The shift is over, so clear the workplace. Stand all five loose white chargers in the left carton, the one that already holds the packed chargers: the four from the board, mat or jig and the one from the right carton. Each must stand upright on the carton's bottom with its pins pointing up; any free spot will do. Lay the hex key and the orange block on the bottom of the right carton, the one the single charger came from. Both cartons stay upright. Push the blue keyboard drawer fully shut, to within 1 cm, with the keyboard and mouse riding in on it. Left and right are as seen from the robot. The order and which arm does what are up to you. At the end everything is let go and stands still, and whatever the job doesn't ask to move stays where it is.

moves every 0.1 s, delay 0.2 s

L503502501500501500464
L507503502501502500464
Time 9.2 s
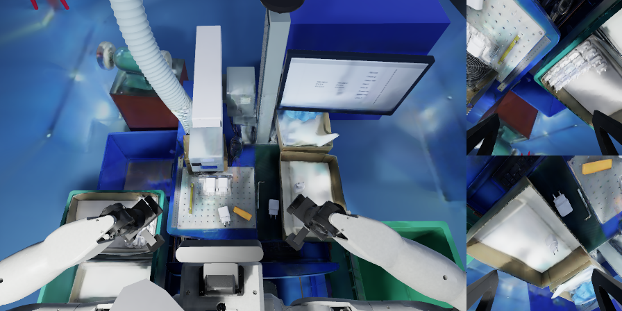C561 R556726320496595530425477562089e653701259 L431727318503595530427523435089e334701257

L516507504502503500478
L522510505502504500500
L528515505502506501500
L531517506502507501500
L526516504501507501500
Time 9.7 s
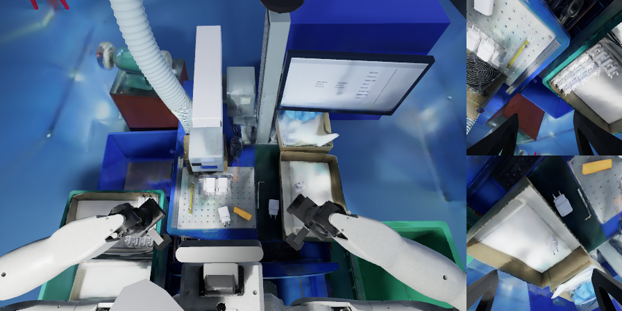C561 R556726320496595530425477562089e653701259 L437730321506594533425526439053e336693261

L527517504501507501500
L530517506502507501500
L533518506503507501500e527455538
L535519506503508501500e532456542
L536520506503508501500e535463546
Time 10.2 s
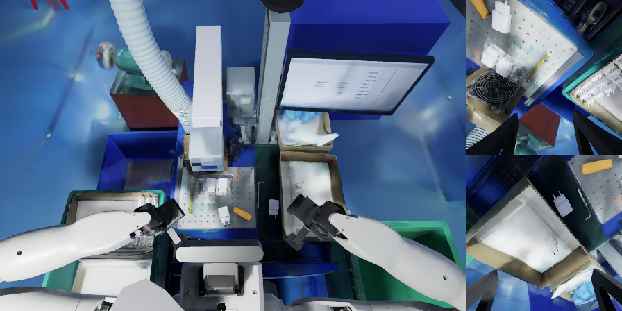C561 R556726320496595530425477562089e653701259 L451737325511593536420529448053e343674273

L537521507502508501500e538469549
L538522507502509501500e540474550
L538522508502508501500e542478549
L537521508503508501500e544481547
L537521508503509500500e546483544
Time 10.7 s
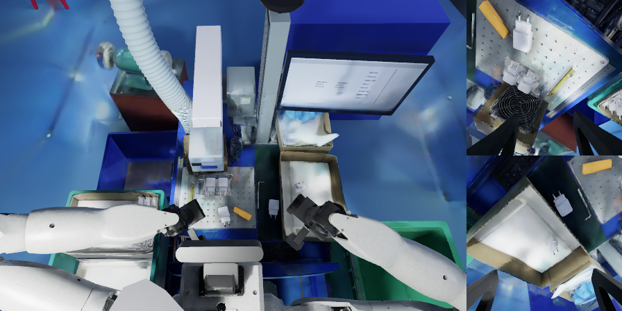C561 R556726320496595530425477562089e653701259 L467745328515591538414531459053e358660292

L537520508503509500500
L536519508503508501500
L536519508503508501500e550486534
L535519507503508500500e551485529
L535517508504508500500
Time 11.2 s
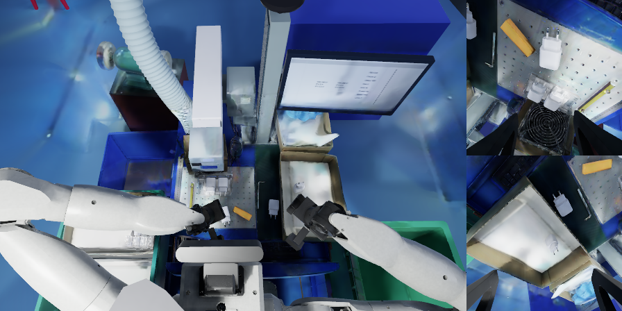C561 R556726320496595530425477562089e653701259 L483753332520589541411533470053e375654310

L536517509504508500500
L535520507503508500500e553491523
L534519507502507500500e555487518
L536517508503508501500e558487515
L540516509505509500500e557493515
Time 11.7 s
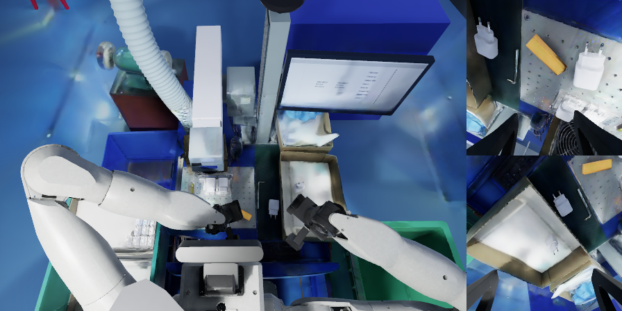C561 R556726320496595530425477562089e653701259 L500762336526587542408536484053e399651324

L537518508504508500500
L534520506503507500500
L534519506502508500500e551498508
L532516507503507500500e552492502
L523510505503505501500e545487496
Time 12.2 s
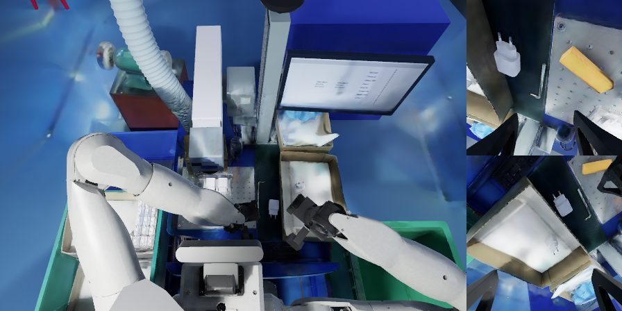C561 R556726320496595530425477562089e653701259 L517770341532584544407537497053e422649331

L522507503503506500500
L517508502502505500500
L515508505501503500500e526496497
L514507503501503500500e526494496
L511506500501503501500
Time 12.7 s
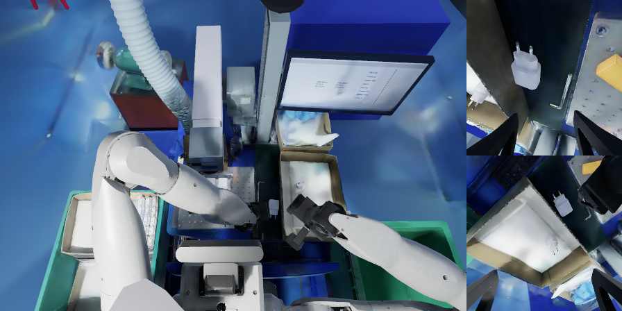C561 R556726320496595530425477562089e653701259 L527775344536582544407538505053e438647331

L511502501502503499500
L508501503e513497497
L507502502e514496496
L506503501501502501500
L508501501
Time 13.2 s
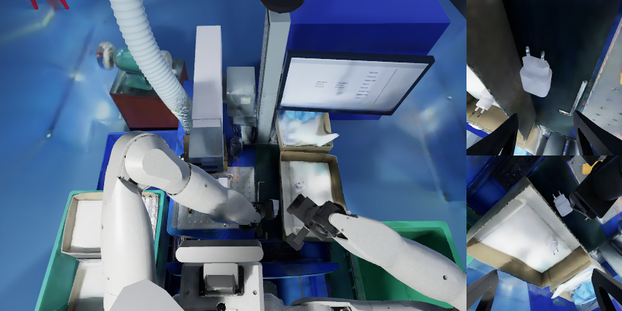C561 R556726320496595530425477562089e653701259 L532777345537582544408538508053e446646331

L507502501
L505501500
L504500500
L502500499
L502500499
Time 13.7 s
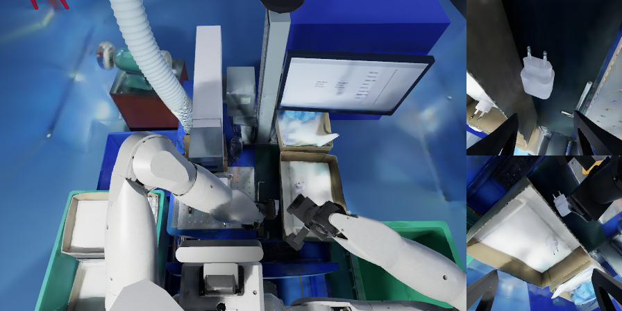C561 R556726320496595530425477562089e653701259 L533778346537582545407537509053e449646330

L502499499
L502499499
L502500499
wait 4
L506509506500502500500
L512516510
L513520511
L507514504500501500500
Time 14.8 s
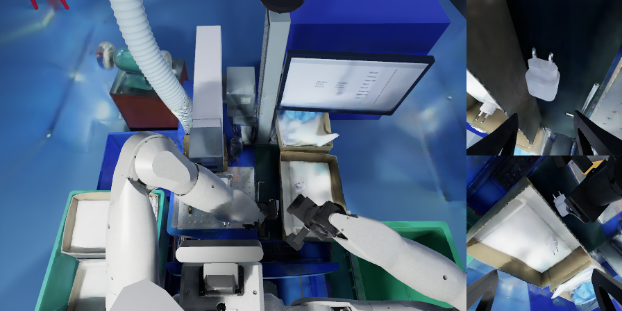C561 R556726320496595530425477562089e653701259 L536779347539581544408538512053e451647331

L505511503
L504510504
L505510506e511505501
L505509503e511504500
L502508502
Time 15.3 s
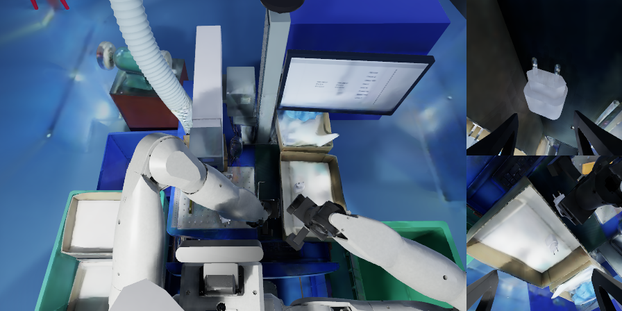C561 R556726320496595530425477562089e653701259 L539785350539581544408538513053e455652334

L502506502
L501506503499500500500
L502506503
L502506503
L501504502
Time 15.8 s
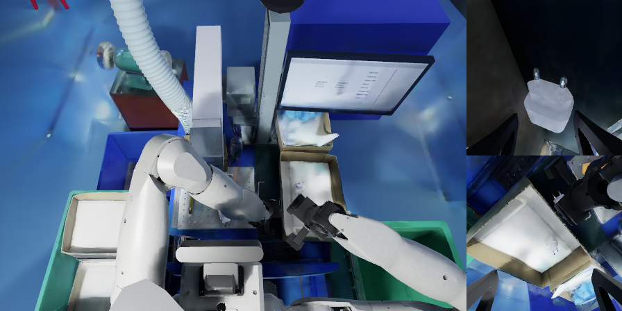C561 R556726320496595530425477562089e653701259 L541788351540581543408538513053e459655334

L500503501
hold
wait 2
L495502502502500508500
L491504503503500515500
L491504502503501517500
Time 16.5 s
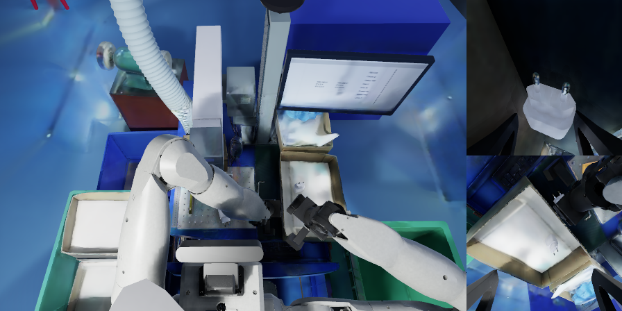C561 R556726320496595530425477562089e653701259 L542790351539581543408537513053e460655334

L492503502503500515500
L492503502502499513500e510501497
L493503501502499511500e505505502
L495504500501500509500
L495503502501500510500
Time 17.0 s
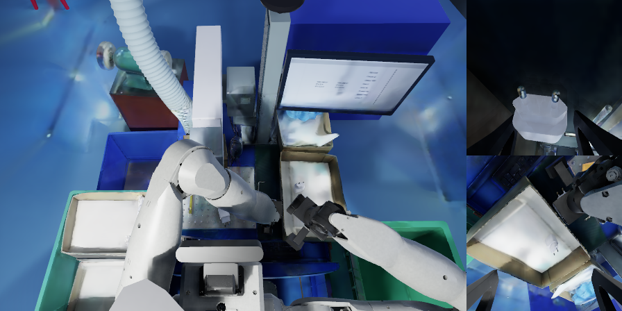C561 R556726320496595530425477562089e653701259 L538792352517587547402511515053e471652329

L494502502502499509500e505505501
L497501500501500504500e499505504
hold
L498500501
L498500502
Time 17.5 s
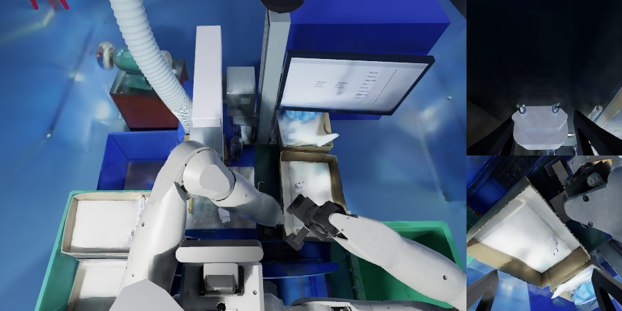C561 R556726320496595530425477562089e653701259 L536793352507587548401499515053e474654330

L498499502
L498499501
hold
hold
hold
L501500500500500500460
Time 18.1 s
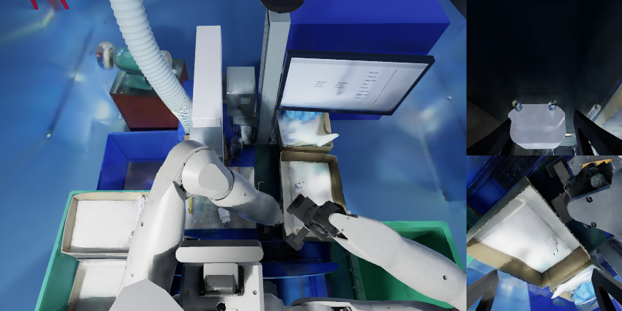C561 R556726320496595530425477562089e653701259 L536793353507587548401499515053e473654330

L501500500500500500460
L500500499500500500460
L500500499500500500460
L500500500500500500460
hold
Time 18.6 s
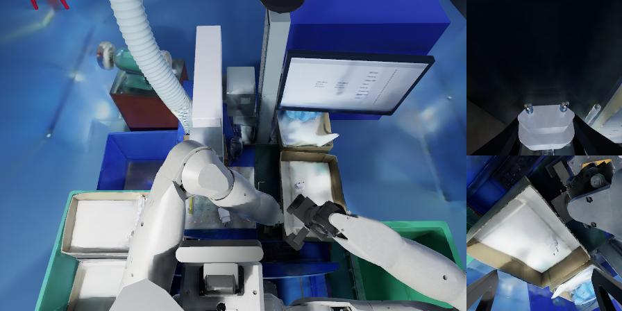C561 R556726320496595530425477562089e653701259 L536793353507587548401500515041e473654330

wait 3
R499501500500499500460 L500497500
R499501501500499500460 L500493500
R498502502500497500465 L499482500499499500490
R496504502500496499486 L497473501e475488501
R495506502500495499500 L487468503498496497490e459485504
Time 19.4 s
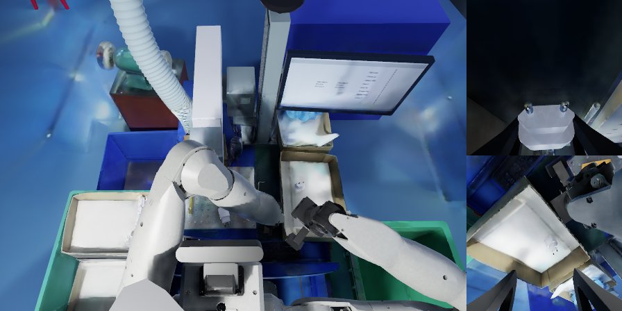C561 R556726320495595531424477561047e653701259 L536792352507588548401499515041e471653330

R494507502500494498500 L477469503495494494490
R496506502499495499500 L476479502495494496490
R496507502499495499500 L477480501495494495490
R494508503500494499500 L473482498494493494490
R494508503500493498500 L470483494493493494490
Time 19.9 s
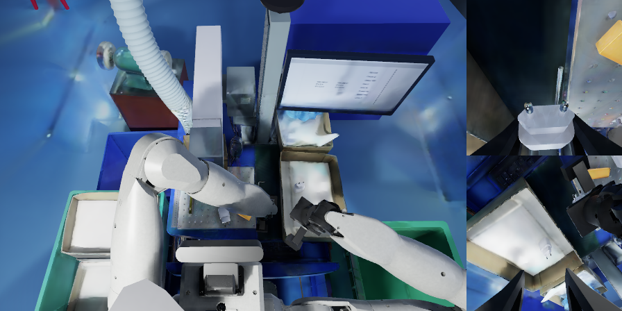C561 R553728321494595530419477555039e653699260 L528779352508590543400505508041e454646330

R493508503499492498500 L466485498493492493490
R493509503499492498500 L466489497493492492490e459485489
R493511503500492498500 L462493495492491493490e460485486
R496507502500495499500 L475493498496495497490
R495507502499495499500e498487503 L482494496496497495490
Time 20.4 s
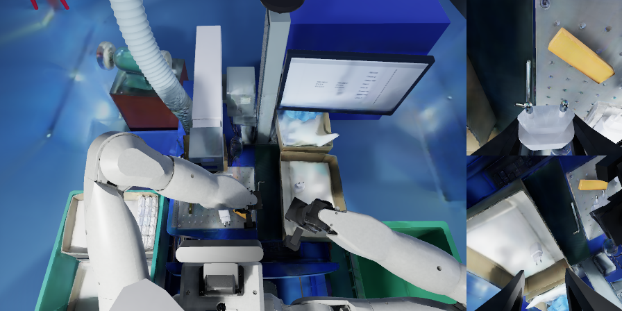C561 R550732323492595530413479544039e652695262 L513774349513594532402517493041e433642328

R493508503499493498500e497483505 L473498494494494494490e468494490
R493505505501492497500 L461499492492492494490e459494486
R495503504501494499500 L472497497495494496490
R496508502499494499500 L479494497496495494490
R494508504500493499500 L472497495494494494490e464499486
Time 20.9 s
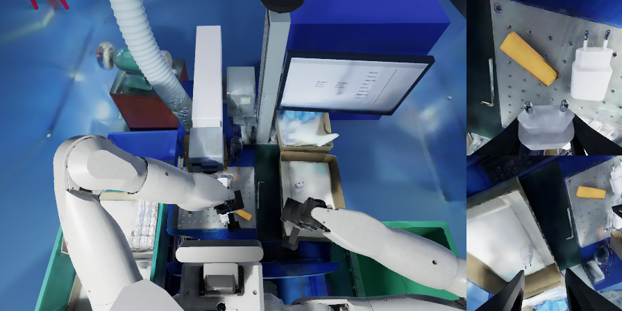C561 R547735324491595529408481534039e651689265 L498774346517596524404522481041e419639323

R493510504500492498500 L462499491492492494490e456500482
R495507502499495498500 L474496497495494495490
R496507502499495498500 L479495497496495494490
R494508504500493499500 L472498494494494493490
R493510504500492498500 L463499492492492493490
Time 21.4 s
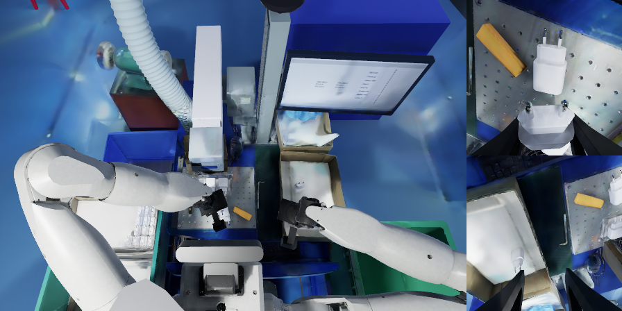C561 R544738326490595528405483524039e649686268 L485773344524596517409529469041e401640316

R495508502499495498500 L475497497495494495490e466505482
R495507502499494498500 L478495498496495495490
R494508504500492499500 L473496495495495494490
R493510504500492499500 L463497494493492493490
R496508502499495499500e495489507 L477497498496494495490
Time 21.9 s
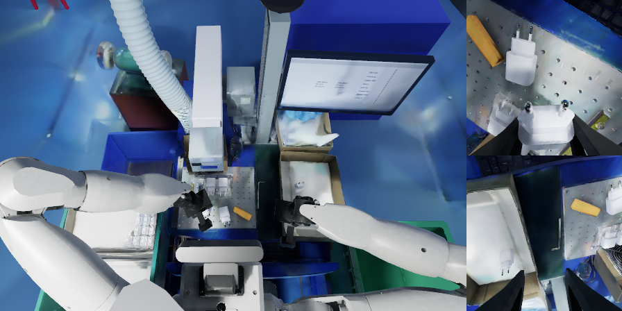C561 R541741327488596527402484513039e647681271 L472772341532594509416532457041e385642308

R495508502499494498500e494487509 L480496499496495494490
R493507504500492498500 L474496498494494493490
R492508505500491498500 L465497499493492493490
R493511504499491498500 L466496503493491492490e458525464
R491511504499491498500 L468495505492490491490e461526465
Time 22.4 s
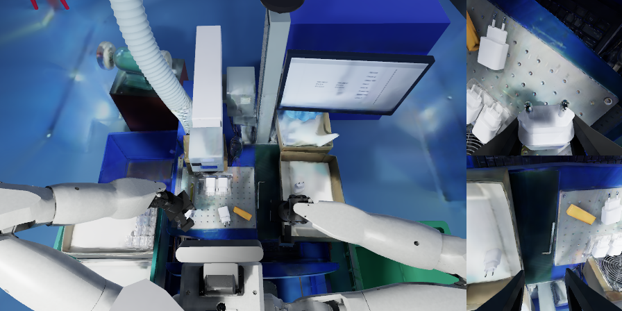C561 R538745329487596525401486501039e645677276 L456773338540592502425534444041e368647295

R492510503499492498500 L471496505493491492490e469522469
R492510504500491498500 L468497507493490492490
R491511505500490498500 L469494508492491491490
R493510504500492498500 L474494508493492493490
R492510503499491498500 L472496510494491493490
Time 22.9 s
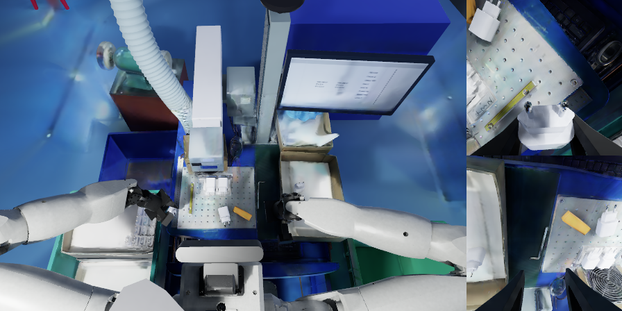C561 R534750331485596523402488486039e641673282 L440772338552585496439533428041e353657280

R491511504499490498500 L470496507492491491490e484517478
R493510504500492498500 L472498506493492493490e486516481
R492511503500492498500 L472497510494491492490
R490511504500490498500 L470496506492491492490
R493510504499492498500 L472497507494492494490
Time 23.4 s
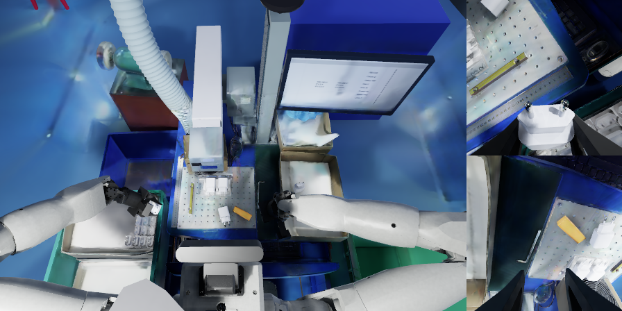C561 R530755333485597521405491471039e637670290 L426771341563577493455529415041e346663271

R493510503499492498500e486485514 L471497510494492494490
R491510504500490498500e483483515 L469496507492491492490
R493508505500491497500 L471498506493492494490e491515488
R492508505500491498500 L470499507493492494490e489520486
R491511504500490498500 L471496509492490490490
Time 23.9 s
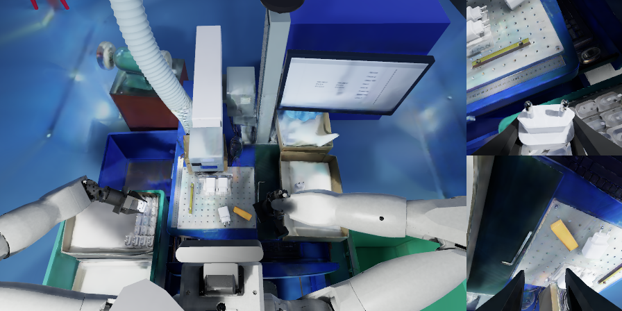C561 R526759335484597519409493459039e632666296 L413770342573568492470521407041e344665267

R493511503499492499500e483486513 L471499507493491493490
R491511503499491498500e479481515 L469502507494492494490
R491509506501489497500 L469501506492491492490e490524489
R492506506501492498500 L475503506494492494490e490525489
R493512502499492498500e480488514 L478515503495493495490
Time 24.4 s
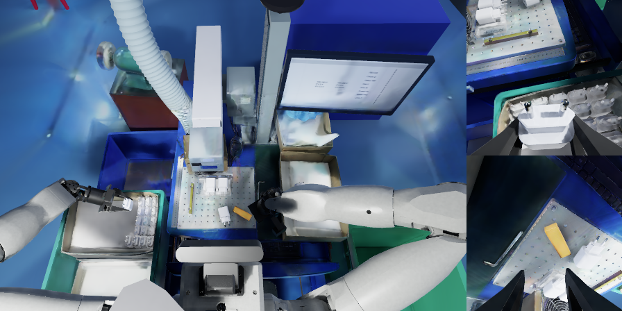C561 R521764337483597516418495443039e624661303 L397769345582557494486509401041e340673262

R491514504499489498500e474483517 L481518504495494494490
R489513507501488496500 L481529505495495496490
R489510506501489497500 L486538502496496497490
R492510502499492498500 L494536496496498497490e492543494
R494510502499493499500e475483510 L496534494497499498490e494541491
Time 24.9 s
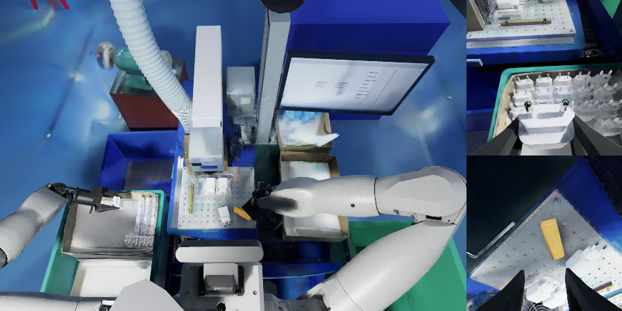C561 R517768340484598514427498431039e615657310 L386775348586551499497503400041e337685260

R497506502500495499500e474475505 L498524497
R495504504501494497500 L500519500
R494500505502496499500 L499521497
R495505504500496499500 L498526499
R498506501499496499500e482487504 L498528495
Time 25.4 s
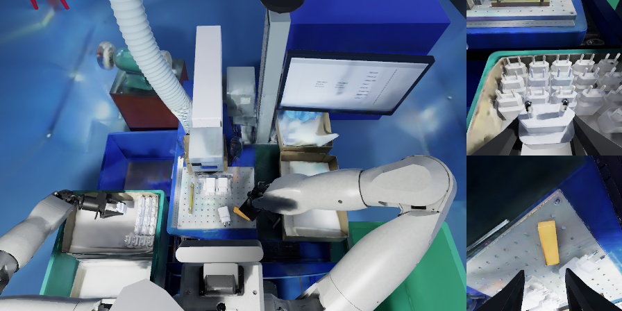C561 R514772340485598511436499423039e606651314 L386788347588548498498499400041e334702258

R496506502500496499500e477484505 L498532494
R496504504501495498500 L499532495
R494502504501495500500 L500529498e505494525
R497503503500497500500e486492503 L500525499e505494524
R497504501500498500500e483489502 L500522498e505495521
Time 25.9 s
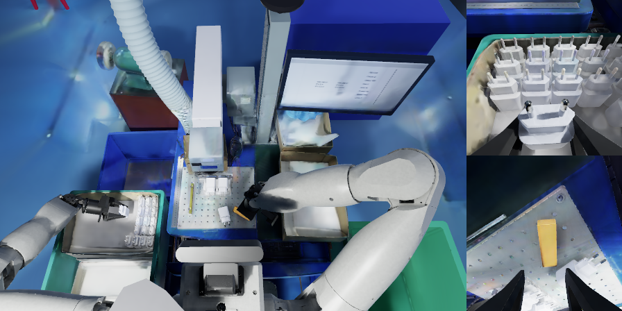C561 R512774341486598510442500419039e599648317 L385797347588548498499499400041e335704262

R499503502 L500517497
R497500502501498499500 L500512498
R498501502 L500507501
R498501502500498500500e487491500 L499505502
R498501501e485489500 L500505501
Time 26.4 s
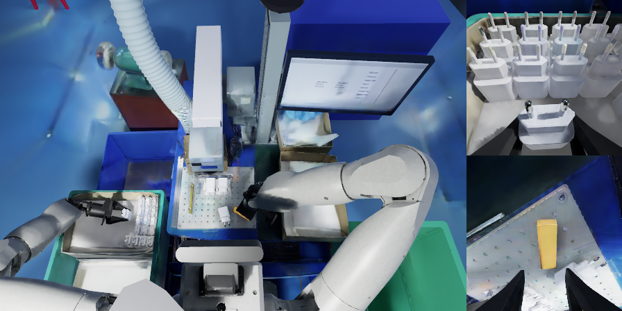C561 R511776342486598510445500417039e594645318 L385806346588548498498498400041e337703270

R499501502501498499500 L500505502
R499500503 L500505501e503495509
L500502501e502495507
Re495496499
Re495496499
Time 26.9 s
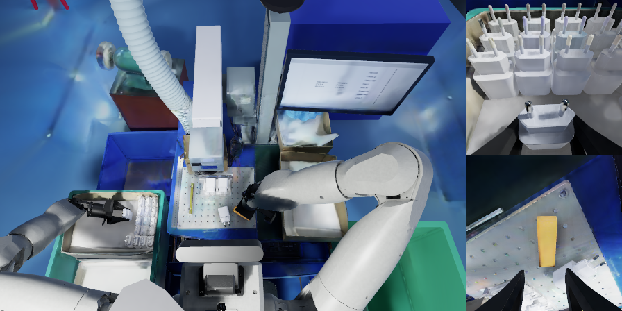C561 R510776342485598509447500415039e590643318 L385808346588548498499498400041e337703273

hold
hold
hold
hold
hold
hold
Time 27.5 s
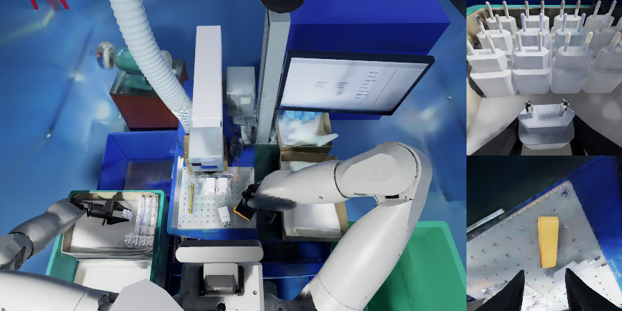C561 R511776342485598509447500415039e589642318 L385808346588548498498498400041e338702274

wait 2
L500502500
L500504500
L500506500
L500507498e508486522
L501506498e510485524
L500500500500500500490
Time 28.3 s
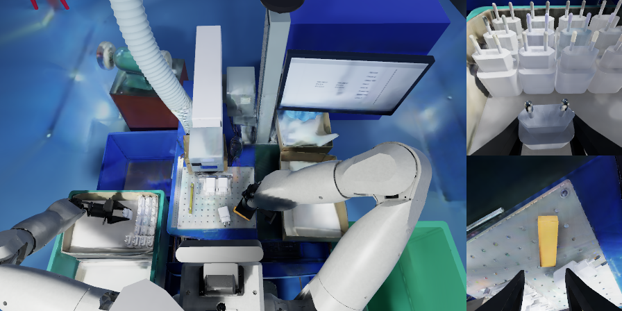C561 R510776342485598510447500415039e589642318 L385809347588547500500500400041e339699278

L500500500500500500490
L499501498
L499503497
L499502497
R497511500500499500500 L499502497499500500522
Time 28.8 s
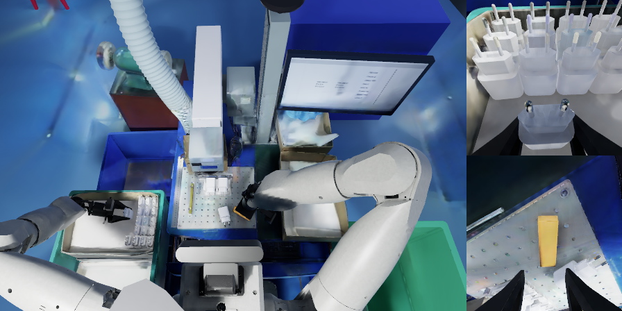C561 R510776342485598510447500415039e589642318 L386808348588547499498500400041e342695284

R495520500 L499502497499500500522
R495525498499498499500 L500502498500500500520e494510487
R498517496e480501511 L500501498e494510487
R499513499e478496507 L499501498e495507489
R498510502 L499502496
R497510502
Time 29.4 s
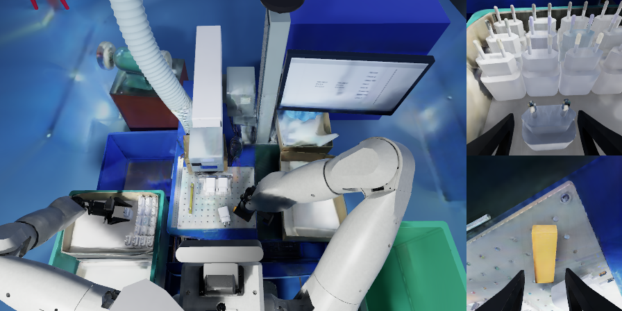C561 R509784342485599509448500414039e584645323 L385809348588547499498501400061e341697282

R498510499e484499506 L502497504
R499509499e480496504 L501499502
R499508499
R498505501
R499506500
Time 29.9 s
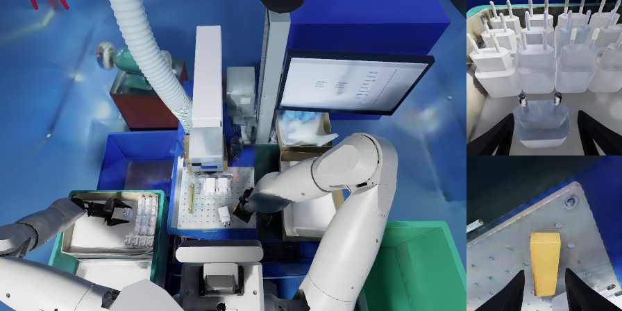C561 R508788342485599509449500414039e576644326 L385809347588547499499500400061e341697282

R499507499e482496502
R500506499e479493500
R501503498
R499499501
hold
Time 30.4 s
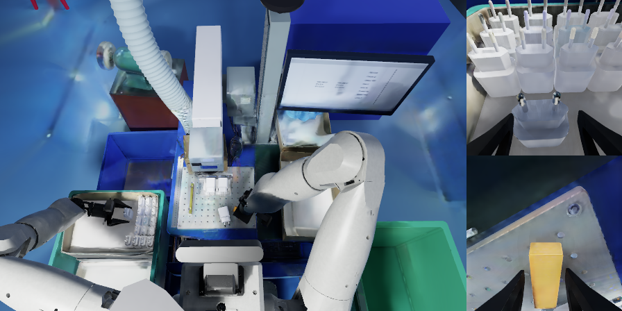C561 R508791342486599509449500414039e570643327 L385809347588547499498500400061e341697282

hold
hold
R500500500500500500461
R500500500500500500461
R500500500500500500476
R500500500500500500478
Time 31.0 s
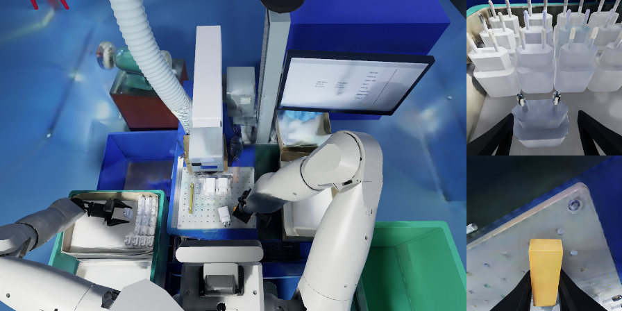C561 R508791343486599509449501414024e569643327 L385809347588547499498500400061e341697282

R500500500500500500478
R500500500500500500478
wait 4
R500498500 L499498500
R500496500 L498497500
R501492499 L497492501e492509480
R502488499e493484489 L496488502e490511474
R505484498e494480485 L494482501
R508481499 L492480499500499500500
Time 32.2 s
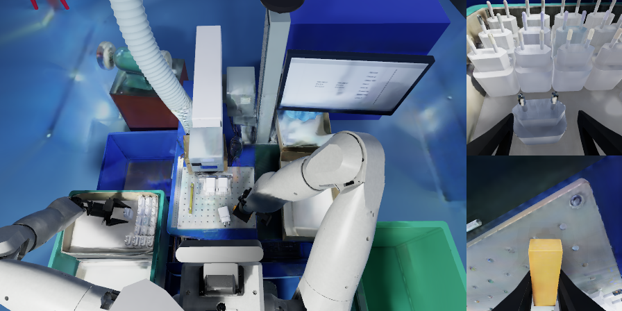C561 R508790343485598510449501414023e569642326 L385808347587549497497499400061e340698280

R512479499 L496471502503502503500
R516478499 L499464506505503504500e490506461
R521475500 L504457504508505507500e490505456
R522472500 L507450504510507509500e493489461
R525471500 L514448499513510514500e498468469
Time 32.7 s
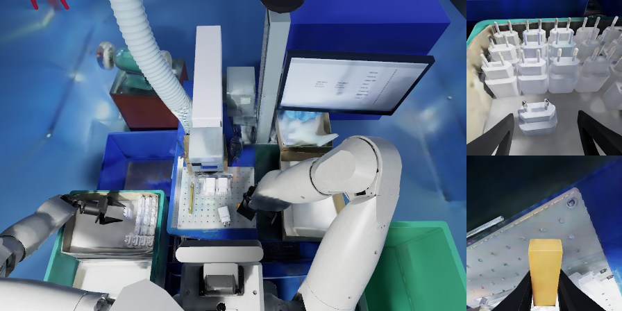C561 R512780343485598509449500414023e572632316 L382799346586551497496501400061e337698268

R526472500 L524440500516513518500e503450475
R528474501 L535438500520516522500e506440479
R529476500 L545437500523518525500e509433480
R518485500 L540443500521516523500e509439483
R516488500 L548450497522517524500e509443484
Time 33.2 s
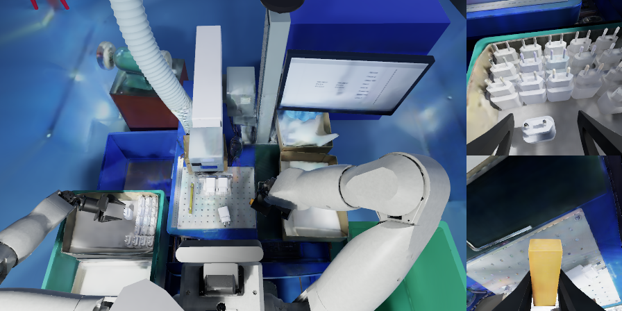C561 R526767343485599509449500414023e583624302 L385792345581558495489506401061e336694262

R520488499 L554458494523517525500e509449486
R521490498e520499481 L551466493520516522500e508458489
R520488501e522500479 L555473493520516521500e507466493
R522488500 L554481494518514519500e506476499
R522491499 L542488494510510510500
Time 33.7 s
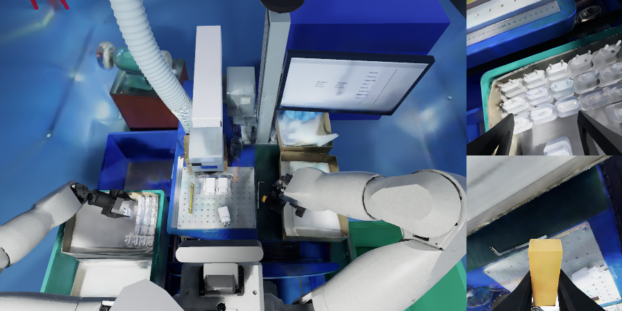C561 R536761343486598510449501414023e592622291 L398782345564577496471520406061e338681261

R522490501 L529500495506506508500
R524490500 L529507492506506511500
R524492501 L533502491506507508500
R521491501 L532501492506507508500
R524492501 L531504494507507511500
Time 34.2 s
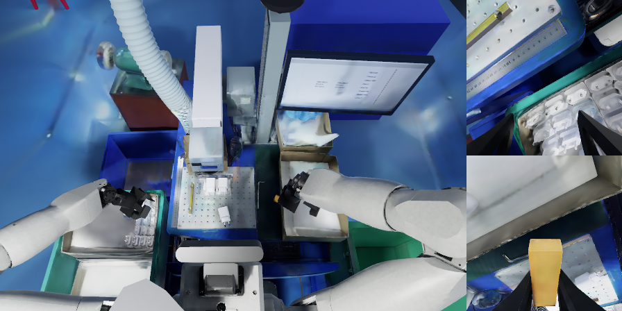C561 R548758342486599509449500414023e599622282 L418778344546589504451529418061e340675264

R523493502 L530503493506507509500
R520495503 L530504489504507509500e513489527
R520498501 L530505491506506511500e517487533
R517499501 L530503494506506508500
R515502501 L529506488504508509500
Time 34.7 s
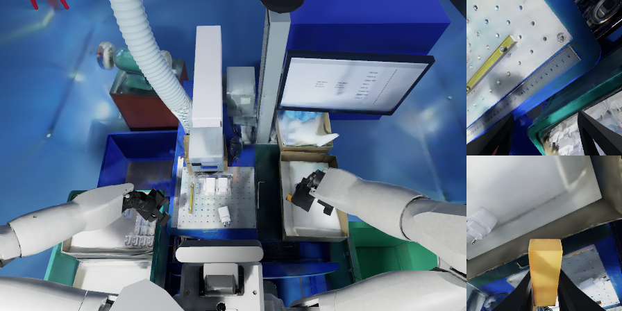C561 R559755342486599508449500414023e604622275 L432777343531594512438530427061e346669276

R514506501 L531504492506508511500
R511506501 L529503494506507509500
R510510501 L531504490506508510500
R509514500 L532504492507508512500
R508514499e510510506 L530503493506507510500
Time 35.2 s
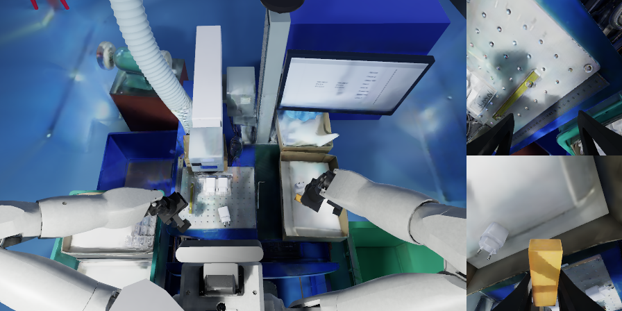C561 R566757343486599509449501414023e607623272 L446777342520596520427528438061e356661292

R507519499 L533503493507508511500e554480545
R504522500 L535504492507508512500
R503521499 L531504492506507510500e560482538
R501525498 L535503492507509511500e572480539
R501528500 L539503492508510513500e584480538
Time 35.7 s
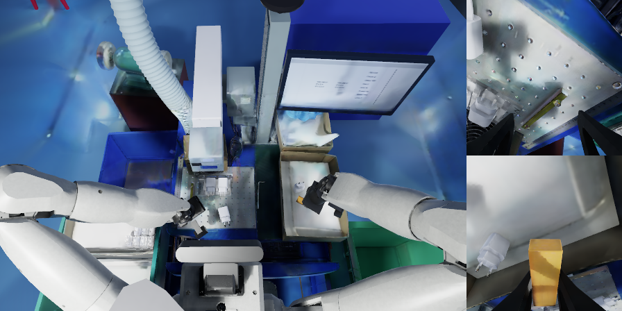C561 R569765343486599509449501414023e611628277 L461777341506595532417522449061e378652311

R501526500 L536502493508509512500e581481531
R499527497 L541502492509509513500e594481529
R498525499 L542502492510509514500e600481523
R499524500 L542502493510510514500e603481517
R499516498 L534502495508508511500e587482509
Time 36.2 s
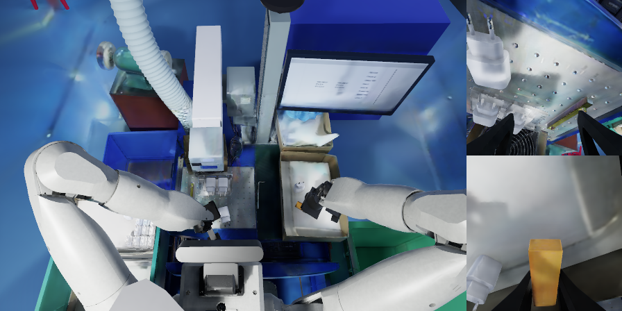C561 R570777343486599509449501414023e614635286 L473777339496591541410514460061e404645323

R499512499 L531502495507507510500e584483503
R499510501 L529501495507506509500e578484498
R499511502 L525500497506506508500e568486495
R500512499 L520500498505505506500e555489493
R499509500 L514500499504503505500e541492493
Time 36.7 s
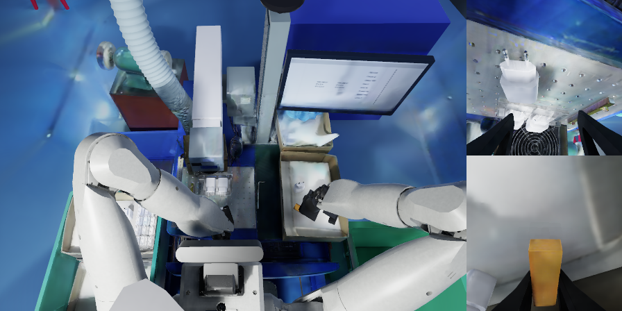C561 R570784343486599509449500414023e615639291 L484778337489587549405506468061e431640326

R499506500 L509500500503502504500
R499505501 L507500500502501502500
R499505501 L506499500501501502500
R499505501 L506499499501501502500e518496494
R499505500 L506500500502501502500e520495493
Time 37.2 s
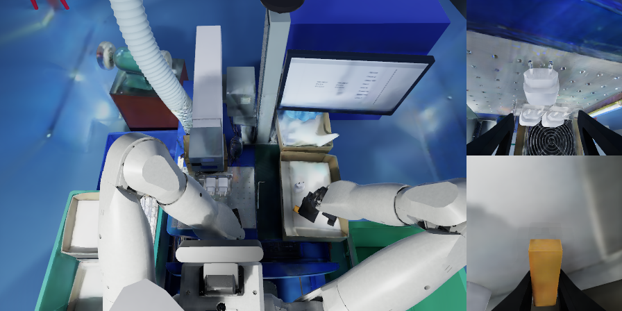C561 R570788342486599508449500414023e616642294 L490778336486583554404501473061e448638324

R500504501 L505500500
R500502501 L503500500
hold
hold
hold
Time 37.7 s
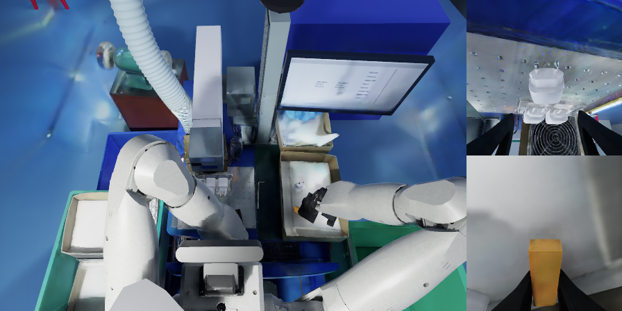C561 R570790342486599508449500414023e616644295 L491778336485582556403499475061e453636322

R499502501
R499504501
R500505500
R500506499
R500506500
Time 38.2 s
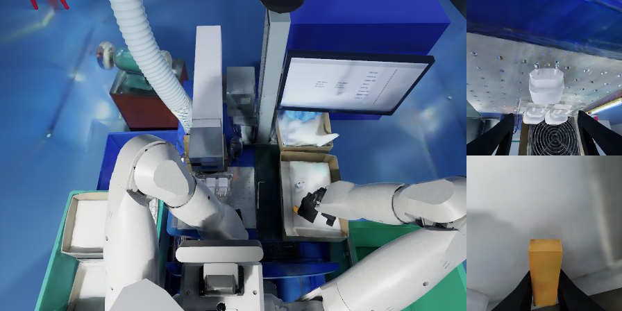C561 R570790343486599509449500414023e616644296 L491778336485582555403499474061e453636322

R500506500
R500505500
R500500500
R500500500
hold
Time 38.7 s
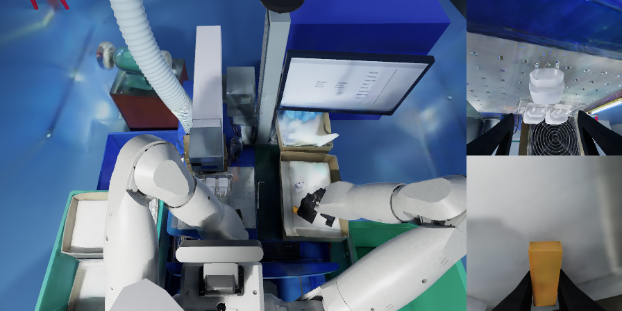C561 R569792343486599509449500414023e617645297 L491778336485582555403499474061e453637323

hold
R500500500500500500520 L498509506
R500500500500500500520 L495517511
R500500500500500500518 L494520512499501500500
L497513505
L499510503
L499510505
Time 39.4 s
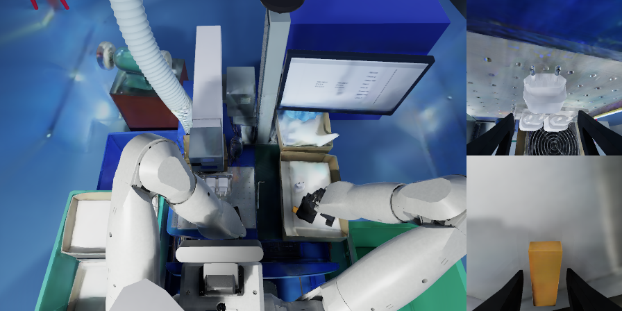C561 R569792343486599509449500414041e617645298 L490783340485582555404500474061e453640325

L498511506
L498510502e508506503
L500508502e508504501
L499507502
L499506502
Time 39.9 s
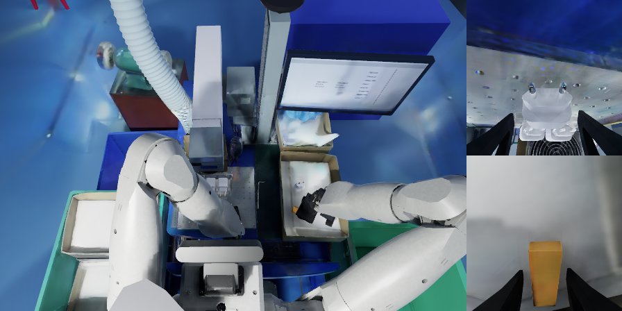C561 R569792343486599509449500414041e617645298 L490786342486582555403501475061e454643328

L498507502
L498507502
L499505501
hold
hold
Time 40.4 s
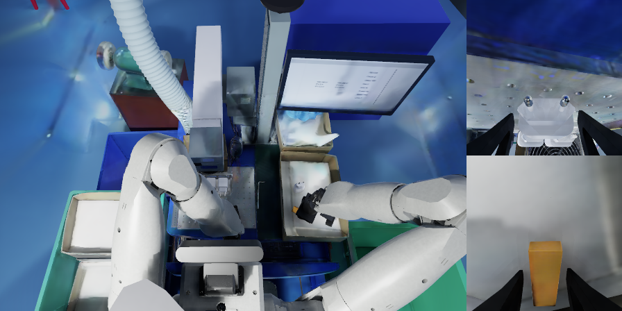C561 R569792343486599509449500414041e617645298 L489789344485582555403500474061e456645329

hold
hold
L500500500500501501460
L500500500500500501460
L500500500500500500460
L500500500500500500460
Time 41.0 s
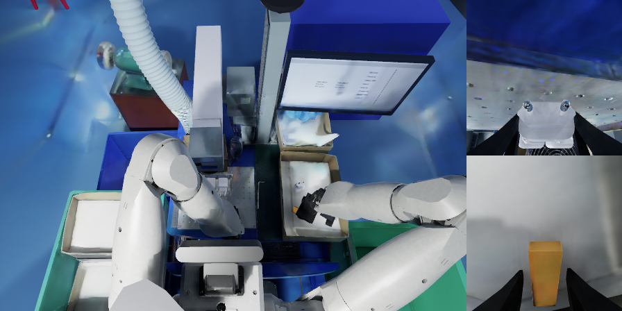C561 R569792343486599509449500414041e617645298 L489790344486582556403500475044e456645329

L499500500500500500460
L499500500500500500460
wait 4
L500496500
L500492500
L499482500499499499490
L497473500
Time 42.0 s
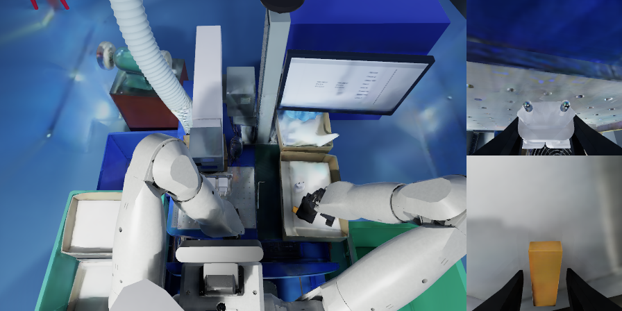C561 R569792343486599509449500414041e617645298 L489789344486582555403500475041e455644328

L489468500498496495490
L481468499495494493490
L483477499495494494490
R500499499 L480478500495493492490
R500498499 L475479497494493490490
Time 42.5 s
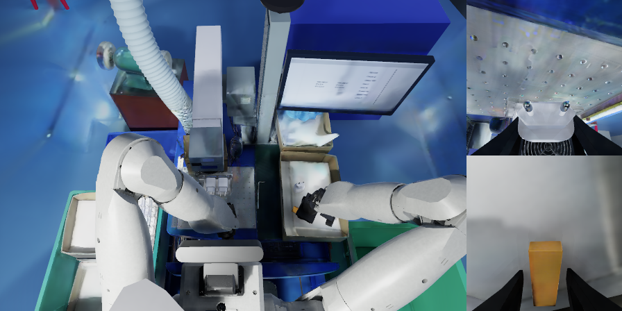C561 R569792343486599509449500414041e617645298 L486780343488585551404503473041e445636323

R500497500 L477483495494494491490e445489482
R500495500 L471485497493491490490e435494480
R500491500 L469488497491490488490
R500491500 L475492496493492490490e442502481
R499489499 L471494496492491488490e437506477
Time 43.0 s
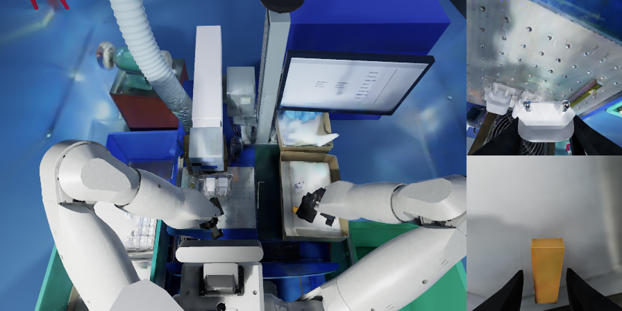C561 R569791344486598510449501414041e617645297 L473771342494591541409512460041e419630314

R499487498499502500500 L469496496492491487490
R499488499 L475496498494493490490
R499485501500504499500 L473497497493492489490e445512472
R497482500500506499500 L471497496492492488490
R497484500500504500500 L475497498494493490490e452514470
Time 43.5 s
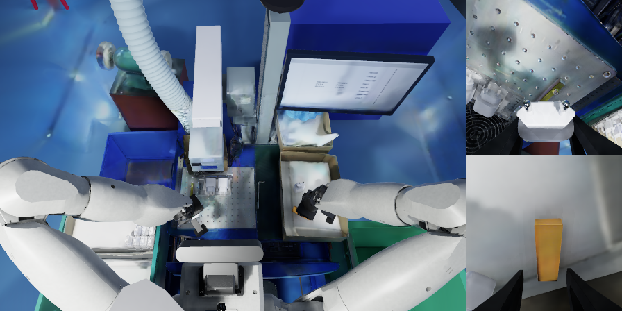C561 R568786344485598510447500415041e616641293 L459771340505596528418520446041e392633303

R497481502501505500500 L473496499494492489490e449518465
R495478502500507500500 L472495499493492487490
R495481500500505499500 L475496501494492490490
R494480504500506499500 L476494502494492489490
R492479504500509499500 L473495501493492488490
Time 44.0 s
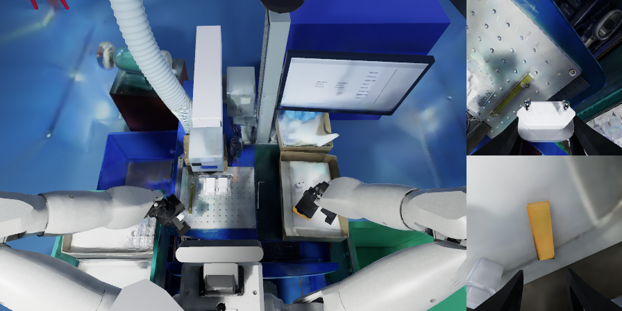C561 R567777345486598511438500421041e615637288 L444771336518597516430524433041e371639288

R493482503500506499500 L474496501495492491490
R491482504500506499500 L478494503496492490490e471521467
R489481504500509500500 L474494500493492489490
R490484504500507500500 L476496501494493491490
R490485504500507499500 L476494505496493490490
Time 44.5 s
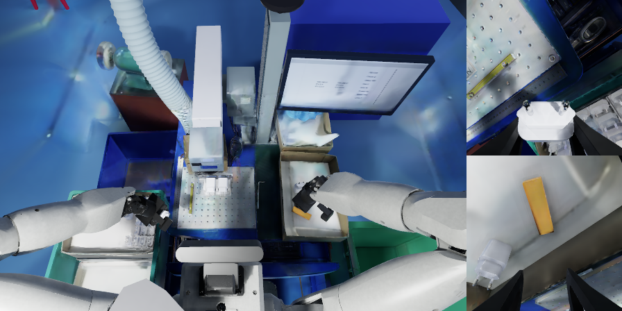C561 R563769347488598513428500431041e612632284 L431771334533594507443525422041e357647273

R487484506500509499500 L473494501494492489490
R488487505500507499500 L474496500494492492490
R488488506500507499500 L476494505496493491490e489512480
R485488507500509499500 L473494501493492488490e490511480
R487490507500506499500 L473497501494493491490
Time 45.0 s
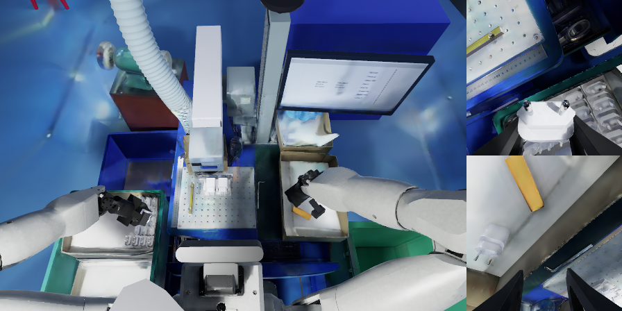C561 R556762350489598515419500442041e607628284 L417770333547588501458523412041e349653260

R487493507500507499500 L474496505496493491490
R485495508499510499500 L473496500493492489490
R487498506499507499500e487497510 L473498500494492492490
R486500507500506499500e486498512 L472497503495493492490
R485503508500509500500 L472495500493493489490
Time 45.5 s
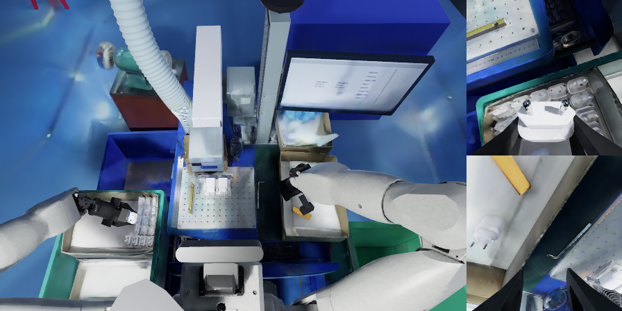C561 R549757354492598516411500455041e599624287 L403770331561579497474516405041e347656254

R488503506499507500500 L473498501494493492490
R486506506500507499500 L472501501494492492490e491517492
R485509508500510500500 L473500500493492489490e488523490
R489508506500507499500 L477503502496493492490
R488513505499507499500 L481510504497495494490
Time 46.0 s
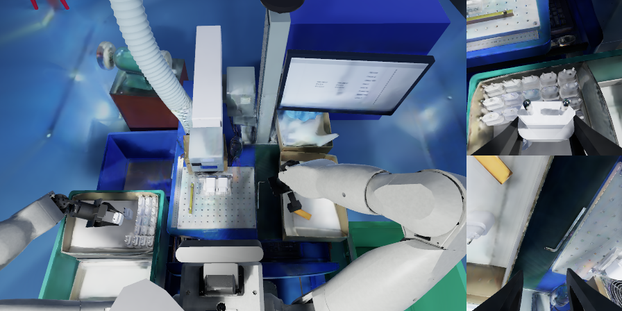C561 R542758357494598517405500469041e591623293 L390769330573568496488507401041e345659252

R486517507499510500500 L483516500495495492490
R484521508500510500500 L481528501496495494490e485540497
R485524505499509499500 L489539498497497495490e483547495
R491519503499507499500 L499531500498499496490
R491516504500507499500e493512519 L501528504500498497490
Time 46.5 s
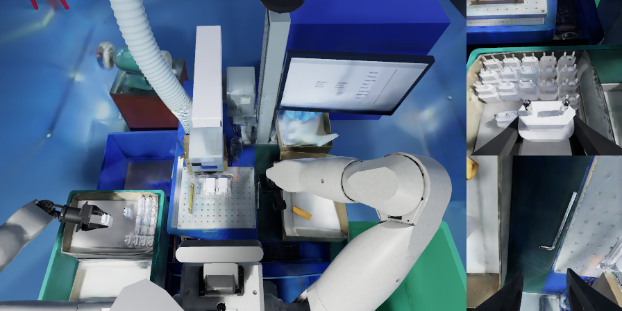C561 R535765361497598518401499484041e582625303 L378778329580560498498500400041e340671250

R491516504500507500500e495513518 L499532503
R489516505500507501500 L499535503
R493513502499505500500 L503527501
R495511501499504499500 L503523499
R493509503500504500500 L502520501e496526496
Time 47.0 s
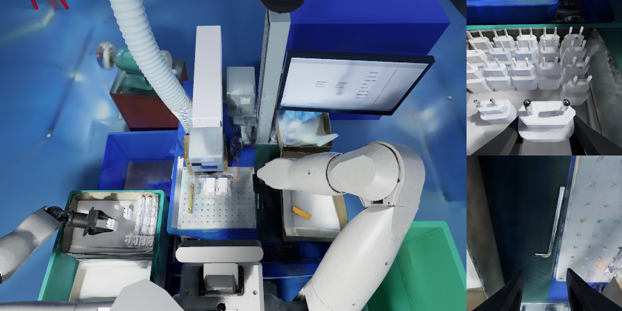C561 R530773363499598518400500497041e578630312 L378793330582558499499500400041e335688250

R494508504500503500500 L500517503e497525496
R496507502500503500500 L502512505
R497506501 L502510504
R497504501500502499500 L500509503
R497504501 L500507503
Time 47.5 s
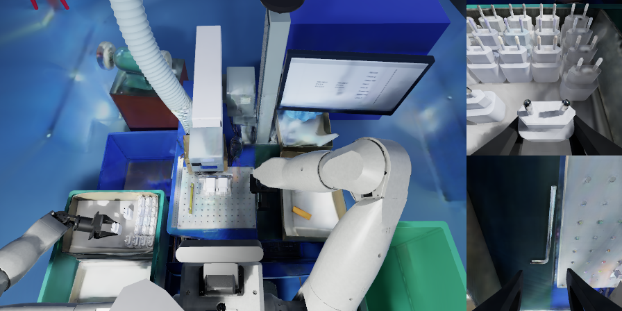C561 R528777364500598518400500503041e575633316 L378802329582557499499499400041e334698249

R497503501 L501506502
R498503500500501500500 L500505502
R498503501 L501505502
R498503501500502500500 L500505502
R498502500 L501504502
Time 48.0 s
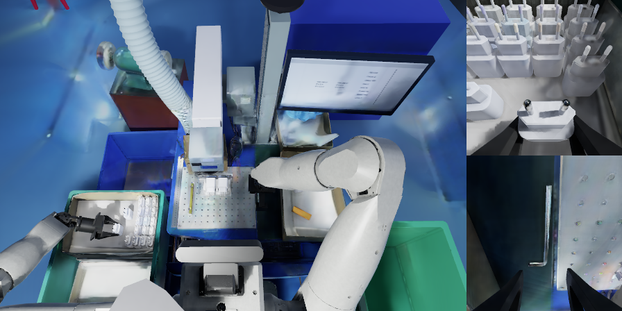C561 R527778365501598518400500505041e573634318 L378805329582557499499499400041e333702249

L500502502
hold
hold
L501499502
L500499502
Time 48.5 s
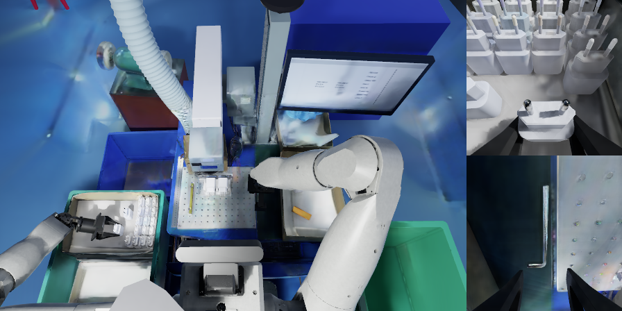C561 R526779365501598518400500507041e573635318 L378807330582557499499499400041e333704248

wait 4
L500501500
L501504500
L500505499
L501506500
L500506500
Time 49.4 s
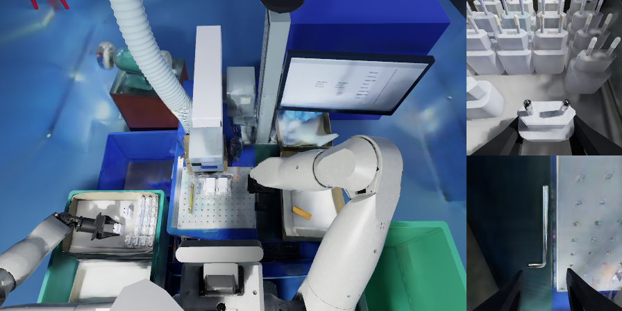C561 R526779365501598518400500507041e573635318 L378807330582557499499500400041e333705248

L500505500
L500505500
L500505500
L500500500
L500500500
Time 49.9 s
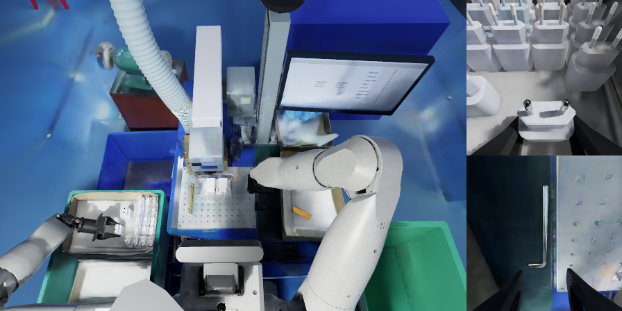C561 R526779365501598518400500507041e573635318 L378810330582557499499500400041e333707248

hold
hold
R500511501500500500477 L500500500500500500522
R500519502500500500477 L500500500500500500522
R500523500499500500488 L500500500500500500520
R500515499
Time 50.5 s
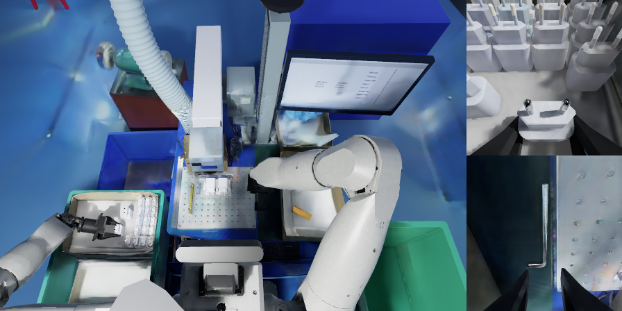C561 R526779365502598518400500507030e573635319 L379810330582557499499500400041e333708248

R501511501
R501509503
R501510503e489503506
R501511500e487502506
R501508501
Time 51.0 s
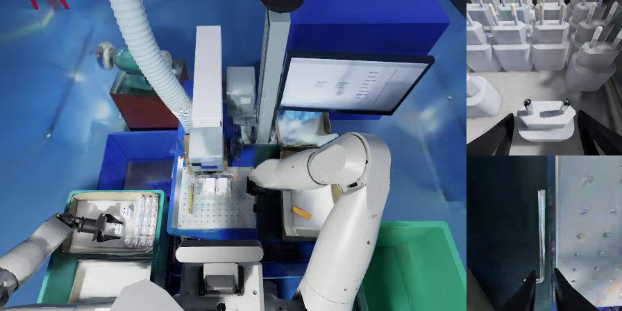C561 R525787366501598518400500507017e571640324 L379810330582557499499500400061e333708248

R500507502
R500507501
R501507500
R501506500e488500502
R501503501e488498501
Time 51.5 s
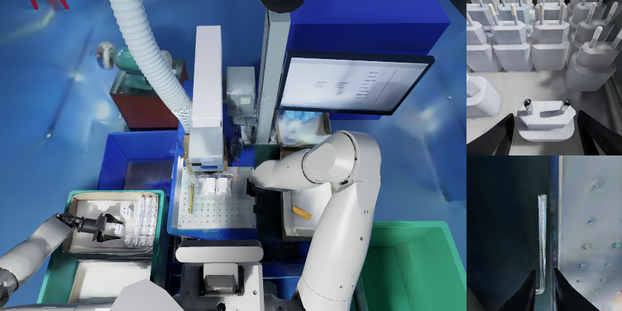C561 R525790366501598517400500507017e567641326 L379810330582557499499500400061e333708248

hold
hold
hold
hold
R500502501
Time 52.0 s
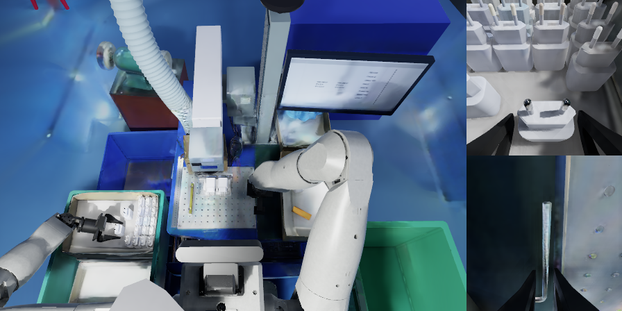C561 R526792366502599517400501507017e564641327 L379810330582557499499500400061e333708248

R500504502
R500505501
R500506500
R500506500e488501503
R501506501e486500502
R501506501
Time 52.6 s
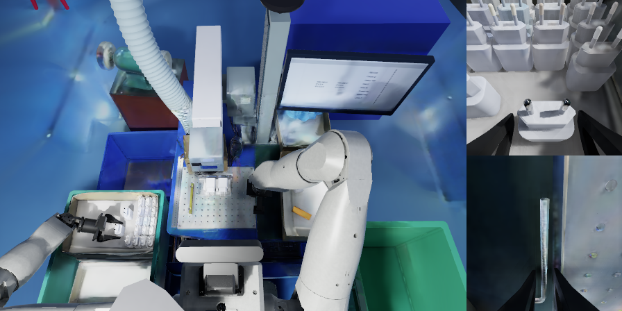C561 R526793366501598517400500507017e564642327 L379810330582557499499500400061e333708248

R500500500
hold
R500500500
hold
R500500500500500500483
R500500500500500500483
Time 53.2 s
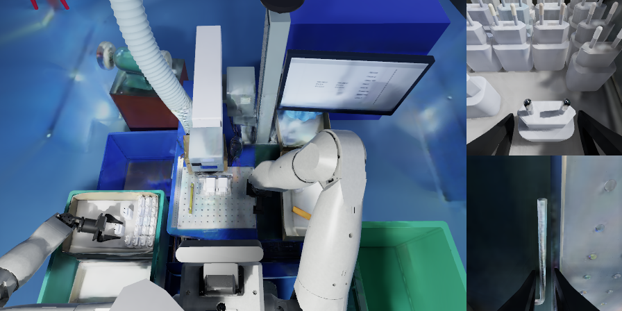C561 R526793367502598517400500507017e561642327 L379810330582557499499500400061e333708248

R498500500500499500495
R500500500500500500495
R500500500500500500495
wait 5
L499498500
L499497500
R500498499 L497493500
R500497499e492495497 L496489500
R500493498e492492495 L493482500
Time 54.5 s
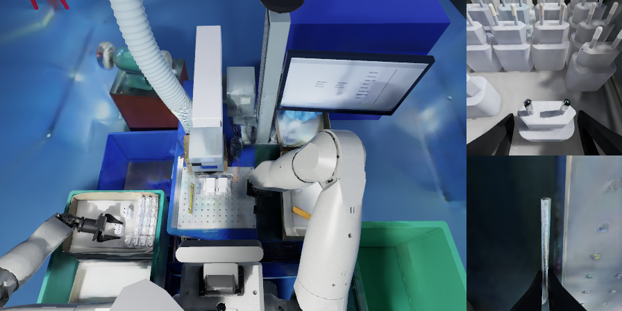C561 R526793367502598517400501507005e561641327 L379810330582557499499500400061e333708248

R501489498 L492477500
R501484497 L492470500
R501482497 L493464501
R502477497 L498462502502502502500
R502473498 L503462504503503504500
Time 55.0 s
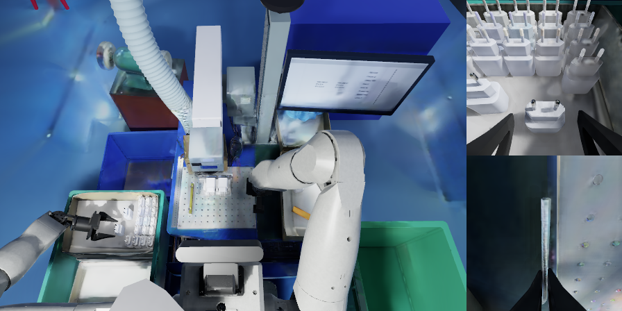C561 R525790367501598518400500507005e559638325 L376802330582557499500499400061e334699249

R503468499 L514466505505505505500
R504467499 L521470507507506506500
R508468498500501500495 L528479509508509508500e502488496
R510470497500502500495 L533486510509510509500e501497497
R508480497 L524491508507507506500
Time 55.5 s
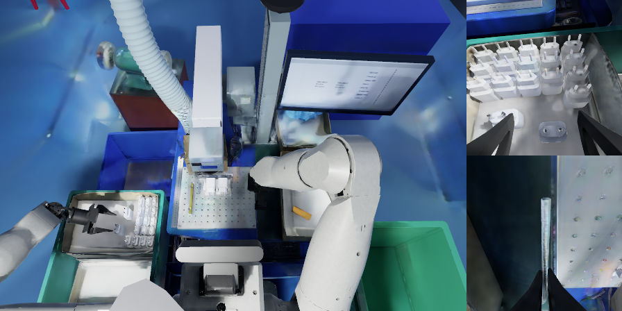C561 R526776366501598518400500507005e561629315 L381785332577563497492506401061e336683249

R511483497e517492485 L526494506507507505500
R516483495500502499495e520492483 L528499506508508508500
R514486495 L527497507507507506500
R516484497500502500495 L530496507507508505500
R520485495499503500495 L529499508509509509500
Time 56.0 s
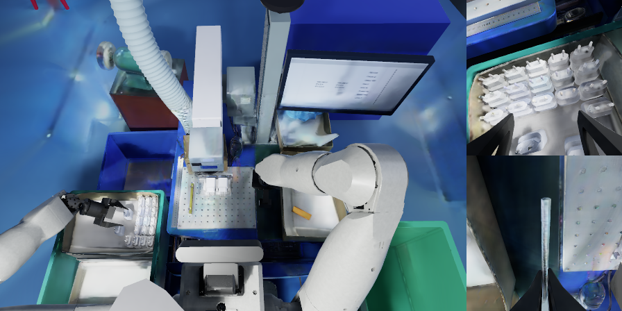C561 R530768364502598518400500509005e567623308 L391782336567574497477516404061e336682249

R518488495 L528497507507507506500
R521488495500503500495 L531497505507507505500
R524489493500503499495 L530500507508509508500
R521492492 L529498505507508506500
R522491494500502500495e523498484 L529499503505507504500
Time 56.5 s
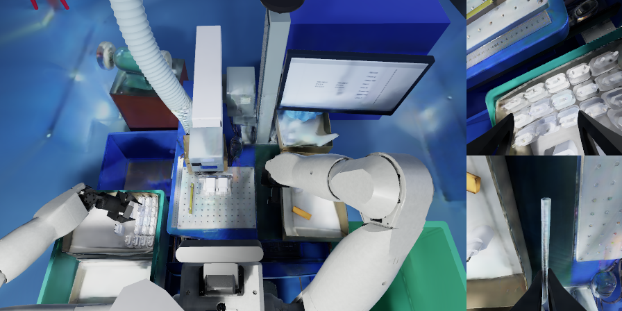C561 R538761363502598518401500513005e573620300 L404779341557582500464525410061e335688250

R514494495e519501490 L516504500503505504500
R519493494499503500495 L519500505504504502500
R514495496 L518502501503504503500
R507497497 L515500503504503502500
R504499497 L515502500502502500500
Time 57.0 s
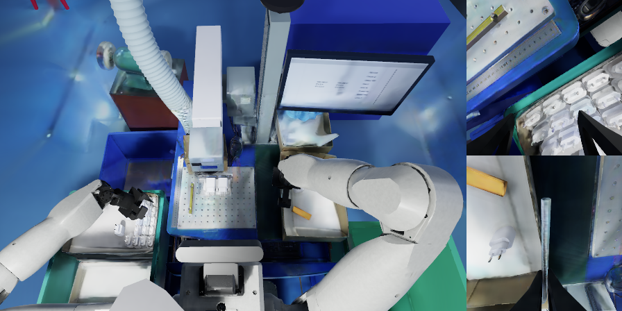C561 R548757361503598518402499518005e581618293 L415778344547588502449529419061e334705253

R515498494500501500495 L512501500502503502500
R514498495 L515497506505504502500
R509498497 L518495506505504501500
R511497496500502500495 L520495507505504502500
R511498496 L519495507505504503500
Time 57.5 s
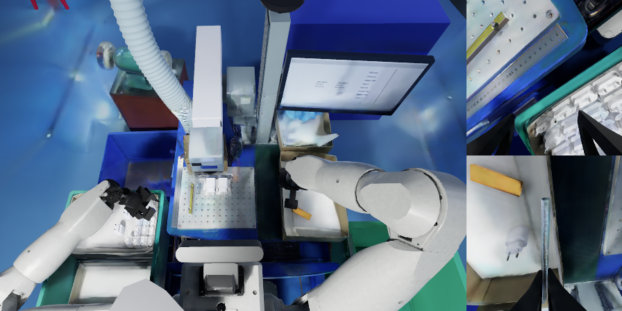C561 R554757360503598518402500520005e584618290 L421779345543590504443530423061e336727254

R510498496e511502493 L517493508506504502500
R515500495499501499495e517504492 L525493509508507505500
R524502492499503500495 L531493511510509509500
R520501493 L531491511509508506500e520534531
R519503494500502500495 L539488514511510506500e523532537
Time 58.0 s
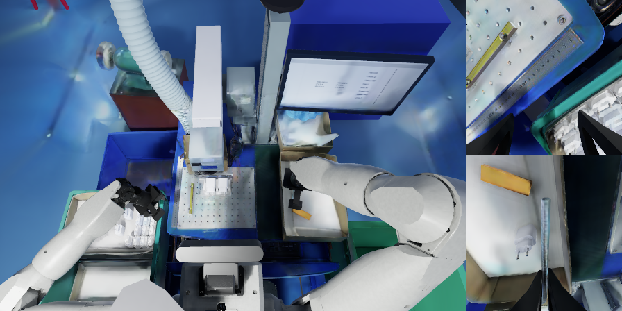C561 R557756359504598518402500521005e587618288 L427778347537592507436531429061e340741258

R520506494500502500495 L538489514511510509500
R518506494 L530490512509508507500e518515534
R519510493499503500495 L536488512510509506500e519512536
R520513494 L535488513511510508500
R517512495500502500495 L526488513510507507500
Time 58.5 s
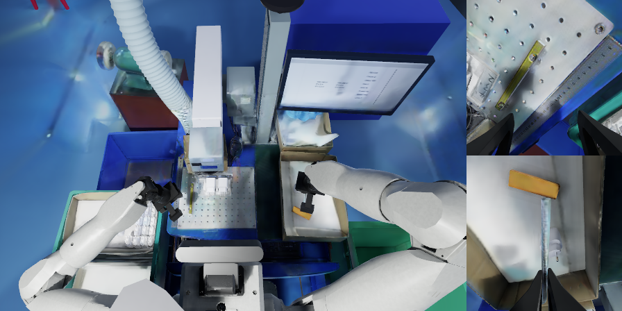C561 R569758356505598517403500526005e595620284 L443778352526595515422530445061e350755275

R517516494499503500495e519512501 L535489511509509505500e518503534
R519519494e521515503 L535494510509510508500e518497537
R515517494499502500495 L526493511509508508500e513491533
R516519493 L533485516512509508500e521494539
R516521496500502499495 L537487515512511509500
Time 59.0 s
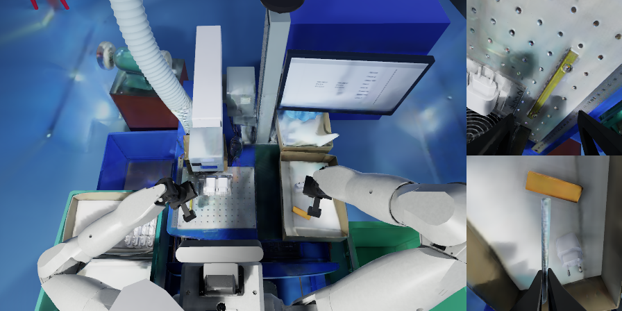C561 R578765354505598517404500528005e601624285 L454776355515596525412525459061e358758289

R513518497 L530490511509509506500
R514521494499502500495 L531490510508508505500e519491531
R515523495500502500495e518518507 L530495511509508508500e520484535
R513519497e516516505 L526492513509507508500e516480533
R512521495 L532487515511509507500e522484534
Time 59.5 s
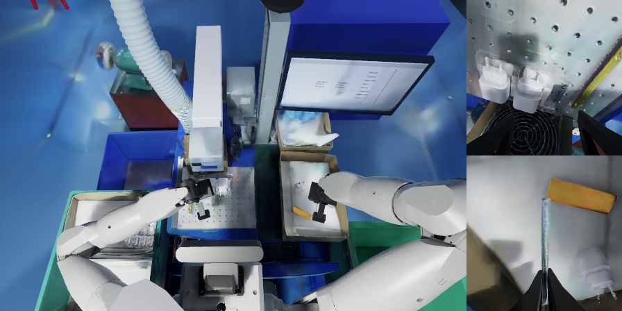C561 R584774352506598517405500531005e606629288 L468774360508593537405518476061e368757304

R512520496499502500495 L530490513510509507500
R512519498 L526495511508507507500
R507513497 L516499504504504504500e510484518
R504512498 L513501503503504503500e504479516
R502512499 L509498508505503503500
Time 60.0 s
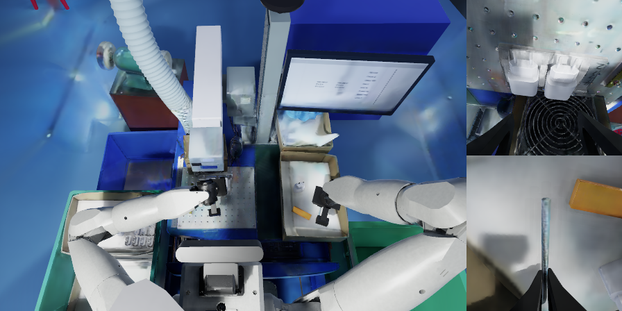C561 R589782351506598517406500533005e611635291 L481772365502587549401508491061e377751317

R502512500 L508496511506502503500
R501511498 L509503505503503502500e505485511
R500508499 L510506499501503502500e504481512
R500506500 L506498504503502502500
R501506500 L505492509504501501500
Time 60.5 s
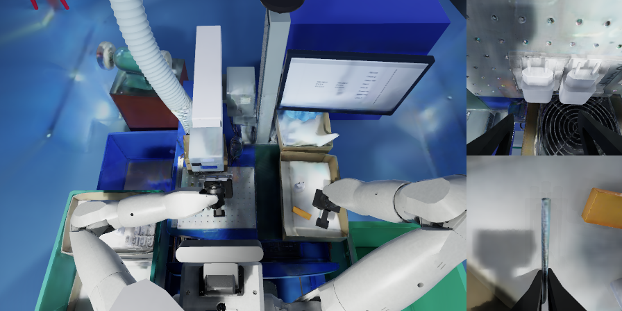C561 R591787350506599516406500534005e612639294 L485775366501585552400503497061e379746322

R501507500 L507500504502502502500e504486509
R500506500 L506504501501502502500e504484510
R500505500e506507501 L505498503
R501503500e506505499 L504492506503500500500
R501502500 L502499502e501494503
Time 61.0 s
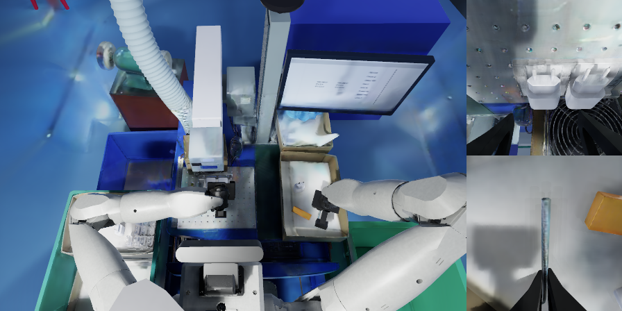C561 R590790350506599516406500533005e613640296 L487776367499584555400499500061e381740326

Le500496502
hold
L501497502
hold
hold
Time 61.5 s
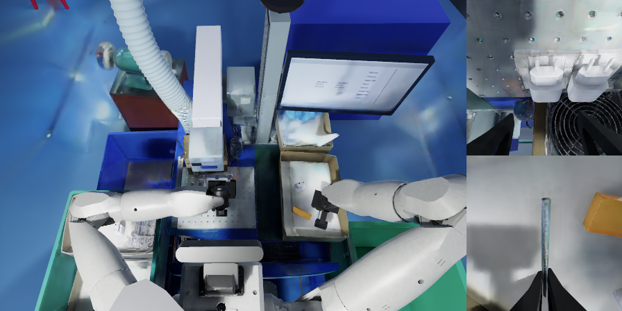C561 R590790350505599516406500533005e614642296 L488775368499582557400499500061e381738327

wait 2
R500502500
R500504500
R500505500
R500506499
R500505500
R500505500
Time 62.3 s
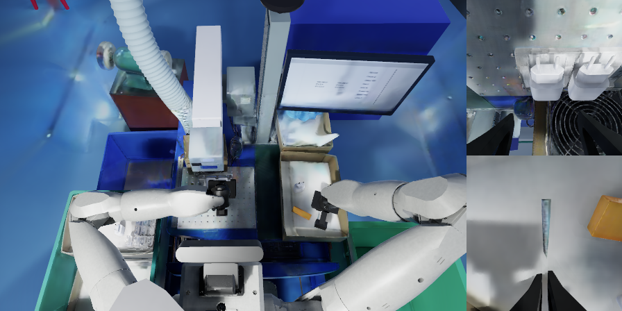C561 R591792350506598516406500534005e615643297 L488775368499582557400499500061e381737327

R500500500
R500500500
R500499500
R500498500
hold
R499499499500500500518 L499509507500501500487
R499500499500500500518 L498516513500501499487
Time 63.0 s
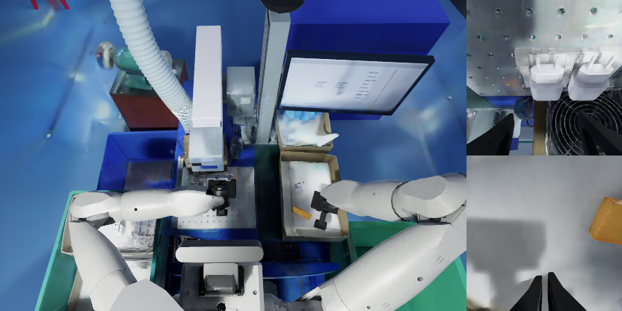C561 R590793350507598516406501533005e615643297 L488775368499582557400499500061e381738327

R500500499500500500515 L496518516500500500492
L496512508e497495500
L497510505e498493501
L497506507
L498505509501501500500
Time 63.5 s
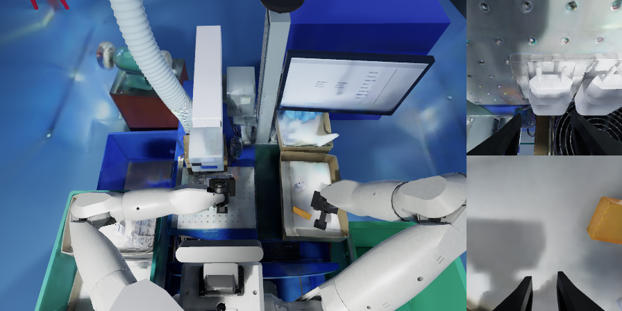C561 R590793350506598516406500533022e615643297 L489781372501583556400500502047e381738326

L497507507
L497506504
L497506503
L498506502
L498508502
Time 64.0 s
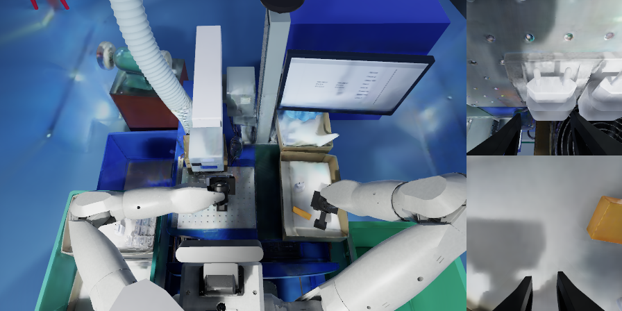C561 R590792350506598517406500533022e615643297 L489783375502582557400501502047e381737327

L498509501
L498507502
L499504501
L499502501
hold
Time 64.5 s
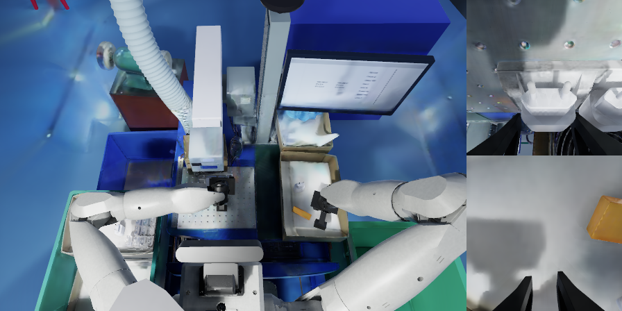C561 R590792350506598517406500533022e615643297 L488786376502582557400501502047e381738326

L498501500
hold
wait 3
L500500500500500500460
L500500500500500500460
L501500500500500500460
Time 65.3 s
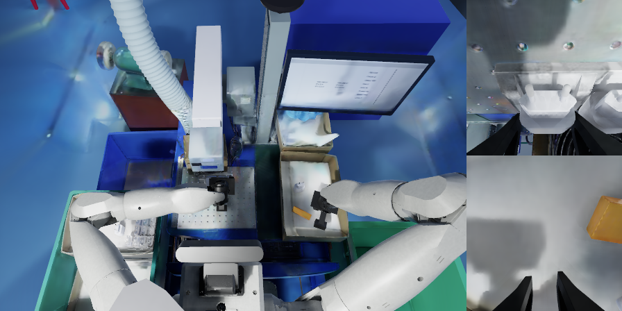C561 R590792350506598517406500533022e615643297 L488786376501582557400500502044e381739326

L500500500500500500460
L500500500500500500460
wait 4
R500498500 L500496499
R500496500 L500493498
R500492500 L500483495
R500488500 L500475491
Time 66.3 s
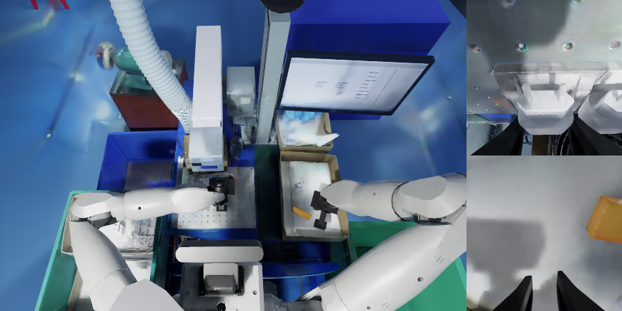C561 R590792351506598517406500533022e615643297 L488786376501582557400500502041e381738326

R500482500 L496465493500499498490
R500478500 L492463493499498498490
R500472501 L482468492497495496490
R500469501 L477472490495494495490
R500466500501498499500e499482471 L468484488493491493490e469484480
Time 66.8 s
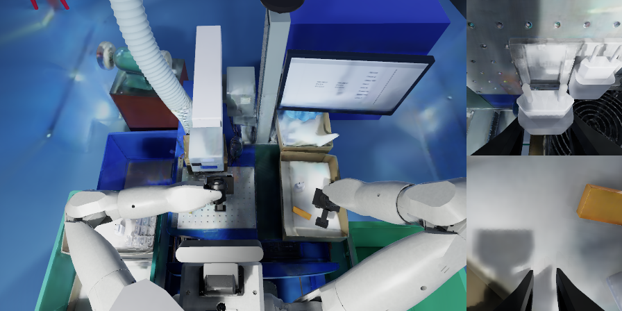C561 R590785351506598517406500534022e614638291 L487774372503584555400503501041e378734326

R501465498e500482467 L462493488491490492490e464486473
R500477498502499500500 L472496493494493494490
R500481495502499500500 L471498494494492494490
R501481489502498500500 L471502489492491492490
R501482489 L473503487493492493490
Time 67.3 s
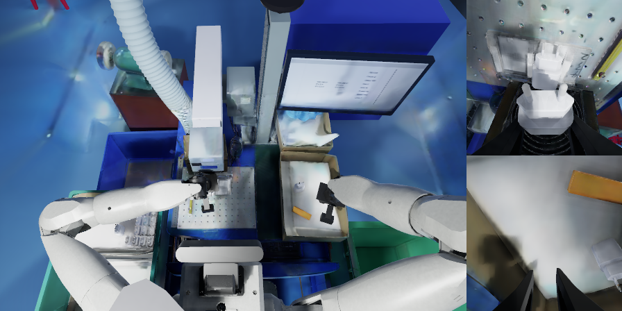C561 R590771350506598519405500532022e612630279 L473767367506589545402513487041e365728316

R499481491503498500500 L465504491493491494490
R500483486503497500500 L466503488491491492490
R501488484502497500500 L471502489492492493490
R501487484503497500500 L466503490493491494490
R501489478504496500500 L466502488492490492490
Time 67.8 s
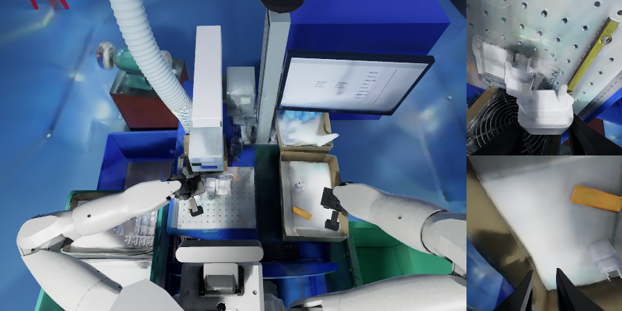C561 R591764344506597522405499530022e612626269 L463769361514593534406523474041e354727304

R502492479503497500500 L472502488492492493490
R500491479504497500500 L467503490492491494490
R502492476505496499500 L466502488491491492490
R502495474504497499500e503499465 L471502490493492493490
R500494477505496500500e502501463 L464503492493490494490
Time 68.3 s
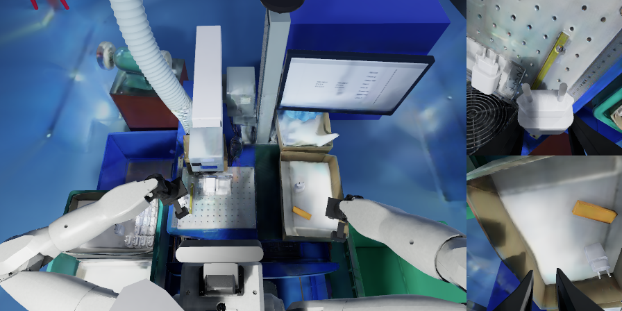C561 R593760333504596528403498523022e612622254 L447770355522595523416530456041e343723285

R501495474506496500500 L465502491491490492490
R501497477504498500500 L472502492492492494490
R498498477504496500500 L466502495492491494490
R500500475506495499500 L466502494491490491490
R502502476503498499500 L473502495493492493490
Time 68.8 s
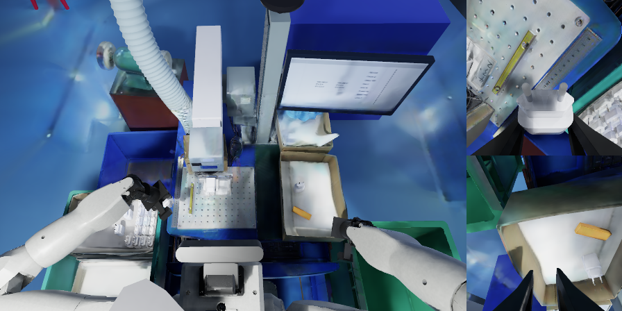C561 R593759320503594535402496517022e612622237 L433771350531594513427533440041e337719268

R497503480504497500500 L467503498493491495490
R500507476506495499500 L466502498491490491490
R500507477503497499500 L475502499493492493490
R495507482504496500500 L468503499492491494490
R498512479506495500500 L467502499490490491490
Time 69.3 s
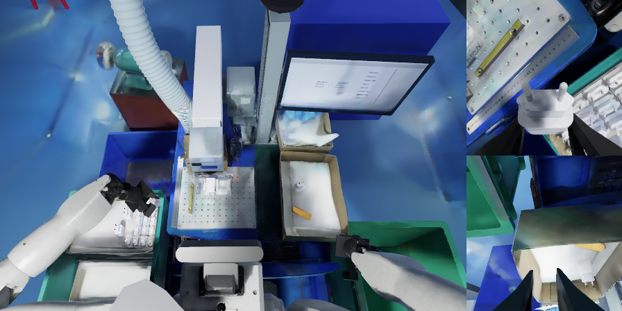C561 R594762307502591542401497511022e609621227 L420772348544590506441533426041e334715257

R499512479502498500500 L476501501493492494490
R493514482503497501500 L470503500493492495490
R494519479505495500500 L469502498491491491490
R495518479502498501500 L474501501493492493490
R492518482503497501500 L469504500492492495490
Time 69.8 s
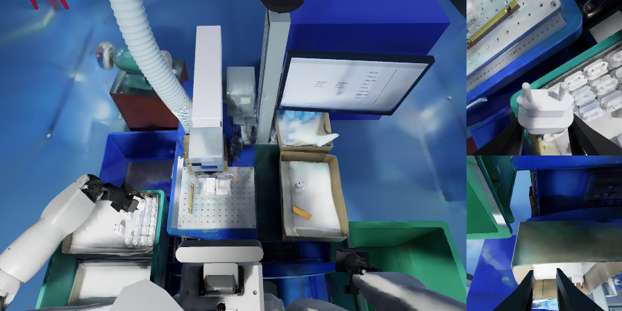C561 R594766298500586550400498503022e610623224 L408773347555584501456529415041e333712249

R495521479505495499500 L469501499490491491490
R495519480502497501500 L475501501493492493490
R490520483502497502500 L472503500493492494490
R493522483505496500500 L470502499491491491490
R494520483502498501500 L475501502493492493490e500494498
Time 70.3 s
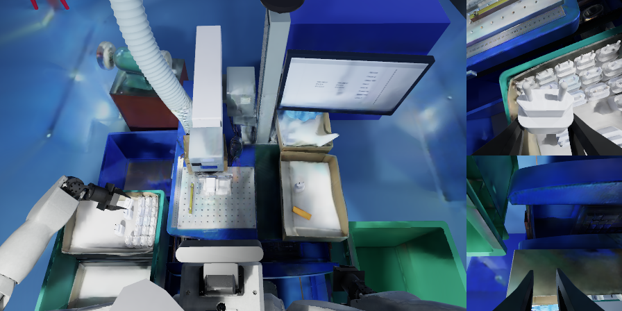C561 R591775288496583556400498497022e619629228 L394774347565576498472521406041e333711246

R489521487503496502500 L471503500492492494490e500494498
R491523487505495499500 L470503497490491491490
R492521488503497501500 L472507496490492492490
R486525490503496502500e531541513 L470516498491492495490
R487528490505495500500 L478513500493493493490
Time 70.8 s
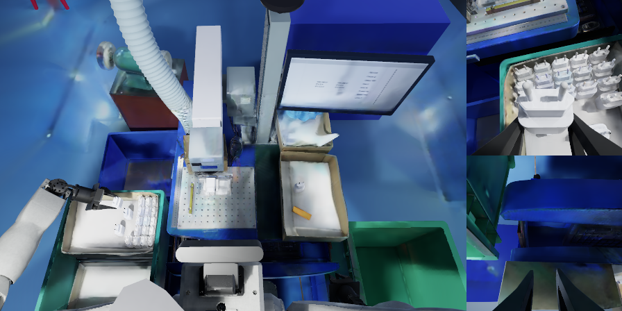C561 R589783282495579561400500491022e630640231 L384773348575567498485513402041e333710244

R485536489504496500500e537563516 L478522503494493493490
R480540492505495502500e537571516 L482532501495495495490
R485530495503496502500e526554515 L493525499496498497490
R486530497503497501500e522553512 L499524501498499498490
R486528498503497501500 L500527502
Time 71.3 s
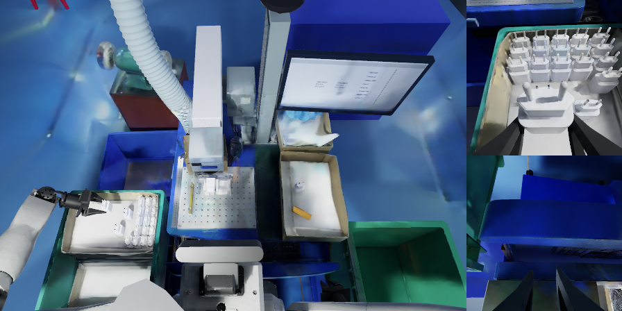C561 R583796279490574566401500484022e644662236 L370785346581559500499501400041e333713246

R486525498502497501500 L499532502
R492516499 L501523499
R496514500 L502518500
R499513501 L501516502
R502514501e504516507 L499516502
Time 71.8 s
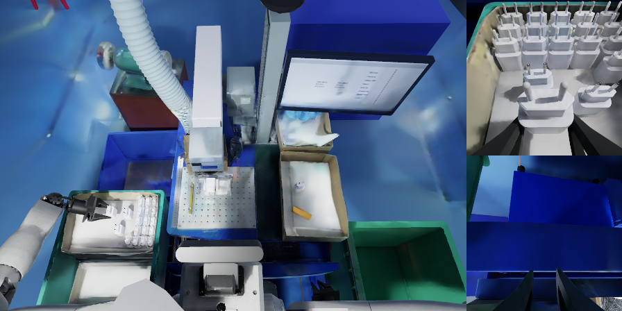C561 R578806278486571569402499481022e651681239 L370797346581558498499499400041e334717250

R499512501e503515507 L501516500
R500511496 L501513500
R500510495 L501509502
R501507499 L501507502
R500506500 L501506501
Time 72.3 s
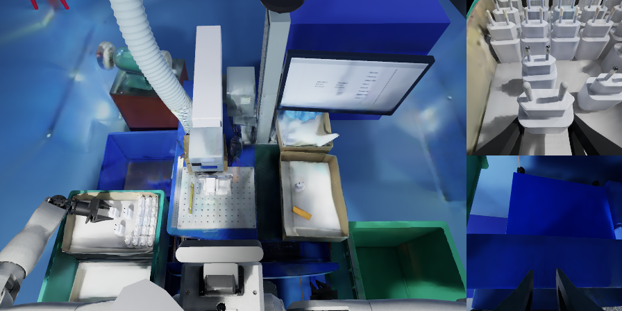C561 R577811279486571569402500480022e652687241 L370804346581558499499500400041e334720253

R501506500 L500506501
R501506500 L500507501
R501506500 L501507501
R500505500 L501504501
R500503500
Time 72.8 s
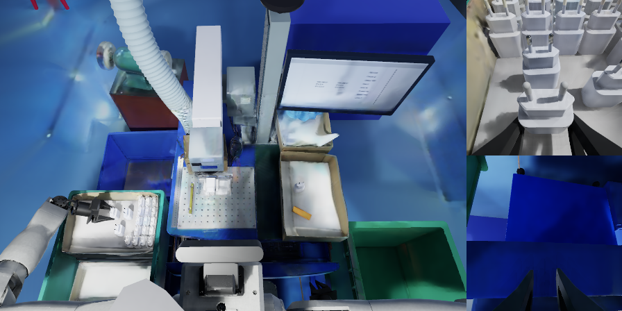C561 R577813279486571569402500480022e653689241 L370807347581558499499500400040e335721254

R501502499
R502502499
R501502500
R501501500
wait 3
L501502500
L500504500
L500505500
L500506500
L500506499
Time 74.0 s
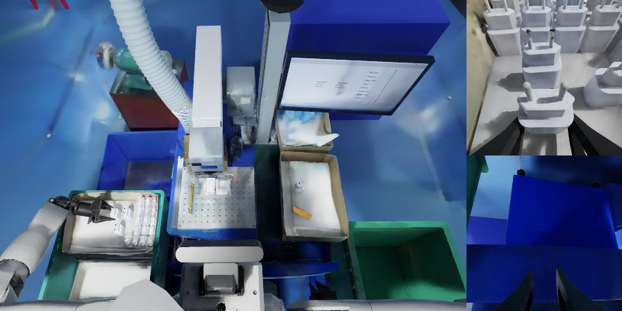C561 R577814279486571569402500480022e653690240 L370808347582558499499500400040e335722255

L500506499
L500506500
L500506500
L501507500
L500500500
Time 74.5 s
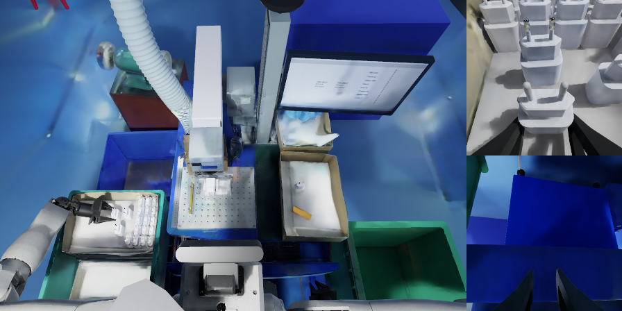C561 R577814279486571569402500480022e653690240 L370810347582558499499501400040e335722255

L500500500500500500490
L500500499
hold
R501501507501500500478 L500500499500500500522
R501501513501500500478 L500500499500500500522
R500500518501499500491 L500500499500500500521
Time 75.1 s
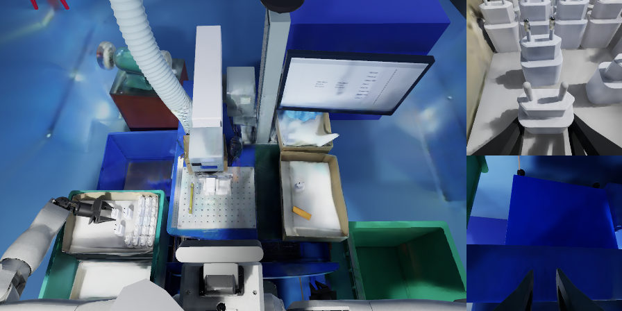C561 R578814279486571569402500480015e653690240 L370811347582557499498501400041e335723256

R498498519
R500499521
R500499523
R501497531
R501497535
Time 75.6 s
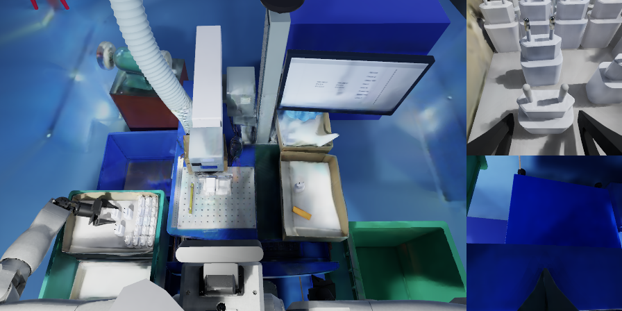C561 R578815286486572568402500480000e653691241 L370811347582557499498501400061e335723256

R501498535
R500498532
R501498527
R501497523
R501498519
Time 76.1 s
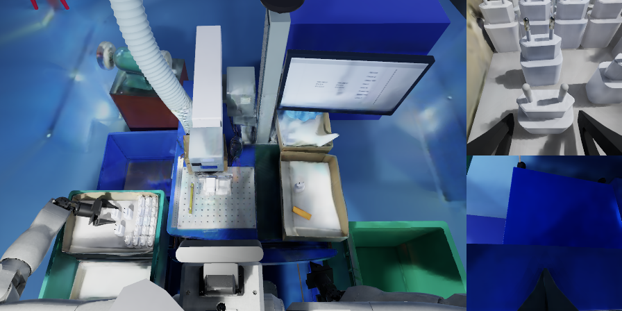C561 R578815297486572568402500480000e653693241 L370811347582557499498501400061e335723256

R501498517
R501498515
R501498513
R501498511
R501498512
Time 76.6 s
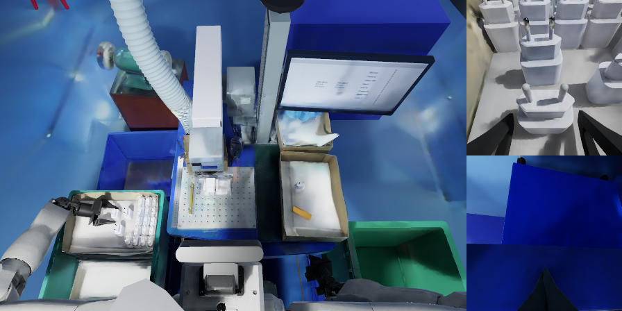C561 R578815304486572568402500479000e653695241 L370811347582557499498501400061e335723256

R501498512
R501498512
R501498509
R501498506
R501498505
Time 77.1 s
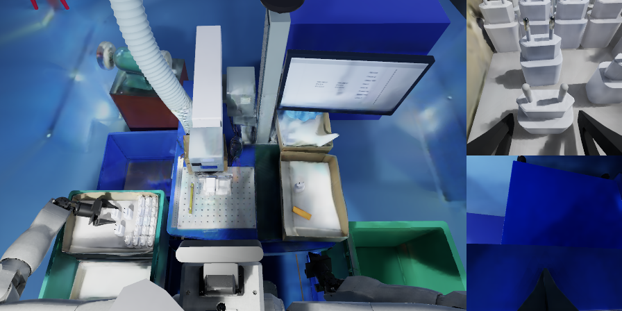C561 R578815307486572568402500479000e654696241 L370811347582557499498501400061e335723256

R501498505
R501498505
R501498505
R501498505
R501498505
R501498507
R501498509
R501498509
R501498510
R501499510
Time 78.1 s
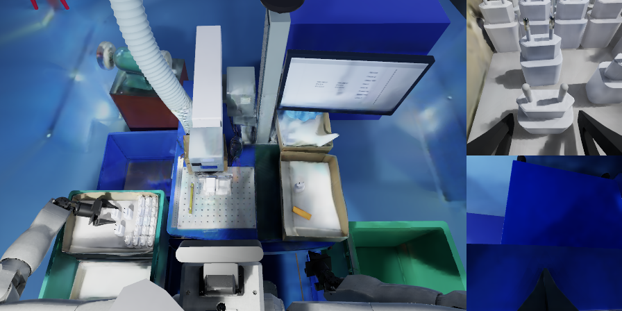C561 R578815308486572568402500479000e654696241 L370811347582557499498501400061e335723256

R501498510
R501498509
R501498509
R501499509
R501499510
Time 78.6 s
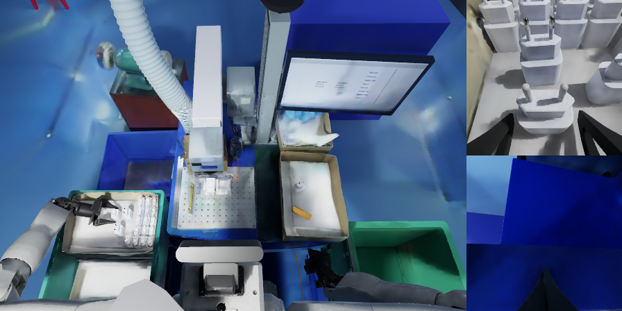C561 R578815311486572568402500479000e654697242 L370811347582557499498501400061e335723256

R502499510
R501498508
R501498508
R500500500500500500500
hold
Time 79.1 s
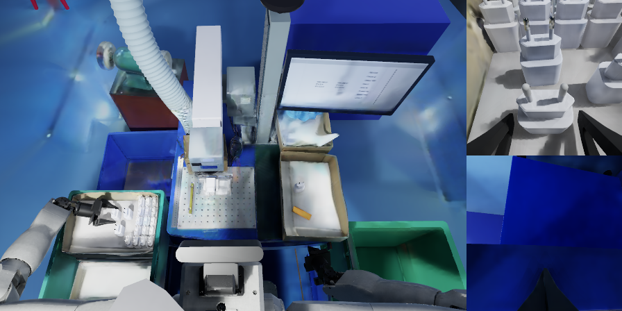C561 R578815313486572568402500479000e654698242 L370811347582557499498501400061e335723256

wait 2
R501499498500500500540 L499498500
R502498496500500500540 L498497501
R505493491500501499539 L497492501
R507490486500501499519 L496488501
R509483482500499499506 L494482500
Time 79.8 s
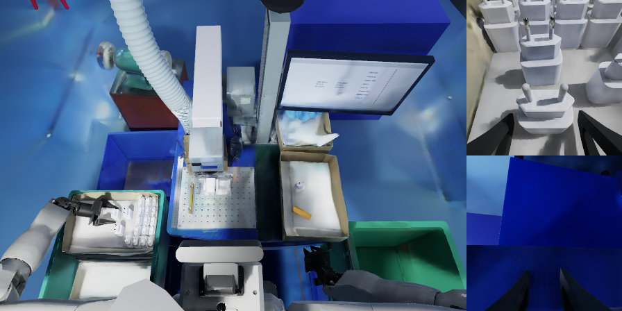C561 R577815312484572567402499479029e654698242 L370811347582557499498501400061e335723256

R508480477499497499500 L492475502501500501500
R510471479499494498500 L493470502503502503500
R513465481498492497500 L496466502504503504500
R515458484498489496500e473420498 L501462501506506506500
R517454484498487496500e464412498 L504460501508507508500
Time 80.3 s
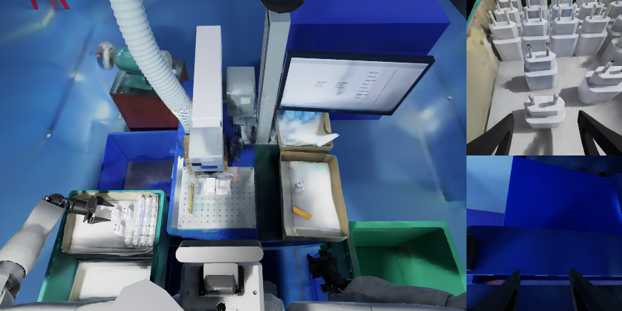C561 R581805305483572567403501475047e651681240 L368801347581559498496503400061e334719252

R518448486497484495500e453403497 L511461503511509510500
R520440489497481494500e441396495 L517464504512511511500
R520437491496480493500e432396493 L523473504511511510500
R520434492496478493500e424397491 L527480505510510509500
R518439493496480493500e428410491 L521487503508507507500
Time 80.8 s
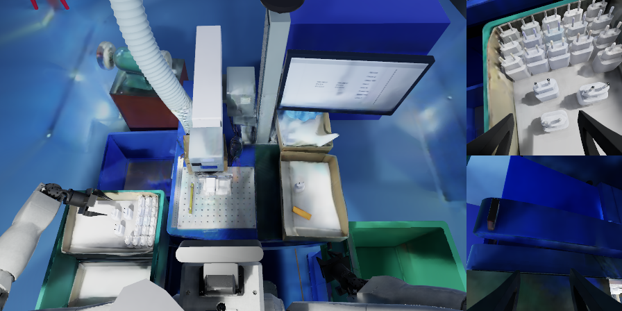C561 R586792301476574562408503460047e640655238 L372784348569572497479516404061e333712247

R517438497496479493500e425415492 L525492503508507507500
R516437502496478493500e423421492 L531495505509509509500
R513445503497480493500e433436493 L527495504507508507500
R512449509497480493500e438445495 L530494506508508506500
R511453515496480493500e446455498 L533497508509508508500
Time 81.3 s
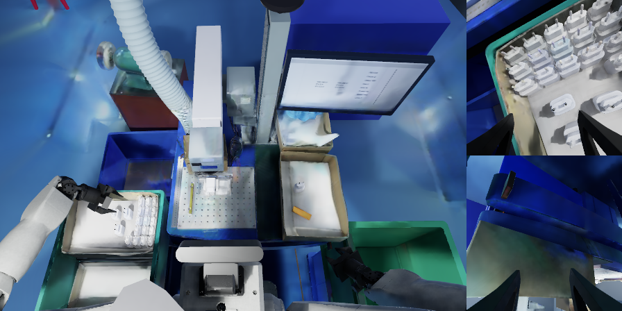C561 R589777301467578554418505443047e624633237 L384780350557582499462525411061e333712247

R510462516497484493500e459468499 L532497505507508507500
R507473521498487494500e473480505 L535496506507508506500
R502482523498489495500 L534497507509509509500
R499490518498491497500 L530497505508508507500
R498493518498491497500 L535495505508509506500
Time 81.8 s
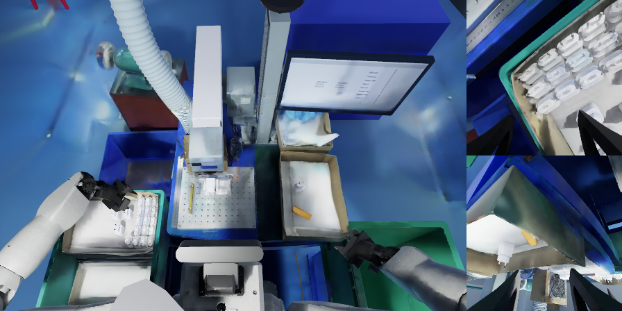C561 R592760309461582542437509423047e607619237 L398779353545589504447530421061e334714251

R497494523497489497500 L535497507509509508500
R496495523498490497500 L530497507508507507500
R497499520498491497500 L536496505507508506500
R495501521497490497500 L535497506509509509500
R494500520497490498500 L530496506508508507500e507519522
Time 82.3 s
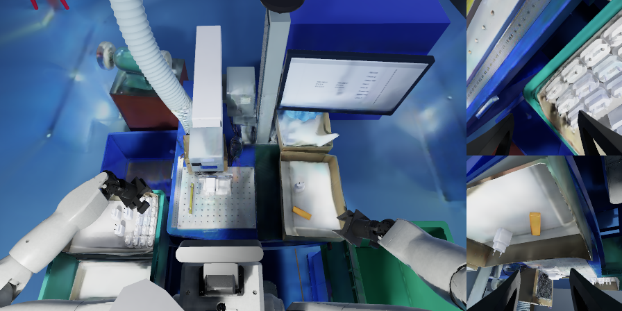C561 R590755321459585533452511413047e607618245 L413779356534593511432532434061e335717260

R496502519497491498500 L536496505507509506500e509523525
R494504521497489497500 L537501505508509509500e512527529
R494503520498490497500 L534508501507509509500e512525528
R496505518497490497500 L546504500507511506500
R495505519496489497500 L541500503508510508500
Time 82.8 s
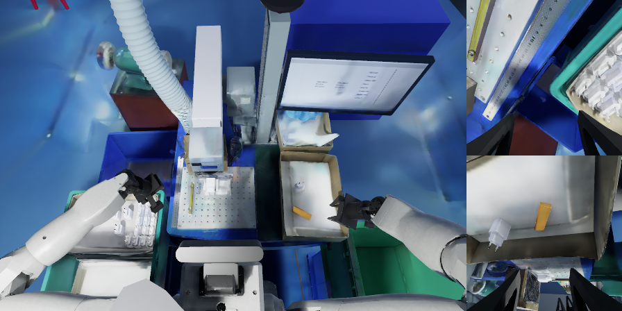C561 R586754333458588523469510405047e608620255 L424776361521595522420530448061e338724270

R493503520498491498500 L531497505507508507500
R495506519497491497500e495504531 L534495505507508506500
R494508520496489497500e494506535 L536497506509509508500
R494507521497490497500 L533497505508508507500
R495510519497491497500 L538496504507509506500
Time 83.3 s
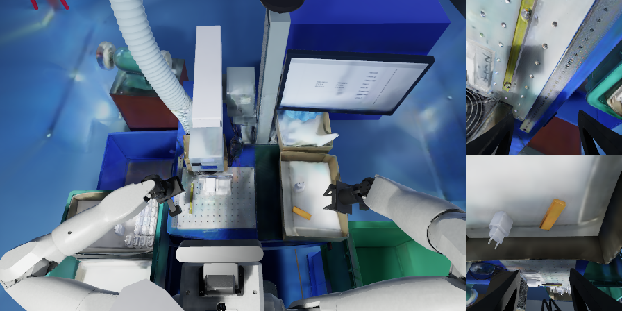C561 R583755342459590514484507402047e608622266 L439777362513594530411525462061e344733283

R494511521497489496500 L536496506509509508500
R493510522498490497500 L531496506508508507500e523516527
R494513520497491497500 L536496503507509506500e525516529
R494515519497491497500 L533497504507508507500
R492514521498491498500 L532498504507508507500
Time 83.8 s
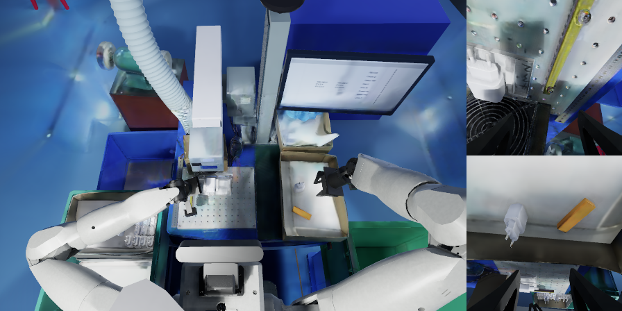C561 R578758355461592505502506400047e606626282 L455776365505590543404515479061e354741297

R496510510498494498500e486504523 L522496503504505503500
R499509507498495498500e485502520 L515496503504504503500
R498508508498495498500 L511497504504503504500e508492514
R496508511498496498500 L513498503504503504500e509490516
R496509506498496499500 L515495504503503502500
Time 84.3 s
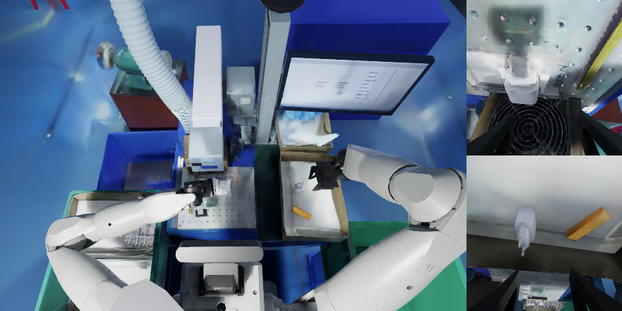C561 R576763364465593497515503401047e601630294 L467776367501586551401507491061e364745307

R498507504498497499500 L511493506504502502500
R499505503499497499500e487500512 L508498503502502502500
R498505503499497499500e485499512 L507500501e504490509
R497505503499497499500 L506499502501501501500e503487509
R498505503 L505494505503501501500
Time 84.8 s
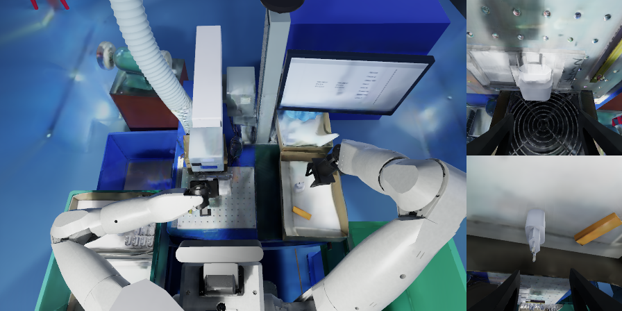C561 R574766367466594494520501402047e598632300 L472775368500584555400502496061e367743313

R498505503499498499500 L506493505503501501500
R498503501e489500508 L505498502
R499502500e491499506 L503501500e502493505
R499501498 Le500492503
R501502498 L500498502
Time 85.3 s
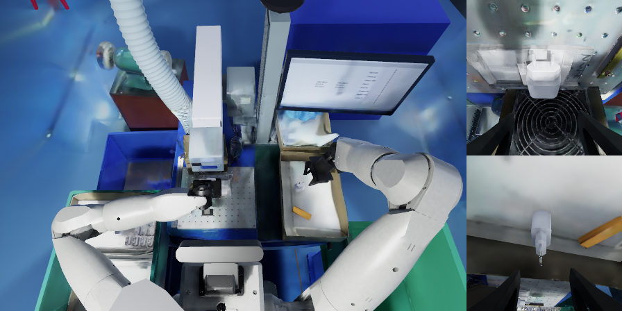C561 R573767369467594493523501403047e595632304 L474775368499582557400501498061e369740315

R501502498 L500496503
R501502498
R500501498
hold
hold
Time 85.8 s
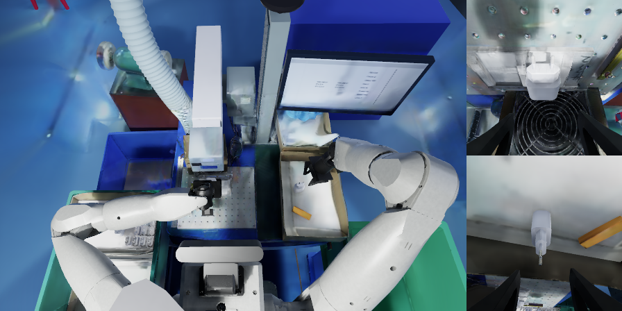C561 R573767369467594493523500403047e594632304 L474775368499582557400500498061e369739316

hold
R496514500500501500500 L500511508500501501486
R493527500500503500500 L500523516500501501486
R495524498 L499519513500501501492
R494522497498502500500 L500515507
R494520501 L502512505
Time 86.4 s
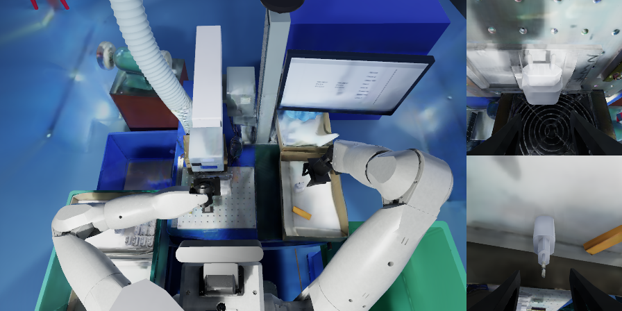C561 R573773370467594494521501402047e593634308 L473779373499582557400500498047e369739316

R493521502 L501512507
R497515499499501500500 L501508504e501496503
R498511499 L501506501e501495503
R498510501 L500504501
R497510502 L500500504
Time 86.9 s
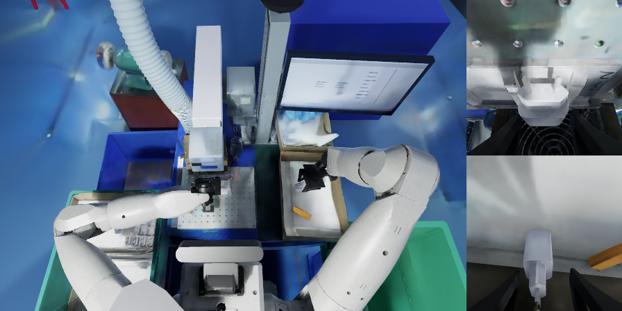C561 R570782368466594492519499402047e593640313 L474785375500582557400500499047e370741316

R498510500 L501502502
R499509500 L501503501
R498506501 L501503501
R498506501 L501502501
R498506501500501500500 L501502501
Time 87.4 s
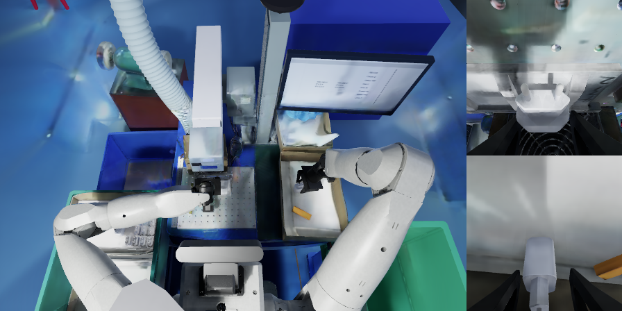C561 R569785369466594493519499402047e593642316 L474786376499582557400500499047e370740316

R499506501 L501503500
R500504501 L501502500e501496503
R500502502 L501502499e500495503
hold
hold
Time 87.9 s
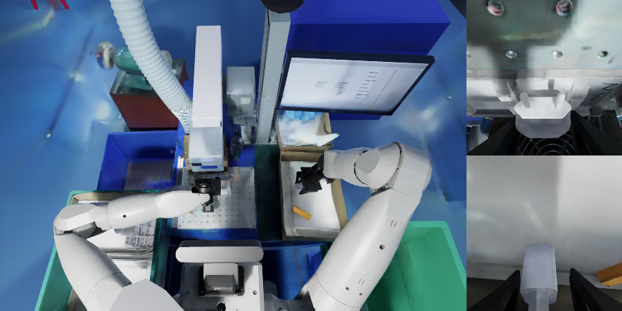C561 R569788368466594493518499402047e593643317 L474787376499582557400500499047e370740316

hold
hold
hold
hold
hold
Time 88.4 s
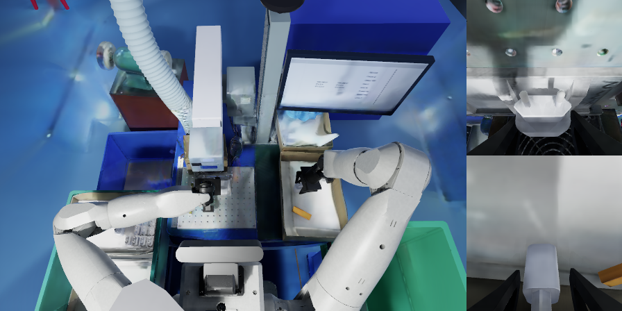C561 R569788369466594493518499402047e593644317 L474787376499582557400500499047e370739317

hold
R500500500500500500460 L500500500500500500460
R500500500500500499460 L500500500500500500460
R500500500500500499467 L499500500500500501460
R500500499500500500473 L499500500500500501460
R500500499500500500473 L499500500500500500460
R500500500500500500473
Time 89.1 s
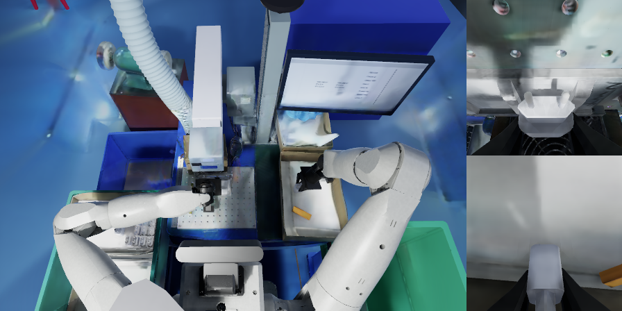C561 R569788369466594493518499402027e593644317 L474787376500582557400500500041e370739317

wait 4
R500498500 L500496499
R500496500 L500492498
R500493499 L500484494
R500489500 L499474491500499499490
R499483499 L489471488497496496490
R498479499 L478472487495494494490
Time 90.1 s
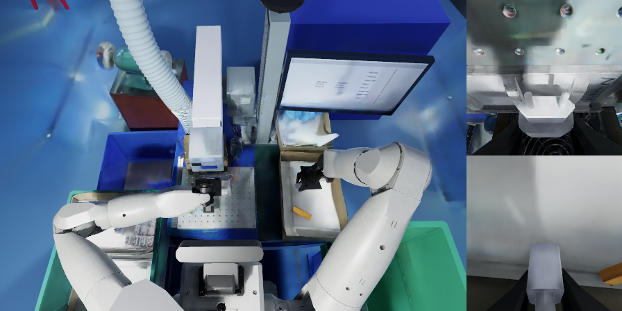C561 R568787369466594494518500402028e593643316 L474784374500583556400500499041e369738316

R496476499 L468479485493491493490
R496475499500501500490 L464484484493490493490
R496480499 L472489487494493494490
R496479498 L472494486494493494490
R496477497500501499490 L469497484493492493490
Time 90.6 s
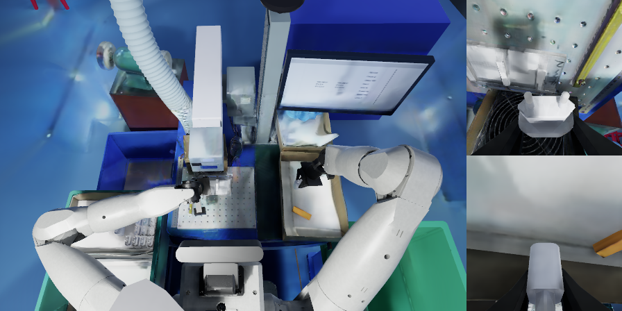C561 R566777369466594494518500402028e592637311 L464773366503588547401510488041e359732308

R496476497 L470498483493492492490
R495474498501501500490 L464501484492491493490
R493474497 L464500483492491492490
R493475496500501500490 L466500483493491493490
R492477497 L465500483493491493490
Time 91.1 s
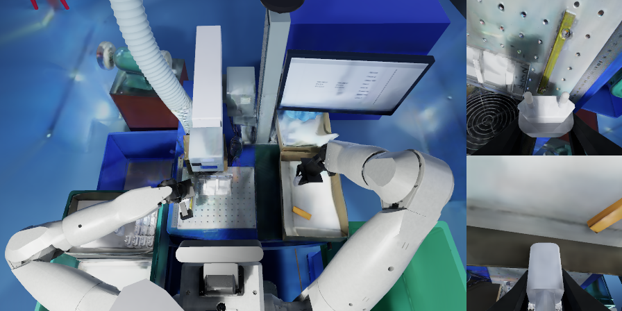C561 R564767368466594495516500401028e591631305 L452771360509592537405519475041e349728295

R491479496500501500490 L466500482492491493490
R491481495 L468499482492492493490
R488483495500501500490e485486490 L465499483492491493490
R486485494e483486491 L465499483492491492490
R487488494500501499490 L466500484493491493490
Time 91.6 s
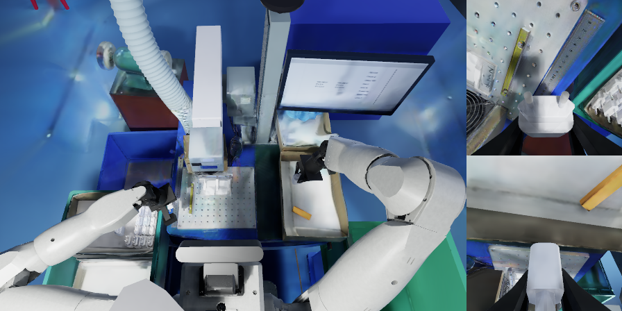C561 R561757366465594495513500401028e588624298 L436771350519595524414528457041e338721272

R484491493 L465500486492491493490
R481493492 L464499486491490492490
R484495492 L469499489493491493490
R481498491500501500490 L466500490492491493490
R477501490 L465500489490490491490
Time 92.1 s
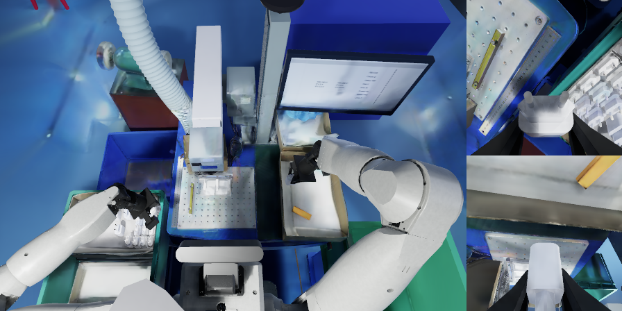C561 R553752363466594496512500401028e583620294 L421771342530594514426532441041e334713253

R481502490500501500490 L474500494493492493490
R479505490 L472500496493491493490
R474508488500502499490 L470499496490489490490
R467511484 L464500495488487489490e501484481
R465512483499501500490 L458500495488487490490e501482481
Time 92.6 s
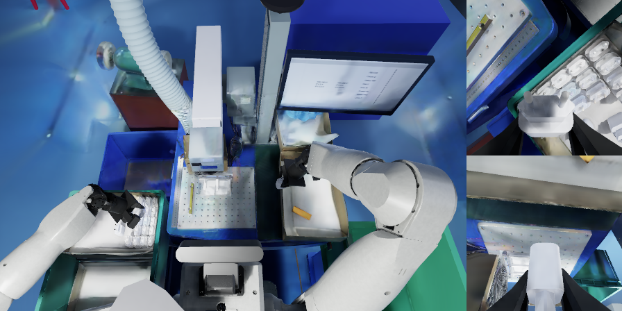C561 R543753359466594498508501400028e578618294 L409770338542590505441532426041e333708240

R469514483 L458501493486486488490e501483483
R469514483499501500490 L456504491484485486490
R468514483499501499490 L453505493486485489490
R468513483499502499490 L461501495488488490490
R468514483 L465498496489488489490
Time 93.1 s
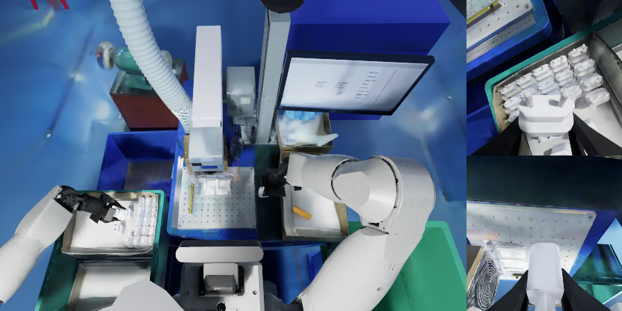C561 R526758352465594499506501400028e571617297 L391770335560580498465524410041e334703234

R469514483 L464499497489487489490
R469514484499501500490 L464503495488488489490
R469514483499502500490 L464505495489489490490
R470515484 L471513497491490492490
R472516484499501499490 L477521498493492493490
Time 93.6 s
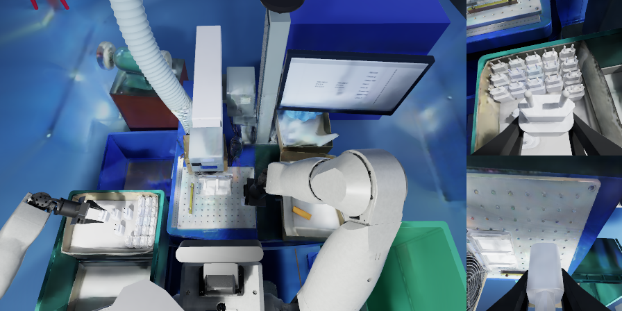C561 R509764346465594501503502400028e562619303 L375769333575566497487509401041e334702231

R476517486 L485530498495495495490
R480518488e493513519 L492536500496497497490
R487515491e500513517 L497529500498499498490e499505514
R488513492498501500490 L500530501e499506515
R488512493 L500535501
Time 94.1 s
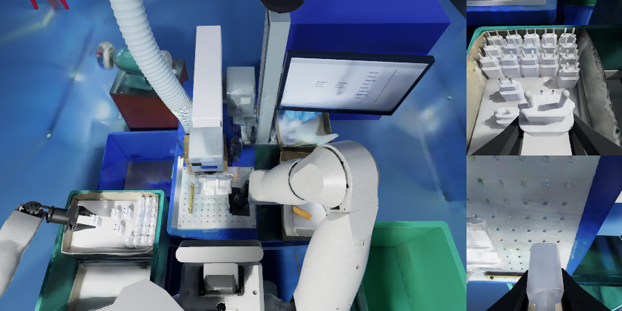C561 R496771340466594501502502400028e554623309 L365781331581559499499500400041e334704234

R486512493 L499541497
R489510494500500500490e501511512 L503530497
R496512496e507513514 L503521502
R499512498 L501518503
R500511499 L499519501
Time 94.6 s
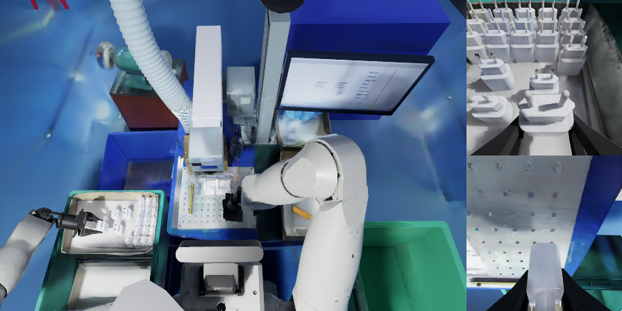C561 R491777337466594501500501400028e552627315 L365797330582558498499499400041e333708240

R500510500 L500517499
R500508501 L501514499
R500507500e504508507 L501510501
R499505500e505507506 L500508501
R499504500 L500508501
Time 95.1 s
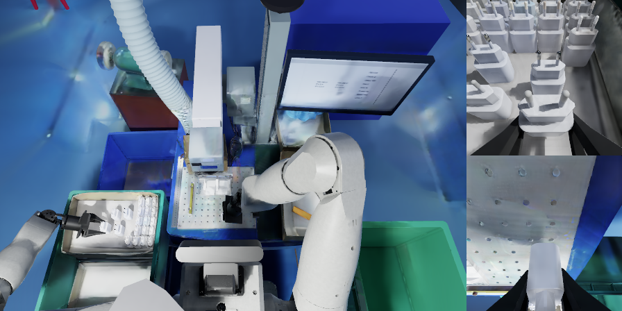C561 R491781336466594501499501400028e553631319 L365803331582558499499499400041e333711243

R499503501 L500507500
R499503501 L501508500
R499503501 L500507500
R499503500 L500505500
R499502501 L500503500
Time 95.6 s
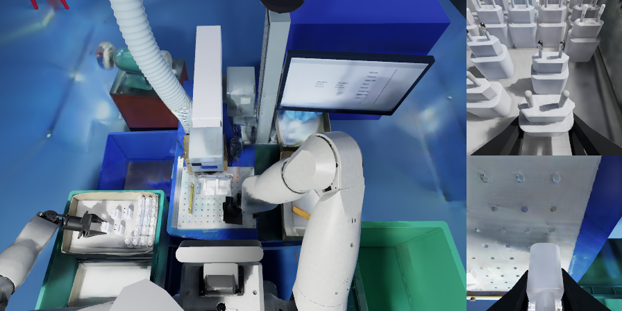C561 R491783336466594501499501400028e554633321 L365806331582558499499500400041e333713244

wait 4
L500502500
L500504500
L500506500
L501506500
L501505500
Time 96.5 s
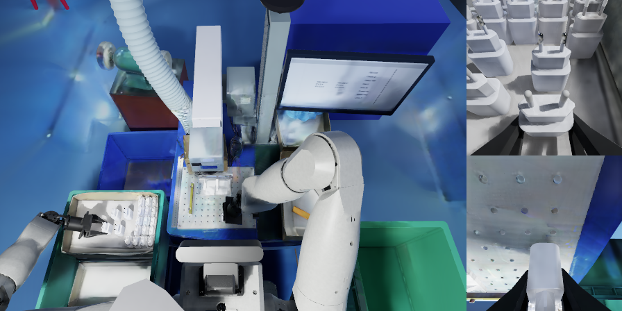C561 R491784336466594501499501400028e554634322 L365808331582558499499500400041e333714244

L501505500
L500505500
L500506499
L500500500
hold
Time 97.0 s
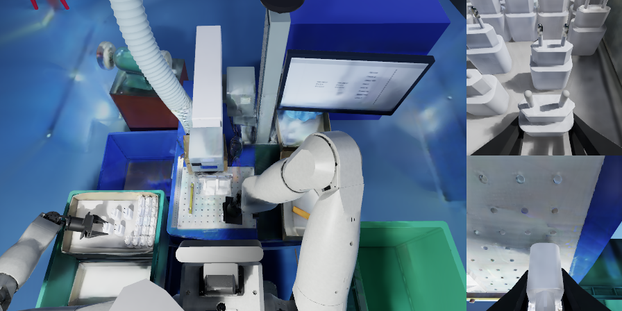C561 R491784336466594501499501400028e554634322 L365810332582558499498501400041e333715245

hold
hold
R500502500
R500504500
R500505500
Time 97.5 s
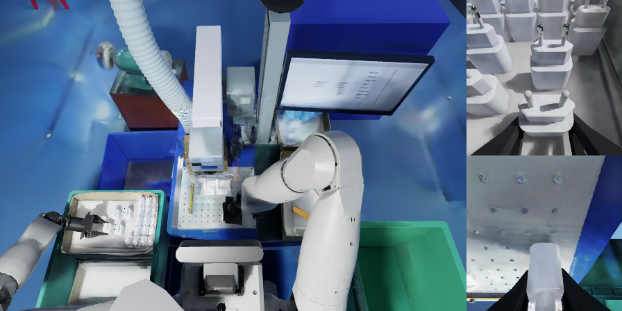C561 R491784336466594501499501400028e554634322 L365810332582557499498500400041e333715245

R500505500
R499505500
R500506500
R500506499
R500506500
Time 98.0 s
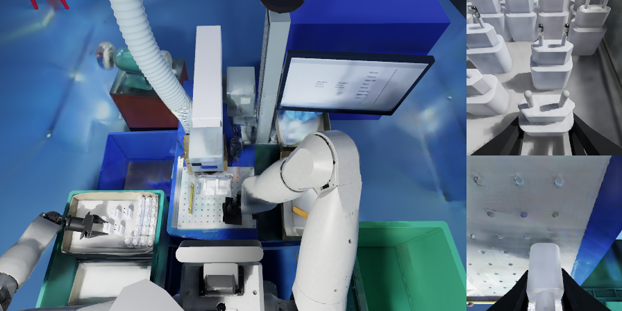C561 R491786336466594501499500400028e554636323 L365810332582558499499500400041e333715245

R500500500
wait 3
R500500500500500500522 L500501500501500500522
R500500500500500500522 L500501500501500500522
R500500500500500500520 L500500500500500500520
L501498499
hold
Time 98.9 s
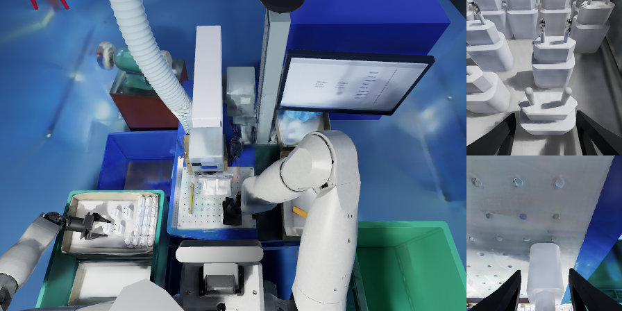C561 R491786336466594500500500400047e553636324 L365811332581558500499501400059e333715245

hold
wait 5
R500499500 L499498500
R501497500 L498497500
R501495500 L497492501
R502492500 L496488501
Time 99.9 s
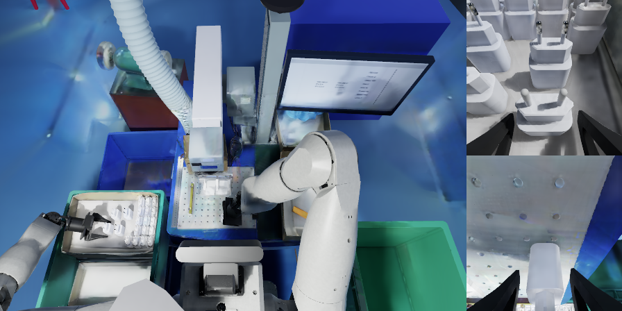C561 R491786336466594500500500400048e553636324 L365810331582558499499500400061e333715245

R502488500 L494482501
R502486500 L492477500
R503481501 L494469501
R503477501 L497464501501500502500
R503471500 L505459501501500504500
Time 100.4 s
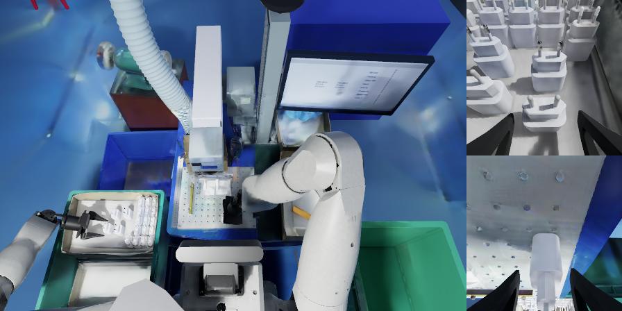C561 R491782337465594500500501400048e555633320 L363803331582557498498499400061e333712243

R502467501 L510457500501500505500
R503465501 L521460499501500506500
R505464501 L529464500500500506500
R509469500 L536475499500500505500
R510474500 L536484501501500505500e501487495
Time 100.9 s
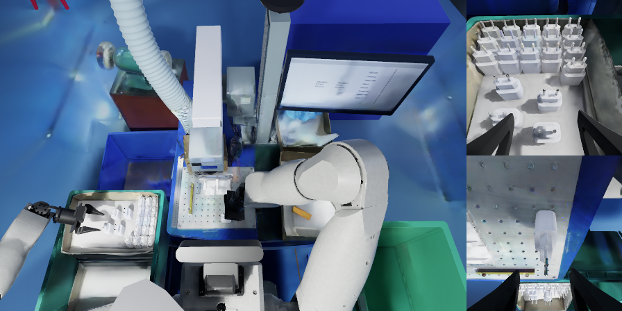C561 R493769337466594500500500400048e560624310 L369784332578563499499499400061e333703236

R511479500 L533490499500500504500e501489499
R515484500e521494483 L534496497499500504500
R518486499e523495484 L536501495498501504500
R519486499 L537497499500501504500
R513490499 L526497501
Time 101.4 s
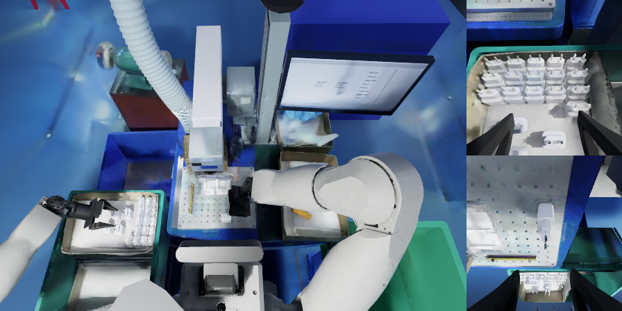C561 R498758337466594501500501400048e567618299 L386777333573568499499500400061e334699234

R514492499 L526498500500500503500
R521495498 L531498501500500504500
R526494497 L540496501501501504500
R516494499 L530497501
R516495499 L527498501500501502500
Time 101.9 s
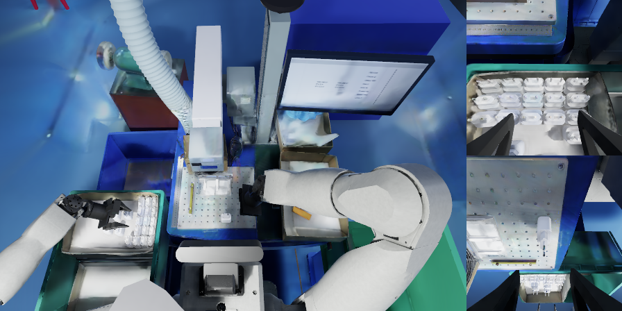C561 R508755336467594500500500400048e575616293 L400775333568573500501499400061e334700235

R523497498 L530497502500500503500
R529497497 L538495502501501504500
R517496498 L531497500
R516496499 L529498501501501502500
R522497497 L531497503501499504500
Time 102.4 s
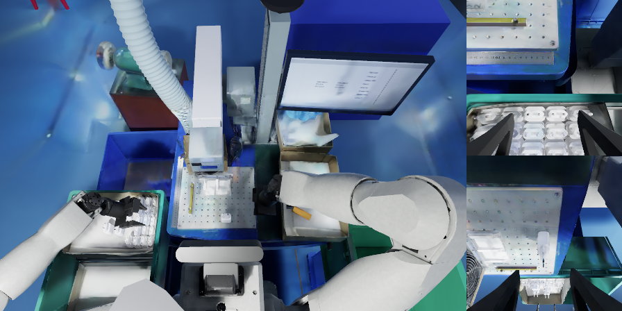C561 R520753336467594501499500400048e582615287 L416774333565576499500499400061e333704241

R529497497 L538495502501500504500
R517496499 L531496501
R516496499 L529498501500502502500
R521497497 L531498502500500504500
R528497497 L538495503502500504500
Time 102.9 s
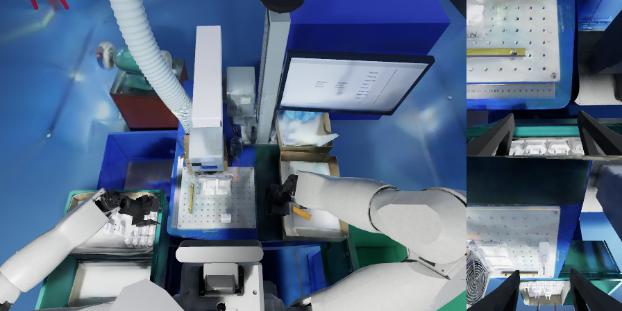C561 R530752336467594501499501400048e589615281 L430772334561579499500498400061e333711249

R517496499 L533495500
R517496499e515503487 L530496500501502501500
R522497499 L531497503500500503500
R528497499 L537495504501500504500e513536536
R517496501 L533495500501502501500e511530529
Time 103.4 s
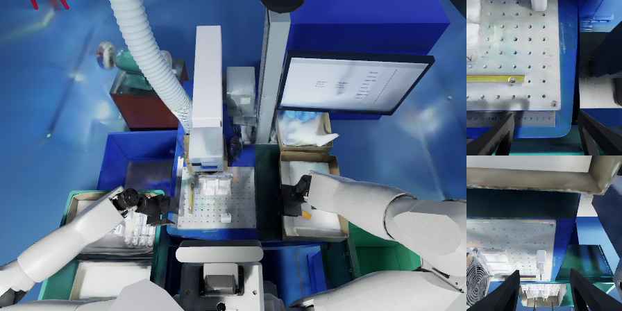C561 R541751334467594500500500400048e594616275 L443771335556583499501498400061e335720260

R517496501 L532499498500501502500e514530530
R522497500 L536503496498501504500
R528497499 L542496500501502503500
R517496501 L533493501
R517496501 L530494501501501501500
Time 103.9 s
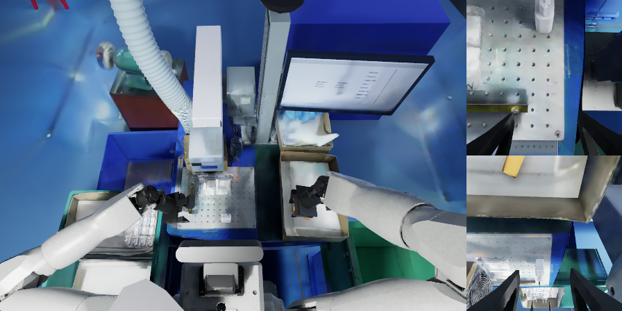C561 R553751333467594500500500400048e599617269 L458770336550586499502498400061e341732274

R522497500 L531497502500500504500
R527497500 L539493504501499505500e514433560
R518497501 L539489508503499505500e516428562
R514497501 L544490507502499506500e522424568
R514498500 L545492506501499507500e527419571
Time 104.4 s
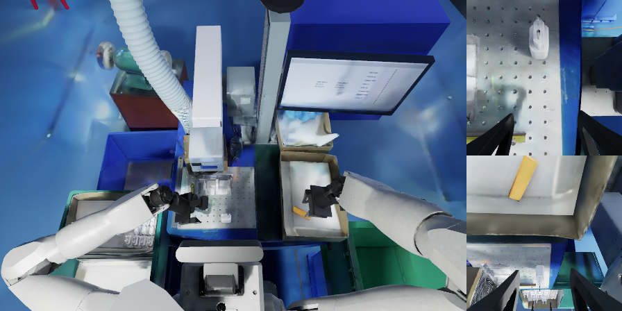C561 R563750333467594500499500400048e603617264 L467770335550586498500498400061e345735284

R514498500e497497496 L545492507502499508500e530417572
R510498500e495496498 L543492508502498509500e531417570
R509498500 L540493508502498509500e532419567
R508498500 L536494508502498509500e532422562
R507499500 L532495508502498510500e531426557
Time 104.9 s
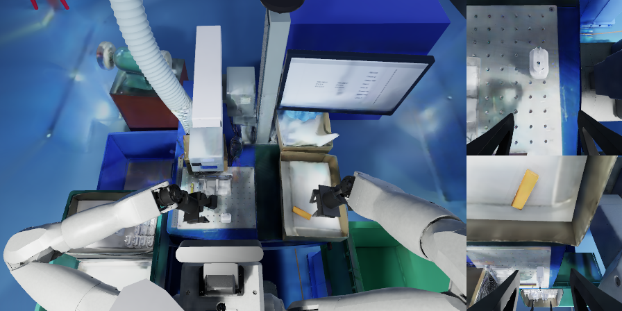C561 R570749333466594500499500400048e603617261 L476768335551586497498498400061e349727295

R505499500 L527496508503498509500e530431551
R505499500e493496502 L523496508503498509500e528437545
R505499500e492495502 L520497508503498508500e526444539
R506499501 L517496508503498507500e524452533
R503500501 L513496507503498506500e519462526
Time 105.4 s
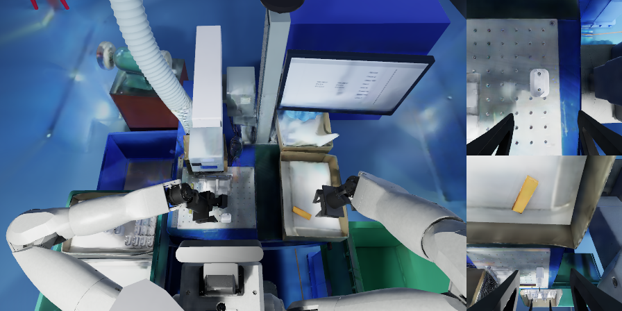C561 R572749333465594500500500400048e603617260 L483767335549587497499497400061e353717304

L508496506502499504500e514473517
L504496505502500502500e508486509
L502497504
hold
hold
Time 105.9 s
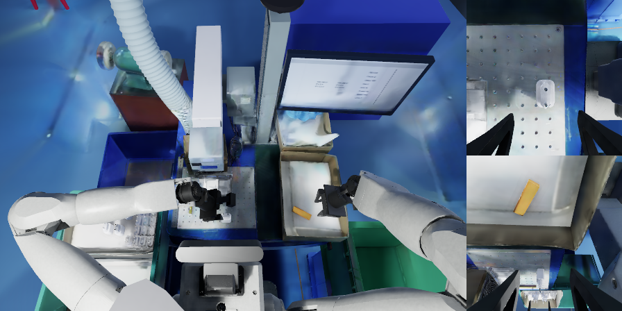C561 R574748333466594501500501400048e601616261 L488766337543590500500500400061e359705313

hold
L502515500500501501487
L506529499500501501487
L507535498500501501492e507529507
L507522495e505527504
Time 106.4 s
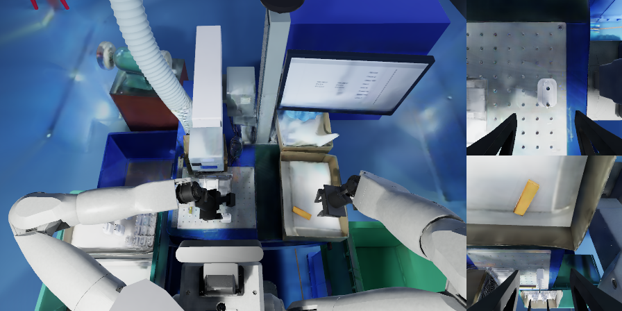C561 R574748333466594501500501400048e601616261 L488769337542591500501500400051e360706314

L505519497
L503521497
L504517499500501500500
L505513499
L504510500e503517501
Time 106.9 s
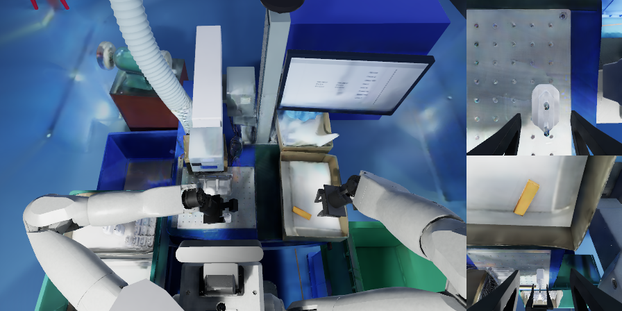C561 R574748333466594501500501400048e601616261 L490780336542591499500499400047e362716315

L503509500e502518499
L501510498
L500510497
L502505500
L502505501
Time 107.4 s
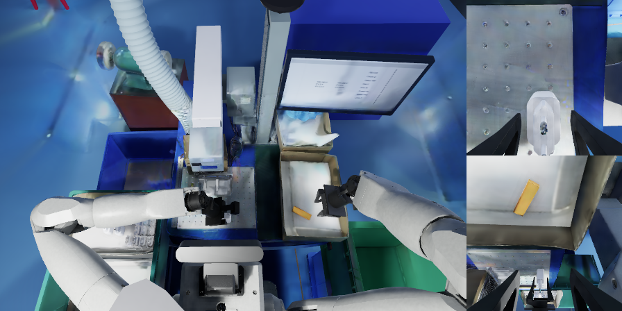C561 R574748333466594501500501400048e601616261 L491786336542591499499499400047e363721316

L502505501
L501503501e502508500
Le501507500
hold
L500502499
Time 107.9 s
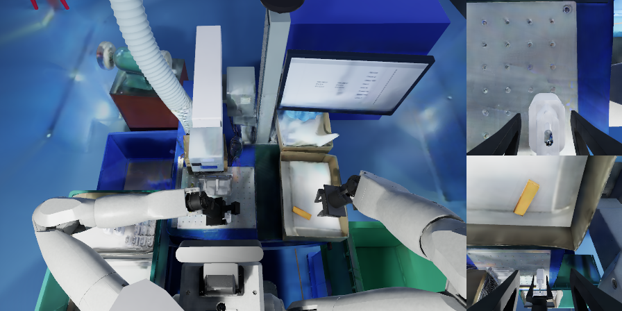C561 R574748333466594501500501400048e601616261 L492787336542591499499500400047e363723316

hold
hold
L500500500500501500460
L500500500500501500460
L500500501500500500467
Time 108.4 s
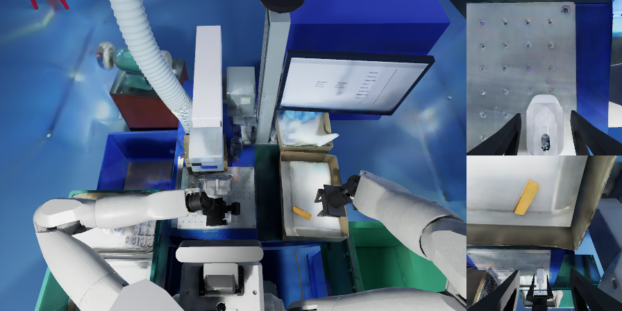C561 R574748333466594501500501400048e601616261 L492787336542591499499499400040e363724316

L500499500500500500473
L501500499500500500473
L501500499500500500473
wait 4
L500496500
L500492500
L497483501
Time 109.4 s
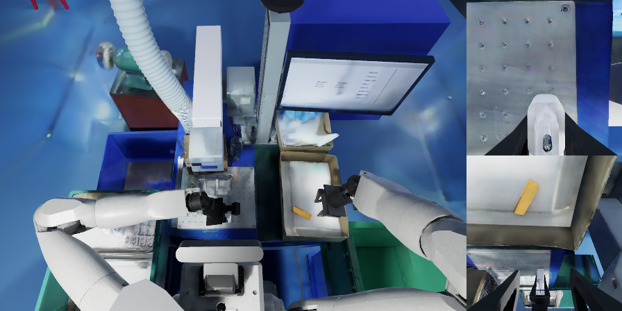C561 R574748333466594501500501400048e601616261 L492788336542591499498499400027e363723316

L494476501
L483471502
L471470504
L463476505
L461481506
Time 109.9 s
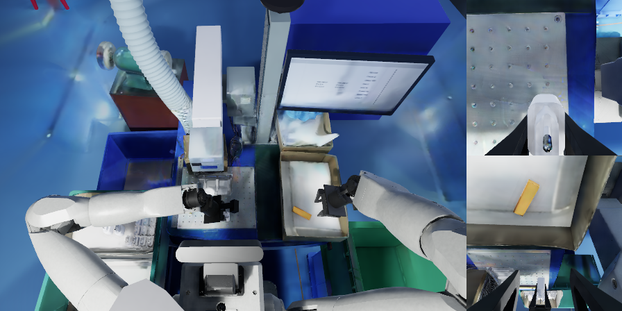C561 R574748333466594501500501400048e601616261 L489778335542591497497498400027e361717314

L468486503e476501468
L467490503e477508465
L464498501
L460503497
L460499502
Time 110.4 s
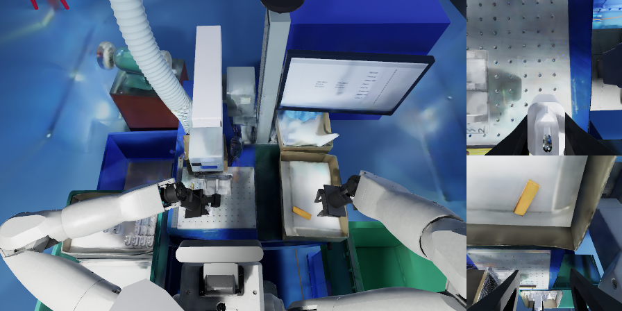C561 R574748333466594501500501400048e601616261 L473770337542591499497500400027e349713299

L461496505e482508459
L460500503e483512459
L472505500e489512470
L467509497497498501490
L464506499
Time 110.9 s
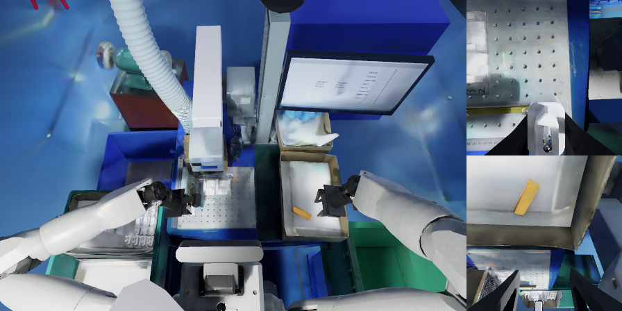C561 R574748333466594501500501400048e601616261 L456769338542591500497501400028e341714282

L461501504
L472500505
L472501503
L469501501
L461501501
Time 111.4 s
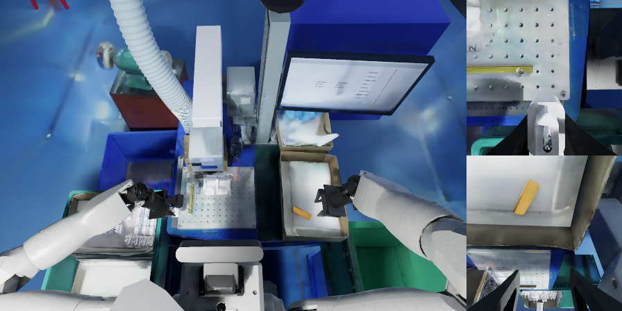C561 R574748333466594501500501400048e601616261 L441771338542591498499499400028e336715268

L470502503
L471501502
L469501501
L461502501
L469502503
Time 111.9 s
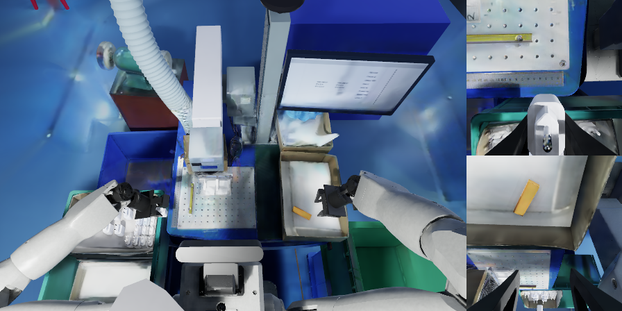C561 R574748333466594501500501400048e601616261 L429772337542591498497499400028e334714257

L472502501
L469501500
L461502501
L470502502
L472502501e499492485
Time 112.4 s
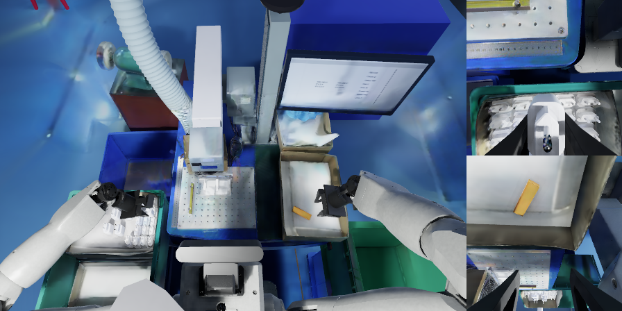C561 R574748333466594501500501400048e601616261 L414772338542591498497499400028e333713249

L469502500e499490485
L458505499e500490482
L461508496e500492483
L456508496e500492481
L459506497
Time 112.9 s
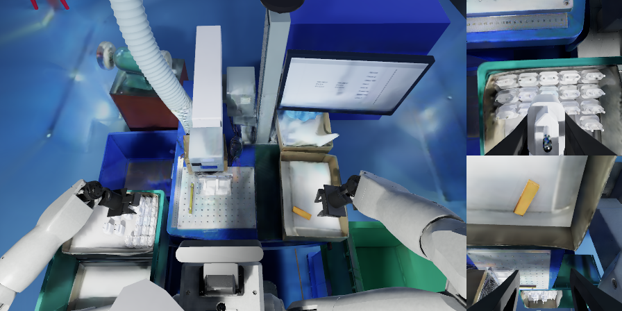C561 R574748333466594501500501400048e601616261 L402772340542591499497501400028e333711243

L460504500
L474501500
L473501500
L468502499
L459502501
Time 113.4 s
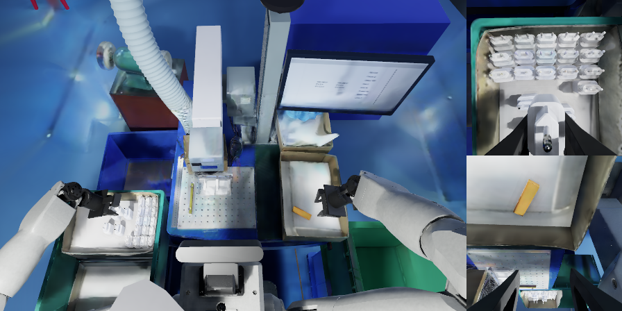C561 R574748333466594501500501400048e601616261 L385774339542591499498499400028e333709237

L471501500
L473502499
L470503499
L460504500
L461509500
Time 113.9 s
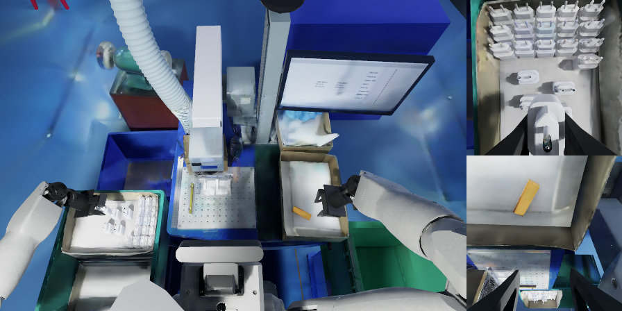C561 R574748333466594501500501400048e601616261 L372774340542591499498500400028e334708234

L462514499
L469514498e500495501
L473519499e500496504
L475527499
L478529497
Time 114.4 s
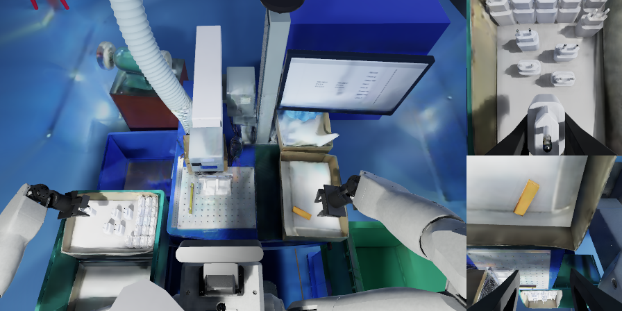C561 R574748333466594501500501400048e601616261 L355778340542591500499500400028e334708234

L487531497
L490531501
L492532501
L494522499
L497518499
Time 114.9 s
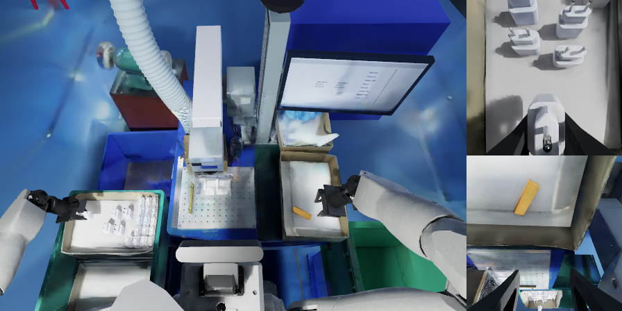C561 R574748333466594501500501400048e601616261 L347792340542591500499500400028e333709237

L498516501
L497517500
L499516498
L498513498
L498510500
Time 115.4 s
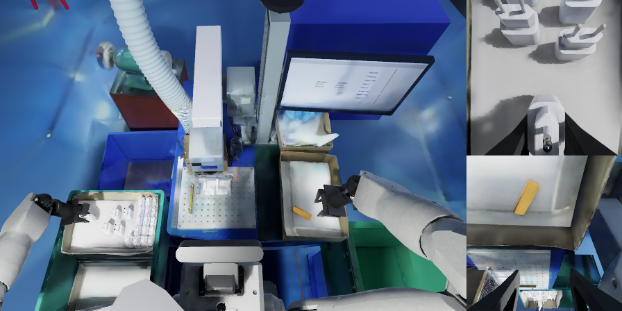C561 R574748333466594501500501400048e601616261 L346801340542591499499500400028e333711240

L498508500
L499507500
L499507499
L498507499
L498507499
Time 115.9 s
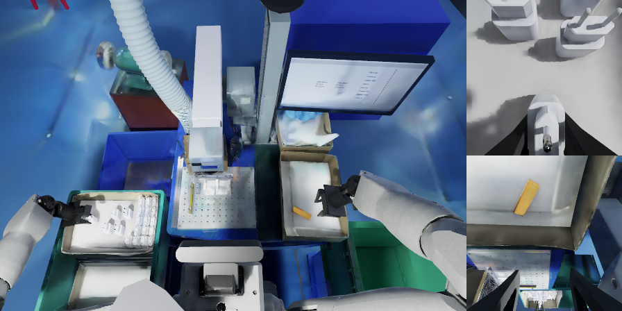C561 R574748333466594501500501400048e601616261 L345805340542591499499500400028e333712242

L498505500
L499502499
hold
hold
hold
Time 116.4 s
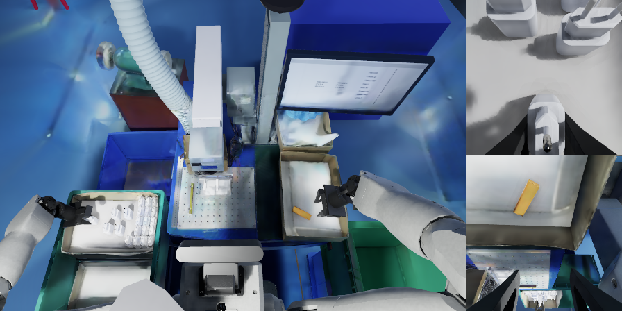C561 R574748333466594501500501400048e601616261 L345807340542591499499499400028e333713243

hold
L499503499
L500505500
L499506499
L500506500
L500505501
L500505501
L500506500
L500506500
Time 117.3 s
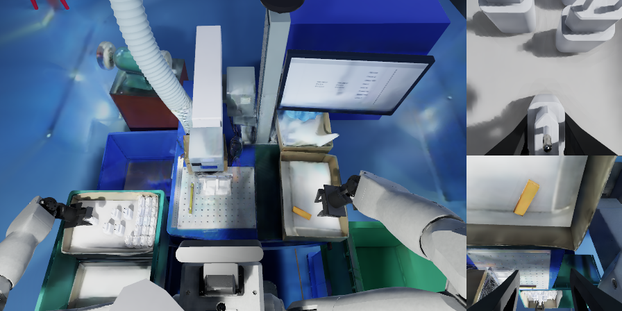C561 R574748333466594501500501400048e601616261 L345810340542591499499499400028e333713243

L500500500
hold
hold
hold
L500501500500500500522
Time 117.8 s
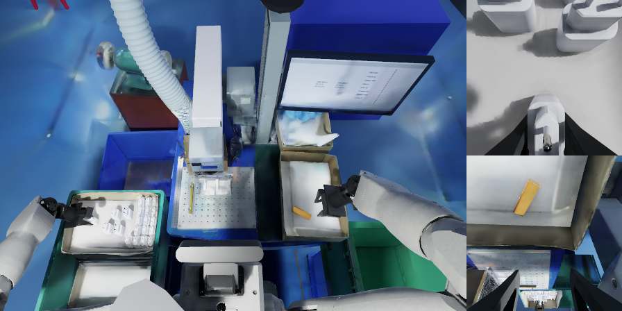C561 R574748333466594501500501400048e601616261 L345810340542591499498500400028e333713244

L500501500500500500522
L500500500500500500520
hold
hold
hold
hold
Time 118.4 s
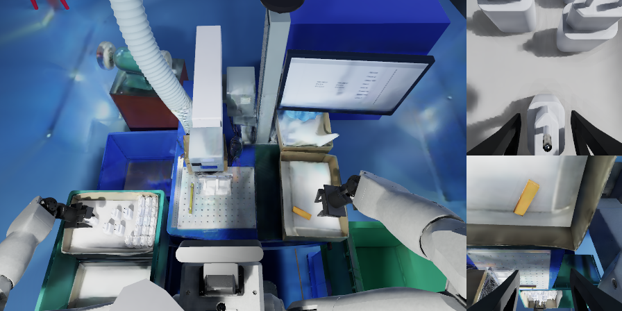C561 R574748333466594501500501400048e601616261 L345810340542591499499500400048e333713243

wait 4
L500499500
L499497500
L498492500
L497488500
L497480500
L495474501
L495466501
L495461500
L497454500
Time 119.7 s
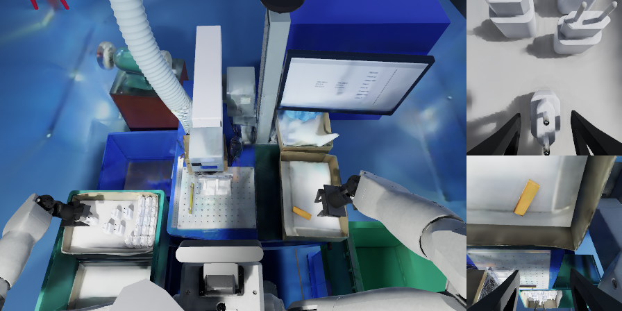C561 R574748333466594501500501400048e601616261 L344803340542591498498499400048e333712242

L496450501
L497445500
L498441500
L499462500e500488493
L499486501e500491497
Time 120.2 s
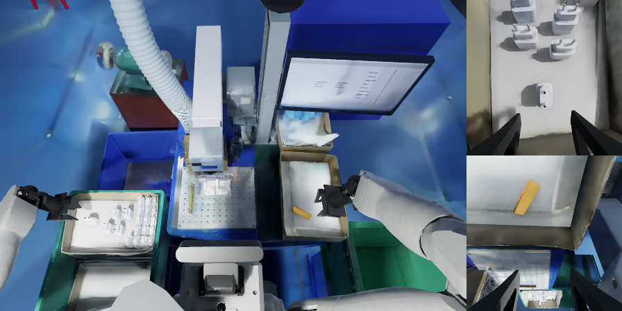C561 R574748333466594501500501400048e601616261 L343780340542591498498498400048e333708237

L500505496
L501510492
L501502498
L501496501
L500498501
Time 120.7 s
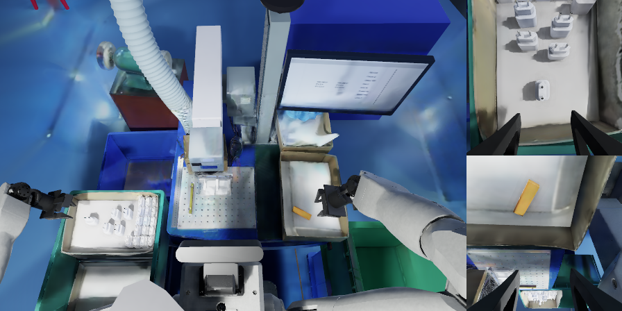C561 R574748333466594501500501400048e601616261 L342774339541591498499499400048e333705235

hold
hold
hold
hold
hold
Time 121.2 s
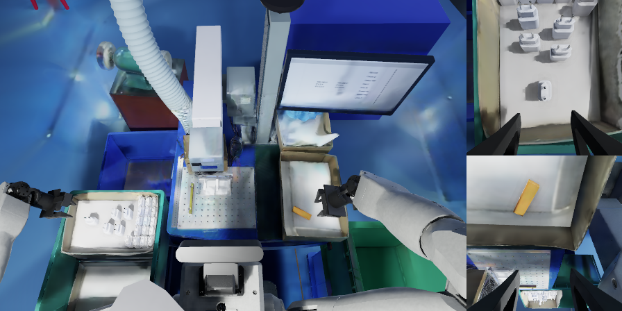C561 R574748333466594501500501400048e601616261 L342773340542591499499499400048e333705235

hold
hold
hold
hold
hold
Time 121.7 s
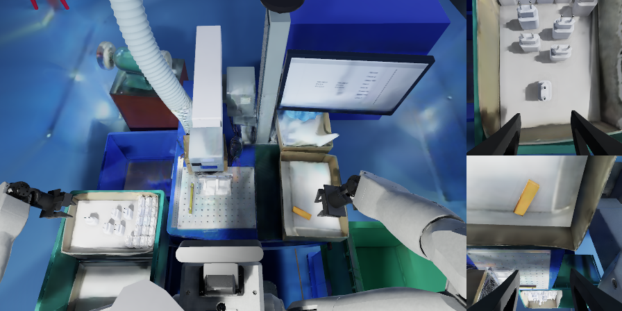C561 R574748333466594501500501400048e601616261 L342773340542591499499500400048e333705235

hold
hold
hold
hold
hold
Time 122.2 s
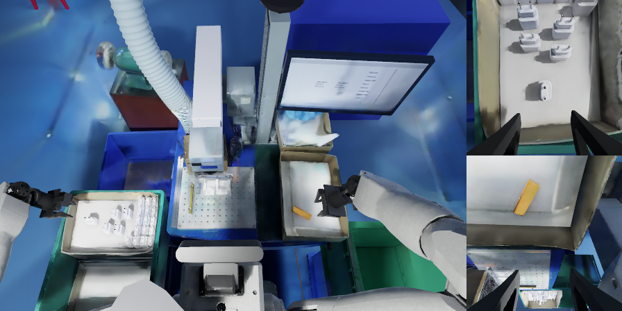C561 R574748333466594501500501400048e601616261 L342773340542591499499500400048e333705235

done
